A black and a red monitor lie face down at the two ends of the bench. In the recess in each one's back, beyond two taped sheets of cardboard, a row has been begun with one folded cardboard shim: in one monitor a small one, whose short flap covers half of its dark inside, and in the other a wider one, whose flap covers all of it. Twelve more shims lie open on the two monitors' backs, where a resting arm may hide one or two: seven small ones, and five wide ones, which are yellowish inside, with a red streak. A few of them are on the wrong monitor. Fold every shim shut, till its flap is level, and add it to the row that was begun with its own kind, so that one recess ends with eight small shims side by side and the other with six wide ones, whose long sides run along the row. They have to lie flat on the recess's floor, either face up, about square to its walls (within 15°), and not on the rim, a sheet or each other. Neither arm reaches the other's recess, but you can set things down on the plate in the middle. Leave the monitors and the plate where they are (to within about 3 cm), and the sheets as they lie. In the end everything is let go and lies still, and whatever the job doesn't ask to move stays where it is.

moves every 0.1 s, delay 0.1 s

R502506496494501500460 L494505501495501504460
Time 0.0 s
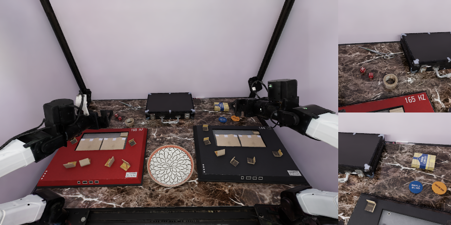C541 R573603383478547585598509520091 L427605377523534591597489479090

R504512491488502501460 L487510501490502509460
R508521484481504501472 L477517502485504514472
R510524480477506502500 L473516503482508516500
R510523477475507503500 L472516502481512517500
R510525474474507503500 L474519500480514517500
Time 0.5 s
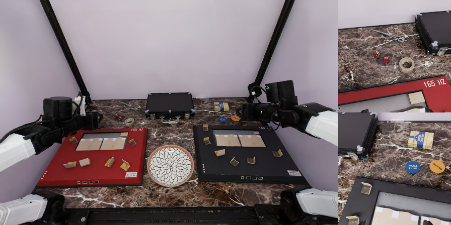C541 R576611379482562576598512514049 L417612378516550585599498483049

R511527472474507502500 L477522498479517517500
R511528471473508502500 L477522497478518516500
R511528470474508501500 L476520498479519515500
R510527471474509501500 L475519499479519514500
R511526470474509500500 L475519498479520513500
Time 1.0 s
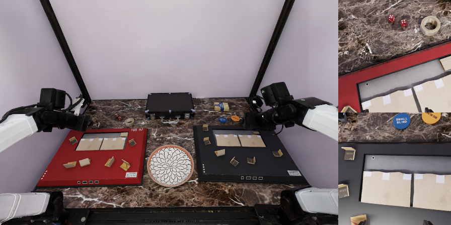C541 R581623369488583554599514500049 L403623380511576565595510472048

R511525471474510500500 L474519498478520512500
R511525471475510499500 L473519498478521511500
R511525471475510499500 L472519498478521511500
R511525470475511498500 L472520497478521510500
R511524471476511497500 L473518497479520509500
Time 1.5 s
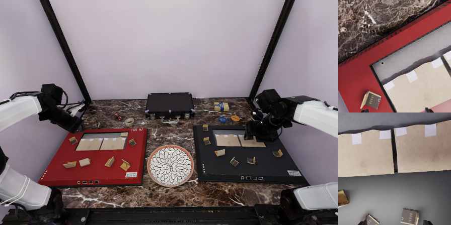C541 R585635359494596527598510485049 L390633381508592538587513452048

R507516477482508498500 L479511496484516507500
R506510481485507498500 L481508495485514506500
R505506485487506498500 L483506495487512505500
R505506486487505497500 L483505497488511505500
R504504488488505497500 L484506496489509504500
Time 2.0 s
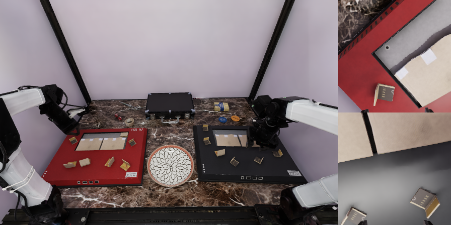C541 R587642354498600508597504475049 L382640381505598518578508438048

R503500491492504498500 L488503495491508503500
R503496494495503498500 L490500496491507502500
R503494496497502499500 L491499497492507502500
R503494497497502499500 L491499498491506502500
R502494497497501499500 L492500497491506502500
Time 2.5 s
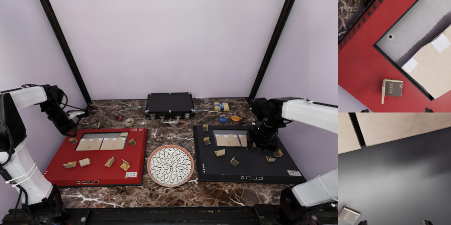C541 R588645352499600502596501472049 L377643381502600508573504432048

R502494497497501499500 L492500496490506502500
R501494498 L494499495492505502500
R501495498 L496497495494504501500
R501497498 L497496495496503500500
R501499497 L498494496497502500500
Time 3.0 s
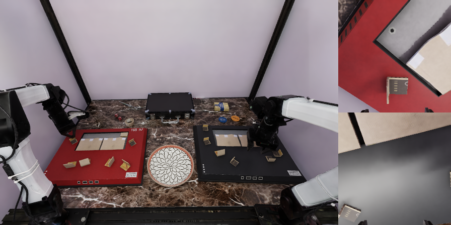C541 R588643351499600500596501471049 L375645382500600501570501428048

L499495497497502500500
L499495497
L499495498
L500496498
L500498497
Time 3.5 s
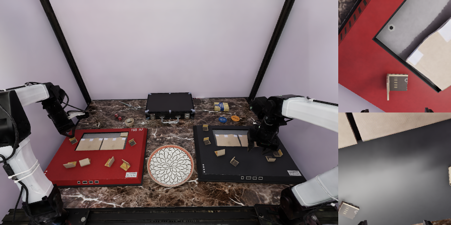C541 R588643351500600498596500471049 L375644381500600500569500427048

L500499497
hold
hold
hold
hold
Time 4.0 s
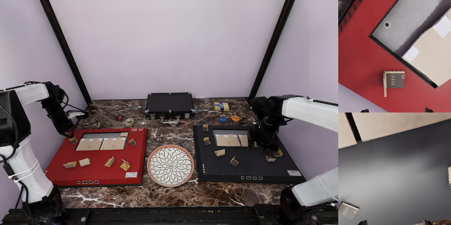C541 R588643351500600498596500471049 L375643380500600498568499427048

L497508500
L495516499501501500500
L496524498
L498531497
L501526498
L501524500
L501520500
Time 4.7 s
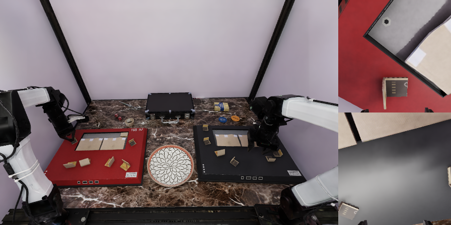C541 R588643351500600499596500471049 L373650380500600498568499427048

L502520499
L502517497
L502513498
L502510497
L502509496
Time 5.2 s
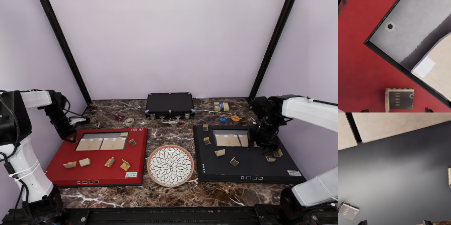C541 R588643351500600499596500471049 L373653381500600499568500426048

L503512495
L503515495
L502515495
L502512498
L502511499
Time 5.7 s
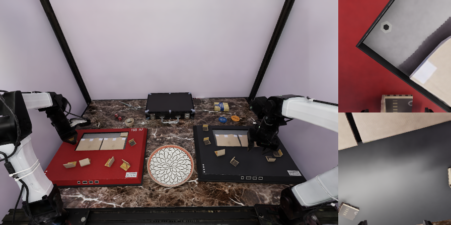C541 R588643351500600499596500471049 L373656380500600499568499426048

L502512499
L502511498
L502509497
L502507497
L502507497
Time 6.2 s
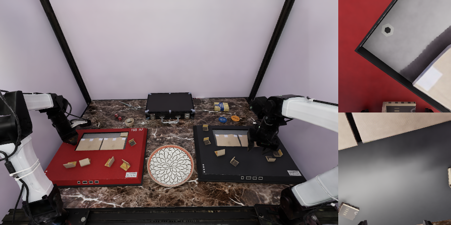C541 R588643351500600499596500471049 L373657380500600499568500426048

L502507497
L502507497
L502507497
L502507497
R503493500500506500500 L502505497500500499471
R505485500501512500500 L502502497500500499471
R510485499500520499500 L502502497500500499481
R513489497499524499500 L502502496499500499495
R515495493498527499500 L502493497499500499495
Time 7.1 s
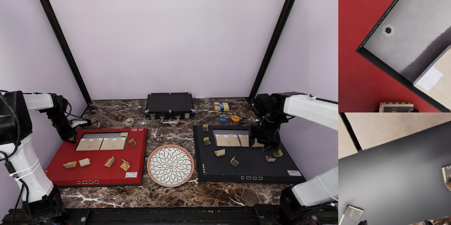C541 R590640353500600500592500461049 L373657381500600499568500426025

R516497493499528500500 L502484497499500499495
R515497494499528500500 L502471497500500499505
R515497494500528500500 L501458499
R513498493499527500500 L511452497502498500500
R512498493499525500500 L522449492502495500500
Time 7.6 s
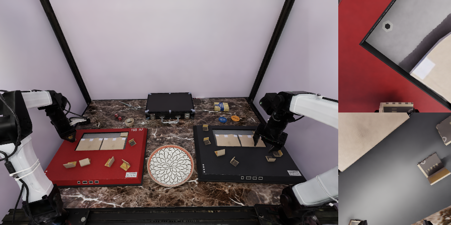C541 R596640352500600500575500434049 L373652380500600498568498426025

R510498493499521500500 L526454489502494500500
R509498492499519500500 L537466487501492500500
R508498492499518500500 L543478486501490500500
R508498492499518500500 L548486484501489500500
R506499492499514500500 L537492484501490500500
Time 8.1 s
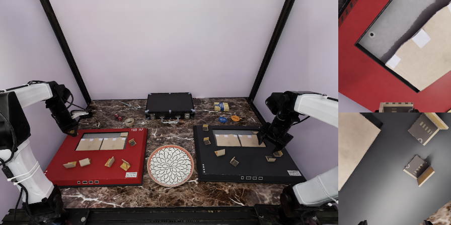C541 R600639352500600500555500416049 L385641378500600499571499429025

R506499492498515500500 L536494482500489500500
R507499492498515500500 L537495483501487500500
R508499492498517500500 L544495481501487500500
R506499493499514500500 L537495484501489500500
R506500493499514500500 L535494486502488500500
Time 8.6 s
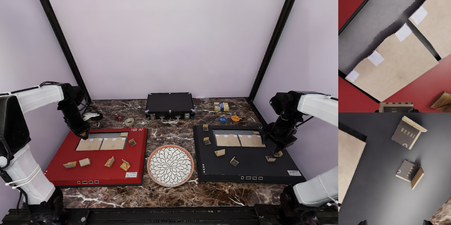C541 R603639352500600500541500409049 L398641373500600497575498434025

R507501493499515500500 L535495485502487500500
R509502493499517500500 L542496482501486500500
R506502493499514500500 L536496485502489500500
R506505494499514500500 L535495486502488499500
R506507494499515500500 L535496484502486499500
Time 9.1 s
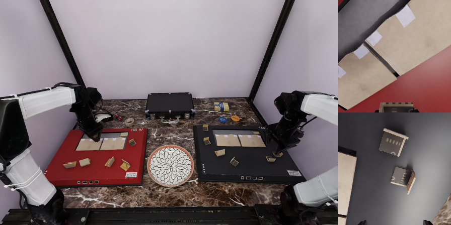C541 R606639352500600500525500403049 L412640369499600497580499441025

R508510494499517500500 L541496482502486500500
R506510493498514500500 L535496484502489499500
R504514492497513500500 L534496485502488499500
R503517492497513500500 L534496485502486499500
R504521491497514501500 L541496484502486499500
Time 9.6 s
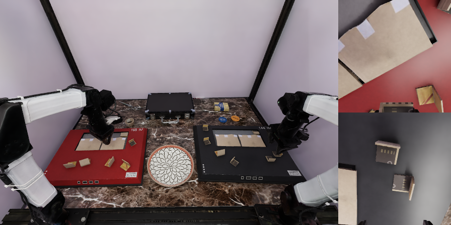C541 R608640352500600502509502400049 L425640364499600498586500448025

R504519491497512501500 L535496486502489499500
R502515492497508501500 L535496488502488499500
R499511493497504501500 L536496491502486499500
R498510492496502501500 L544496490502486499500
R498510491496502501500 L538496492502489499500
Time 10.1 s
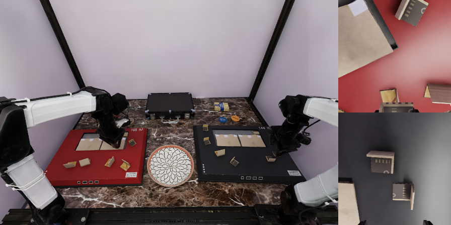C541 R610643352501600503499503400049 L441640358499600498590500457025

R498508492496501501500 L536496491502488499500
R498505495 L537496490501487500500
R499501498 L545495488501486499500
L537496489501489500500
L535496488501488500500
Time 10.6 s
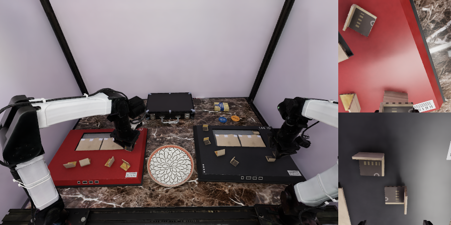C541 R609645350500600500497500400049 L454640355499600499593500464025

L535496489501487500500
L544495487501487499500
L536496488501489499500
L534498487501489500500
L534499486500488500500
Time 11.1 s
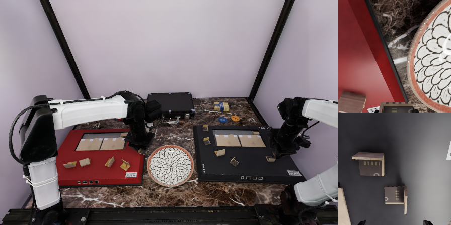C541 R609645350500600499497499400049 L468641351500600499596500472025

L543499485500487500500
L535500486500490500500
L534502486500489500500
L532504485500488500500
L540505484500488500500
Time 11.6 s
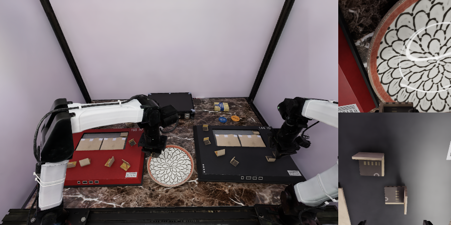C541 R609645350500600499497499400049 L482642347499600499598500481025

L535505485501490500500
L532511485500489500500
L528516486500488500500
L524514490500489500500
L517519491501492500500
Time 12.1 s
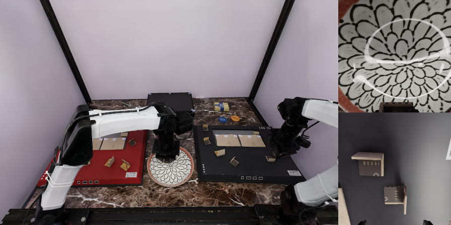C541 R609645350500600499497499400049 L495649343498600499600502491025

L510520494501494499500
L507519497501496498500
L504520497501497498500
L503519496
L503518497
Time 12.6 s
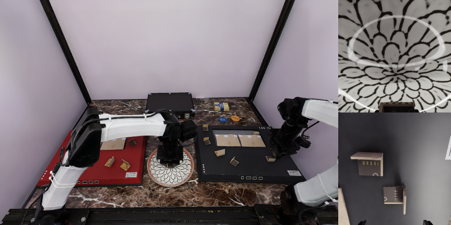C541 R609645350500600499497499400049 L497655342499600499600501494025

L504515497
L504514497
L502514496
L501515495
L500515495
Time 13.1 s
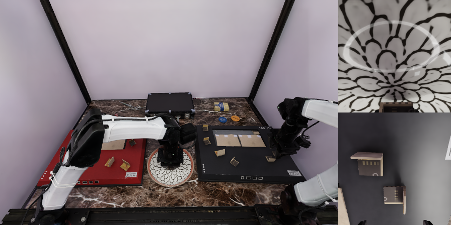C541 R609645350500600499497499400049 L497659342500600499600500494025

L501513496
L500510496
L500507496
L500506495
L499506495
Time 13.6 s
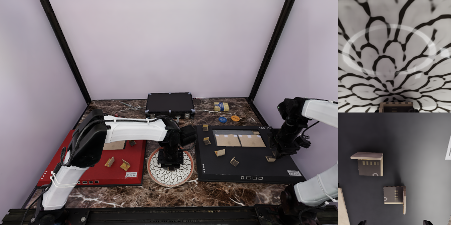C541 R609645350500600499497499400049 L498661342500600500600500494025

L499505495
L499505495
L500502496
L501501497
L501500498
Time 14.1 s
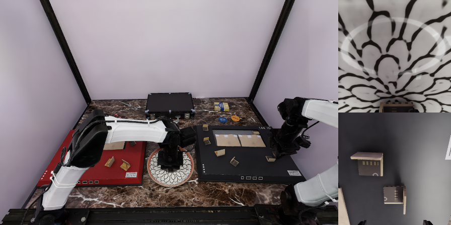C541 R609645350500600499497499400049 L497662341500600499600500496025

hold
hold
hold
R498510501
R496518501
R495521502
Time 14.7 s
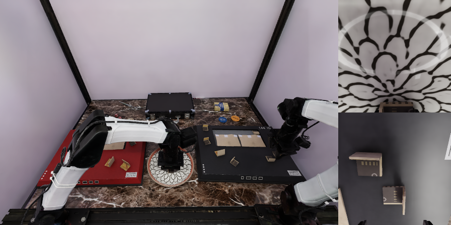C541 R609646349500600498497498400049 L497662341500600499600500497025

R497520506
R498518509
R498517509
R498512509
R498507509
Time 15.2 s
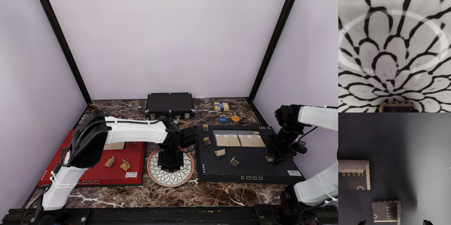C541 R609653348499600497497497400049 L497662341500600499600500497025

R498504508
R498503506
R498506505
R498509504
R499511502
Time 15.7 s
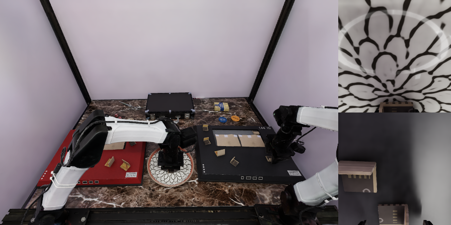C541 R608655350500600499497499400049 L497662341500600499600500497025

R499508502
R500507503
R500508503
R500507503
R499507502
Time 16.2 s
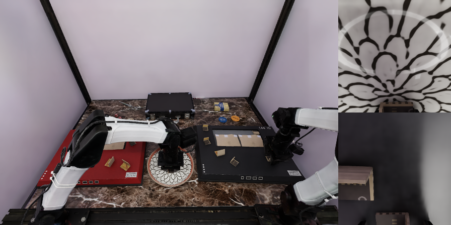C541 R608656350500600499497499400049 L497662341500600499600500497025

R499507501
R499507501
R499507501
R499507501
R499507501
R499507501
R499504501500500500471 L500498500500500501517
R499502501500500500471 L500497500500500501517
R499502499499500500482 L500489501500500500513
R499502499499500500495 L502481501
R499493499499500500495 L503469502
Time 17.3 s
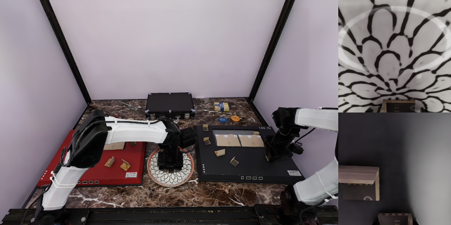C541 R608657351500600500497500400025 L496662340498600499600502496041

R499484499499500500495 L505458503
R499471499499500500505 L506451503502500497500
R500458500 L504448502
R500448516 L493446507501506498500
R498444525 L484443513501512498500
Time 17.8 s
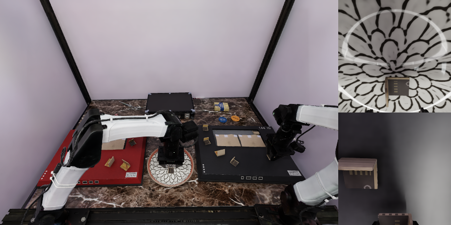C541 R608651350499600498497498400025 L497653341498600499600502496041

R497460535 L473455521501516498507
R496479538 L467463528501518497507
R496494537495502500500 L465472532502519496500
R496498539497502500500 L464482529501520497500
R496495545 L466487527501522497500
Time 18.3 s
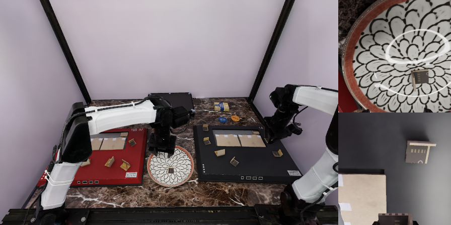C541 R607641367500600498498498400025 L486643349497600497598503479047

R497495546 L469488527502522497500
R497498547 L471487529503522495500
R497502546500502500500 L472486530503522494500
R497504546 L472486531504522494500
R498501531 L482486523504517494500
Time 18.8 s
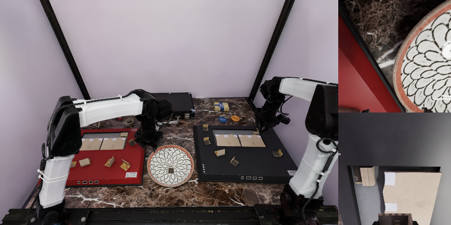C541 R606643383500600499497499400025 L473643357495600496592503460047

R497504525 L481488524504518495500
R497506521 L478489526504519495500
R497507525 L475490527503519495500
R498505520 L470492531503519495500
R498500512 L473493529504519495500
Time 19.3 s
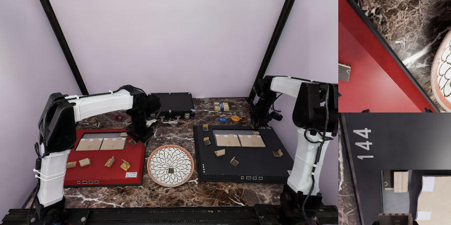C541 R606648392500600497496497400025 L463644365496600495583501444047

R499493509503501499500 L478494525504518495500
R499491509504501499500 L483493521504517495500
R499491508504501499500 L490490517505513495500
R500491508503500499500 L493492515505511495500
R501491508503500499500 L494493513505510495500
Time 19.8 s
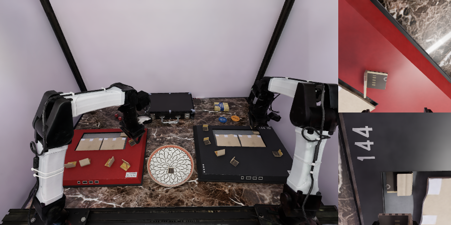C541 R605649394500600496495496400025 L454646372496600495572499430047

R501493506 L494494513504509496500
R501498500 L494493514504508496500
R500501497 L495493514505507496500
R501501497 L495494513505507496500
R501501497 L495496512504506496500
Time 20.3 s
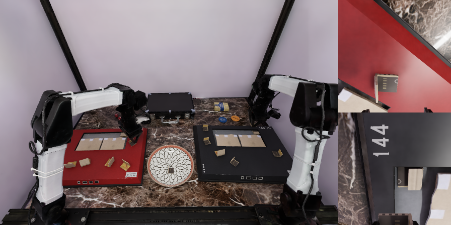C541 R605647396500600500495500400025 L452647374496600495566499425047

R501501497 L496495511504505496500
R501501497 L498492510504504496500
R501501498 L500492508504503496500
R501501498 L501491507504502497500
L501491507504501497500
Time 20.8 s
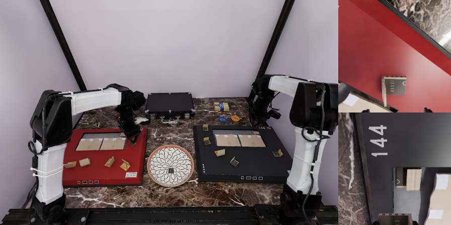C541 R605647395500600499495499400025 L450648375496600496563499422047

L501491507504501497500
L501491506504500497500
L500492505503500497500
L500494503
hold
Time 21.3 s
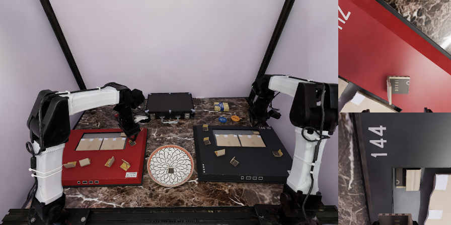C541 R605647395500600499495499400025 L450646377499600500562501422047

L501502499
L501502499
L501502499
L501502498
L501502498
L501502499
L501502499
L501502499
L501502499
L501502499
L501502499
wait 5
R496500496 L498507497499501501500
R492500492 L497513494499503501500
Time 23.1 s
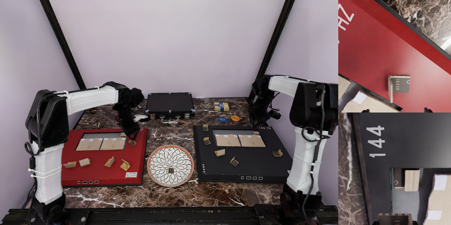C541 R605648395500600498495498400025 L450645377500600500562500421047

R489507489 L497518495499503501500
R487509492504500501500 L499519498
R490509500506500500500 L502518503502502499500
R494507507508501500500 L502520504502502499500
R497502513508501500500 L502517503
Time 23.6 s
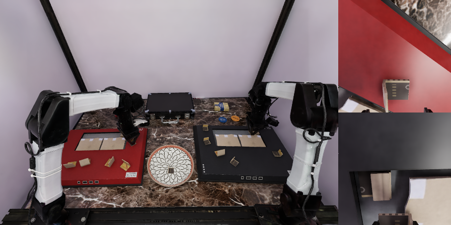C541 R602655388500600493496493400025 L449652375499600498561499421047

R498498512507501500500 L502511503
R497496510506501500500 L502505504
R497496509505501501500 L501502503
R497495508505501501500 L500502501
R497495508505501501500 L500506501
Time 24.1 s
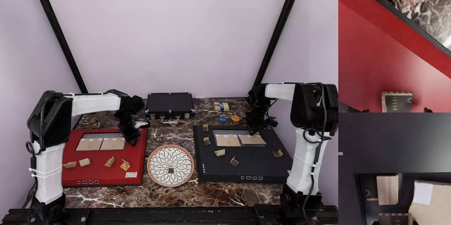C541 R602656389500600495496495400025 L449654376499600498561499421047

R497495507504501501500 L500510500
R497498505503500501500 L500510500
R498502503 L500509501
R498505501 L500507501
R499507500 L500505502
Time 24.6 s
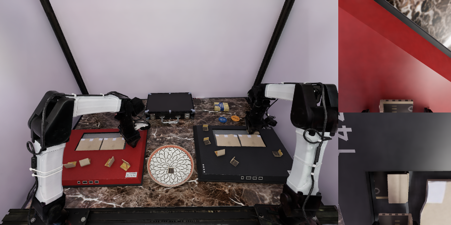C541 R602656391500600499495499400025 L449657375499600498560499420047

R499507500 L500505501
R499508500 L500505501
R499507500 L500505501
R499506499 L500504501
R499504500 L500505501
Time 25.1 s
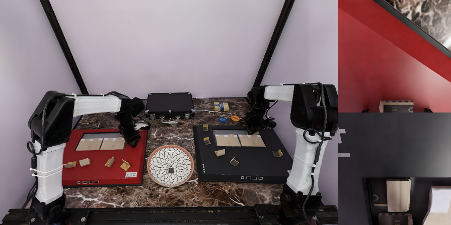C541 R602658391501600500495500400025 L449657375499600498560499420047

R499504499 L500505501
R499504498 L500504501
R499504498 L500504501
R499504498 L500504501
R499503498 L500504501
R499503498 L500504501
R500503498 L500504501
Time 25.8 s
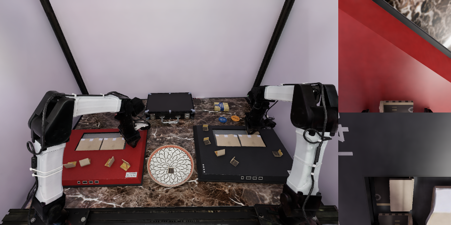C541 R602658392500600500495500400025 L449657375499600498560499420047

R500503498 L500504501
R500503498 L500504501
R500503498 L500504501
R500503498 L500504501
R501502498 L500504501
R501501498 L500504501
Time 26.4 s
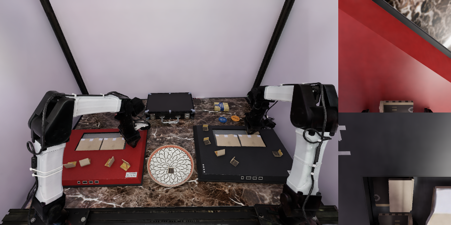C541 R602659391499600500495500400025 L449657375499600498560499420047

R500501498 L500504501
R500502498 L500504501
R500501498 L500504501
R500501498 L500504501
R500501498 L500504501
R500501499 L501504501
R500501498 L500504501
R501501499 L500504501
R500501498 L500504501
R500501499 L500504501
R506496500 L500504501
R512491501500500500500 L500504501
R516491501 L500504501
R518492501 L501504501
R515492504 L500504501
R510492507504500499500 L500504501
R501492509504500498514 L500504501
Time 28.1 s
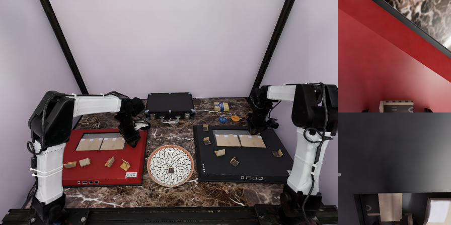C541 R605658389498600496496496400025 L449657375499600498560499420047

R496492509504500498505 L500504501
R497483510504500498500 L500504501
R498474509504500498495 L500504501
R499464510504501498500 L500504501
R500458510505501498500 L500504501
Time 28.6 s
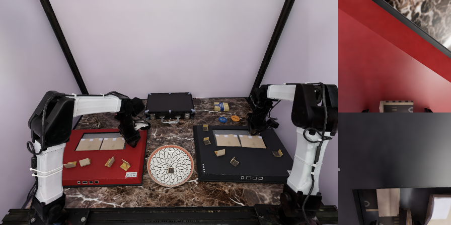C541 R604656389498600494496494400030 L449657375499600498560499420047

R500464503503501498482 L500504501
R500473496500501498482 L500504501
R500484491498501498482 L500504501
R500489492499501498492 L500504501
R501492496 L500504501
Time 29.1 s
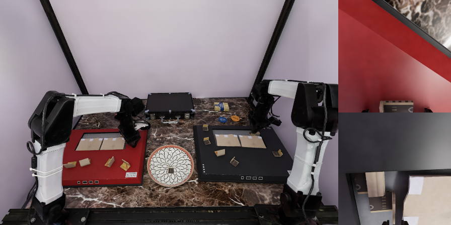C541 R604652386498599488496488401006 L449657375499600498560499420047

R501496500503501498500 L501504501
R501499502504501498505 L500504501
R501500506505501498505 L500504501
R501501507506501498500 L500504501
R502502509506501498500 L500504501
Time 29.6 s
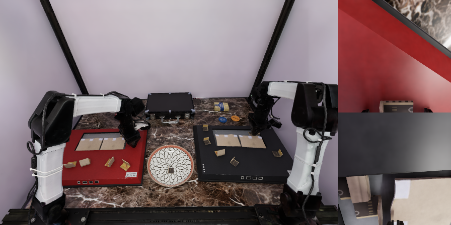C541 R603653383497599484496484401002 L449657375499600498560499420047

R502504510507501497500 L500504501
R502502511507501497500 L500504501
R502501511507501498500 L500504501
R502498511506501498500 L500504501
R502498510506501498500 L500504501
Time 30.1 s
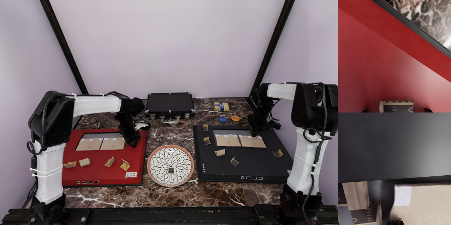C541 R603655383497599485496485401002 L449657375499600498560499420047

R501498510506501498500 L500504501
R502498510506501498500 L500504501
R502497509505501498500 L500504501
R501497507505501498500 L501504501
R501497506504500498500 L500504501
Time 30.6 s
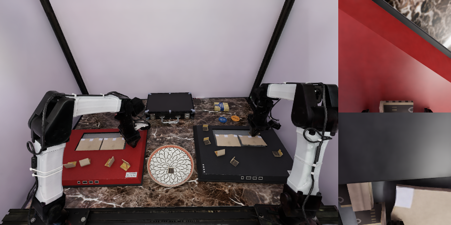C541 R604656384498599487496486401002 L449657375499600498560499420047

R501496504503500498500 L500504501
R501495502 L500504501
R501495500 L500504501
R500495498 L500504501
R500495498 L500504501
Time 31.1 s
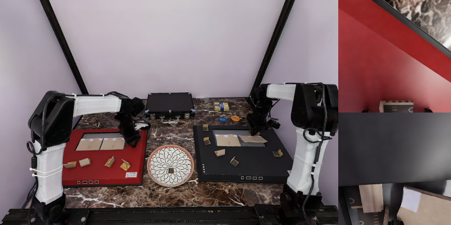C541 R604656386500599490495490401002 L449657375499600498560499420047

R500495498 L500504501
R500496498 L500504501
R499498497 L500504501
R499499497 L500504501
R499499498 L500504501
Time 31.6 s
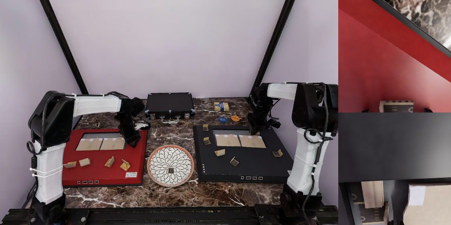C541 R604655386500600490495490401002 L449657375499600498560499420047

L500504501
L501504501
L500504501
L500504501
L500504501
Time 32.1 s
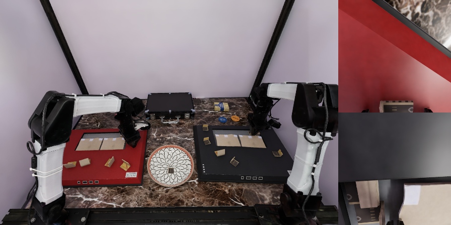C541 R604655385500599489495489401002 L449657375499600498560499420047

R500500508504500500500 L500504501501500500472
R501500515507500500500 L500503501501500500472
R501500521509500500500 L500503501500500500481
R501500525511500500500 L499503500500500500495
R501508522510500500500 L499494500500500500495
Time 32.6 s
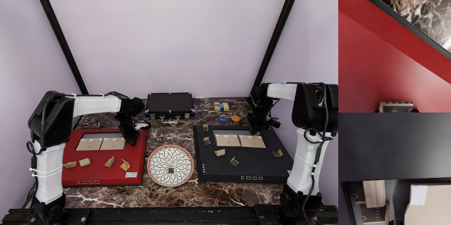C541 R604655387500600492495492400002 L450657376500600499560499420025

R501516519508500500500 L499485499500500501495
R500523514506500500500 L500471499500500501505
R500529510504500500500 L500458499
R500526507 L508447498501494500500
R500523505 L516442495501488500500
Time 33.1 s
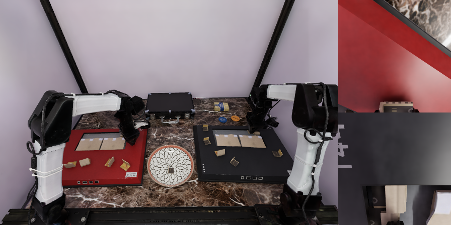C541 R604657390500600499495499400002 L450652376499600498560499420025

R500523505 L515451491501487500500
R500516505 L524464483500483500500
R500508505 L529478477499479501500
R500507505 L527482480499480501500
R500496505 L534484482500478500500
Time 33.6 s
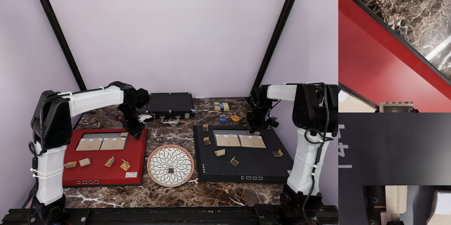C541 R604657390500600499495499400002 L460643372500600499571500430025

R500485506 L535487484500475500500
R500482506 L530488486500477501500
R500474507 L534488484500476500500
R500469505 L536487482500475500500
R500471503 L530486485500477500500
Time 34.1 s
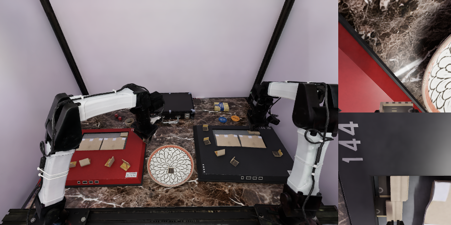C541 R604652391500600499495499400002 L471643367500600499583500445025

R494467494501495501500 L533488483500476500500
R487466485501489501500 L534491482500475501500
R486470484500488500500 L529491484500477501500
R480479478501484500540 L530495483500477501500
R477491471499482500540 L528497483500477501500
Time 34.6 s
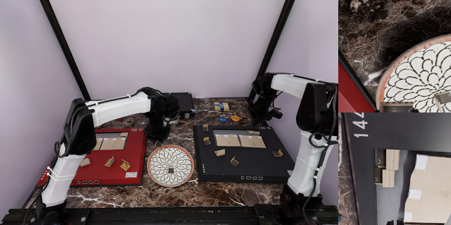C541 R601640388500600501502501400009 L485644362500600499594500465025

R476502465498481500531 L529497485501477500500
R474504464498480500507 L527502485501478500500
R474504467500480500505 L522506486501479500500
R475504471501480500500 L519507489501480500500
R474505472502480501500 L514511495501484499500
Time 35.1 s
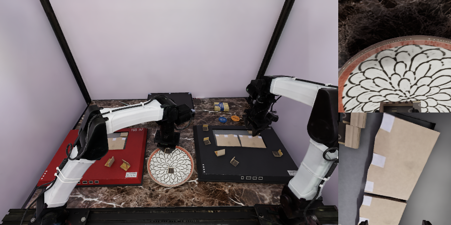C541 R589638372500600498526498403048 L495651356497600498599502488025

R474507472502480501500 L511514499502489498500
R474508472501481501500 L508516500502493498500
R474510473501481501500 L504517499502495499500
R476511476501482501500 L504513499502497499500
R478513479501484501500 L504509499502497499500
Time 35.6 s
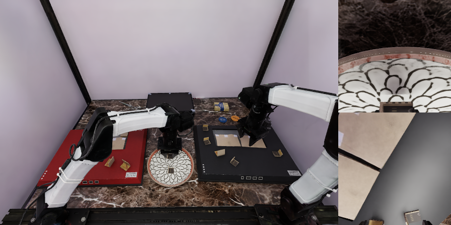C541 R580639360501600498545498411048 L496658356498600498600502495025

R482512483501487501500 L504506499
R487510491501490501500 L503502499
R490510495501492501500 L502501498
R491511496501492501500 L501500498
R491513496501492501500 L500500497
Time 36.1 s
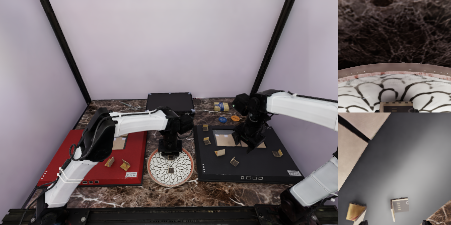C541 R575641353501600499556498417048 L497662356500600499600500496025

R492512496501492501500 L500500497
R493511498501493501500 L500500497
R493511498501493501500 L500499497
R493511498501493501500 L499499497
R493510498501493500500 L499499497
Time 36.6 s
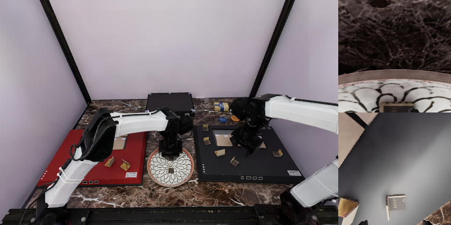C541 R572643350501600499562498422048 L497663356500600499600500496025

R495508500501494501500 L499499497
R496507502501496501500 L499498497
R498507503 L499498497
R499507503 L499498497
R499507503 L499498497
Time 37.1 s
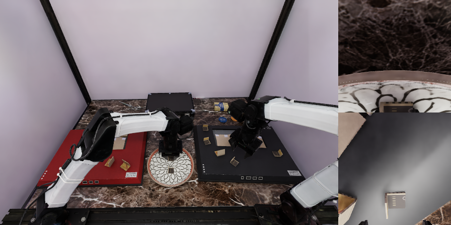C541 R571644349500600499565499424048 L498663356500600499600500497025

R499506503 L499498497
R499505503 L499498497
R499504503 L498498498
R500504501 L498498500
R500503500 L498498501
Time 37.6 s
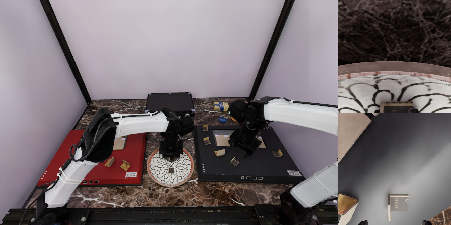C541 R571645350500600501566501425048 L498663355500600499600500498025

R500503499 L499498501
R500502499 L499498501
L499498501
L499498501
L499498501
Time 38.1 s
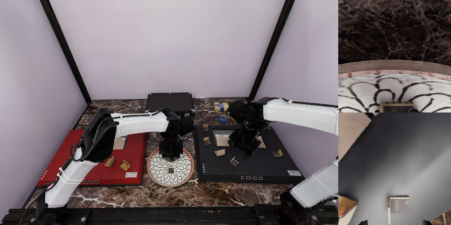C541 R571645350500600500567500425048 L498663355500600499600500498025

L499499501
L499499501
L499499501
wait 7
R497500496
R495500492
R492509488
R491516486
R492520487
R493517496
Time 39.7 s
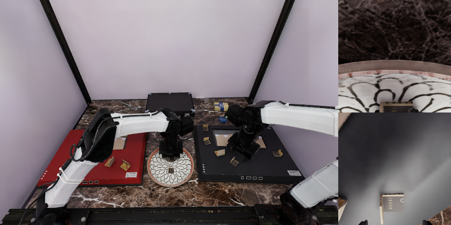C541 R570649345502600496567496426048 L498663355500600499600500498025

R493514502503500501500
R494513504503500502500
R494511504503499501500
R496508502
R496504502
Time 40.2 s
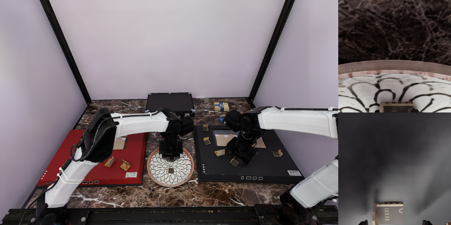C541 R569653345501600497566497425048 L498663355500600499600500498025

R496503502
R497502501
R497505500
R498508500
R499509501
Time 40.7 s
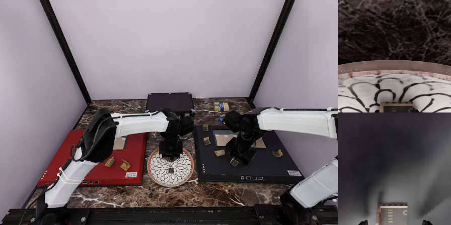C541 R568654345500600499567499426048 L498663355499600499600501498025

R499509502
R499509502
R499506502
R499504501
R500504501
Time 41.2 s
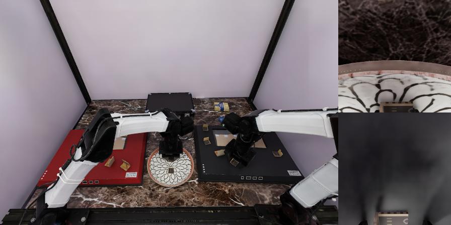C541 R568656345501600498567498426048 L498663355499600500600501498025

R500504501
R500504501
R500504501
R500504501
R500504501
R500503501501500500472 L501498500500500499517
R500502501501500500472 L501496500500500499517
R501502500500500499482 L502489500500500499513
R502502498499500499495 L504481500
R502493498499500499495 L505470501
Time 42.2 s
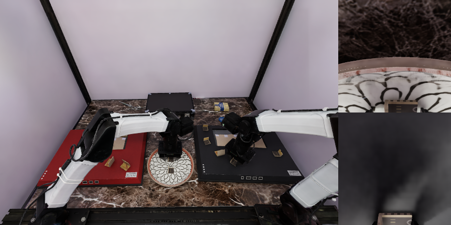C541 R567656346500600500567500426025 L496663355497600499600503498041

R502484498499500499495 L507458503500500497500
R502471498499500499505 L509451504501500496500
R501458500 L508450503501500496500
R499448503 L491454499500502498500
R500444502 L477457496499504499500
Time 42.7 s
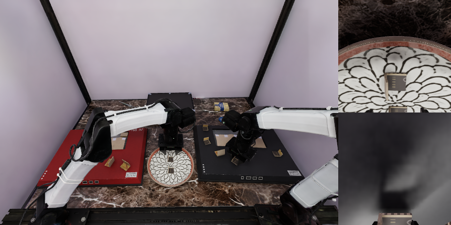C541 R568651346501600498567498426025 L497650356499600500600501498041

R502459498501485500500 L463468495499506499509
R503474495500470499500 L457477496500507498509
R504487494499456499500 L456488498500507497506
R502489497500463500500 L478496503501506495500
R500490500502459501500 L483500505502507494500
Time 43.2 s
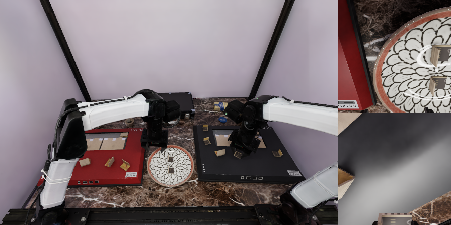C541 R568642345501600497584497446025 L478640352494600497600506494049

R499490502502455501500 L482501505502508494500
R499490502502448501500 L470501502502508495500
R499490503502459501500 L480496505502506494500
R501490506503467501500 L481494507503506493500
R503490510503475501500 L480497506503507494500
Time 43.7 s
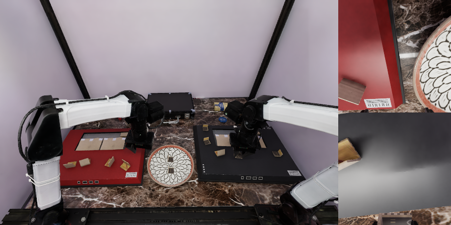C541 R568642345502600497599498485025 L466640351495600497599505489049

R505490514503478501500 L469502502502508495500
R505490513503484501500 L479500504502507495500
R507490518503484501500 L480498506502507495500
R509491521502482501500 L480500506502508495500
R512492525502479501500 L469504502501509496500
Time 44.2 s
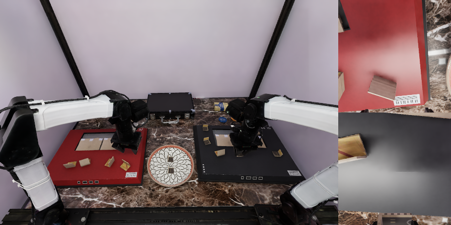C541 R570641348501600497600499508025 L452640349496600497598503483049

R509492520502483501500 L478502503501507496500
R509492519503482501500 L479501505502507495500
R509492520503481501500 L479504505502508495500
R511492525503479501500 L468508502501509496500
R509492522503483501500 L477505504502507496500
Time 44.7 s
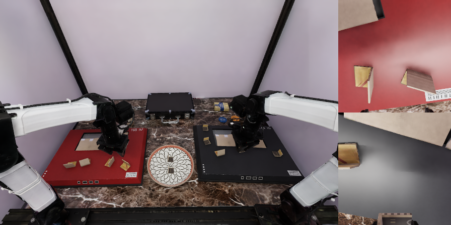C541 R573641352501600497597500524025 L439641348496600497598503479049

R511492525503479501500 L481507505502509496500
R513492529503475501500 L483512506502510496500
R517492535503470501500 L488513506501509497500
R519493537503468501500 L495508508502506496500
R520493536503466501500 L506502510503505496500
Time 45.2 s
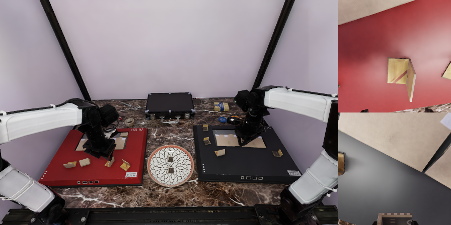C541 R579641361501600497589501546025 L427644346496600496597503474049

R519492535503465501500 L510500509503504496500
R520492536503464501500 L509501508502503496500
R520492535502464500500 L508501507502503496500
R520492533502464500500 L508501507502502497500
R521492532502465500500 L506501505
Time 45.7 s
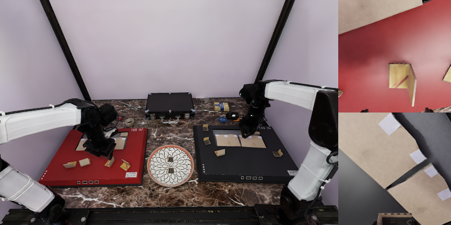C541 R586641375500600498564501577025 L428644348498600499596501470049

R522494531502465500500 L504501503
R523496532501465500500 L503501501
R521500529501467500500 L502500500
R518502525501470500500 L502501499
R515502520501474500500
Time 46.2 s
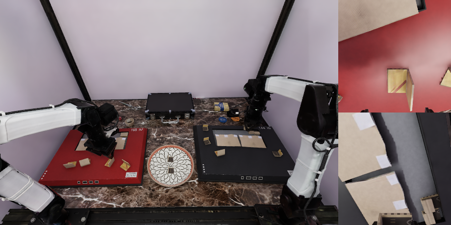C541 R593643385500600498533502594025 L428645349499600500595501470049

R511498516502480500500
R510498515502484500500
R508499512502487500500
R508501512503489500500
R508502512503490500500
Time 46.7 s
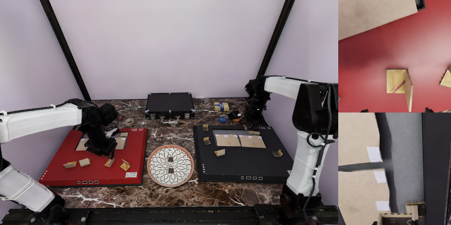C541 R596646388500600497516503599025 L429645349499600499595500470049

R508502513503490500500
R508503513503491500500
R507502512503492499500
R506499511503494499500
R505495510504496500500
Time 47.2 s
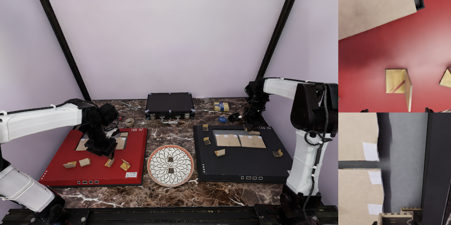C541 R597648389500600497508503600025 L429645349499600499595500470049

R505495509503497500500
R505495509503498500500
R505495508503498499500
R505495507503499499500
R503496505
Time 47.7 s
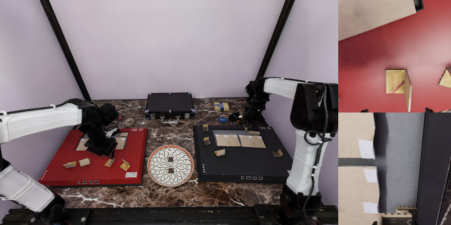C541 R597648391500600498506502600025 L429645349500600500595500470049

R502497503
R501498502
hold
hold
hold
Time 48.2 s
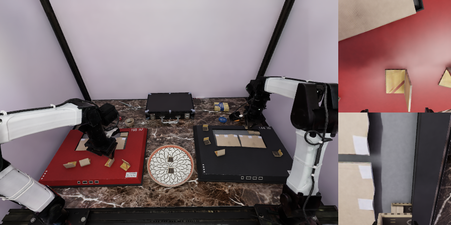C541 R598647392500600500505500600025 L429645349499600500595500470049

hold
R499508501 L499506498500501500500
R497517501 L499513496500502500500
R497523500 L499519496
R498528497 L498526496
R499525493496501501500 L498529497
R499518493497501501500 L499528498
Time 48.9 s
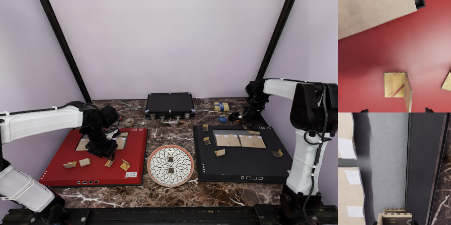C541 R598651394500600502505498600025 L429648348499600499595500470049

R499512493497500501500 L499523499
R499510492497500500500 L499516499
R499509491496500500500 L499511499
R499509491496500500500 L498509498
R499508491496500500500 L497509496
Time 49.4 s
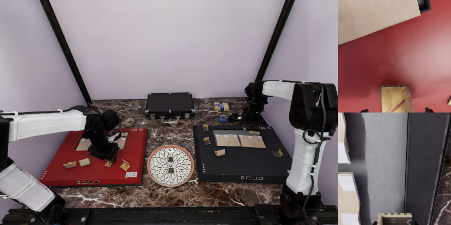C541 R598653394500600502505498600025 L429652349500600500595500470049

R499510493 L497512495
R499511496 L496514495
R500511498 L497514496
R500509501 L498511498
R500508502 L499511499
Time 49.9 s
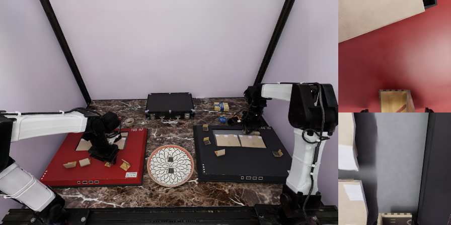C541 R598657391500600498505502600025 L429655349500600500595500470049

R500508502 L498512498
R500507501 L498511497
R500505501 L498509497
R500502502 L498506498
R500501502 L498505497
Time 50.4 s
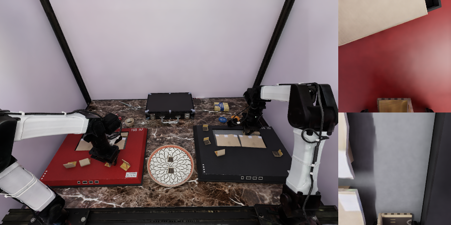C541 R598658391500600499505501600025 L429657349500600500595500470049

R500501502 L497505497
R500502502 L497505497
R500501502 L497505497
R500501502 L497505497
R500501502 L497504497
R505496503502501500500 L497504497
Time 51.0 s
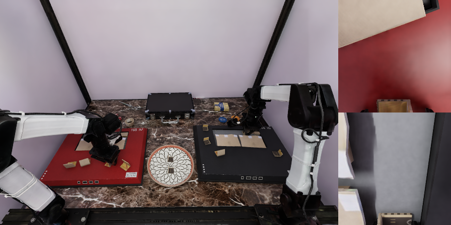C541 R598658391500600499505501600025 L429657349500600500595500469049

R510491504 L497504497
R513491504 L497505496
R515491504 L497504497
R511491504 L497505497
R508491504 L497504497
R503491504502500499514 L497505496
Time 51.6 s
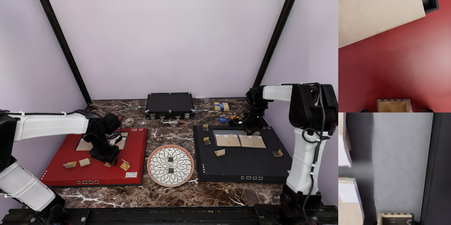C541 R600658391499600499505501600025 L429657349500600500595500469049

R498491504502500499505 L497504497
R497482503 L497504497
R497473502502500499495 L497504497
R499464502 L497504497
R499456502 L497504497
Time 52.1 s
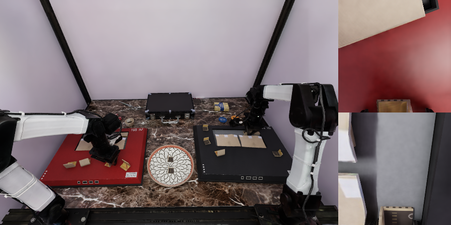C541 R600657391499600497505503600031 L429657349500600500595500469049

R498462496500501500482 L497504497
R497469488498501500482 L497504497
R497482482495501500482 L497504497
R497490481494500500492 L497504497
R497493485496500500500 L497504497
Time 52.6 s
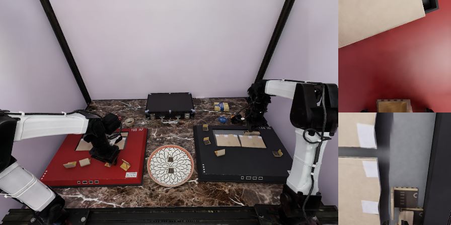C541 R600651389499600493505507600006 L429657349500600500595500469049

R497497489 L497504497
R496501491 L497505496
R497502493 L497504497
R497502497 L497504497
R497502500 L497504497
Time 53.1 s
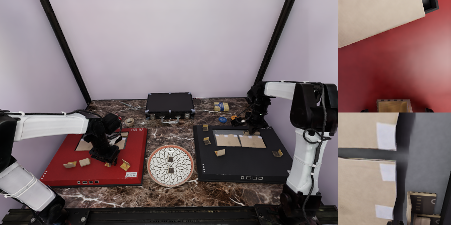C541 R600653385499599489505512599001 L429657349500600500595500469049

R497503501 L497505497
R497502501 L497504497
R497500501 L497504497
R497498501 L497504497
R497498500 L497504497
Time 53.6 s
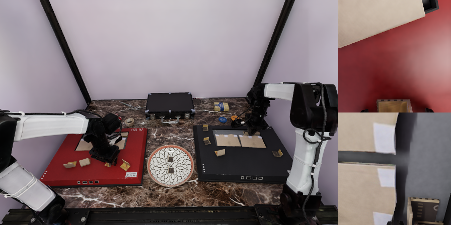C541 R600655385499599489505511599001 L429657349500600500595500469049

R497498500 L497505497
R497497499 L497504497
R497497499 L497504497
R497496499 L497504496
R497496499 L497504497
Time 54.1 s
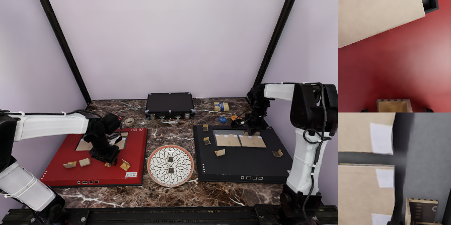C541 R600656386499600490505510599001 L429657349500600500595500469049

R497497499 L497505497
R498497499 L497504497
R499497499 L497504497
L497505496
L497504497
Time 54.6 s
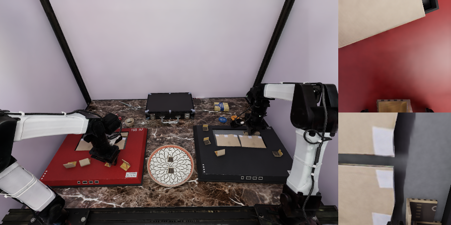C541 R600655386500600491505509599001 L429657349500600501595500469049

L497504497
L497505497
L497504497
R500500509503500500500 L497503497499500501471
R501500518508500500500 L497502496498500501471
R501500526511500500500 L496499497499500501480
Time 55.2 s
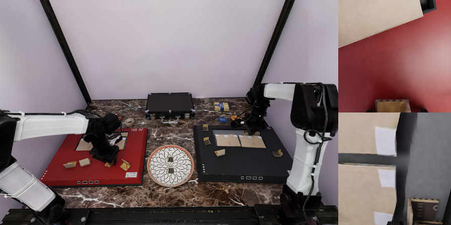C541 R600655385500600491505509599001 L430657349501600500595499469026

R501500534515500500500 L496499497499500501495
R501508529513500500500 L496491497499500501495
R501516524510500500500 L496482497499500501495
R501523517507500500500 L496468497499500501505
R501527513505500500500 L497455499
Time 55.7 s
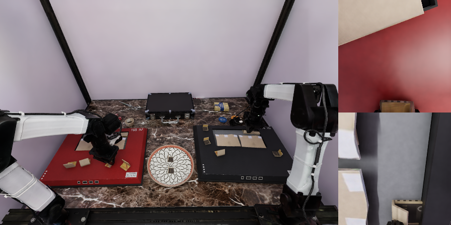C541 R600657391500600501505499600001 L429656347499600498595500468026

R501523511504500500500 L499445509501506500500
R501522509503500500505 L499442515502513499500
R501514509502500500505 L495457521501520500500
R501505509 L492474524499524501500
R501492509 L489489527498527502500
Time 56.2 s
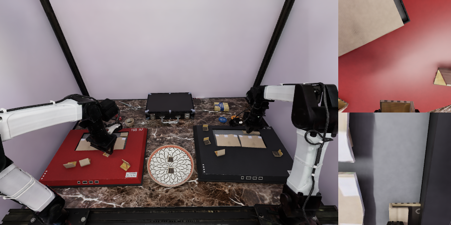C541 R600657391500600502505498600001 L430640354501600501589500455026

R501480510 L491494531498529502500
R501468511 L493492534500531501500
R501459510 L495489537501531500500
R490457507 L495490536501530500500
R480457505500501500500 L494491534501529500500
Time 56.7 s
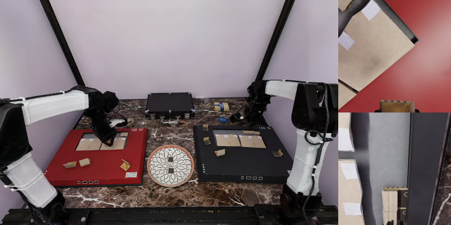C541 R600648394500600503505497600002 L428641366500600498569499428026

R478465504 L494491526501523500500
R469478504499501500540 L494491523501521500500
R465491502498502500540 L494490523501520500500
R461498504498503500533 L494490525501520500500
R456502508499503500510 L494492526501520500500
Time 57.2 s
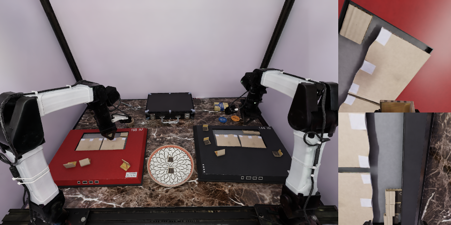C541 R589638394500600503504497600042 L428641374500600498550499413026

R456506510498504499506 L494493526501520500500
R457510511498504499500 L494494525501520500500
R457512511497504499500 L493496525501520500500
R457512510498505499500 L493498525501520500500
R458511510498505499500 L493499525501520500500
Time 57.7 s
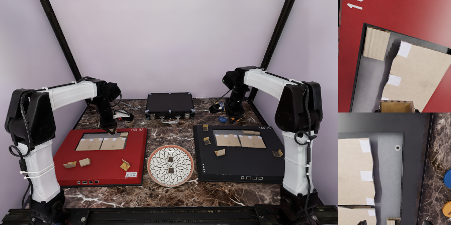C541 R570637395499600503504497600050 L427642383500600499529499404026

R458514509498505499500 L494502522501519500500
R460515509498504499500 L494503518501517500500
R465517508498504499500 L494503514501514500500
R471516508498504499500 L495501514501511500500
R481514507498503499500 L496497514503508500500
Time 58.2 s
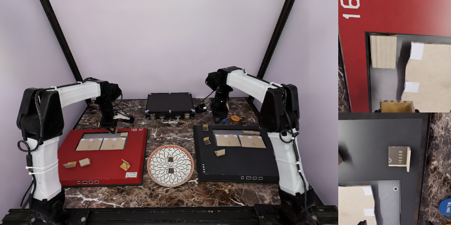C541 R554639397500600501506499600050 L426647388499600496508496400026

R486514508499503499500 L497494513503505500500
R488516507 L496492511503502500500
R488517507 L496491510503500500500
R487517508 L496491509
R487517508 L496492508
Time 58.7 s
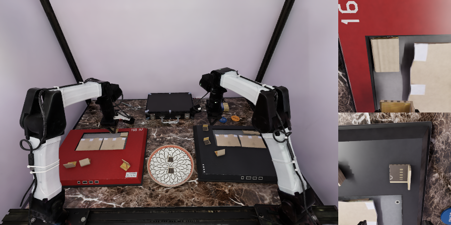C541 R549640397500600500509500600050 L426648389499600496502496400026

R488516509500501500500 L496493507
R489516509 L496496503
R489515509 L497498500
R492514508 L499500499
R494513507
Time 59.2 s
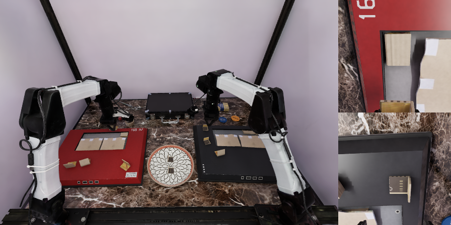C541 R546642397500600500509500600050 L425646392499600500503500400026

R495512507
R496511508
R496511508
R496511508
R497511506
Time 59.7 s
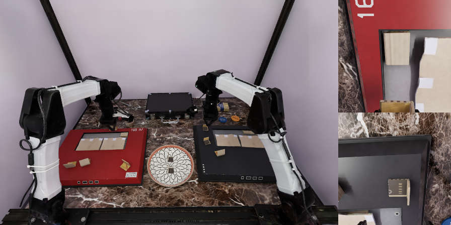C541 R546643398500600500509500600050 L425646392499600499503499400025

R498508504
R498502504
R498498504
R498498503
R499499502
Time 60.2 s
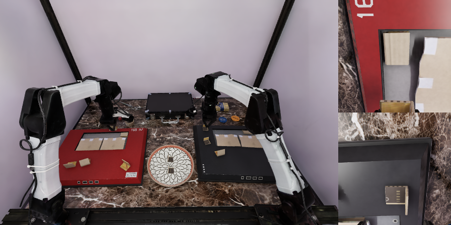C541 R545646399500600499509501600050 L425646392499600499503499400025

hold
hold
hold
R503510499 L501505499
R506521498499499500500 L502511498
R507528497 L502516498
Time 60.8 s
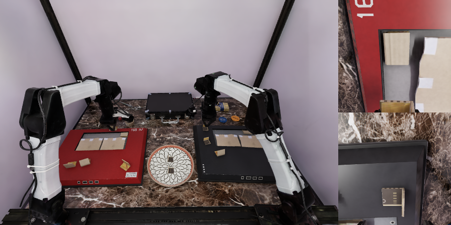C541 R545647399500600500509500600050 L425646392499600499503499400025

R506524498 L501521497
R504510503 L500526496
R503501504503500502500 L500527497
R504497503 L501522498
R505496500 L501515499
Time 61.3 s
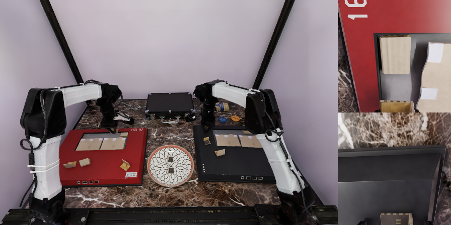C541 R545656399501600499509501600050 L425651391499600499503499400025

R506499499 L501510498
R507503498 L500508497
R506504498 L500508496
R506506498 L500507495
R505506498 L500510495
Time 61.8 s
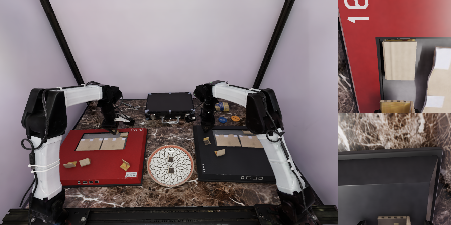C541 R545656399500600500509500600050 L425653392499600499503499400025

R506506498 L500510497
R506506497 L501510499
R506506497 L501508501
R506506497 L501508502
R506506497 L501510501
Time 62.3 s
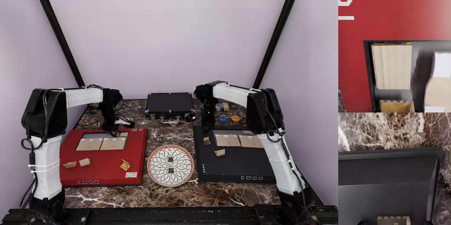C541 R545656399500600501509499600050 L425656391499600499503499400025

R505506497 L501509500
R504506497 L501506500
R504506497 L501503500
R504506497
R504505497
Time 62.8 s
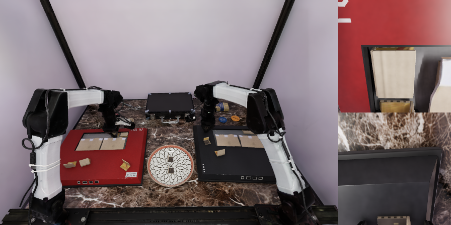C541 R545656399499600501509499600050 L425658391499600499503499400025

R504505497
R504506497
R504506497
R504506497
R504505497
R504505497
R504505497
R504505497
R504504497498499499470 L505497502501500500500
R504502497498499499470 L510495504502500500500
R504502498498500499480 L513495505
R504501499498500499495 L514494506
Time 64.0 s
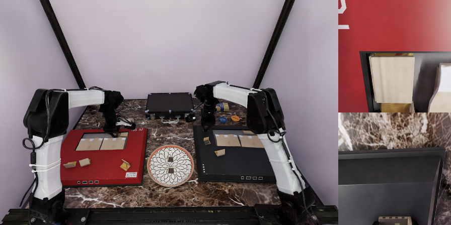C541 R545656399499600501508499600025 L427659391498600499503499400025

R504501499498500499495 L510494507
R504501499499500499495 L507494507
R504493499499500498505 L500493506502500498514
R504484499 L495494506
R504471499 L495483505
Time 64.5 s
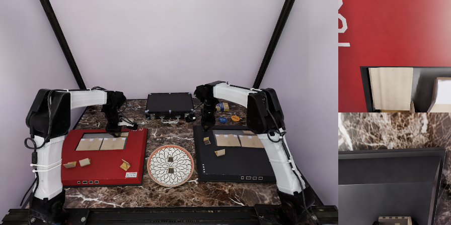C541 R545656398499600500508500600025 L428659390498600498503498400032

R501459501 L496473507502501499492
R500453501 L497465507502501499491
R501454498 L497459508503501498493
R503470494496523499500 L497471511505501498500
R504485492495546499500 L495485513507501499500
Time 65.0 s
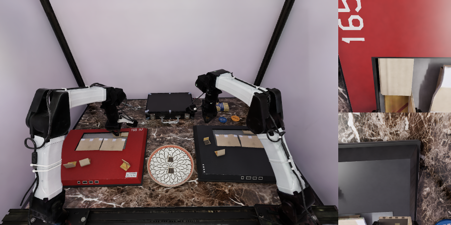C541 R545641401498600503510497599025 L429655392498600499503499400030

R504497490494566499500 L495493519509501499500
R503500493496578499500 L495497523511501499500
R500500497498583499500 L494506521510501499500
R499499499499586500500 L494515518509501500500
R499499499499588500500 L494520515507501500500
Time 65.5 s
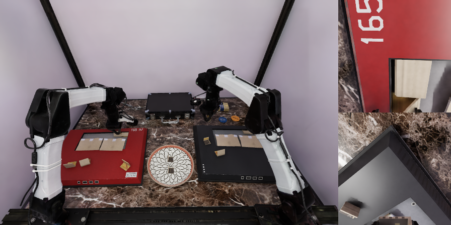C541 R546639399500600500573500569025 L428656395499600504504504400030

R499499500500589500500 L495523513506501500500
R499499499500589500500 L495520513505501500500
R499499499500589500500 L495520513505501500500
R506499499500573500500 L495512513504501500500
R513498499500557500500 L495504512504501500500
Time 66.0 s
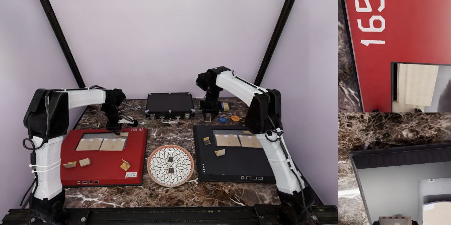C541 R547640398501600499597499478025 L428657395499600507504507400030

R524496498501544500500 L495491512504501501500
R532488499504539501500 L495479512504501501500
R535479501507536502500 L495466513504501500500
R535474503509534502500 L495455512503501500500
R531476504509532502500 L491450500502499500500
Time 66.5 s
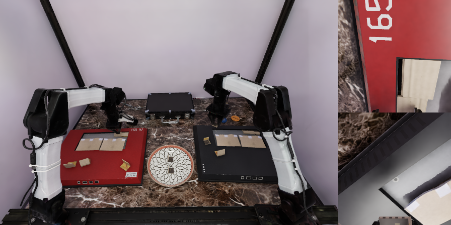C541 R558645395503600492573492433025 L428654397499600508504508400030

R530482502507530501500 L485451486500496500500
R522486502506524501500 L482459479499496500500
R520486502506522501500 L478463472500494499518
R520485502506521501500 L475472466500492499518
R522484501506521501500 L473482458499491499513
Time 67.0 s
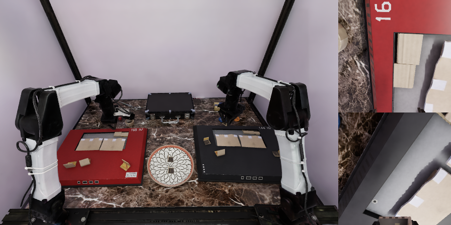C541 R570643394501600494549494413025 L425644393499600507506507400041

R522485501506521501500 L474485458499490498500
R524486501506522501500 L475485460501490498500
R524488501505522500500 L477485464502490497500
R523492501505522500500 L478487464502490497500
R523495501505522500500 L479489465502490497500
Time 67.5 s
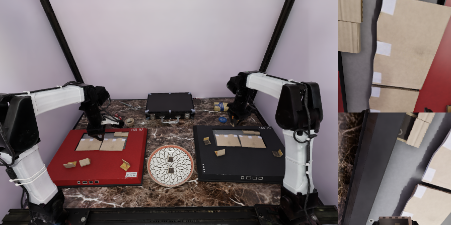C541 R580643393501600494528494404025 L415642374497600501517501401047

R523497500505522500500 L480491465502490497500
R520499501505520500500 L481493465502491496500
R515499503506518500500 L483494468502491496500
R510499504506515500500 L485496472502492496500
R507498505506513500500 L489496478502493497500
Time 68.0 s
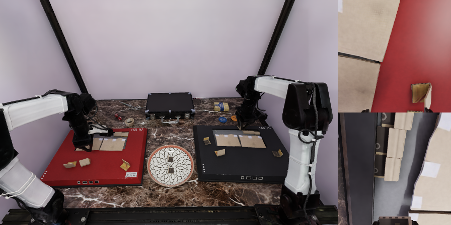C541 R590649391500600493504493400025 L406642358497600499528500404047

R504494506506510500500 L493496485502495497500
R502490506506508500500 L495497489502496497500
R500487506506505500500 L495498490502496497500
R499487505505504500500 L495499490502496497500
R499486503505503500500 L496498492502496497500
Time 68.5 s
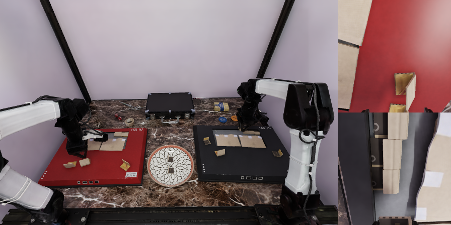C541 R591651391500600495498495400025 L403643353497600497532498405047

R499486503504503500500 L497498494503496497500
R500487502504503500500 L498498495503496497500
R500492502502502500500 L498498495503496497500
R500497501 L498497496503496497500
L499496499503497496500
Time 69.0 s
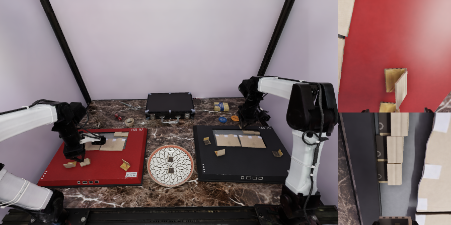C541 R591647392500600499495499400025 L402645349496600496535498406047

L500495500503498497500
L501495501503498497500
L502495502503499497500
L502495501503499497500
L502495501503499497500
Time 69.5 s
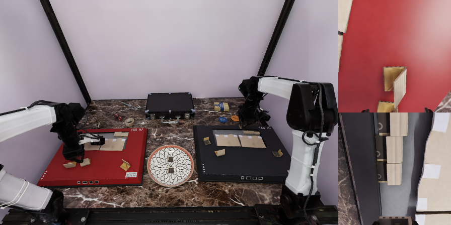C541 R591647392500600499495499400025 L401645349497600497536498407047

L501495501502499497500
R500502501 L501497501
R500503500
R500504499
R500504499
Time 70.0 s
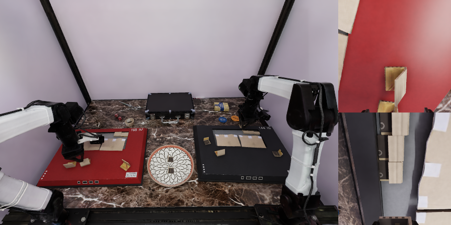C541 R591646392500600500495500400025 L402644349500600499538499407047

R500503499
R500503499
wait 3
R498510500 L498506501500502501500
R496519500 L496513501
R497524500 L496520501
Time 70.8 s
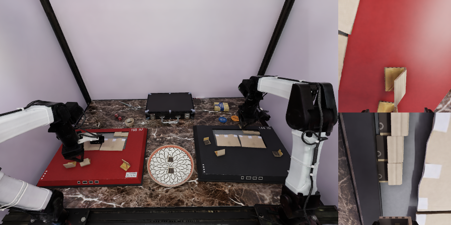C541 R591647392500600499495499400025 L402644349500600499537499407047

R498528499 L496526500
R498520500 L497527500
R498512501 L498524502
R498506502 L498519503
R498504500 L498513503
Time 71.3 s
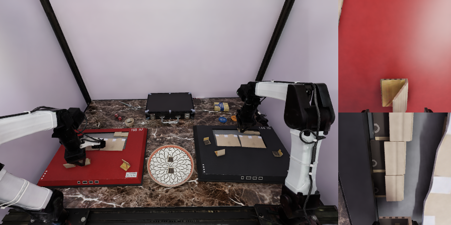C541 R591654392500600498495498400025 L401651349500600498537498407047

R498504499 L498508502
R498504498 L498506500
R498503498 L498506498
R498506498 L498508497
R498507499 L498510497
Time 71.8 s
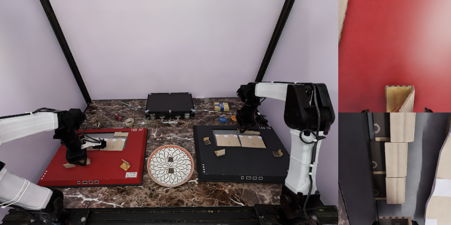C541 R591655392500600498495498400025 L401653350500600500537500407047

R498509500 L498511498
R498508501 L498510499
R498508502 L498510500
R498510501 L498510499
R498508501 L498508499
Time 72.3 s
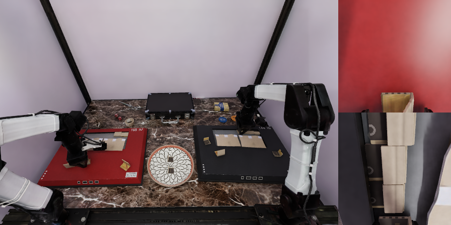C541 R591657392500600499494499400025 L401656349500600499536499407047

R498506500 L498506499
R498503500 L498504500
R498502500 L498503499
R498502500 L498503499
R498502500 L498503498
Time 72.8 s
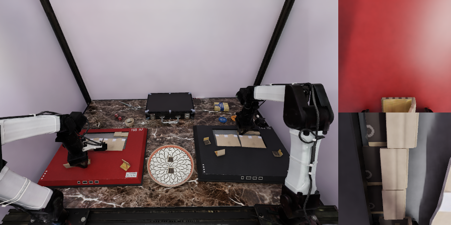C541 R591659392500600499494499400025 L401657350500600499536499407047

R498502500 L498503498
R498502500 L498502498
R498502500 L498502499
R498502500 L498502499
R503496501 L498502499
R507491501 L498502499
R511491501 L498502499
R514491501 L498502499
R512491501 L498502499
R510491501 L498502499
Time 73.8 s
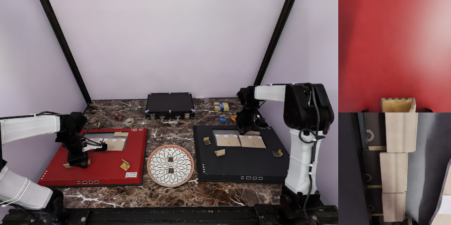C541 R592658392500600498493498400025 L401657350500600499536499407047

R501491501501498500514 L498502499
R496491501501498500505 L498502499
R496483502 L498502499
R497474505503499500495 L498502499
R498464505 L498502499
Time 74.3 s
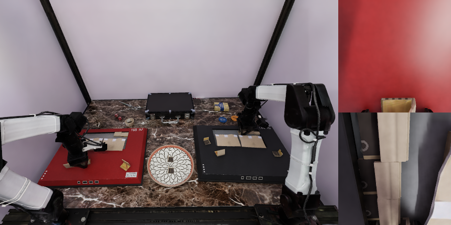C541 R593658391500600497494497400031 L401657350500600499536499407047

R498457505503500500500 L498502499
R498464496500500500482 L498502499
R498471488497500500482 L498502499
R498484481494499500482 L498502499
R497491482494499500492 L498502499
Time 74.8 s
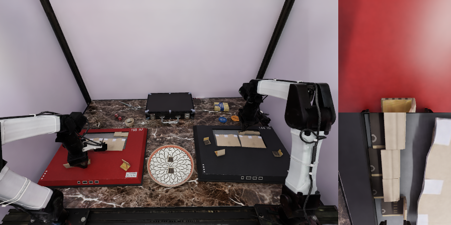C541 R593651390500600493494493400009 L401657350500600499536499407047

R497493486496499501500 L498502499
R497498490 L498502499
R497501492 L498502499
R497503493 L498502499
R496504497 L498502499
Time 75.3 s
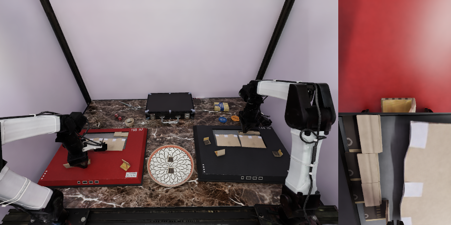C541 R593652387500599489494489401001 L401657350500600499536499407047

R496504500 L498502499
R496505500 L498502499
R496504500 L498502499
R496502500 L498502499
R496500501 L498502499
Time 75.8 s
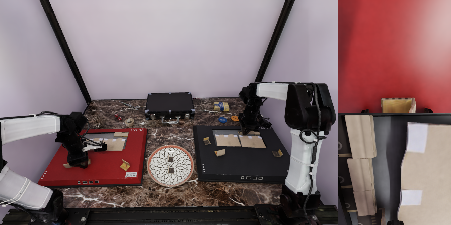C541 R593655386500599488494488401001 L401657350500600499536499407047

R496499501 L498502499
R496499500 L498502499
R496499499 L498502499
R496498499 L498502499
R497498500 L498502499
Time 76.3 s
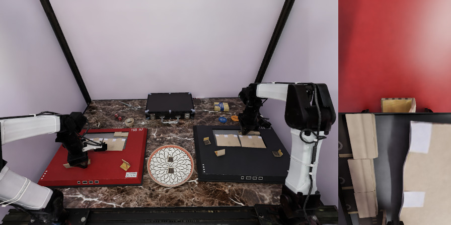C541 R592656386500599489494489401001 L401657350500600499536499407047

R498497501 L498502499
R499497500 L498502499
R500497500 L498502499
R500497500 L498502499
R500497500 L498502499
R500497500 L498502499
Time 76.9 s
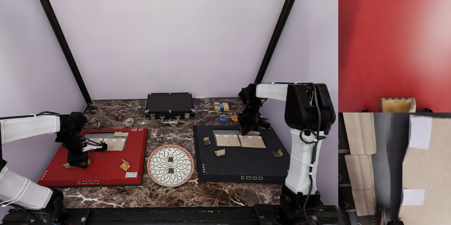C541 R592655386499599489495489401001 L401657350500600499536499407047

L498502499
L498502499
L498502499
L498502499
L498502499
R501501508503500499500 L498501499500501501472
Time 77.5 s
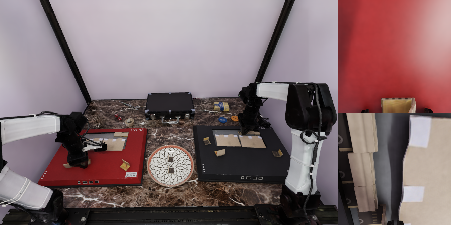C541 R592655386499599490495490401001 L401657350500600499536499407047

R501501515507500499500 L498500499500501501472
R501501522510500499500 L498501499499501501481
R502500526512500499500 L499500498499500501495
R502508522509500499500 L499492498499500501495
R503516517507500499500 L499483498499500501495
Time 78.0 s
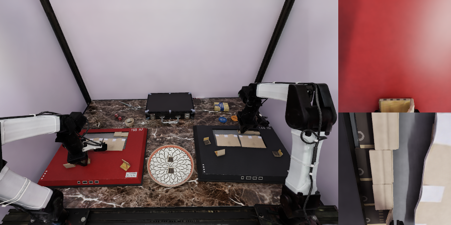C541 R591655390499600496495496400001 L401657350500600500536500407025

R503523512505500498500 L499469499499500501505
R503528508503500498500 L499456501
R503523507 L502448513502503501500
R503523505 L505448519502506500500
R503523505 L506458518501507501500
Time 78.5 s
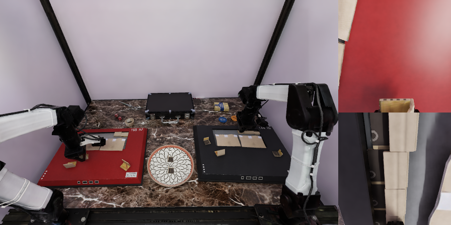C541 R591657392499600501495501400001 L401647352500600500535500406025

R503517505 L510474523499508501500
R503511505 L514488527497510501500
R503506505 L517493534498511501500
R503497505 L517493542500511501500
R503489506 L518492545502511501500
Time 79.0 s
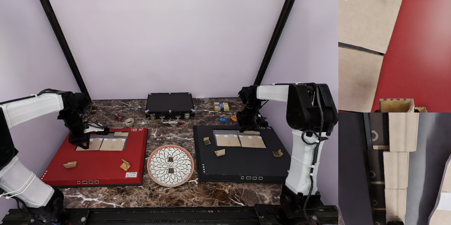C541 R591657392499600502495502400001 L405642364500600497525497403026

R503481507 L518492545502511500500
R503474507 L518495544502511501500
R503470505 L518497542501511501500
R504469503 L519498542501511501500
R494464498500498498500 L517502538501512501500
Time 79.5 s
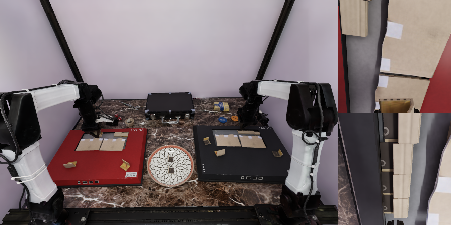C541 R591650393499600501495501400001 L411644382500600498514498401026

R485459495500496498500 L516506533501512501500
R484463494500496498500 L512504523501510501500
R476473490500495498540 L509499514501507501500
R472486487500496498540 L507493508502505500500
R469493486499496498534 L506489506503503500500
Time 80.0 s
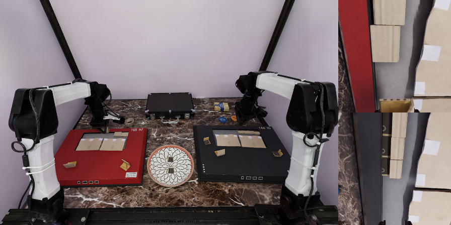C541 R583640391498600501503501400040 L414648390500600496505496400026

R465496484499496498509 L505489505503502500500
R465499483499497498506 L505489505503502500500
R468501483498498498500 L505489505503502500500
R467501483499498498500 L505490504503502500500
R466502484499498498500 L504492502
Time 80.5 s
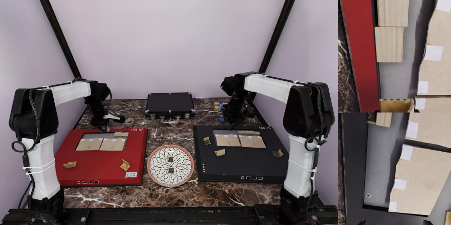C541 R568639385498600501514501401049 L415647391500600498504498400026

R468502485499499497500 L501495499
R467504486500499498500 L499496499
R471506488500499498500 L499497500
R475508490499500498500 L499497500
R480509493499500498500 L499497500
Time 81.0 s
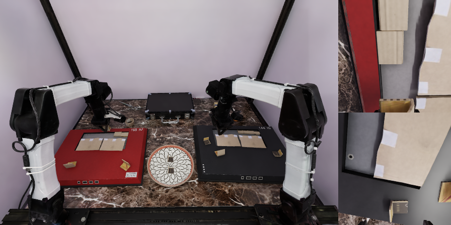C541 R553640379498600500522500402049 L415647391500600498502498400026

R487509497500502497500 L500497501
R490512500499502497500 L500497501
R491514501499502497500 L500497501
R492516502499501497500 L500497501
R492517503 L500497501
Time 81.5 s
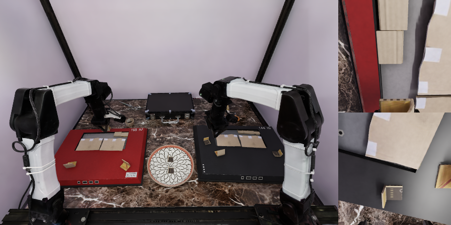C541 R547640375498600500525500403049 L415646391500600499502499400026

R493518503499501497500 L500498500
R494518503
R494518503499501497500
R495518503499501497500
R497518503499502497500
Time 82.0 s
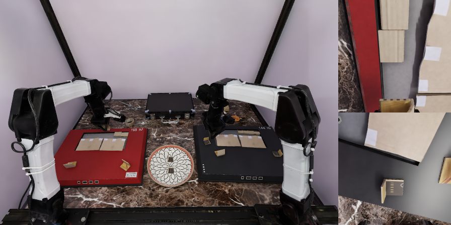C541 R544641375498600500527501404049 L415646391500600499502499400026

R499517503499502497500
R501516503499503497500
R502515503498503497500
R502514504498503497500
R502513504499503497500
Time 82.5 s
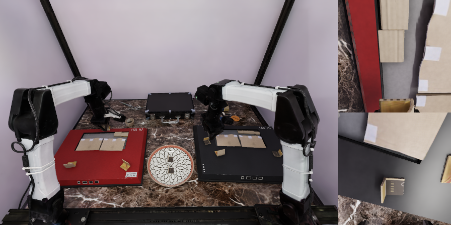C541 R543642374498600500528501404049 L415646391500600499502499400026

R502512504499503497500
R501507504
R502502503
R501499502
R501498502
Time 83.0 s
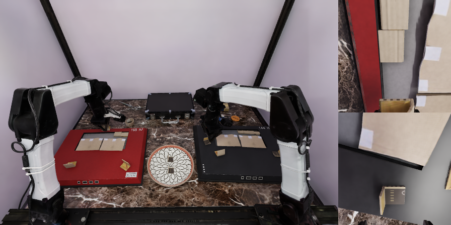C541 R543646375500600498525498403049 L415646391500600499502499400025

R500498501
R500498501
R500498501
R500498501
R500498501
R499498501
R499498501
R500498501
R499498501
R499498500
R500498501
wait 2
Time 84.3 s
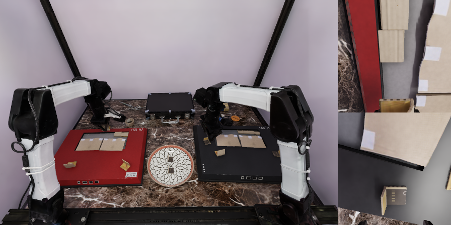C541 R543646375501600499525499403049 L415646391500600499502499400025

R498510500 L501507500
R497521499 L503513500499499501500
R497528499 L503518499
R498534497 L503522500
R500529496 L502526501
R499521496 L502527503
R499513496 L502523504
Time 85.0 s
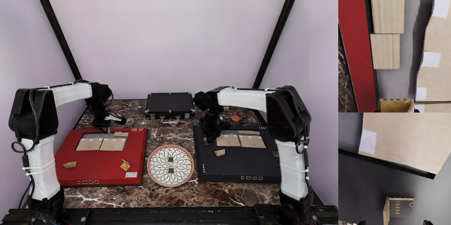C541 R542652377500600500525500403049 L416650390499600499502499400025

R500511495 L502518504
R501515493 L502515503
R502519493 L501515501
R501519493 L501514500
R500517496 L501515499
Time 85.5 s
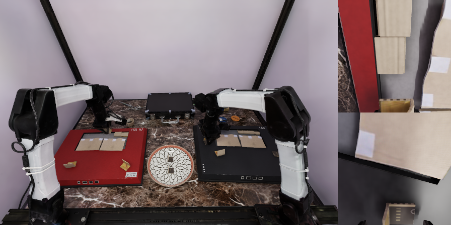C541 R543654376500600500525500403049 L416651391500600501502501400025

R499513496 L501516499
R500511496 L500515499
R500509495 L500512500
R501509495 L500508502
R501509494 L500508502
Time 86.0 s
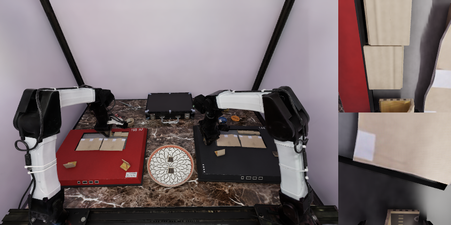C541 R542655377499600501525501403049 L416657390499600498503498400025

R501508494 L500509502
R501507494 L500507501
R500504496 L500504501
R500504496 L500501501
R500505496
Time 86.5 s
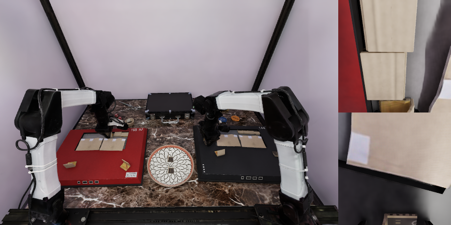C541 R543656376500600500525500403049 L416659391499600498503498400025

R500504496
R500504496
R500504496
R500504496
R500505496
R500503496499500500471 L504497502501500500500
R500502496499500500471 L509495505502500500500
R500502497499500500481 L512495505
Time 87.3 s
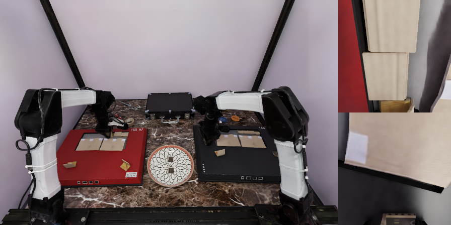C541 R543656376500600500525500403032 L416659391499600499503499400025

R500501498499501500495 L514495505
R500492498499501500495 L510495506
R500483498499501500495 L508495506
R500470498499500500505 L503494506502500498514
R500457499 L498494506502500497500
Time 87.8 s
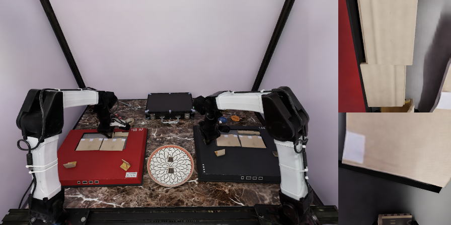C541 R543656375501600499525499403025 L418659390497600499503499400026

R498447501 L499485505501500497500
R499443499 L499475506501500497492
R501455496500477500500 L501468506501501497492
R503467494500454500500 L501462506502501497494
R503478494500434500500 L500474509504501497500
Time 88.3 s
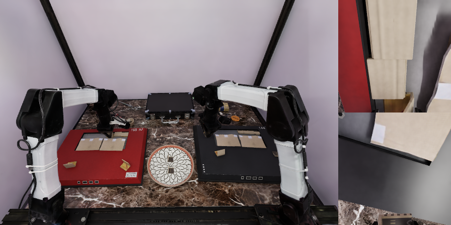C541 R542644376501600498536498407025 L418655391497600499503499400030

R502481496500423501500 L499487512506501497500
R500481499501417502500 L500494519509501497500
R499481500502414503500 L499499523511501498500
R498481502502412504500 L498508521510501498500
R498481503502412504500 L497516517508501498500
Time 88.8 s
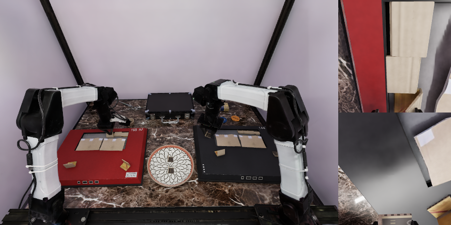C541 R543643375503600496596496471025 L419655395498600504503504400030

R504481505503428504500 L496522514507501499500
R510481508503444504500 L496525513506501499500
R520482512503456504500 L496523512505501499500
R529481516503462504500 L496522512504501500500
R536482518503465504500 L496514512503501500500
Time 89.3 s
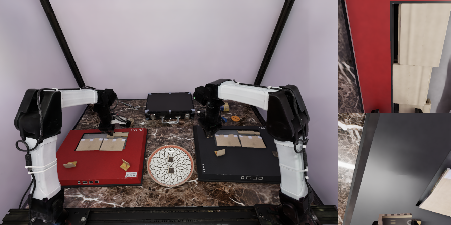C541 R545643376503600496594499534025 L419657395499600508504508400030

R538482516503466503500 L496506512
R537482514503465503500 L496493512
R536483514504465503500 L496481512
R536483514504465503500 L496468512
R536483514504465503500 L496457511503501500500
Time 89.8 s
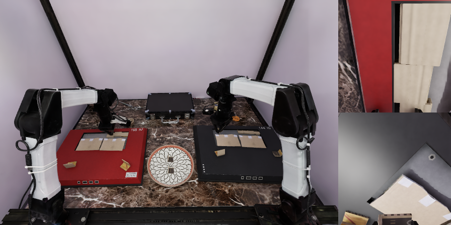C541 R560643382503600495574501568025 L419655396499600508504508400030

R534483515504466503500 L490453499501500500500
R532483514504468503500 L484453485500499500500
R525483512504473503500 L481458480
R522484511505475503500 L477462473501498499520
R521486511505477503500 L475472466501498499520
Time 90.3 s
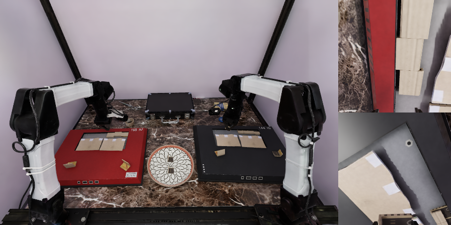C541 R571643386502600495552503586025 L417645394498600507506507400033

R521487512505477503500 L472484457498498499513
R516487511505482503500 L478488468
R518490512505482503500 L479488471500500498500
R518494512504482503500 L480488470501500498500
R521497514504480503500 L477489463501500498500
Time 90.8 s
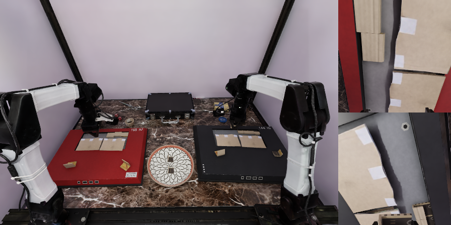C541 R578643389502600496532504595025 L408643381497600503510503401049

R516497511504483502500 L482487473502500497500
R515503510503484502500 L483488475503500497500
R512509509502484502500 L482491472502500497500
R512515508501483502500 L479495463500500497500
R510513506501486502500 L484492472501501497500
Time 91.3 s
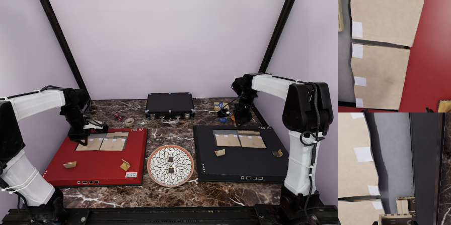C541 R583645392501600498513501599025 L398642366497600500515501401049

R508508505501490502500 L485493473501501497500
R505502504502494502500 L486497472500501497500
R503499504502496501500 L484500468499501497500
R502498503 L485498472500501497500
R502498502 L491496481501502497500
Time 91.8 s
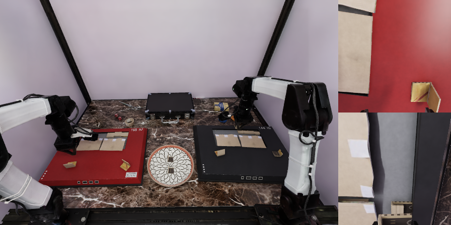C541 R585648392501600499506501600025 L392643356497600499518500402049

R502498502 L494498485501503497500
R501498501 L496499486501502497500
R501498501 L496500487500502497500
R500498501 L497499489501502497500
R499498500 L498499491501502497500
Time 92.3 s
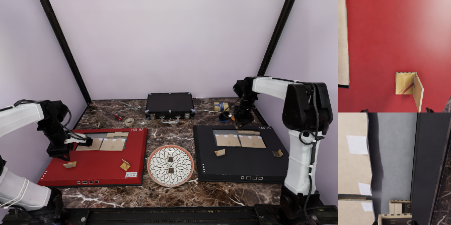C541 R586648393501600499504501600025 L388644351497600498519499402049

R499498500 L498499491501501497500
R499498500 L498499492502501497500
R499498500 L498498493502501497500
R499498500 L499498495502502497500
R499498500 L501496498503502497500
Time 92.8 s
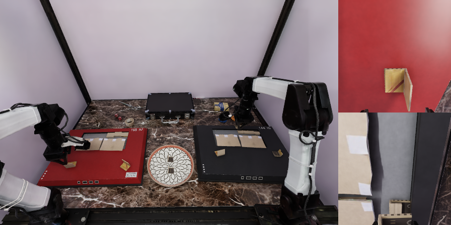C541 R586648393501600499504501600025 L386645347497600496520497402049

R500498500 L502496500503502497500
L502496500503502497500
L502496501503502497500
L502496501503502497500
L502496501502502498500
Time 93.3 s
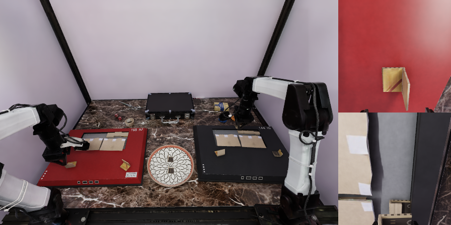C541 R586648393501600499504501600025 L386645347498600497519497402049

L502497501
hold
hold
hold
hold
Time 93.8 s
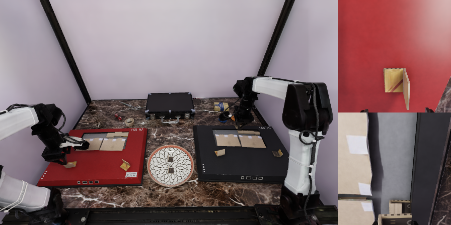C541 R586648393501600499504501600025 L387644347500600499517499402049

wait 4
R494507500500501501500 L498506501
R488515500 L496513501501501500500
R489521500 L496520501
R492525500 L497526499
R492520501 L499527500
R493515502 L499525502
R493511502 L499521502
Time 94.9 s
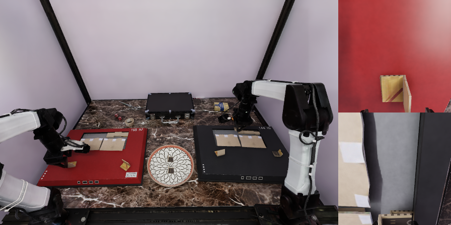C541 R585652393500600500506500600025 L386651346500600499517499401049

R494510500 L499515502
R494510499 L499510501
R494510499 L499508500
R494510498 L500507498
R496514498 L500510497
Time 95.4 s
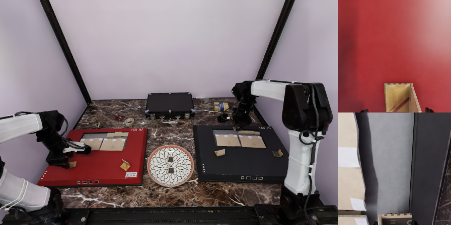C541 R584652393500600501505499600025 L386653348499600501517501401049

R499516498 L500512496
R501516498 L500513496
R501513500 L500510498
R501511501 L500510499
R501511501 L500510499
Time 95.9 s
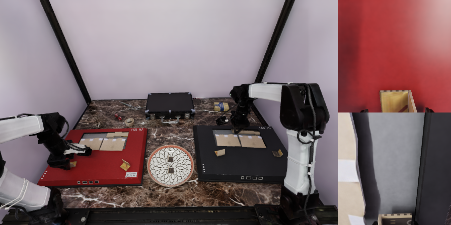C541 R583656393500600500505500600025 L386655347499600500517500401049

R501510500 L500510499
R501508500 L500508499
R501505500 L500505499
R501504500 L500504498
R501504499 L500504497
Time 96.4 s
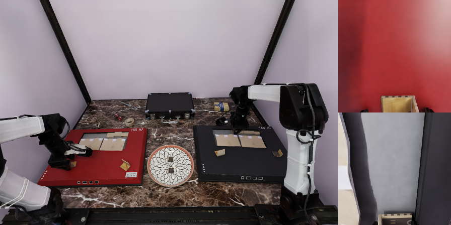C541 R583658393500600500505500600025 L386657347499600500517500401049

R501504499 L500504497
R501503499 L500503498
R501502499 L500503498
L500503498
L500503498
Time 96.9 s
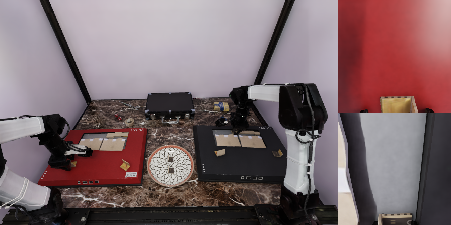C541 R583658393500600500505500600025 L386657347499600500517500401049

L500503498
R508495499 L500503498
R514490499500501500500 L500503498
R519491499 L500503498
R522491498 L500503498
R519491499 L500503498
R512491499 L500503498
R503491499501498498514 L500503498
R497491499501499497505 L500503498
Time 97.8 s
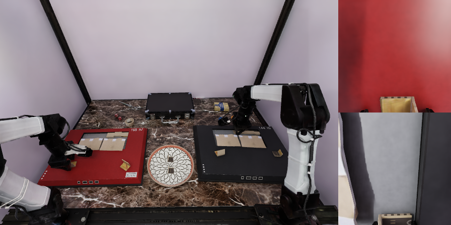C541 R586658393497600498507502600027 L386657347499600500517500401049

R497482501502499497500 L500503498
R500473506504499497495 L500503498
R501463506504499498500 L500503498
R502454507504500498500 L500503498
R502460500501500498482 L500503498
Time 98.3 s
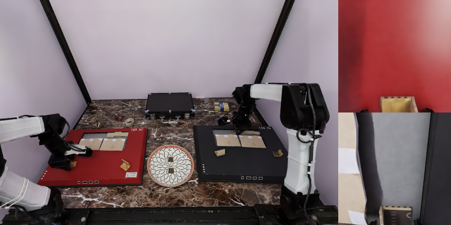C541 R585656392498600497506504600030 L386657347499600500517500401049

R502468491498500498482 L500503498
R502481483495500498482 L500503498
R502488482495500498492 L500503498
R501490486497499499500 L500503498
R501494490 L500503498
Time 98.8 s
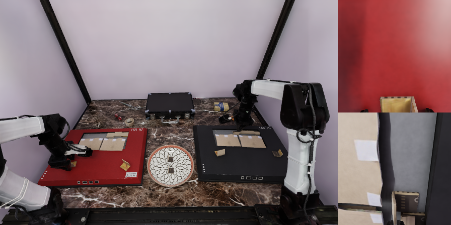C541 R586652389499600491507509599002 L386657347499600500517500401049

R501497492500499499505 L500503498
R500498495501499499505 L500503498
R500498499 L500503498
R499498502503499499500 L500503498
R499499503503499499500 L500503498
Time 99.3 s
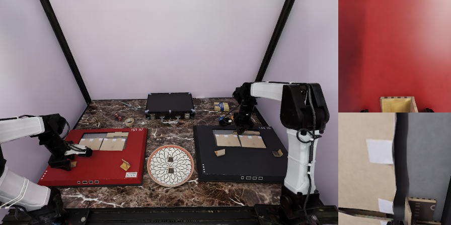C541 R586655387499599487507513599002 L386657347500600500517500401049

R500499502503499499500 L500503498
R500498502 L500503498
R500496502 L500503498
R500495501 L500503498
R501494501 L500503498
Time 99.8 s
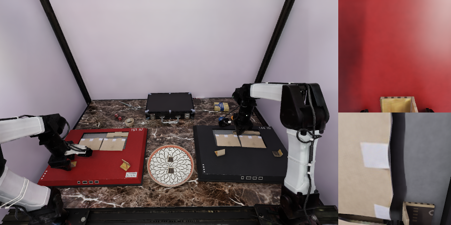C541 R585656387499599489506511599002 L386657347500600500517500401049

R501494501 L500503498
R501494501 L500503498
R501494501 L500503498
R501494501 L500503498
R501494501 L500503498
R501495501 L500503498
R501495501 L500503498
R500497500 L500503498
L500503498
L500503498
L500503498
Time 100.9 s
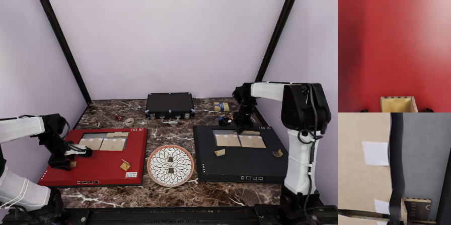C541 R585654387500600490506510599002 L386657347500600500517500401049

L500503498
R500501507503500500500 L500502498499500500470
R501501515507500500500 L500501498499500500470
R501501522510500500500 L500501499499500500481
R501500526512500500500 L500500499499500500495
R501508522510500500500 L500500499499500500495
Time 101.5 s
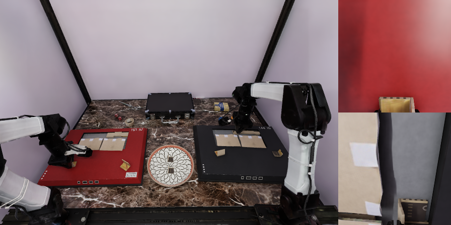C541 R585655390500600495506505600002 L386657347500600500517500401025

R501516517507500500500 L500500499499500500495
R501522512505500500500 L500491499499500500505
R502525510504500500500 L500483499
R501522508 L499469500
R502522507 L499457502
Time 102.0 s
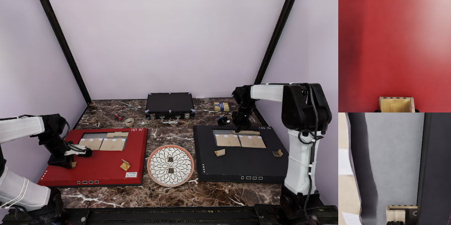C541 R585657393500600501506499600002 L386656346500600498517498401025

R502515507 L504451512
R502508507 L509452518501502501500
R502505507 L511461518
R502497507 L517475524498502500500
R502489508 L519488528497501500500
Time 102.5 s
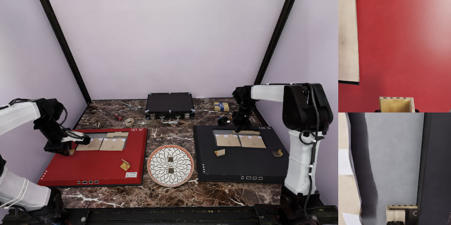C541 R585657393500600502506498600002 L388641354499600502513502401025

R501481509 L521494535498501500500
R501481508 L516494529
R501478507 L516493532501499501500
R502476504 L517493535502499501500
R502470504 L521494544502501501500
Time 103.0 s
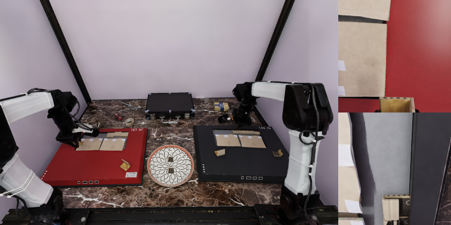C541 R585653394500600502506498600002 L394641364500600498509498400025

R501473505 L517495535
R496472501501504500500 L516496534502500501500
R490471497500509500500 L517497534502500501500
R484467496501512500500 L520498542
R485471497501512501500 L518499534501500501500
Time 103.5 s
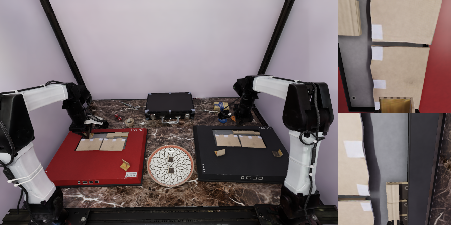C541 R583644393500600501510499600002 L401643380500600498505498400025

R478478493501516501540 L516502529501500501500
R472486488501520501540 L514504525501501501500
R469491488501520501527 L513503524
R463494486501522501500 L510501518
R463497483500525501500 L507496510
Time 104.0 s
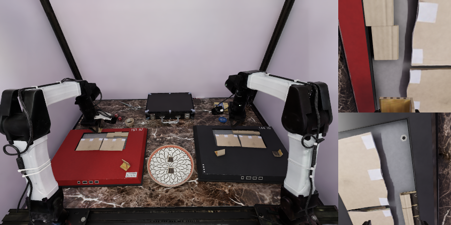C541 R572639389500600502525498597043 L406647389500600497502497400025

R469500485499525501500 L504492506
R467500484499526501500 L504491506
R465499484499527501500 L504491506
R468499485499525501500 L504491506
R465499484500525500500 L503492505
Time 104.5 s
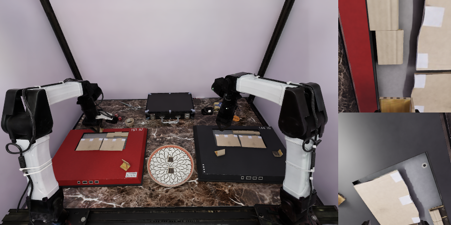C541 R559639383500600502546498589043 L406647390500600498502498400025

R464499484500526501500 L501495502
R468499486500525501500 L499497500
R466499487500526501500 L498499499
R464499487500527500500 L499499500
R466499490500525500500 L499499500
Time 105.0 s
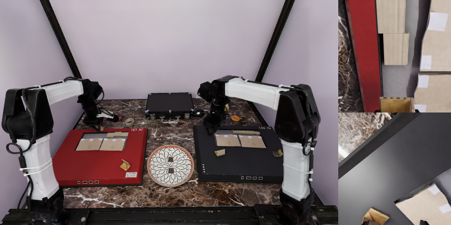C541 R546639376501600501566499575043 L407646391500600499503499400025

R461500491500525501500
R461505491499526500500
R465508492498525499500
R462508490498525499500
R461507488498526499500
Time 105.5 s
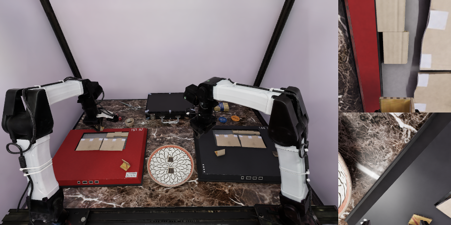C541 R530637369500600502584499555043 L407646391499600499503499400025

R464506490499525500500
R463508489499525499500
R462511488498526499500
R464512490498524499500
R463518489498525499500
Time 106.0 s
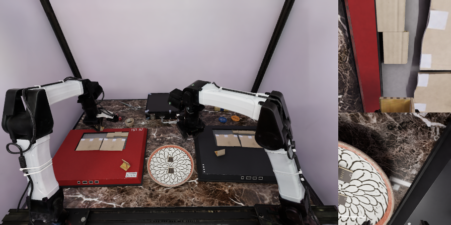C541 R517637364499600502594500535043 L407646391499600499503499400025

R466521488498524499500
R468521490498523499500
R474519493498519499500
R480520496499516499500
R485520498499514499500
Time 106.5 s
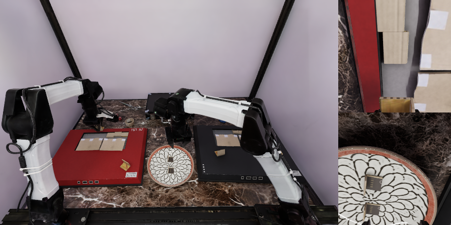C541 R505642358500600501599499514043 L407646391499600499503499400025

R487520499499512500500
R487521501499510500500
R486521502499508500500
R487521502499507500500
R487520502499507501500
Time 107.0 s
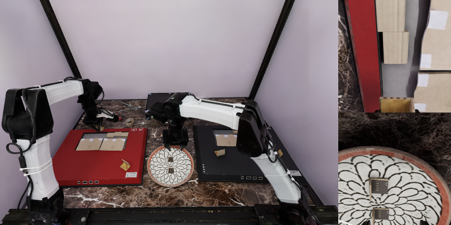C541 R503646356502600500600498503043 L407646391499600499503499400025

R486517502500507502500
R486516502500506502500
R489515502500504501500
R491515502499503500500
R493515502
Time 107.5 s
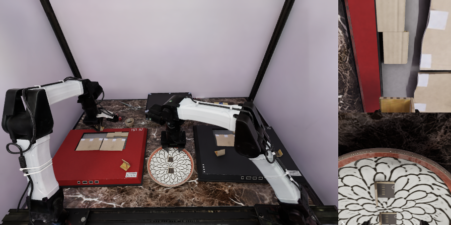C541 R501647356501600501600499498043 L407646391499600499503499400025

R494514503
R494513503
R493512503
R494511503
R495505502
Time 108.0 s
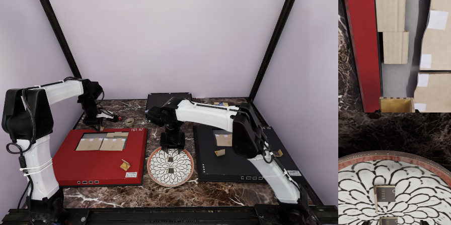C541 R500651356502600499600498496043 L407646391499600499503499400025

R496499501
R497496501
R499496501
hold
hold
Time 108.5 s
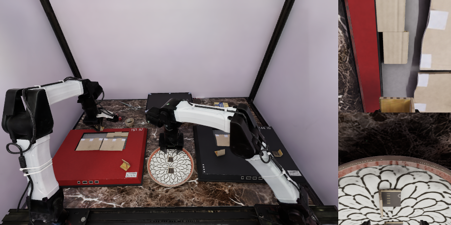C541 R499651357501600500600499496043 L407646391499600499503499400025

hold
R497510495 L500506500
R494521491 L499512500
R494528491 L499518500
R498532491 L499524498
R500524496 L499529496
R502518499 L498531495
R502513499 L498525497
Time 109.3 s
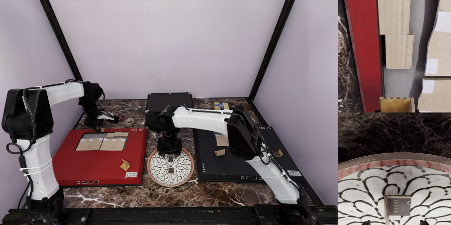C541 R496657355499600501600501496043 L407649392499600501503501400025

R504512498 L498521496
R506516497498501497500 L498517496497500500500
R507520497498501497500 L498517494496500500500
R506521497498501497500 L498517493495500500500
R504519498 L498517493495500500500
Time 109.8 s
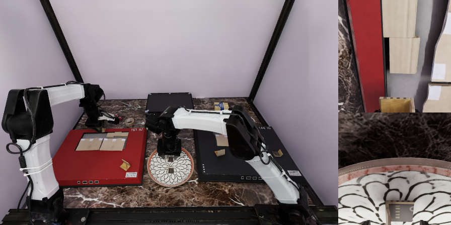C541 R497660355500600500600500496043 L407650392499600502503503400025

R503514499 L498520493495500500500
R503511499 L498521494496500500500
R504508499 L499519496
R504508498 L499513500
R505508498 L499511502
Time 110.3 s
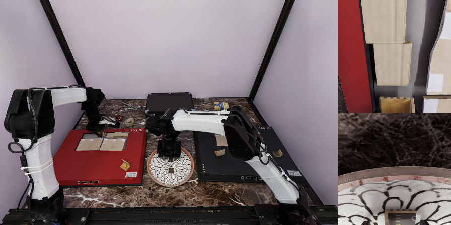C541 R496661355499600500600501495043 L407655390499600499503499400025

R505508498 L499513501
R505507498 L499512499
R503505499 L499510499
R502504499 L499506499
R502503500 L499505499
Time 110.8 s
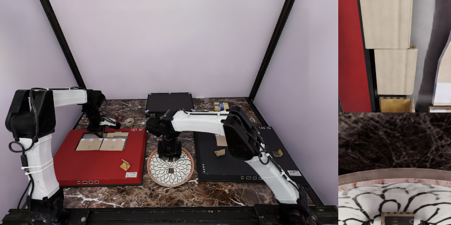C541 R497662354500600500600500495043 L407658391499600500503500400025

R502503500 L499505499
R502503500 L499504498
R502503499 L499504498
R502503500 L499503498
R502503500 L499502499
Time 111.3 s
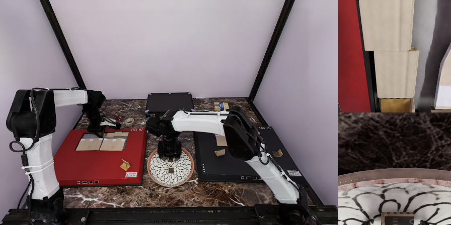C541 R497662354500600500600500495043 L407659391499600499503499400025

R502503499
R502503500
R502503499
R503503500
R502504500500500499477 L505497502
R503504500500500499477 L510494504502500500500
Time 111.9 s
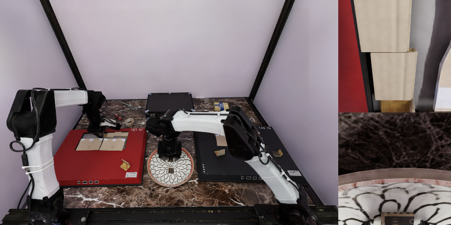C541 R497662354500600500600500495039 L407659391499600499503499400025

R502504500500500499485 L514494504
R502504500500500499495 L516494505
R502504500500500499495 L516494505
R502504500500500499495 L512494505
R502495500500500499505 L503494505502498499514
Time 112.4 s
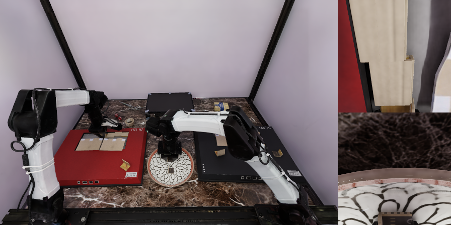C541 R497662354500600500600500495025 L409659390499600499502499400025

R502486500 L498494505
R502473500 L498484505
R502460500 L499475506502498499491
R500448501 L500468506502499499491
R500444501 L500462507503499499494
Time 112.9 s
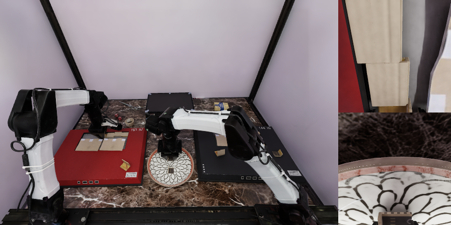C541 R497658354501600499600499495025 L409658390499600498502498400033

R512446502500494499500 L500473509505499500500
R523450504499488497500 L499484512506499500500
R526462504499487496500 L499489512507499500500
R533468511500482498500 L499492517509499500500
R539474518501479501500 L499497520511499500500
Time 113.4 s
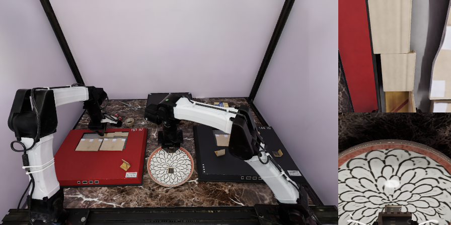C541 R499645355502600498600498503025 L409654392499600499502499400030

R538475517502479502500 L498498520510499500500
R537471521503477505500 L498505516509499500500
R532469524505474508500 L497510514507499500500
R528473520505475507500 L497512511506499501500
R530475520505474507500 L497515510505499501500
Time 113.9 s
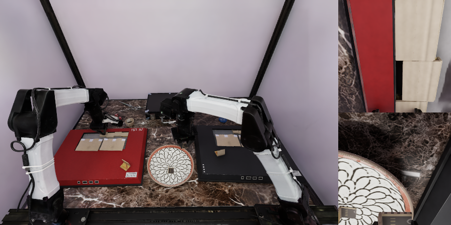C541 R515645361506600495597495523025 L409657396500600506502506400030

R532476523505473507500 L497520510505499501500
R530478521505476506500 L497523510505499501500
R532477523505475506500 L497522510504499501500
R533477523505473506500 L497522510503499501500
R529478520505475505500 L497522510503499501500
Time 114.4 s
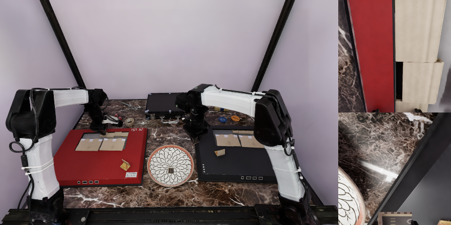C541 R530644368505600495588498548025 L409657396500600508502508400030

R532478520505474505500 L497515510503499501500
R534478522505473505500 L497508510503499501500
R532479519505475505500 L497506510503499501500
R534478521505474505500 L497495510503499501500
R535478521505473505500 L497485510503499501500
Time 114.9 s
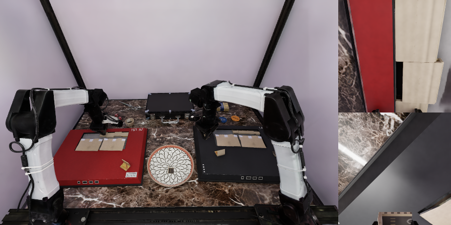C541 R543644375504600494574501567025 L409657396500600508502508400030

R530479519506475504500 L497481510503499501500
R533479519506474504500 L497471510503499501500
R536480520506473504500 L497463508
R532479519505475504500 L497463506
R535481520505474503500 L502460496501502502500
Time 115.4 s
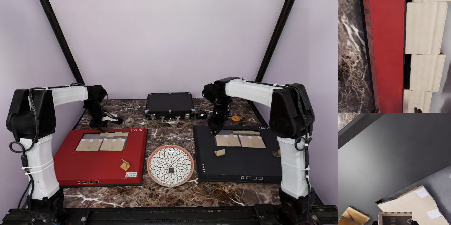C541 R556644381502600495555503584025 L409651398500600509502509400030

R536482520505472503500 L508458485500505502500
R531483518506474503500 L510458483500507502500
R531487518506474502500 L517460477502509502518
R531490519506475502500 L524466472504511502518
R533494519505475502500 L527474467503511502512
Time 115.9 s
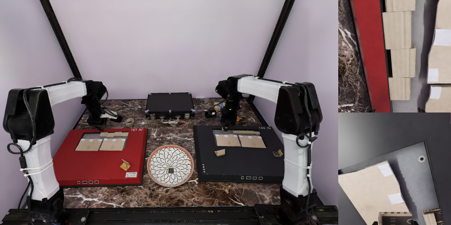C541 R569644387501600496533504594025 L413644392500600505495505400047

R530499517504476501500 L527482460501512502500
R526506515503477501500 L526487461501511502500
R521511512502477501500 L524489462501510502500
R513509508502482500500 L525488463501510502500
R507504505502487500500 L525486465502510502500
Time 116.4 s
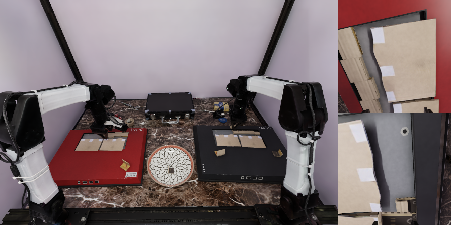C541 R579648392500600498512502599025 L425642376500600502479502402047

R503497504502492500500 L524487465502509501500
R502494504502495500500 L524489462502509501500
R502494503502496500500 L524491462502508501500
R502494503502497500500 L524492463501507501500
R502494503 L524494464501507501500
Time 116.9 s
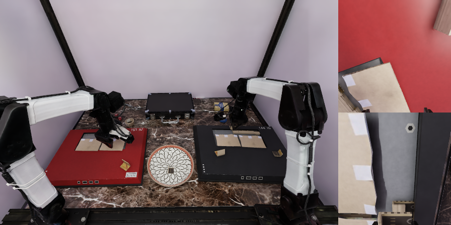C541 R579649392500600498506502600025 L436642362500600501462500407047

R502494503 L521495467501506501500
R501494502 L518496470501504501500
R500494502 L514495475502503500500
R500494502 L509494483
R500494502 L507495487502500499500
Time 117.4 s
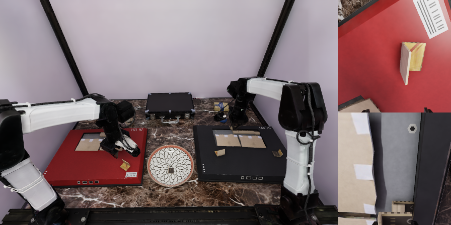C541 R579648392500600498504502600025 L443643351498600498453498412047

R500495502 L507495490502500499500
R499495502 L507497490502501499500
R499495502 L508497491
R500495502 L507497492502501498500
R500496501 L508496493503501498500
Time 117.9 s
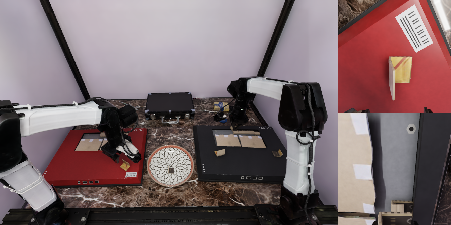C541 R579648393500600499504501600025 L445645347497600497449496414047

R500496500 L508496493503501498500
R500497500 L508496493502500498500
R500498500 L506494496503499498500
L504494499503498498500
L503493499503498498500
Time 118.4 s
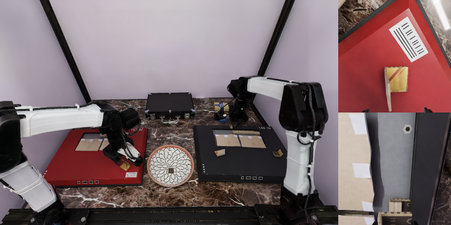C541 R579647393500600500504500600025 L447646345497600497447496415047

L502493499502498498500
L502493499502498498500
L502493499502498498500
L502494499502498498500
L502495499
L501498500
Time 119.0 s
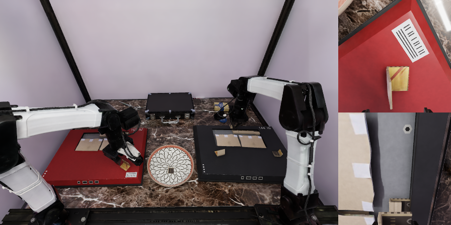C541 R579647393500600500504500600025 L447644345498600499448498414047

L500500500
hold
hold
R495509500 L499508499500501500500
R490518500 L498514499500502500500
R491523500 L498520499
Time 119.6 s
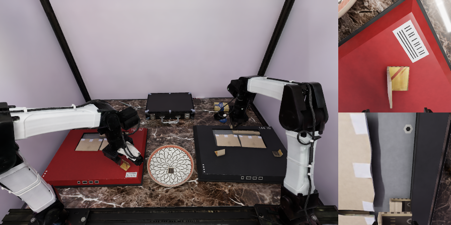C541 R579647393500600500505500600025 L447645344498600499449498414047

R492529500 L501521501
R493527497 L503521504
R494523497 L504520505
R495520497 L504517505
R495519496497500499500 L503513504
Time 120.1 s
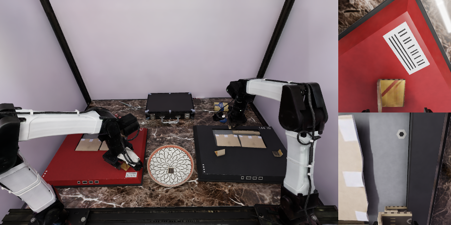C541 R578650394499600503506497600025 L446652343499600500449499414047

R496519494496500499500 L502510503
R496519494496499499500 L501507502
R496518494496499499500 L500506502
R498518496497499500500 L500509501
R499515498 L500511501
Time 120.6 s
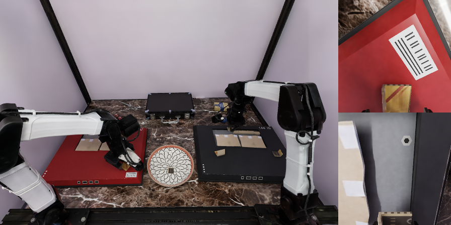C541 R577653393500600500505500600025 L447653344500600501449501414047

R500511500 L499512501
R500507502 L499510500
R501507502 L500510501
R501509501 L500510501
R501508501 L500509501
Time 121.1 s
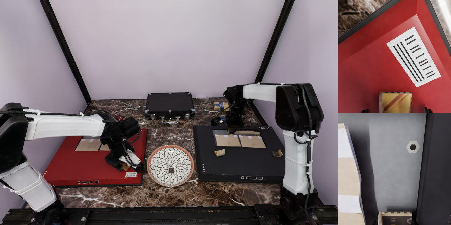C541 R577657393500600500505500600025 L447656344500600500449500414047

R501505501 L500507501
R501502501 L500505501
L500504501
L499504500
L499504500
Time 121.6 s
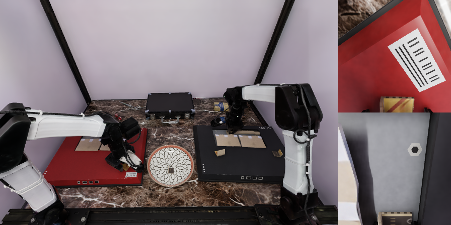C541 R577658393500600500505500600025 L447657344500600500449500414047

L499504500
L499503500
L499503500
R508495500 L499503500
R514489500 L499503500
R519490500 L499503500
R522490499 L499503500
R520490499 L499503500
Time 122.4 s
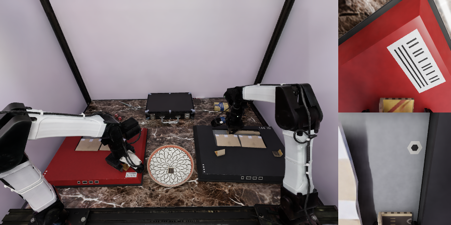C541 R578658393500600500505500600025 L447657344500600500448500414047

R513490497 L499503501
R503490497500499499514 L499503500
R496490498500499499505 L499503500
R497482499 L499503500
R499473504503500499495 L499503500
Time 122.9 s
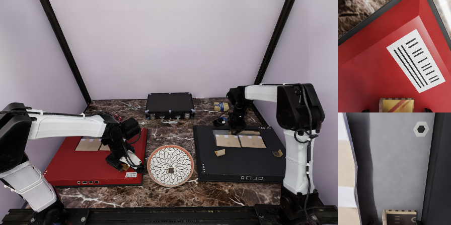C541 R580658392499600497505503600031 L447657344500600500448500415047

R500464504 L499503501
R500455505503500500500 L499503500
R500460497500500500482 L499503500
R500468488497500501482 L499503500
R501481481494500501482 L499503500
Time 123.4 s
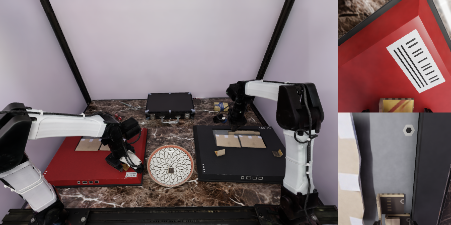C541 R579653393500600497505503600019 L447657344500600500448500415047

R500487480494500501492 L499503500
R500489484496500501500 L499503500
R499493487 L499503501
R499496490 L499503500
R498496493 L499503500
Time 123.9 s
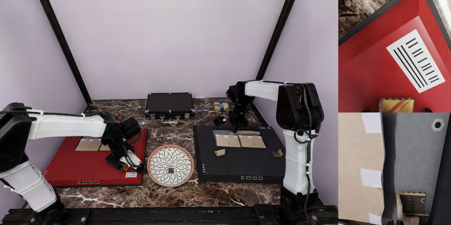C541 R580654388501599489505511599001 L447657344500600500448500415047

R498496497 L499503500
R497497499 L499503500
R497498500502500502500 L499503501
R497497501502500502500 L499503501
R497494501502500502500 L499503500
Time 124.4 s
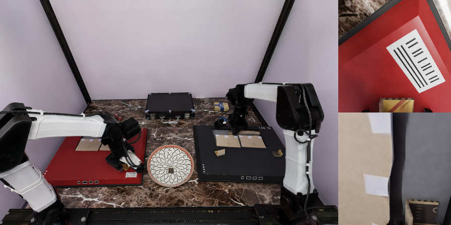C541 R580656387502599488505511599001 L447657344500600500448500415047

R498494500 L499503501
R498493499 L499503501
R498493499 L499503500
R498492499 L499503500
R498493499 L499503501
R498493499 L499503500
R498493499 L499503500
R498493499 L499503500
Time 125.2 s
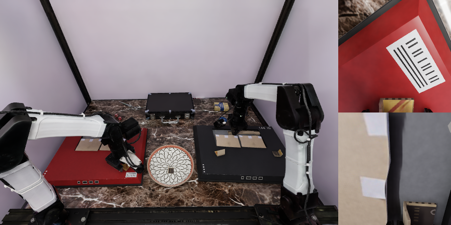C541 R580656387501599489505511599001 L447657344500600500448500415047

R499493499 L499503500
R499495499 L499503501
R500498498 L499503501
R500500498 L499503500
R501501498 L499503500
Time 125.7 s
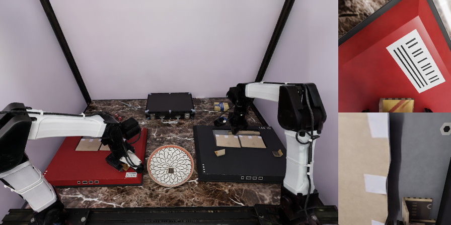C541 R579654387500600491505509599001 L447657344500600500448500415047

L499503501
L499503501
L499503500
L499503500
R501501508503500500500 L499502500499500501473
R501501515506500500500 L499501500499500501473
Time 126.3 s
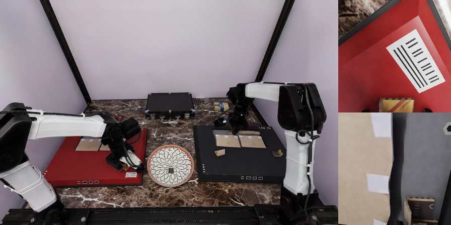C541 R579654387500600490505510599001 L447657344500600500448499415039

R501501522509500500500 L499501501500500501481
R501501528512500500500 L499501501500500501495
R502509525511500499500 L499492501500500501495
R503518521509500499500 L499484501500500501495
R504525515507500498500 L499470501500500501505
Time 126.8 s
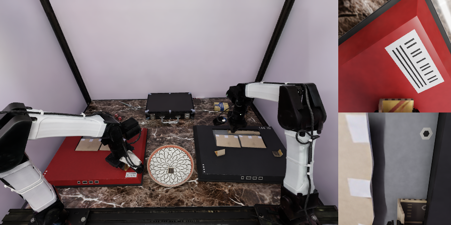C541 R579655391499600497505504600001 L447657344499600499448499415025

R504528513505500498500 L501457502
R504522514505500498505 L502447504
R504521513504500498505 L500442502
R504512513504500498500 L497454499501477500500
R504504513503500498500 L496467497501454500500
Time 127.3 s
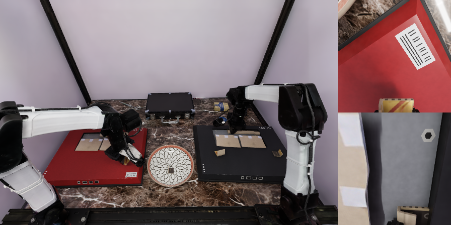C541 R579657391498600498505502600001 L448646345499600499448498414025

R504491513503500498500 L495479496501434500500
R504479513503500498500 L496484497502422500500
R504467514504500498500 L499484500503416499500
R504459512504500498500 L500484501504413499500
R499457499502497498500 L500484501504415499500
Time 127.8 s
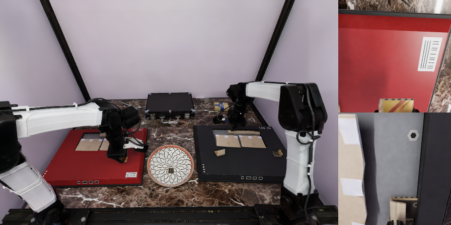C541 R578652393498600500505501600002 L447643344497600497517497402025

R494456489502495498500 L500484502504417499500
R493462486502494498500 L501484502504433498500
R485472480502492498540 L501484502504438498500
R481483475502491498540 L501484502504440498500
R479493471502491498532 L501484502504441498500
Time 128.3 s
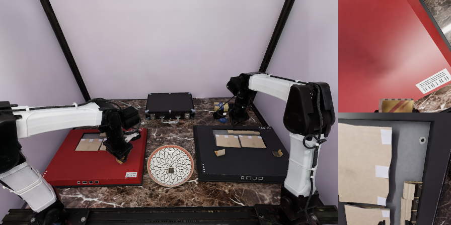C541 R575640387498600500501500600028 L447643344497600497584501446025

R478499466501491497508 L501484502504440498500
R477501469502492498505 L501484502504439498500
R478501474503493498500 L501484502504440498500
R477504475504494499500 L501484502504439498500
R476505475504494499500 L501484502504438498500
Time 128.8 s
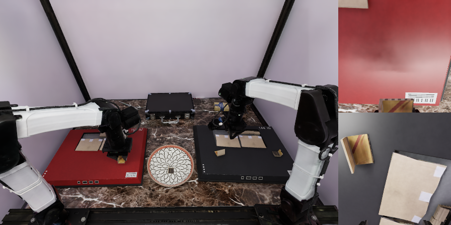C541 R565639371499600496486504599048 L447643344497600497600503508026

R476506476504494499500 L501484502504440498500
R477510478504494499500 L493484511504449498500
R478514481504494500500 L485484520504458498500
R486512491504497500500 L475484529504466498500
R492507502505499500500 L469484536505470498500
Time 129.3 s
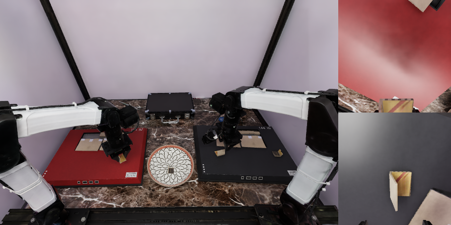C541 R556643357501600495474505596048 L443643347498600496576504565026

R496502510506502501500 L471484536505475499500
R497500511505502501500 L472484537505478499500
R498500509504502500500 L472485538505479499500
R499500509504501500500 L471488536503480500500
R499500508504501500500 L469489536502480500500
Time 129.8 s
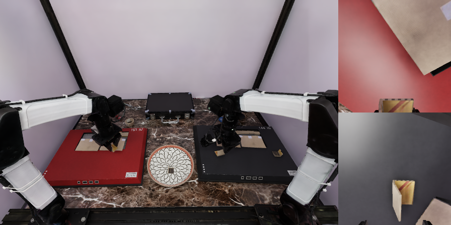C541 R555644357500600497474503597048 L433642359500600498557502582026

R499500506503501500500 L470489537502480500500
R500500504 L470488535503481500500
L469489534502480501500
L469490534502480501500
L470491534502480501500
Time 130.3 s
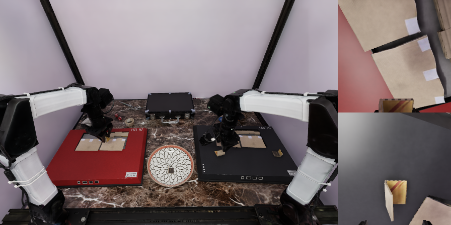C541 R554644359500600500475500597048 L420642373500600498535501594026

L469493533502480501500
L471494530502481501500
L474494527502483501500
L478493523502485501500
L484492516502489501500
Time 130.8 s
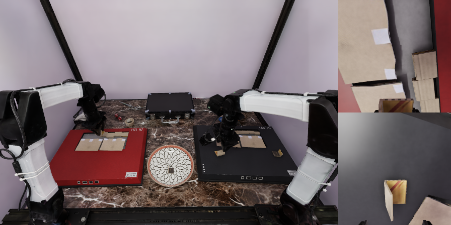C541 R554644359500600500475500597048 L410645384501600498516501599026

L487492513502490501500
L489493511502490501500
L489494512502490501500
L489494512502490501500
L490493512502490501500
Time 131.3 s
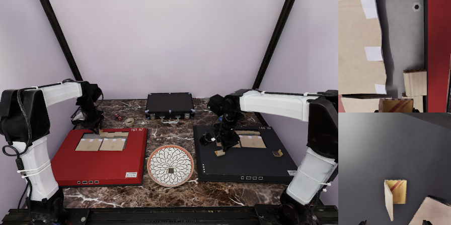C541 R554644359500600500475500597048 L407647387500600497509502600026

L490492513503490501500
L491492513503491501500
L491492511503491501500
L493491510503493501500
L494490508504494501500
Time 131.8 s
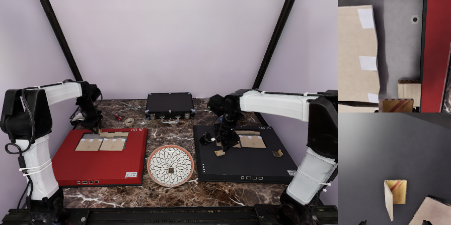C541 R554644359500600500475500597048 L404648389500600496502504600026

L495488508504495501500
L496488508504496501500
L496488507504496501500
L496488507504496501500
L496489506503496501500
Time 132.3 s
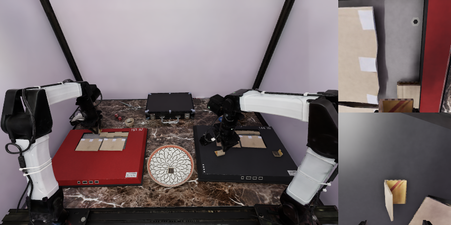C541 R554644359500600500475500597048 L404648389500600497500503600026

L496490504503497501500
L497493502
L499496499
L500496499
L500496499
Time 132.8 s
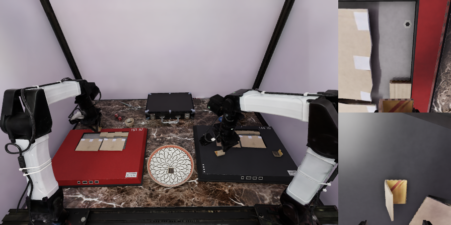C541 R554644359500600500475500597048 L404647391501600499497501600026

L500496499
L500496499
L500497499
hold
hold
L500502498
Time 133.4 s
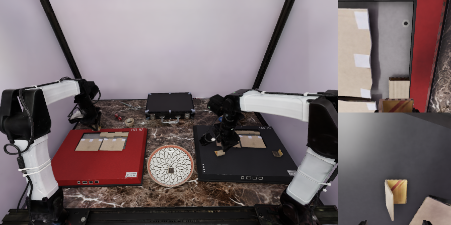C541 R554644359500600499475500597048 L403645391501600501497499600025

L499502498
L499502498
L499501499
L500501498
L500501498
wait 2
R502507501 L493502499
R504514502500499499500 L486501498
R504521502 L479501498
R502526501 L476502497
R501528503 L483508497
R499530503 L492514497499503500500
R499525504 L499519499499503500500
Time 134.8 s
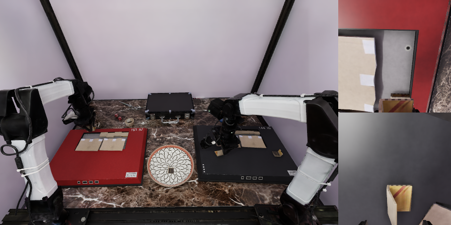C541 R555649358500600500475500597048 L396646389500600499495501600025

R499519503 L500522502
R499513503 L500524505
R500510502 L500526505
R501514501 L500521505
R502518500 L500517505
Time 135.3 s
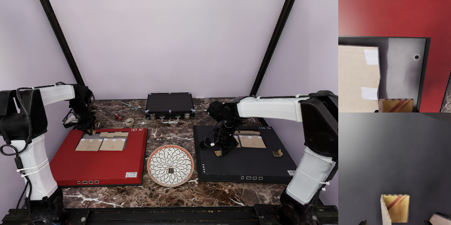C541 R555652359499600501475499597048 L396651389500600499496501600025

R502520499 L500514505
R501518500 L500513503
R500513501 L500513502
R500509501 L500513501
R500507501 L500516501
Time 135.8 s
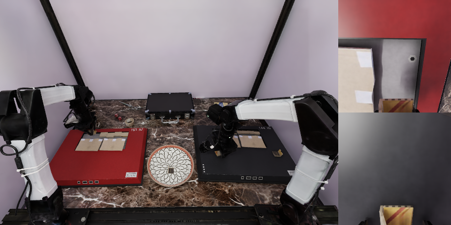C541 R555655359500600500475500597048 L396652390500600501496499600025

R501507500 L500517500
R501507499 L501515500
R501507499 L501511501
R502506499 L500509501
R501504499 L500510501
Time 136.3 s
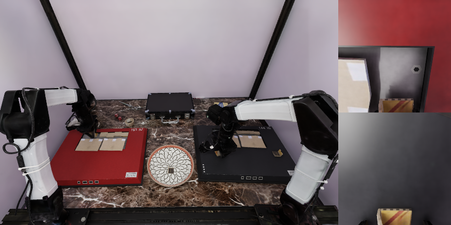C541 R555656359500600500475500597048 L396657390500600499497501600025

R501503499 L500509501
R501503499 L500506501
R501503499 L500504501
R501503499 L500502500
R501503499 L500502499
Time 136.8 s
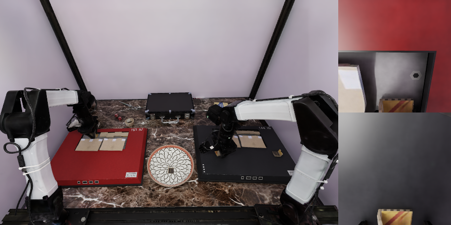C541 R555656359500600500474500597048 L396659390500600500497500600025

R501503499 L500502499
R501503499 L500502499
R501503499
R501503499
R501503499
R501503499500500500472 L506495501
R501502499500500500472 L513489503501500500500
R501502498499500500482 L517489503
R501502498499500500495 L521489504
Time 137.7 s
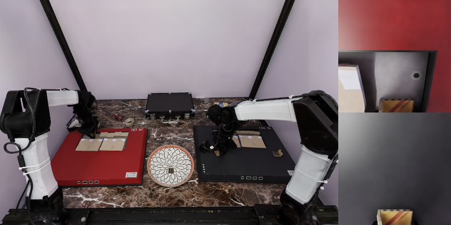C541 R555656360500600500474499597026 L397659390500600499498501600025

R501493498499500500495 L516489504
R501484498499500500495 L509489505502497500500
R501470498499500500505 L500489505502497499514
R501457498 L494489505502498498500
R491446501501506500500 L494484504
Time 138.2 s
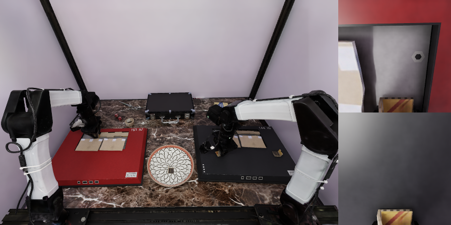C541 R556655358501600498474502597026 L400659390499600499499501600033

R481440502502513502500 L496478505502498498491
R483449499502513502500 L498477506502499499491
R473463493501518501500 L500471506502499499494
R465477489500522500500 L501468505
R467482492500521500500 L501471504
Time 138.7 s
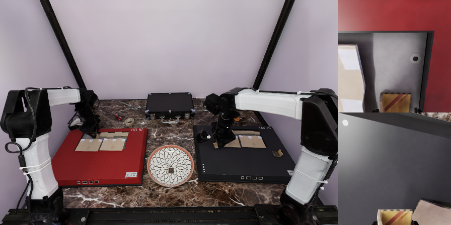C541 R550643360501600499485501599026 L398656390499600498498502600030

R462486495501524501500 L501480508505499499500
R461487496501527501500 L501489513507499499500
R466485497502523502500 L501491514508500499500
R460485496502524502500 L501496517510500499500
R459486495501527502500 L501500520511500499500
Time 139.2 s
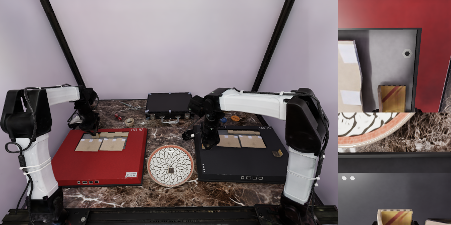C541 R536643358502600498510501600026 L398654392499600501498499600030

R463485498502523502500 L501500517509499499500
R459486496502525502500 L501505515508499499500
R459485494501526502500 L500511514507500499500
R465483496501523502500 L500512509505500499500
R461487494501524502500 L500516508504500499500
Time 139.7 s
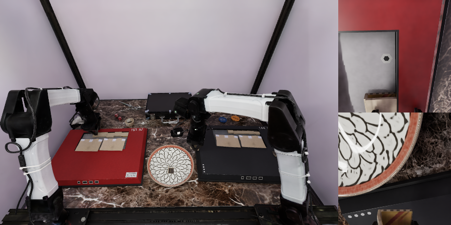C541 R523643358502600499532500595026 L399657395499600507498493600030

R461489492501526501500 L500523508504499499500
R466488493501523502500 L500524508504499499500
R462493492501524502500 L500524508503499499500
R463496492501525502500 L500524508
R465494495501523502500 L500524508
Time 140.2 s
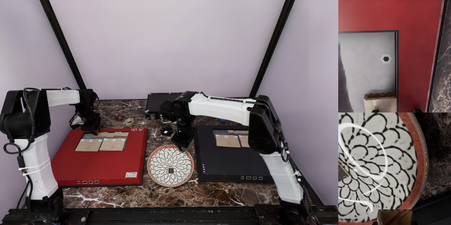C541 R509645357502600499556499583026 L399657395499600509498491600030

R466503493501523502500 L500517508
R471508491500524501500 L500509508
R479514493501519502500 L500500508
R484516495501513503500 L500493508
R489514497502508504500 L500488508
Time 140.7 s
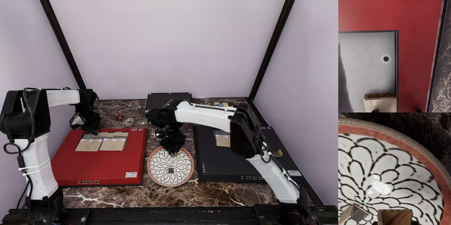C541 R501653356504600498572498570026 L399657395499600509498491600030

R490506498502505504500 L500488508
R489502499502503505500 L500483508
R488499499502503505500 L500479508
R491501498502502504500 L500476507
R491500497501502503500 L500477506
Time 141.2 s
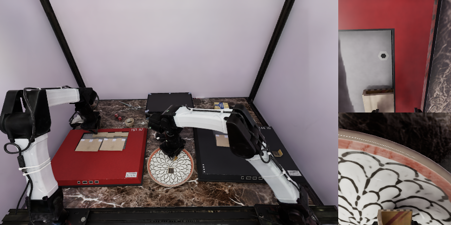C541 R501659356504600498575498567026 L399655396499600509498491600030

R492499497501502503500 L500478504
R491497498501502503500 L500479504
R492499497501502503500 L501481505497499499524
R493501497501501503500 L501483505493499499524
R493501496 L500486504490499499516
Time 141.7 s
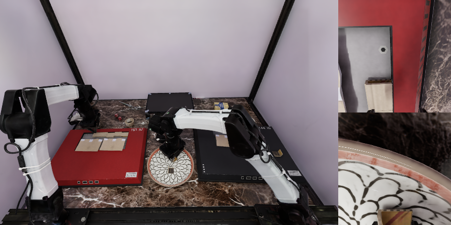C541 R500662356503600499575498566026 L399651397499600507498493600045

R493500496 L501492498491499499500
R494500495 L501494493493499499500
R495500495 L501492494497499499500
R495500495 L501490499
R495499495 L501490501
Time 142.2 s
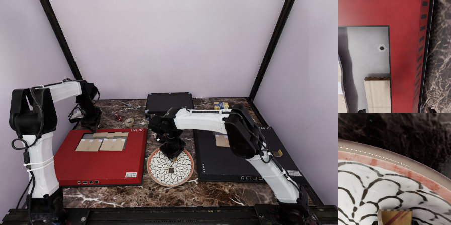C541 R500662356502600499575499566026 L398651397499600499498501600053

R495499495 L501490502
R495499495 L501490503
R495499495 L501492503
R495499495 L501495502
R495499495 L500497500
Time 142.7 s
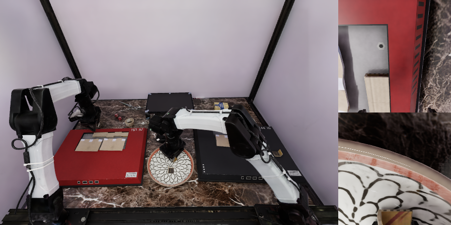C541 R500662356502600499575499566026 L398649398499600499498501600053

R495499495 L500498500
R495499495 L500498500
R495499495 L500498501
R495499495 L500498501
R495499495 L500498501
R495499495 L500498501
R495499495 L500498501
R495499495 L500498501
R495499495 L500498501
R495499495 L500498501
R495499495 L500498501
R495499495 L500498501
R495499495 L500498500
R495499495
R495499495
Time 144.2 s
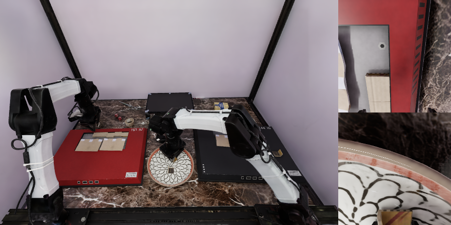C541 R500662356502600499575499566026 L398649398499600499497501600053

R495499495
R495499495 L500502499
R495499495 L500502499
R495493495 L500502499
R495486495 L500502499
R495485495500501501517 L500502499
R493484496500501502517 L500502499
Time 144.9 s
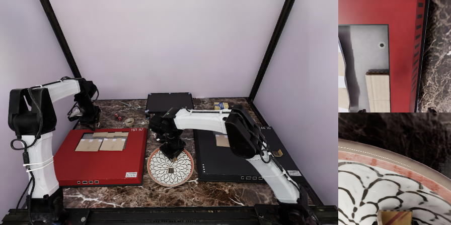C541 R500662356502600499575499566027 L398648398499600500497500600053

R493475496500501502513
R493466497 L500502499
R492453498501502502500 L500502499
R493445498501502502500 L500502499
R496441493500508501500
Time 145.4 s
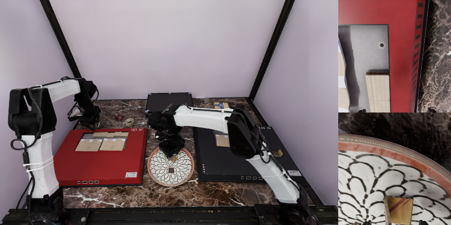C541 R499655357501600500575499566042 L398648398499600500497500600053

R500442487499514500500
R504458481499521499500
R505474475498525498500
R504485472498528498500
R502483473500529500500
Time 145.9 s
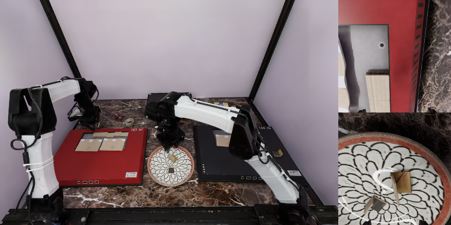C541 R499645354503600499586498550042 L398648398499600500497500600053

R500480476501531502500
R497477478503531505500
R494481481505532507500
R492485482505530508500
R490486487505524508500
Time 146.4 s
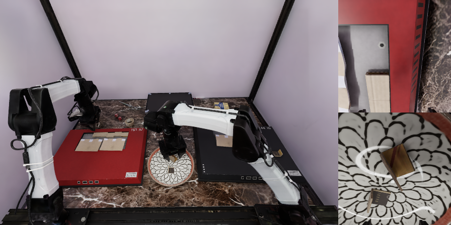C541 R502649346509600496597492523042 L398648398499600500497500600053

R488487492505519509500
R488487495505515509500
R489486495504512508500
R488483495504509508500
R488481495504508508500
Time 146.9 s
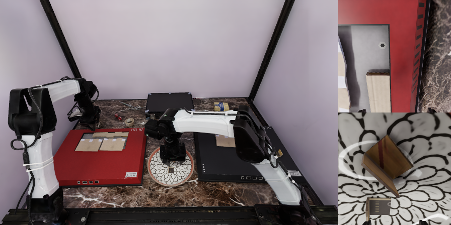C541 R502654344508600496600492504042 L398648397499600500497500600053

R490482495504507507500
R491483494503507507500
R490481495503507507500
R490478496503505507500
R491477496503504507500
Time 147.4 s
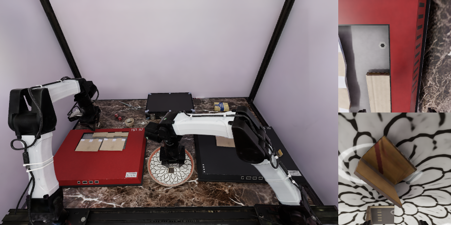C541 R501657343507600497600493497042 L398648397499600500497500600053

R491476496503502507500
R492476495503502506500
R492476496502502506500
R492476496502502506500
R493477496502501505500
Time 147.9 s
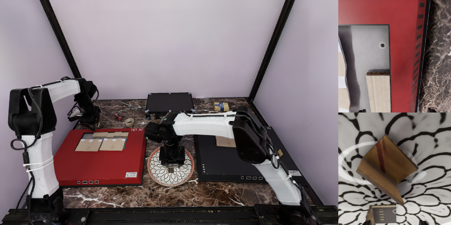C541 R501657343505600498600494495042 L398648397499600500497500600053

R495481497502501504500
R497489498
R499497500
R501502501
R500502501
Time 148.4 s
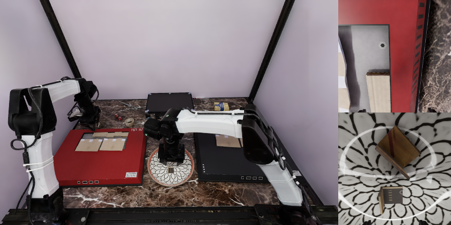C541 R499651342501600500600499494042 L398648397499600500497500600053

R500502501
R499502502
R500504501
R500504501
R501505501
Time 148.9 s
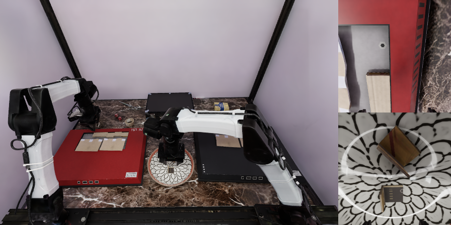C541 R499650342500600500600500494042 L398648397499600500497500600053

R501505500
R501505500
R501505500
R501505500
R501504501
R501503500
R500501501
hold
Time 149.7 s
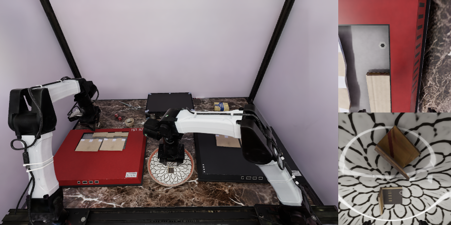C541 R499651342501600500600499494042 L398648397499600500497500600053

hold
R498506498500498501500
R495511494500496501500
R496517495500496500500
R498522494499496500500
R499525494499497499500
R499523494499497499500
R498519494
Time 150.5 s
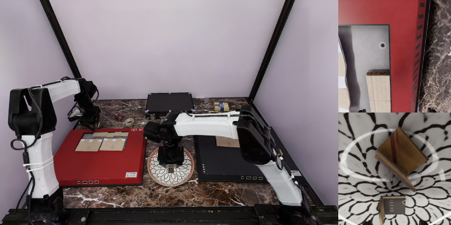C541 R498657342501600500600499495042 L398648397499600500497500600053

R498515494
R499510494
R499508494
R500506494
R501506493
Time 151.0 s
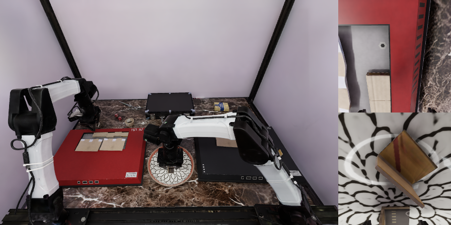C541 R498659342501600500600499495042 L398648397499600500497500600053

R501509493499497499500
R501512493499497499500
R501513494
R500512495
R500512496
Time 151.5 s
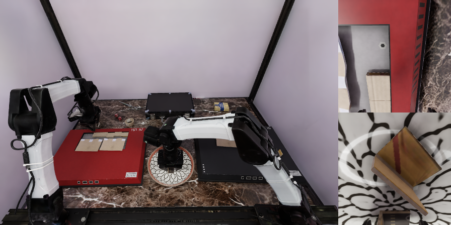C541 R498661342501600500600499496042 L398648397499600499497500600053

R500509496
R500507496
R500505496
R500505496
R500505496
R500505496
R501505496
R501505496
R501505496500499500478
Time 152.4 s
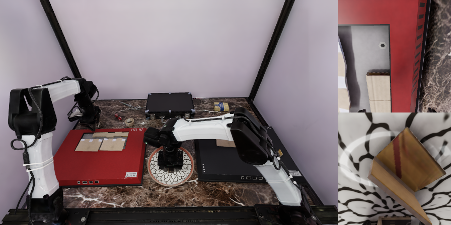C541 R498662342501600500600499496042 L398649397499600499497500600053

R501505496500499500478
R502505496500499499486
R502505496499499499495
R502505496499499499495 L500493500
R502505496499499499495 L500486500
R502496496499499499505 L511475496500504500500
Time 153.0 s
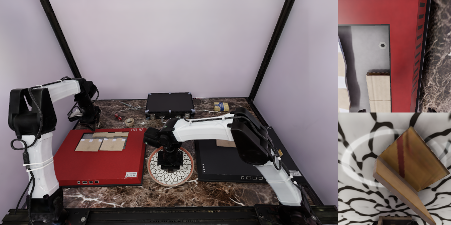C541 R497662342500600500600500497025 L398648397499600499497501600053

R502487497 L522464493501508500500
R502478497 L535467490502511500490
R502469497 L545472485502513500490
R500462498 L547476483504513499493
R498457499 L546478481504512499500
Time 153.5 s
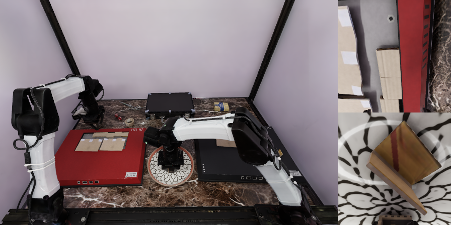C541 R498659341502600499600498497025 L409644394499600496508504600044

R500455498 L543482479503511499500
R501454498 L543484482504510499500
R508453502501495501500 L545486482504510499500
R515452506500490501500 L545486482504509499500
R519451509501487501500 L544485484505509498500
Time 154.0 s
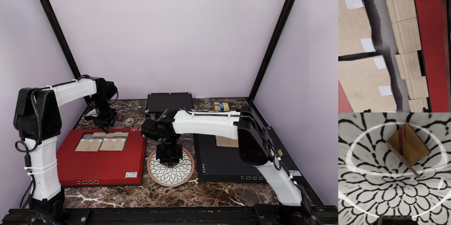C541 R497651341502600499600498500025 L423643386498600495522506597044

R526454517501484502500 L544485483505509498500
R531458524502483504500 L544485483505509498500
R535465527502482504500 L544485484505508498500
R539474526502480503500 L545485483505508498500
R537480525502479503500 L546485484505508498500
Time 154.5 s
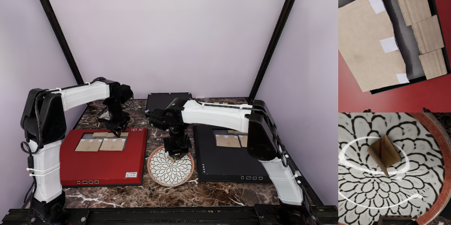C541 R508643348504600498598497520025 L441643378497600495537506593044

R534484524502478503500 L544485486505508497500
R531483525502478504500 L546485487505508497500
R531481527503477505500 L547486488505509497500
R530481526503478505500 L547488488504509497500
R532481526503478505500 L547492485502509499500
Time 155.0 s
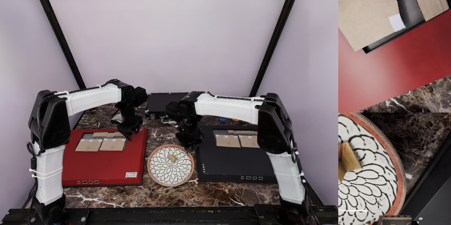C541 R520644355505600496591497541025 L455641372499600498548502588044

R532481527503478505500 L546493483501509499500
R531482525503478504500 L544492483501508499500
R532483525504477504500 L544493482502509499500
R533483525504477504500 L544494481501509499500
R533483524504477504500 L544496482501509499500
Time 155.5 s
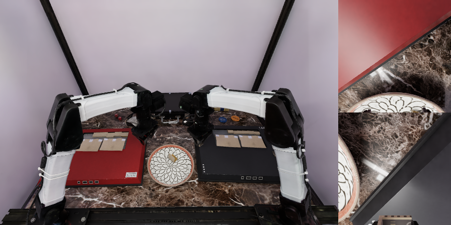C541 R532643364504600496579500561025 L472642366499600499559502581044

R532482525504478504500 L544500481501509499500
R532483525504478504500 L543504481501509500500
R532483524504477503500 L543506480501509500500
R523484517504483503500 L531502486501506499500
R526483519504481503500 L526507487501506499500
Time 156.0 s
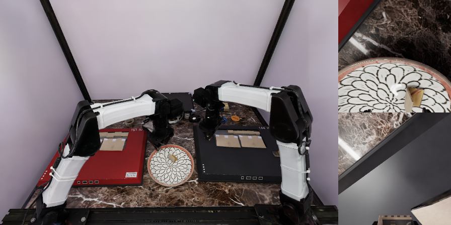C541 R545643374503600496562502579025 L490647359498600499570502571044

R530483522504480503500 L523512489501506499500
R530483522504480502500 L524513492502506498500
R535484526504479502500 L522509493502506498500
R536486528504477502500 L518499496503504497500
R531486526504479502500 L514491501503503496500
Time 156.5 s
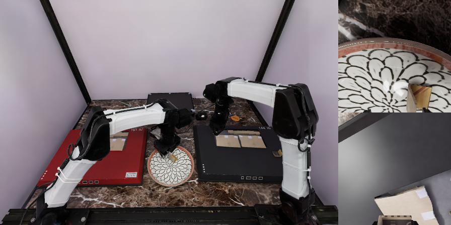C541 R556643380502600496543503590025 L494654355495600497573506568044

R530490526504479502500 L512489502503502495500
R528495525503480501500 L511490501503502496500
R527500524503481501500 L509492500503502497500
R522500522503483501500 L508492500502502497500
R518500520503486501500 L507493500502502497500
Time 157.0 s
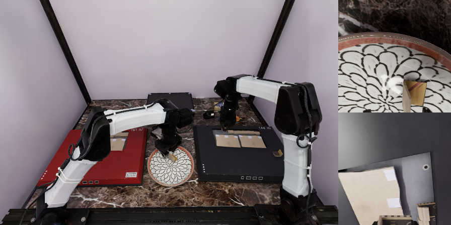C541 R567645387501600496523504597025 L495652355497600498574503567044

R513499517504488501500 L504495500
R510499516504490501500 L502497501
R508498514504491501500 L501497501
R509499512503493500500 L500497500
R509500511502494500500 L500497500
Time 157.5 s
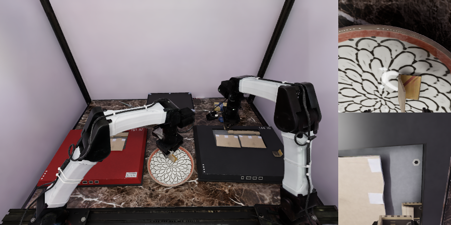C541 R570646390500600497511503599025 L496652355499600499575502566044

R510501511502495500500 L500497500
R510500510502496500500 L500497500
R508497509503497500500 L499497500
R506495507 L499497500
R505495506 L499498500
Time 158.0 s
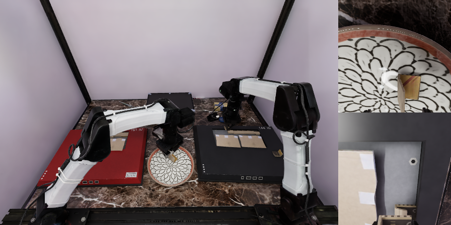C541 R571649392500600498505502600025 L497652356499600499575502566044

R505495505 L499498500
R506495504 L499498500
R506495503 L499498499
R505495503 L499498499
R503495503
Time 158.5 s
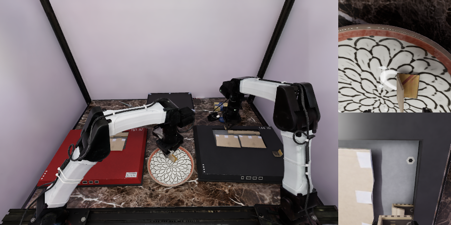C541 R572649393500600498504502600025 L497651356500600499575501566044

R501495502 L499501499
R500495502 L498503499
R500495502 L498503499
R500495501 L498503499
R500496501
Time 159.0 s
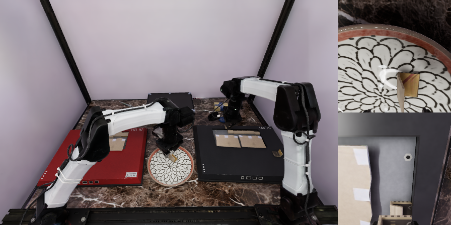C541 R572648393500600499504501600025 L496651355499600499575501566044

R500497499
R500498499
R500498499
hold
hold
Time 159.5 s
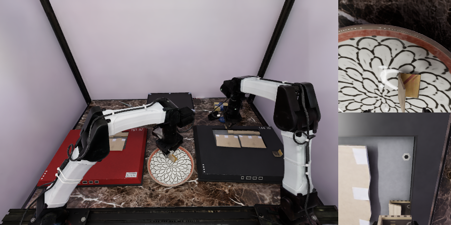C541 R572648393500600499504501600025 L496651355499600499575501566044

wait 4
R493507501 L505500501
R487515501500501500500 L509500501500501501500
R488521501 L514507502500502500500
R490527501 L517516502
R492526499 L509530498498502504500
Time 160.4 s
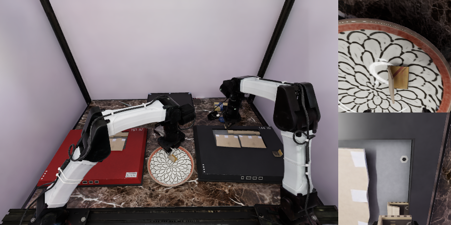C541 R571648395500600502504498600025 L500648357503600502575497566044

R495526496497502500500 L505535498498502504500
R496523495497502499500 L502534499498501503500
R496522494496501499500 L502533500
R496521493496501499500 L501529500
R496521493496501499500 L502523501
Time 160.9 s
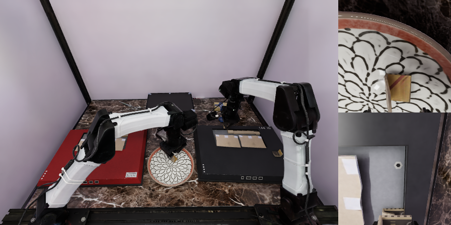C541 R571649395499600503505497600025 L501656356500600500576500565044

R497519494496501499500 L501519501
R498518496497501500500 L500517500
R499514499 L499517499499501503500
R500510500 L498517499499501503500
R500508501 L498519499498501503500
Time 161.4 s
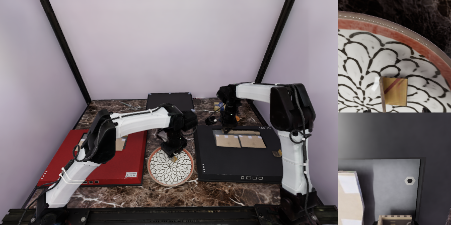C541 R570656393500600499506501600025 L501657356501600501576499565044

R500507502 L498518498498501502500
R500507501 L499514499
R500504501 L500509500
L501507501
L501507501
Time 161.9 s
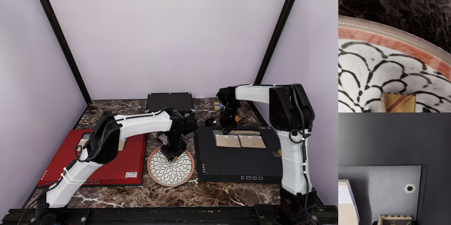C541 R570658394500600499506500600025 L501662356499600499576502564044

L501507501
L501507501
L501507501
L501507501
L501507501
L501507501
L501507501
R506496499 L501507501
R513490499 L501507501
R517490498 L501507501
R521490498 L501507501
R519490497 L501507501
R516490497 L501507501
R505490498500498499514 L501507501
R498490498500498499505 L501507501
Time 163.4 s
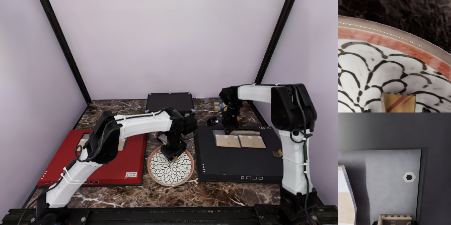C541 R572658393499600499507501600026 L501662356499600499576502564044

R498482499 L501507501
R500474505503499499495 L501507501
R500464505503499500500 L501507501
R500456505503499500500 L501507501
R500462496500499500482 L501507501
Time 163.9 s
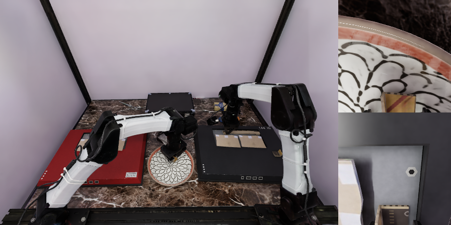C541 R572654394500600498506502600031 L501662356499600499576502564044

R500469488496499500482 L501507502
R501482480494499500482 L501507501
R500488480494500501492 L501507501
R500490485496500501500 L501507501
R499494488497500502500 L501507501
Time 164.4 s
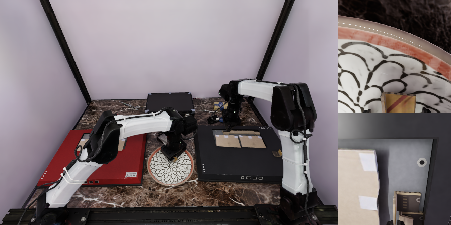C541 R572652390502600492506508600001 L501662356499600499576502564044

R499496490 L501507501
R498498492 L501507501
R498499494 L501507501
R497499498 L501507501
R496500499501500503500 L501507501
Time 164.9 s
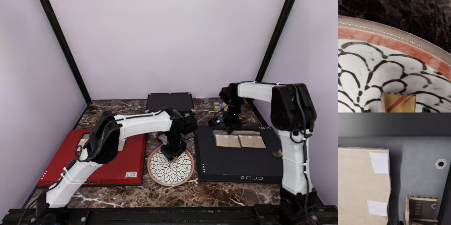C541 R573655387502599489506511599001 L501662356499600499576502564044

R496498500502500503500 L501507501
R496496500501500503500 L501507501
R496495499 L501507501
R496493499 L501507501
R496493499 L501507501
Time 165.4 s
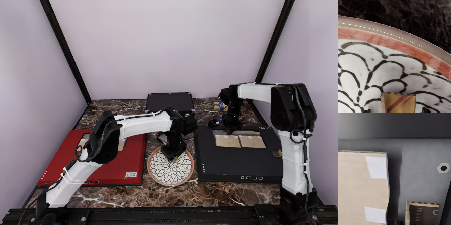C541 R573656388502599489506510599001 L501662356499600499576502564044

R496493499 L501507501
R497493499 L501507501
R498493499 L501507501
R499493500 L501507501
R500494500 L501507501
R500494500 L501507501
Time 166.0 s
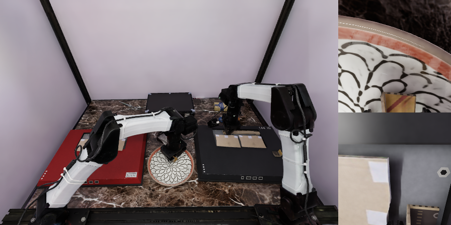C541 R572656387500599489506511599001 L501662356499600499576502564044

R501494500 L501507501
R501495500 L501507501
R501497500 L501507501
L501507501
L501507501
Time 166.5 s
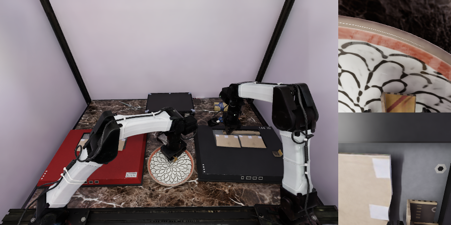C541 R572654387500599490506510599001 L501662356499600499576502564044

L501507501
L501507501
L501507501
R500501509504500500500 L501506501501500500476
R501501516507500500500 L501505501501500500476
R501501522510500499500 L499505500500500501484
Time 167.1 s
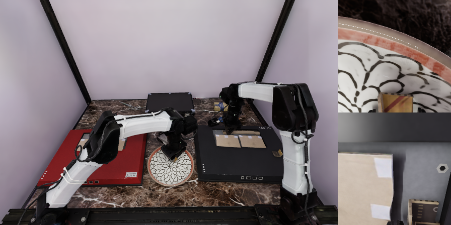C541 R572654387500599490506510599001 L501663356500600500576501564031

R501501527512500499500 L499503500500500501494
R502509524511500499500 L499503499500500501494
R503517520509500499500 L499503499499500501494
R504524515506500498500 L499495499499500501504
R505531509504500498500 L499486499
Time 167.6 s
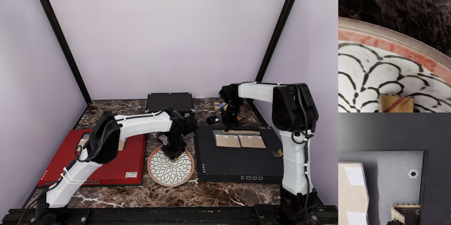C541 R571655393498600499506501600001 L501663356500600500576500564026

R506527505502500497500 L499473500
R506524503 L500460500
R506510502500500497500 L500451500501500499500
R507497502500500497500 L498448498
R506484502500500497500 L482450500499496501500
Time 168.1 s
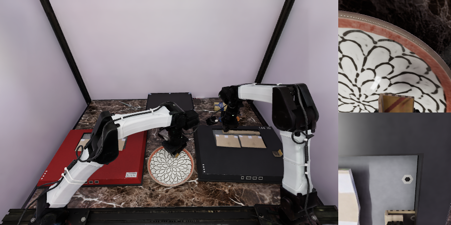C541 R571657394497600501506499600001 L503653357502600501576498564026

R506472503 L470448503499492502500
R510474503 L455462507498489503500
R515482501 L448465512499487501500
R519491498 L444468516500485499500
R516496500 L465471516503488496500
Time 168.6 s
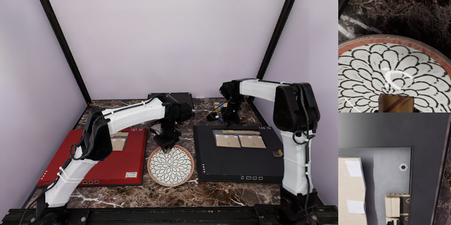C541 R571650394498600501506499600001 L491646357495600496573506568026

R518498501 L472477516504489495500
R518499500 L471482517504489495500
R520499499 L462484515503487496500
R517500498 L470480515504489495500
R513501498 L470476519505488494500
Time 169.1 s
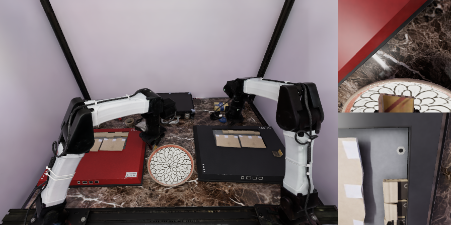C541 R575649394497600501506499600001 L476645361494600495564508576026

R509503498500499497500 L470478518506489495500
R508504498500499497500 L462482516504488496500
R507504498 L470482513504490497500
R507510498 L468481516504489496500
R506514499 L467481516504490496500
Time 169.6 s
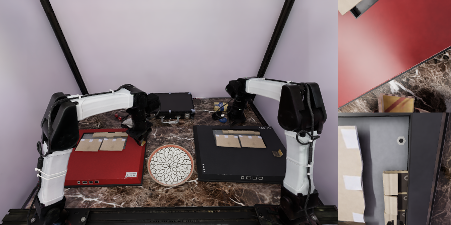C541 R577649394498600501506499600001 L463644367496600496554506584026

R505518501 L460483515504489497500
R503513504 L468482513504491497500
R502514506 L467482514504491497500
R501516506 L467483514504492497500
R501520505 L460485515504491497500
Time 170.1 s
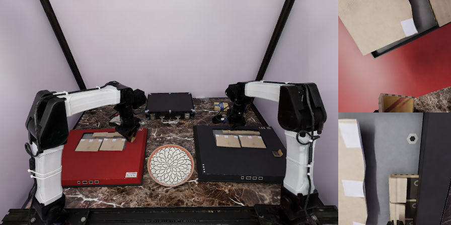C541 R578653393499600500505500600001 L451643371497600496544505590026

R502517504 L467484513504493498500
R502519506 L466484513504492498500
R502521507 L466484513504493498500
R502526506 L459485513504491498500
R502525504 L467485511504492498500
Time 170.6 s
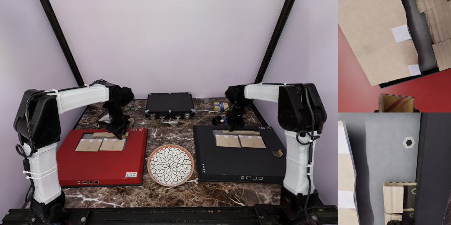C541 R577656394499600503505497600001 L436643376498600495533505594026

R502522503 L466484512504492498500
R502521502 L466484512504493498500
R502521501 L459485514504492498500
R503521501497500499500 L466485511504493499500
R503515501497500499500 L466486511504493499500
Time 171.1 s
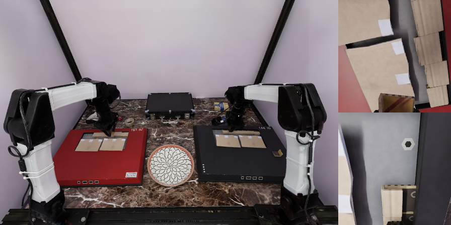C541 R577657394499600503505497600001 L423643380498600496523505597026

R502509501 L466487511504493499500
R502504501 L460488513504491499500
R502504502 L466487511504492499500
R501496502 L465490512504492499500
R502488502 L466493514503493499500
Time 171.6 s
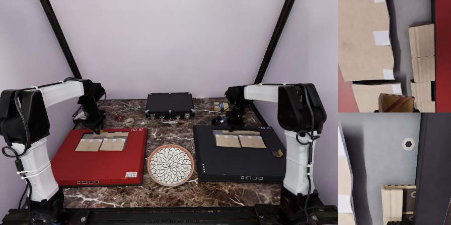C541 R577657394499600503505497600001 L409643384499600496512504599026

R502481502 L461496517503492500500
R501483503 L467495515503493500500
R502477501 L468501517503492500500
R502469500 L470505518504491500500
R506460497499507499500 L477502517504493500500
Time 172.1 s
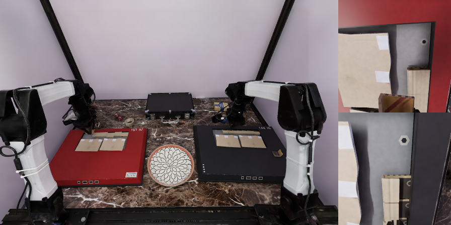C541 R577651394499600502505498600001 L398646386499600495503505600026

R510455493499513500500 L483498515504495500500
R518466485499521500540 L492492512505497500500
R524473479500526500540 L497489510505499500500
R526480477501529500534 L498489510505499500500
R526488474500530500509 L498489509504499500500
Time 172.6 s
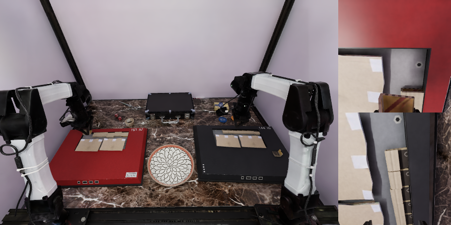C541 R583641390499600501523499597044 L393649388500600496498504600026

R525494476499531500506 L498489508504499500500
R524496478500531500500 L498491506
R525496480501532500500 L499495501
R524495482502531500500 L500497499
R524494483503531500500 L500497499
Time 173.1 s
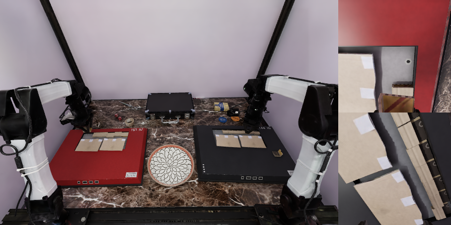C541 R593641380500600498555502584049 L393647390499600499498501600026

R524494484503531500500 L500497499
R524496483503531500500 L500497500
R524496483503531500500 L500497500
R524496483502531500500 L500497500
R524496483502531500500 L500497500
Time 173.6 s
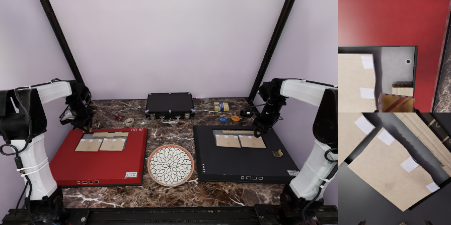C541 R602640373500600498578501563049 L393647390499600499498501600026

R524496483502531499500 L500497500
R523498481502530499500 L500498500
R523499481502530499500
R523500482502530499500
R517500489502523500500
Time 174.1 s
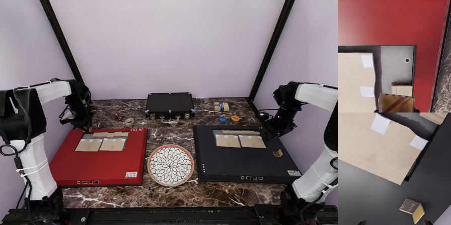C541 R612640363500600498596501529049 L393646390499600500498500600026

R515502491502520499500
R513504493501518499500
R513506492501518499500
R511504494502515499500
R510504496502514499500
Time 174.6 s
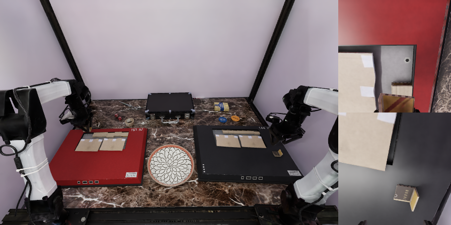C541 R618642359499600497600501509049 L393646390499600500498500600026

R508504498502512499500
R507505499502511499500
R506506499502511499500
R506506498502511499500
R506505499502510499500
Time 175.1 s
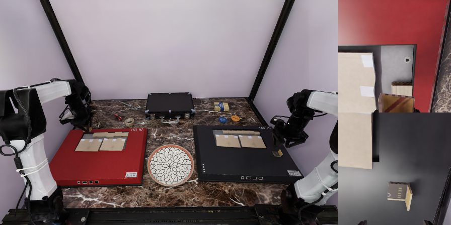C541 R619645357499600497600501499049 L393646390500600500498500600026

R505502501503508499500
R504500502503506499500
R503499503502504499500
R502498503502503499500
R502498502502503499500
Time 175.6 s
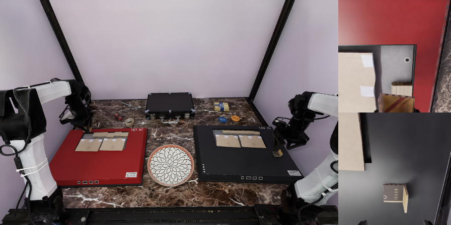C541 R620645357499600498600501495049 L393646390500600500498500600026

R502498502502503499500
R501498502502503499500
hold
hold
hold
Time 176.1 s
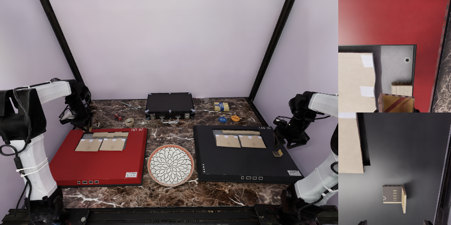C541 R621645357500600500600500492049 L393646390500600500498500600026

hold
hold
hold
R499506497 L495500499
R498512495 L491500499
R498516495 L487506499
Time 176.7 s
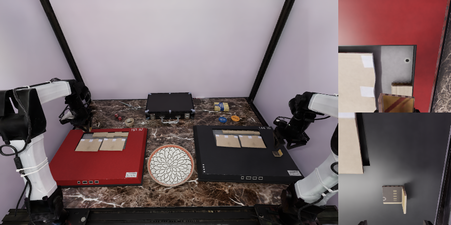C541 R620647356500600499600500491049 L392646390500600500497500600026

R500517499 L485512500
R502517503 L490518500
R502520504 L496523499499503500500
R501516504 L500527499498503500500
R501511504 L501528500499503500500
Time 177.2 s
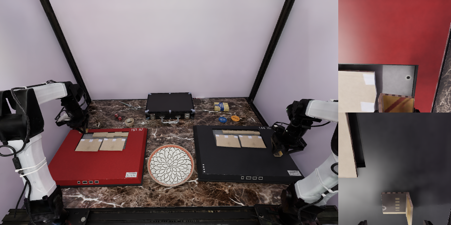C541 R620652355500600500600500491049 L388648390500600500495500600026

R502506504 L501524500498503500500
R501506502 L501521500498503500500
R501510500 L501516500498503500500
R500513500 L501515499497503500500
R500513499 L502515497497503500500
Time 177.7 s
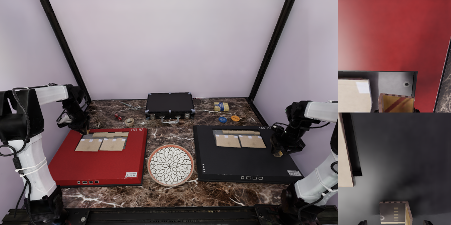C541 R620654356500600501600500491049 L388651391499600502495498600026

R500511500 L502515496496503499500
R500507500 L502517497497502500500
R500505501 L501515498
R500503500 L501512499
R500503499 L500508501
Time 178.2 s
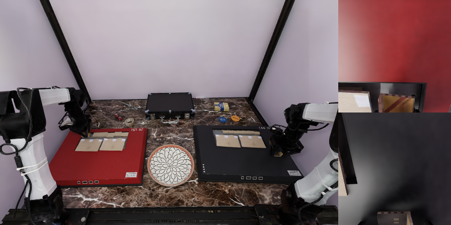C541 R620657356500600501600500491049 L388656389500600499497501600026

R500503499 L500508502
R500503499 L500509501
R500503499 L500508500
R500503499 L500506500
R500503499 L500503501
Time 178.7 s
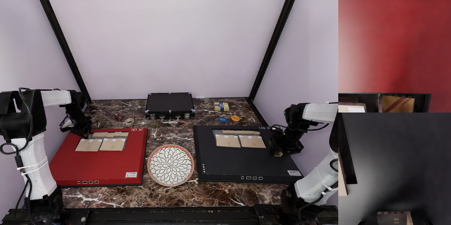C541 R620657356500600501600500491049 L388659389500600499497501600026

R500503499 L500502501
R500503499
R500503499
R500503499
R500503499
R500503499
R499503499498499501471 L506498501
R499502499498499501471 L512494502
R500502499498499501481 L516494502
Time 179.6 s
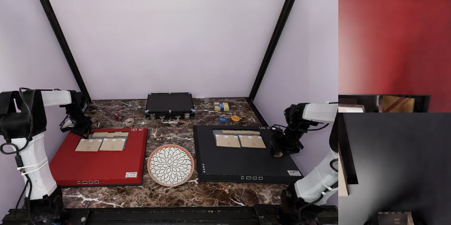C541 R620657356500600501600500491025 L388659390499600499497501600026

R500502499499499500495 L521495502
R500493499498499500495 L519495502
R500484499499499500495 L518495502
R500471499499500500505 L509495502501499497514
R501458501 L501495501500499496500
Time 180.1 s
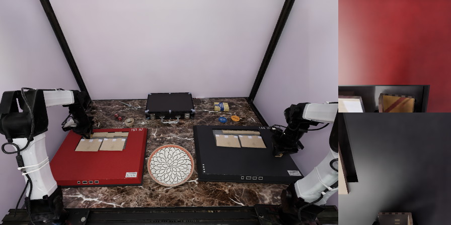C541 R620656355500600499600500491025 L390659390497600499499501600027

R495448507501506500500 L501486501501499497500
R489443508501513499500 L500477503502499497491
R476456512500521500500 L502470503502499498491
R466471514500525500500 L501463504502499498493
R461484515499529500500 L500471510505499499500
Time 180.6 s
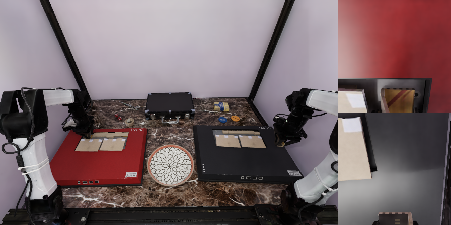C541 R617642360500600500598500481025 L390657390499600498499502600030

R462491518499532500500 L500481513507499499500
R463492522500534500500 L500492517510499499500
R464493524500535500500 L500497522512499499500
R464492525501535500500 L500506521511499499500
R464491525501535500500 L500513516509499499500
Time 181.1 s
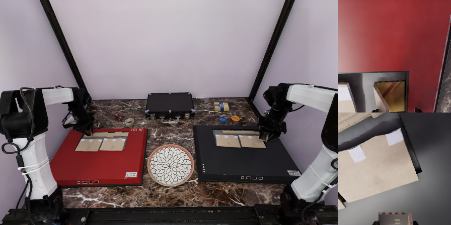C541 R603641367500600498587499451025 L390656393499600503499497600030

R463491525501535500500 L500518513507499499500
R463491524501535500500 L500525512506499499500
R463492524501534500500 L500524512505499499500
R463492523501534500500 L500524512505499499500
R462492523500534500500 L500515511504499499500
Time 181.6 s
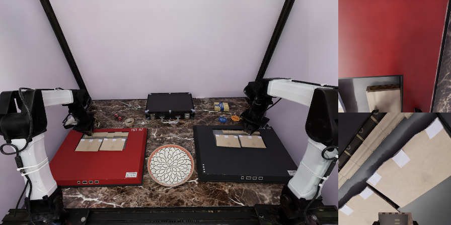C541 R589641377500600499563499423025 L390657394499600508499492600030

R462492522500534500500 L500507511504499499500
R462493522500534500500 L500494511503499499500
R463496520500534500500 L500481512503499499500
R463500519499534500500 L500469511503499499500
R463504519499533500500 L500456511504499499500
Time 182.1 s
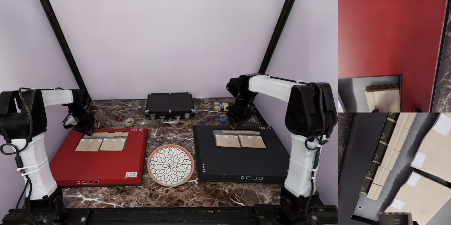C541 R575642388500600500531500405025 L390656395499600508499492600030

R469508514499529500500 L506447504501499499500
R476510510499526500500 L511443496499499499500
R483509506500522500500 L516441491497499499500
R488502507501516500500 L523447485495499499525
R490496506502509501500 L528453482495498499525
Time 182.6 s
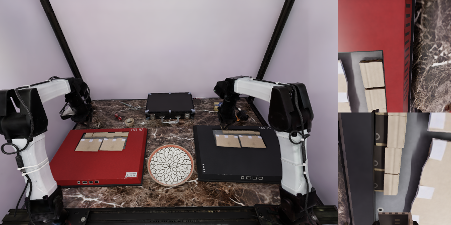C541 R566649392501600496499496400025 L392641398499600508500492600038

R492492505503505501500 L527461481495498499516
R493491504503502501500 L522467481495497499500
R493491503 L516470485497496499500
R493491502 L513472488498496500500
R494491502 L512475490499497500500
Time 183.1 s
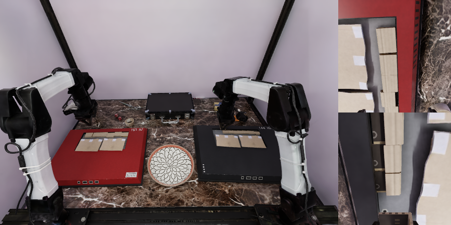C541 R565649393500600497495497400025 L400635394499600502500498600054

R496493502 L512476491499497500500
R499495500 L511477492
R501497499 L510478493499497500500
R502497498 L510479493
R501497498 L509481494
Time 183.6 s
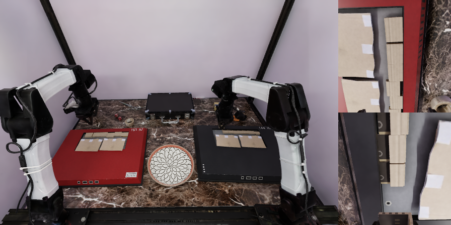C541 R563648394500600499495499400025 L403631393499600500500500600054

R501498498 L507485494
R501498499 L505487495
R501498499 L504488496
R501498499 L504487497
R501498500 L503489498
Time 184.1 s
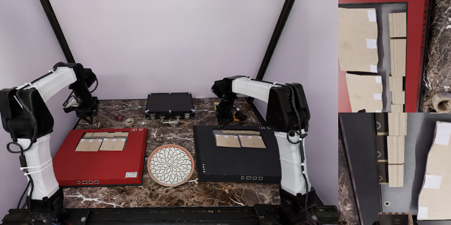C541 R563648394500600499495499400025 L404629392499600499499501600054

R501498500 L502492498
R501498500 L501495498
R501498500 L500497499
R500498500 L500497500
L500497501
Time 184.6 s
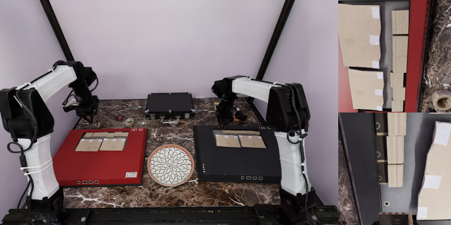C541 R563648393500600499495499400025 L405628391499600499497501600054

L500497501
L500497501
L500497501
L500497501
L500498501
L500498501
L500498501
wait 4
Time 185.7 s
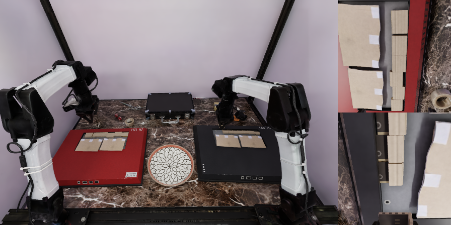C541 R563647394500600499495499400025 L405627391499600499497500600054

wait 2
R495509500
R491516500
R490518500
R491523499
R494526500
R496525500
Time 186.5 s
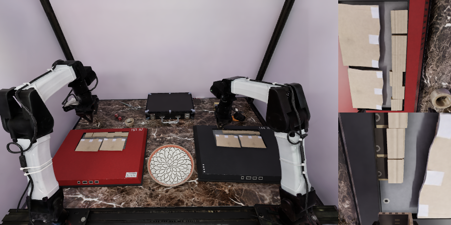C541 R562650393500600500496500400025 L405627391499600500497500600054

R497520501
R497516501
R497515500
R497515499
R498514499
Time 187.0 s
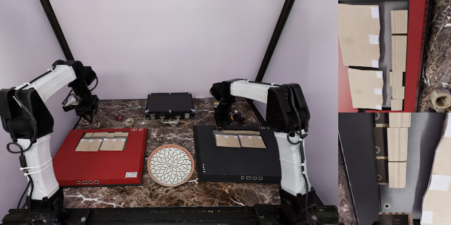C541 R561651394499600501495501400025 L405627391499600500497500600054

R498512499
R499514499
R500512499
R500510499
R500507500
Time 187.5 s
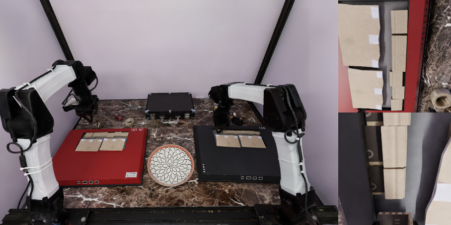C541 R561656393500600499495499400025 L405627391499600500497500600054

R500507501
R500508501
R500507501
R500504500
R500502500
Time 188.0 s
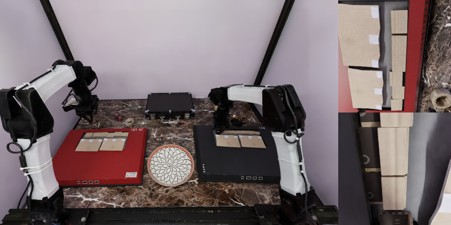C541 R561658393500600499495499400025 L405627391499600500497500600054

R500502500
R500502500
R500502500
R500502500
R500502500
R500502500
R506496500
R512490499499499500500
R517491499
R521491498
R519491497
R516491497
R507491498500499499514
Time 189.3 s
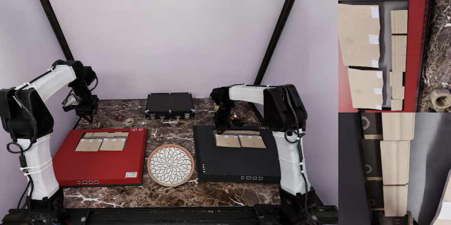C541 R563658393499600499495499400025 L405627391499600500497500600054

R498491498500499499505
R498483499
R501474505503500499495
R501464505
R501457505
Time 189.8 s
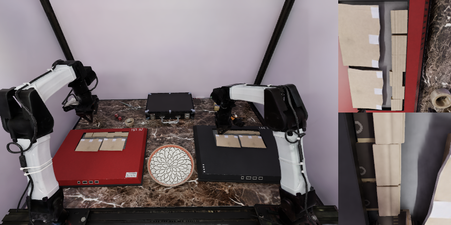C541 R563656393499600497495497400031 L405627391499600500497500600054

R502462497500500499482
R502470488496500499482
R503483482493500499482
R502489481493500500492
R500491485495500501500
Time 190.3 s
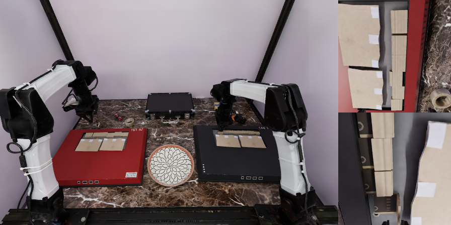C541 R563652391501600493495493400006 L405627391499600500497500600054

R499495489497500501500
R499499491
R499501492
R499501496
R499501499
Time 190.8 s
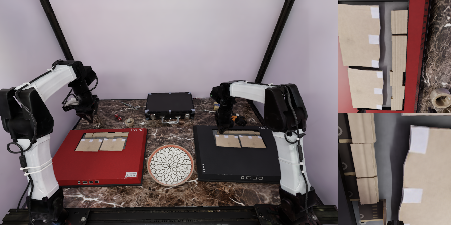C541 R564654388502599489495489401001 L405627391499600500497500600054

R498501500
R498501500
R498499500
R498497499
R498495499
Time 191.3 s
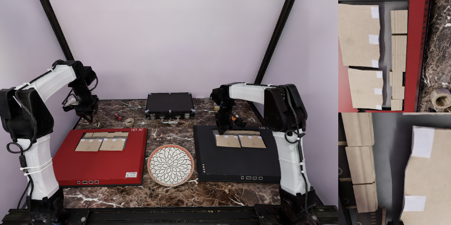C541 R564656388501599489495490401001 L405627391499600500497500600054

R499495498
R499495498
R499495498
R499495499500500502505
R499495499500500501505
R500495499
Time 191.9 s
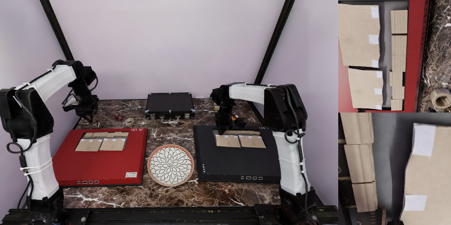C541 R563656388500599489495489401002 L405627391499600500497500600054

R501495499
R501495499
R501496499
R501496499
R501496500
R501496500
R500497500
hold
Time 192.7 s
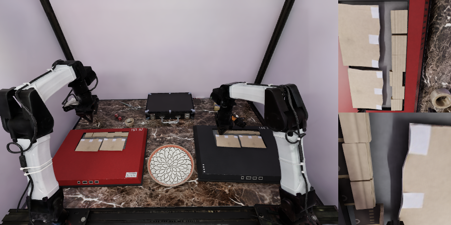C541 R563655387500599489495489401002 L405627391499600500497500600054

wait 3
R500500509504499500500
R501500516507499500500
R501500522510500500500
R501500527512500500500
R502508525511500499500
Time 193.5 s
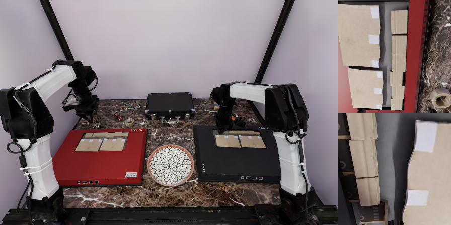C541 R563655389499600492495492400002 L405627391499600500497500600054

R504517520509500499500
R505524515507500498500
R505529512505500498500
R505524511504500498500
R505523511503500498500
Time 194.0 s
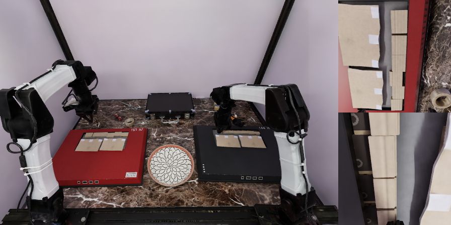C541 R562657392498600498495498400002 L405627391499600500497500600054

R506515510502500497500
R506506510502500497500
R505494510502500497500
R505481511502500498500
R505470511502500498500
R506463509502500497500
R516456504
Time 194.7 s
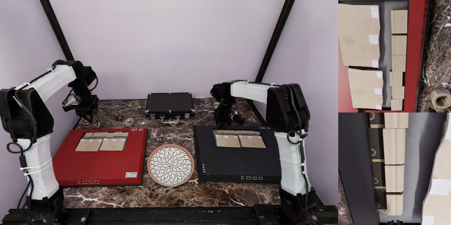C541 R561651394498600500495500400002 L405627391499600500497500600054

R527450501500500497500
R540454499500500497540
R548461498500499497540
R546472497499498497538
R542479498499497497514
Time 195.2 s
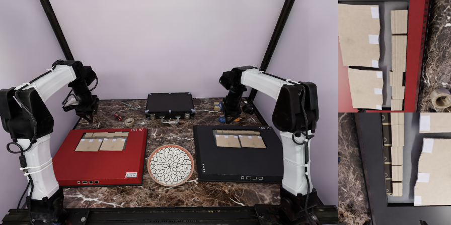C541 R571636393498600500493500400043 L405627391499600500497500600054

R536483500500497498509
R531485501501497498500
R527484502502497498500
R521486503502497498500
R519487505502497498500
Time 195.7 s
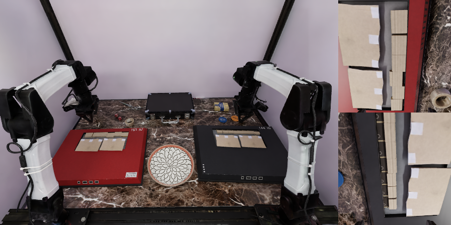C541 R583631391498600497493497400054 L405627391499600500497500600054

R517489505502498498500
R516490505503498498500
R515492505502498498500
R515492505503498498500
R515491505503498498500
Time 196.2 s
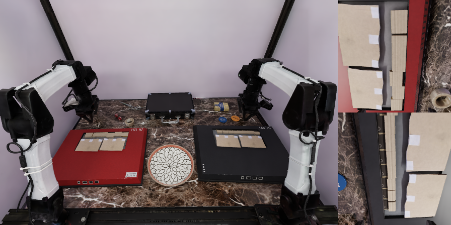C541 R586629391498600496494496400054 L405627391499600500497500600054

R514492505503499498500
R511493505503499498500
R509493506503499498500
R507494507503499498500
R507494507503499498500
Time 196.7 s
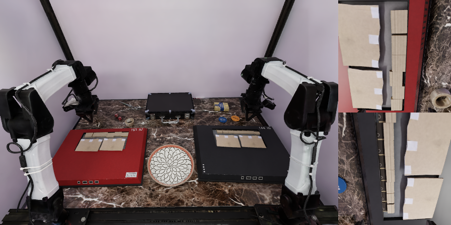C541 R588628390498600496495496400054 L405627391499600500497500600054

R507495507503499498500
R507496507503499498500
R506497506503499498500
R505499505
R502500503
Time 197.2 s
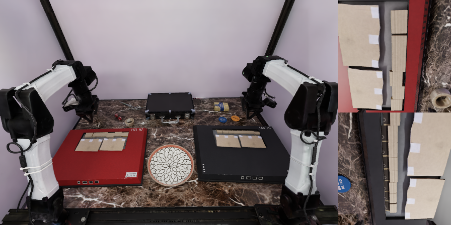C541 R590627391499600498496498400054 L405627391499600500497500600054

R501500503
R500500503
R500500503
R500500503
R499501502
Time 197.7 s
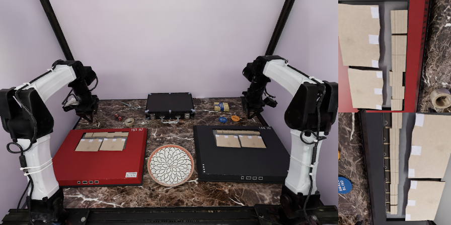C541 R590626392500600498496498400054 L405627391499600500497500600054

hold
hold
hold
hold
hold
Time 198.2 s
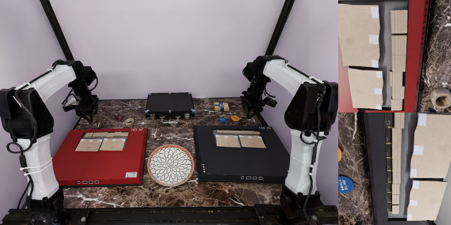C541 R590626392500600499496499400054 L405627391499600500497500600054

hold
hold
hold
hold
hold
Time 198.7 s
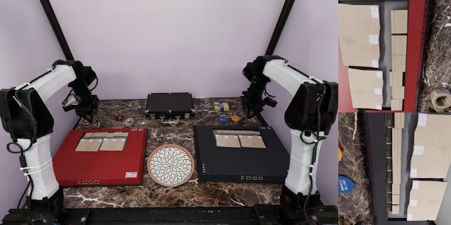C541 R590626392500600499496499400054 L405627391499600500497500600054

hold
hold
hold
hold
hold
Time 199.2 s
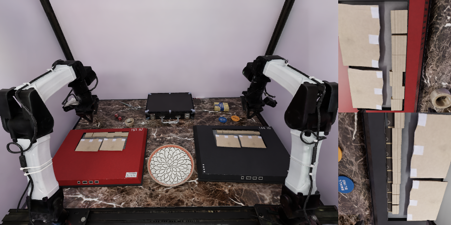C541 R590626392500600499496499400054 L405627391499600500497500600054

done
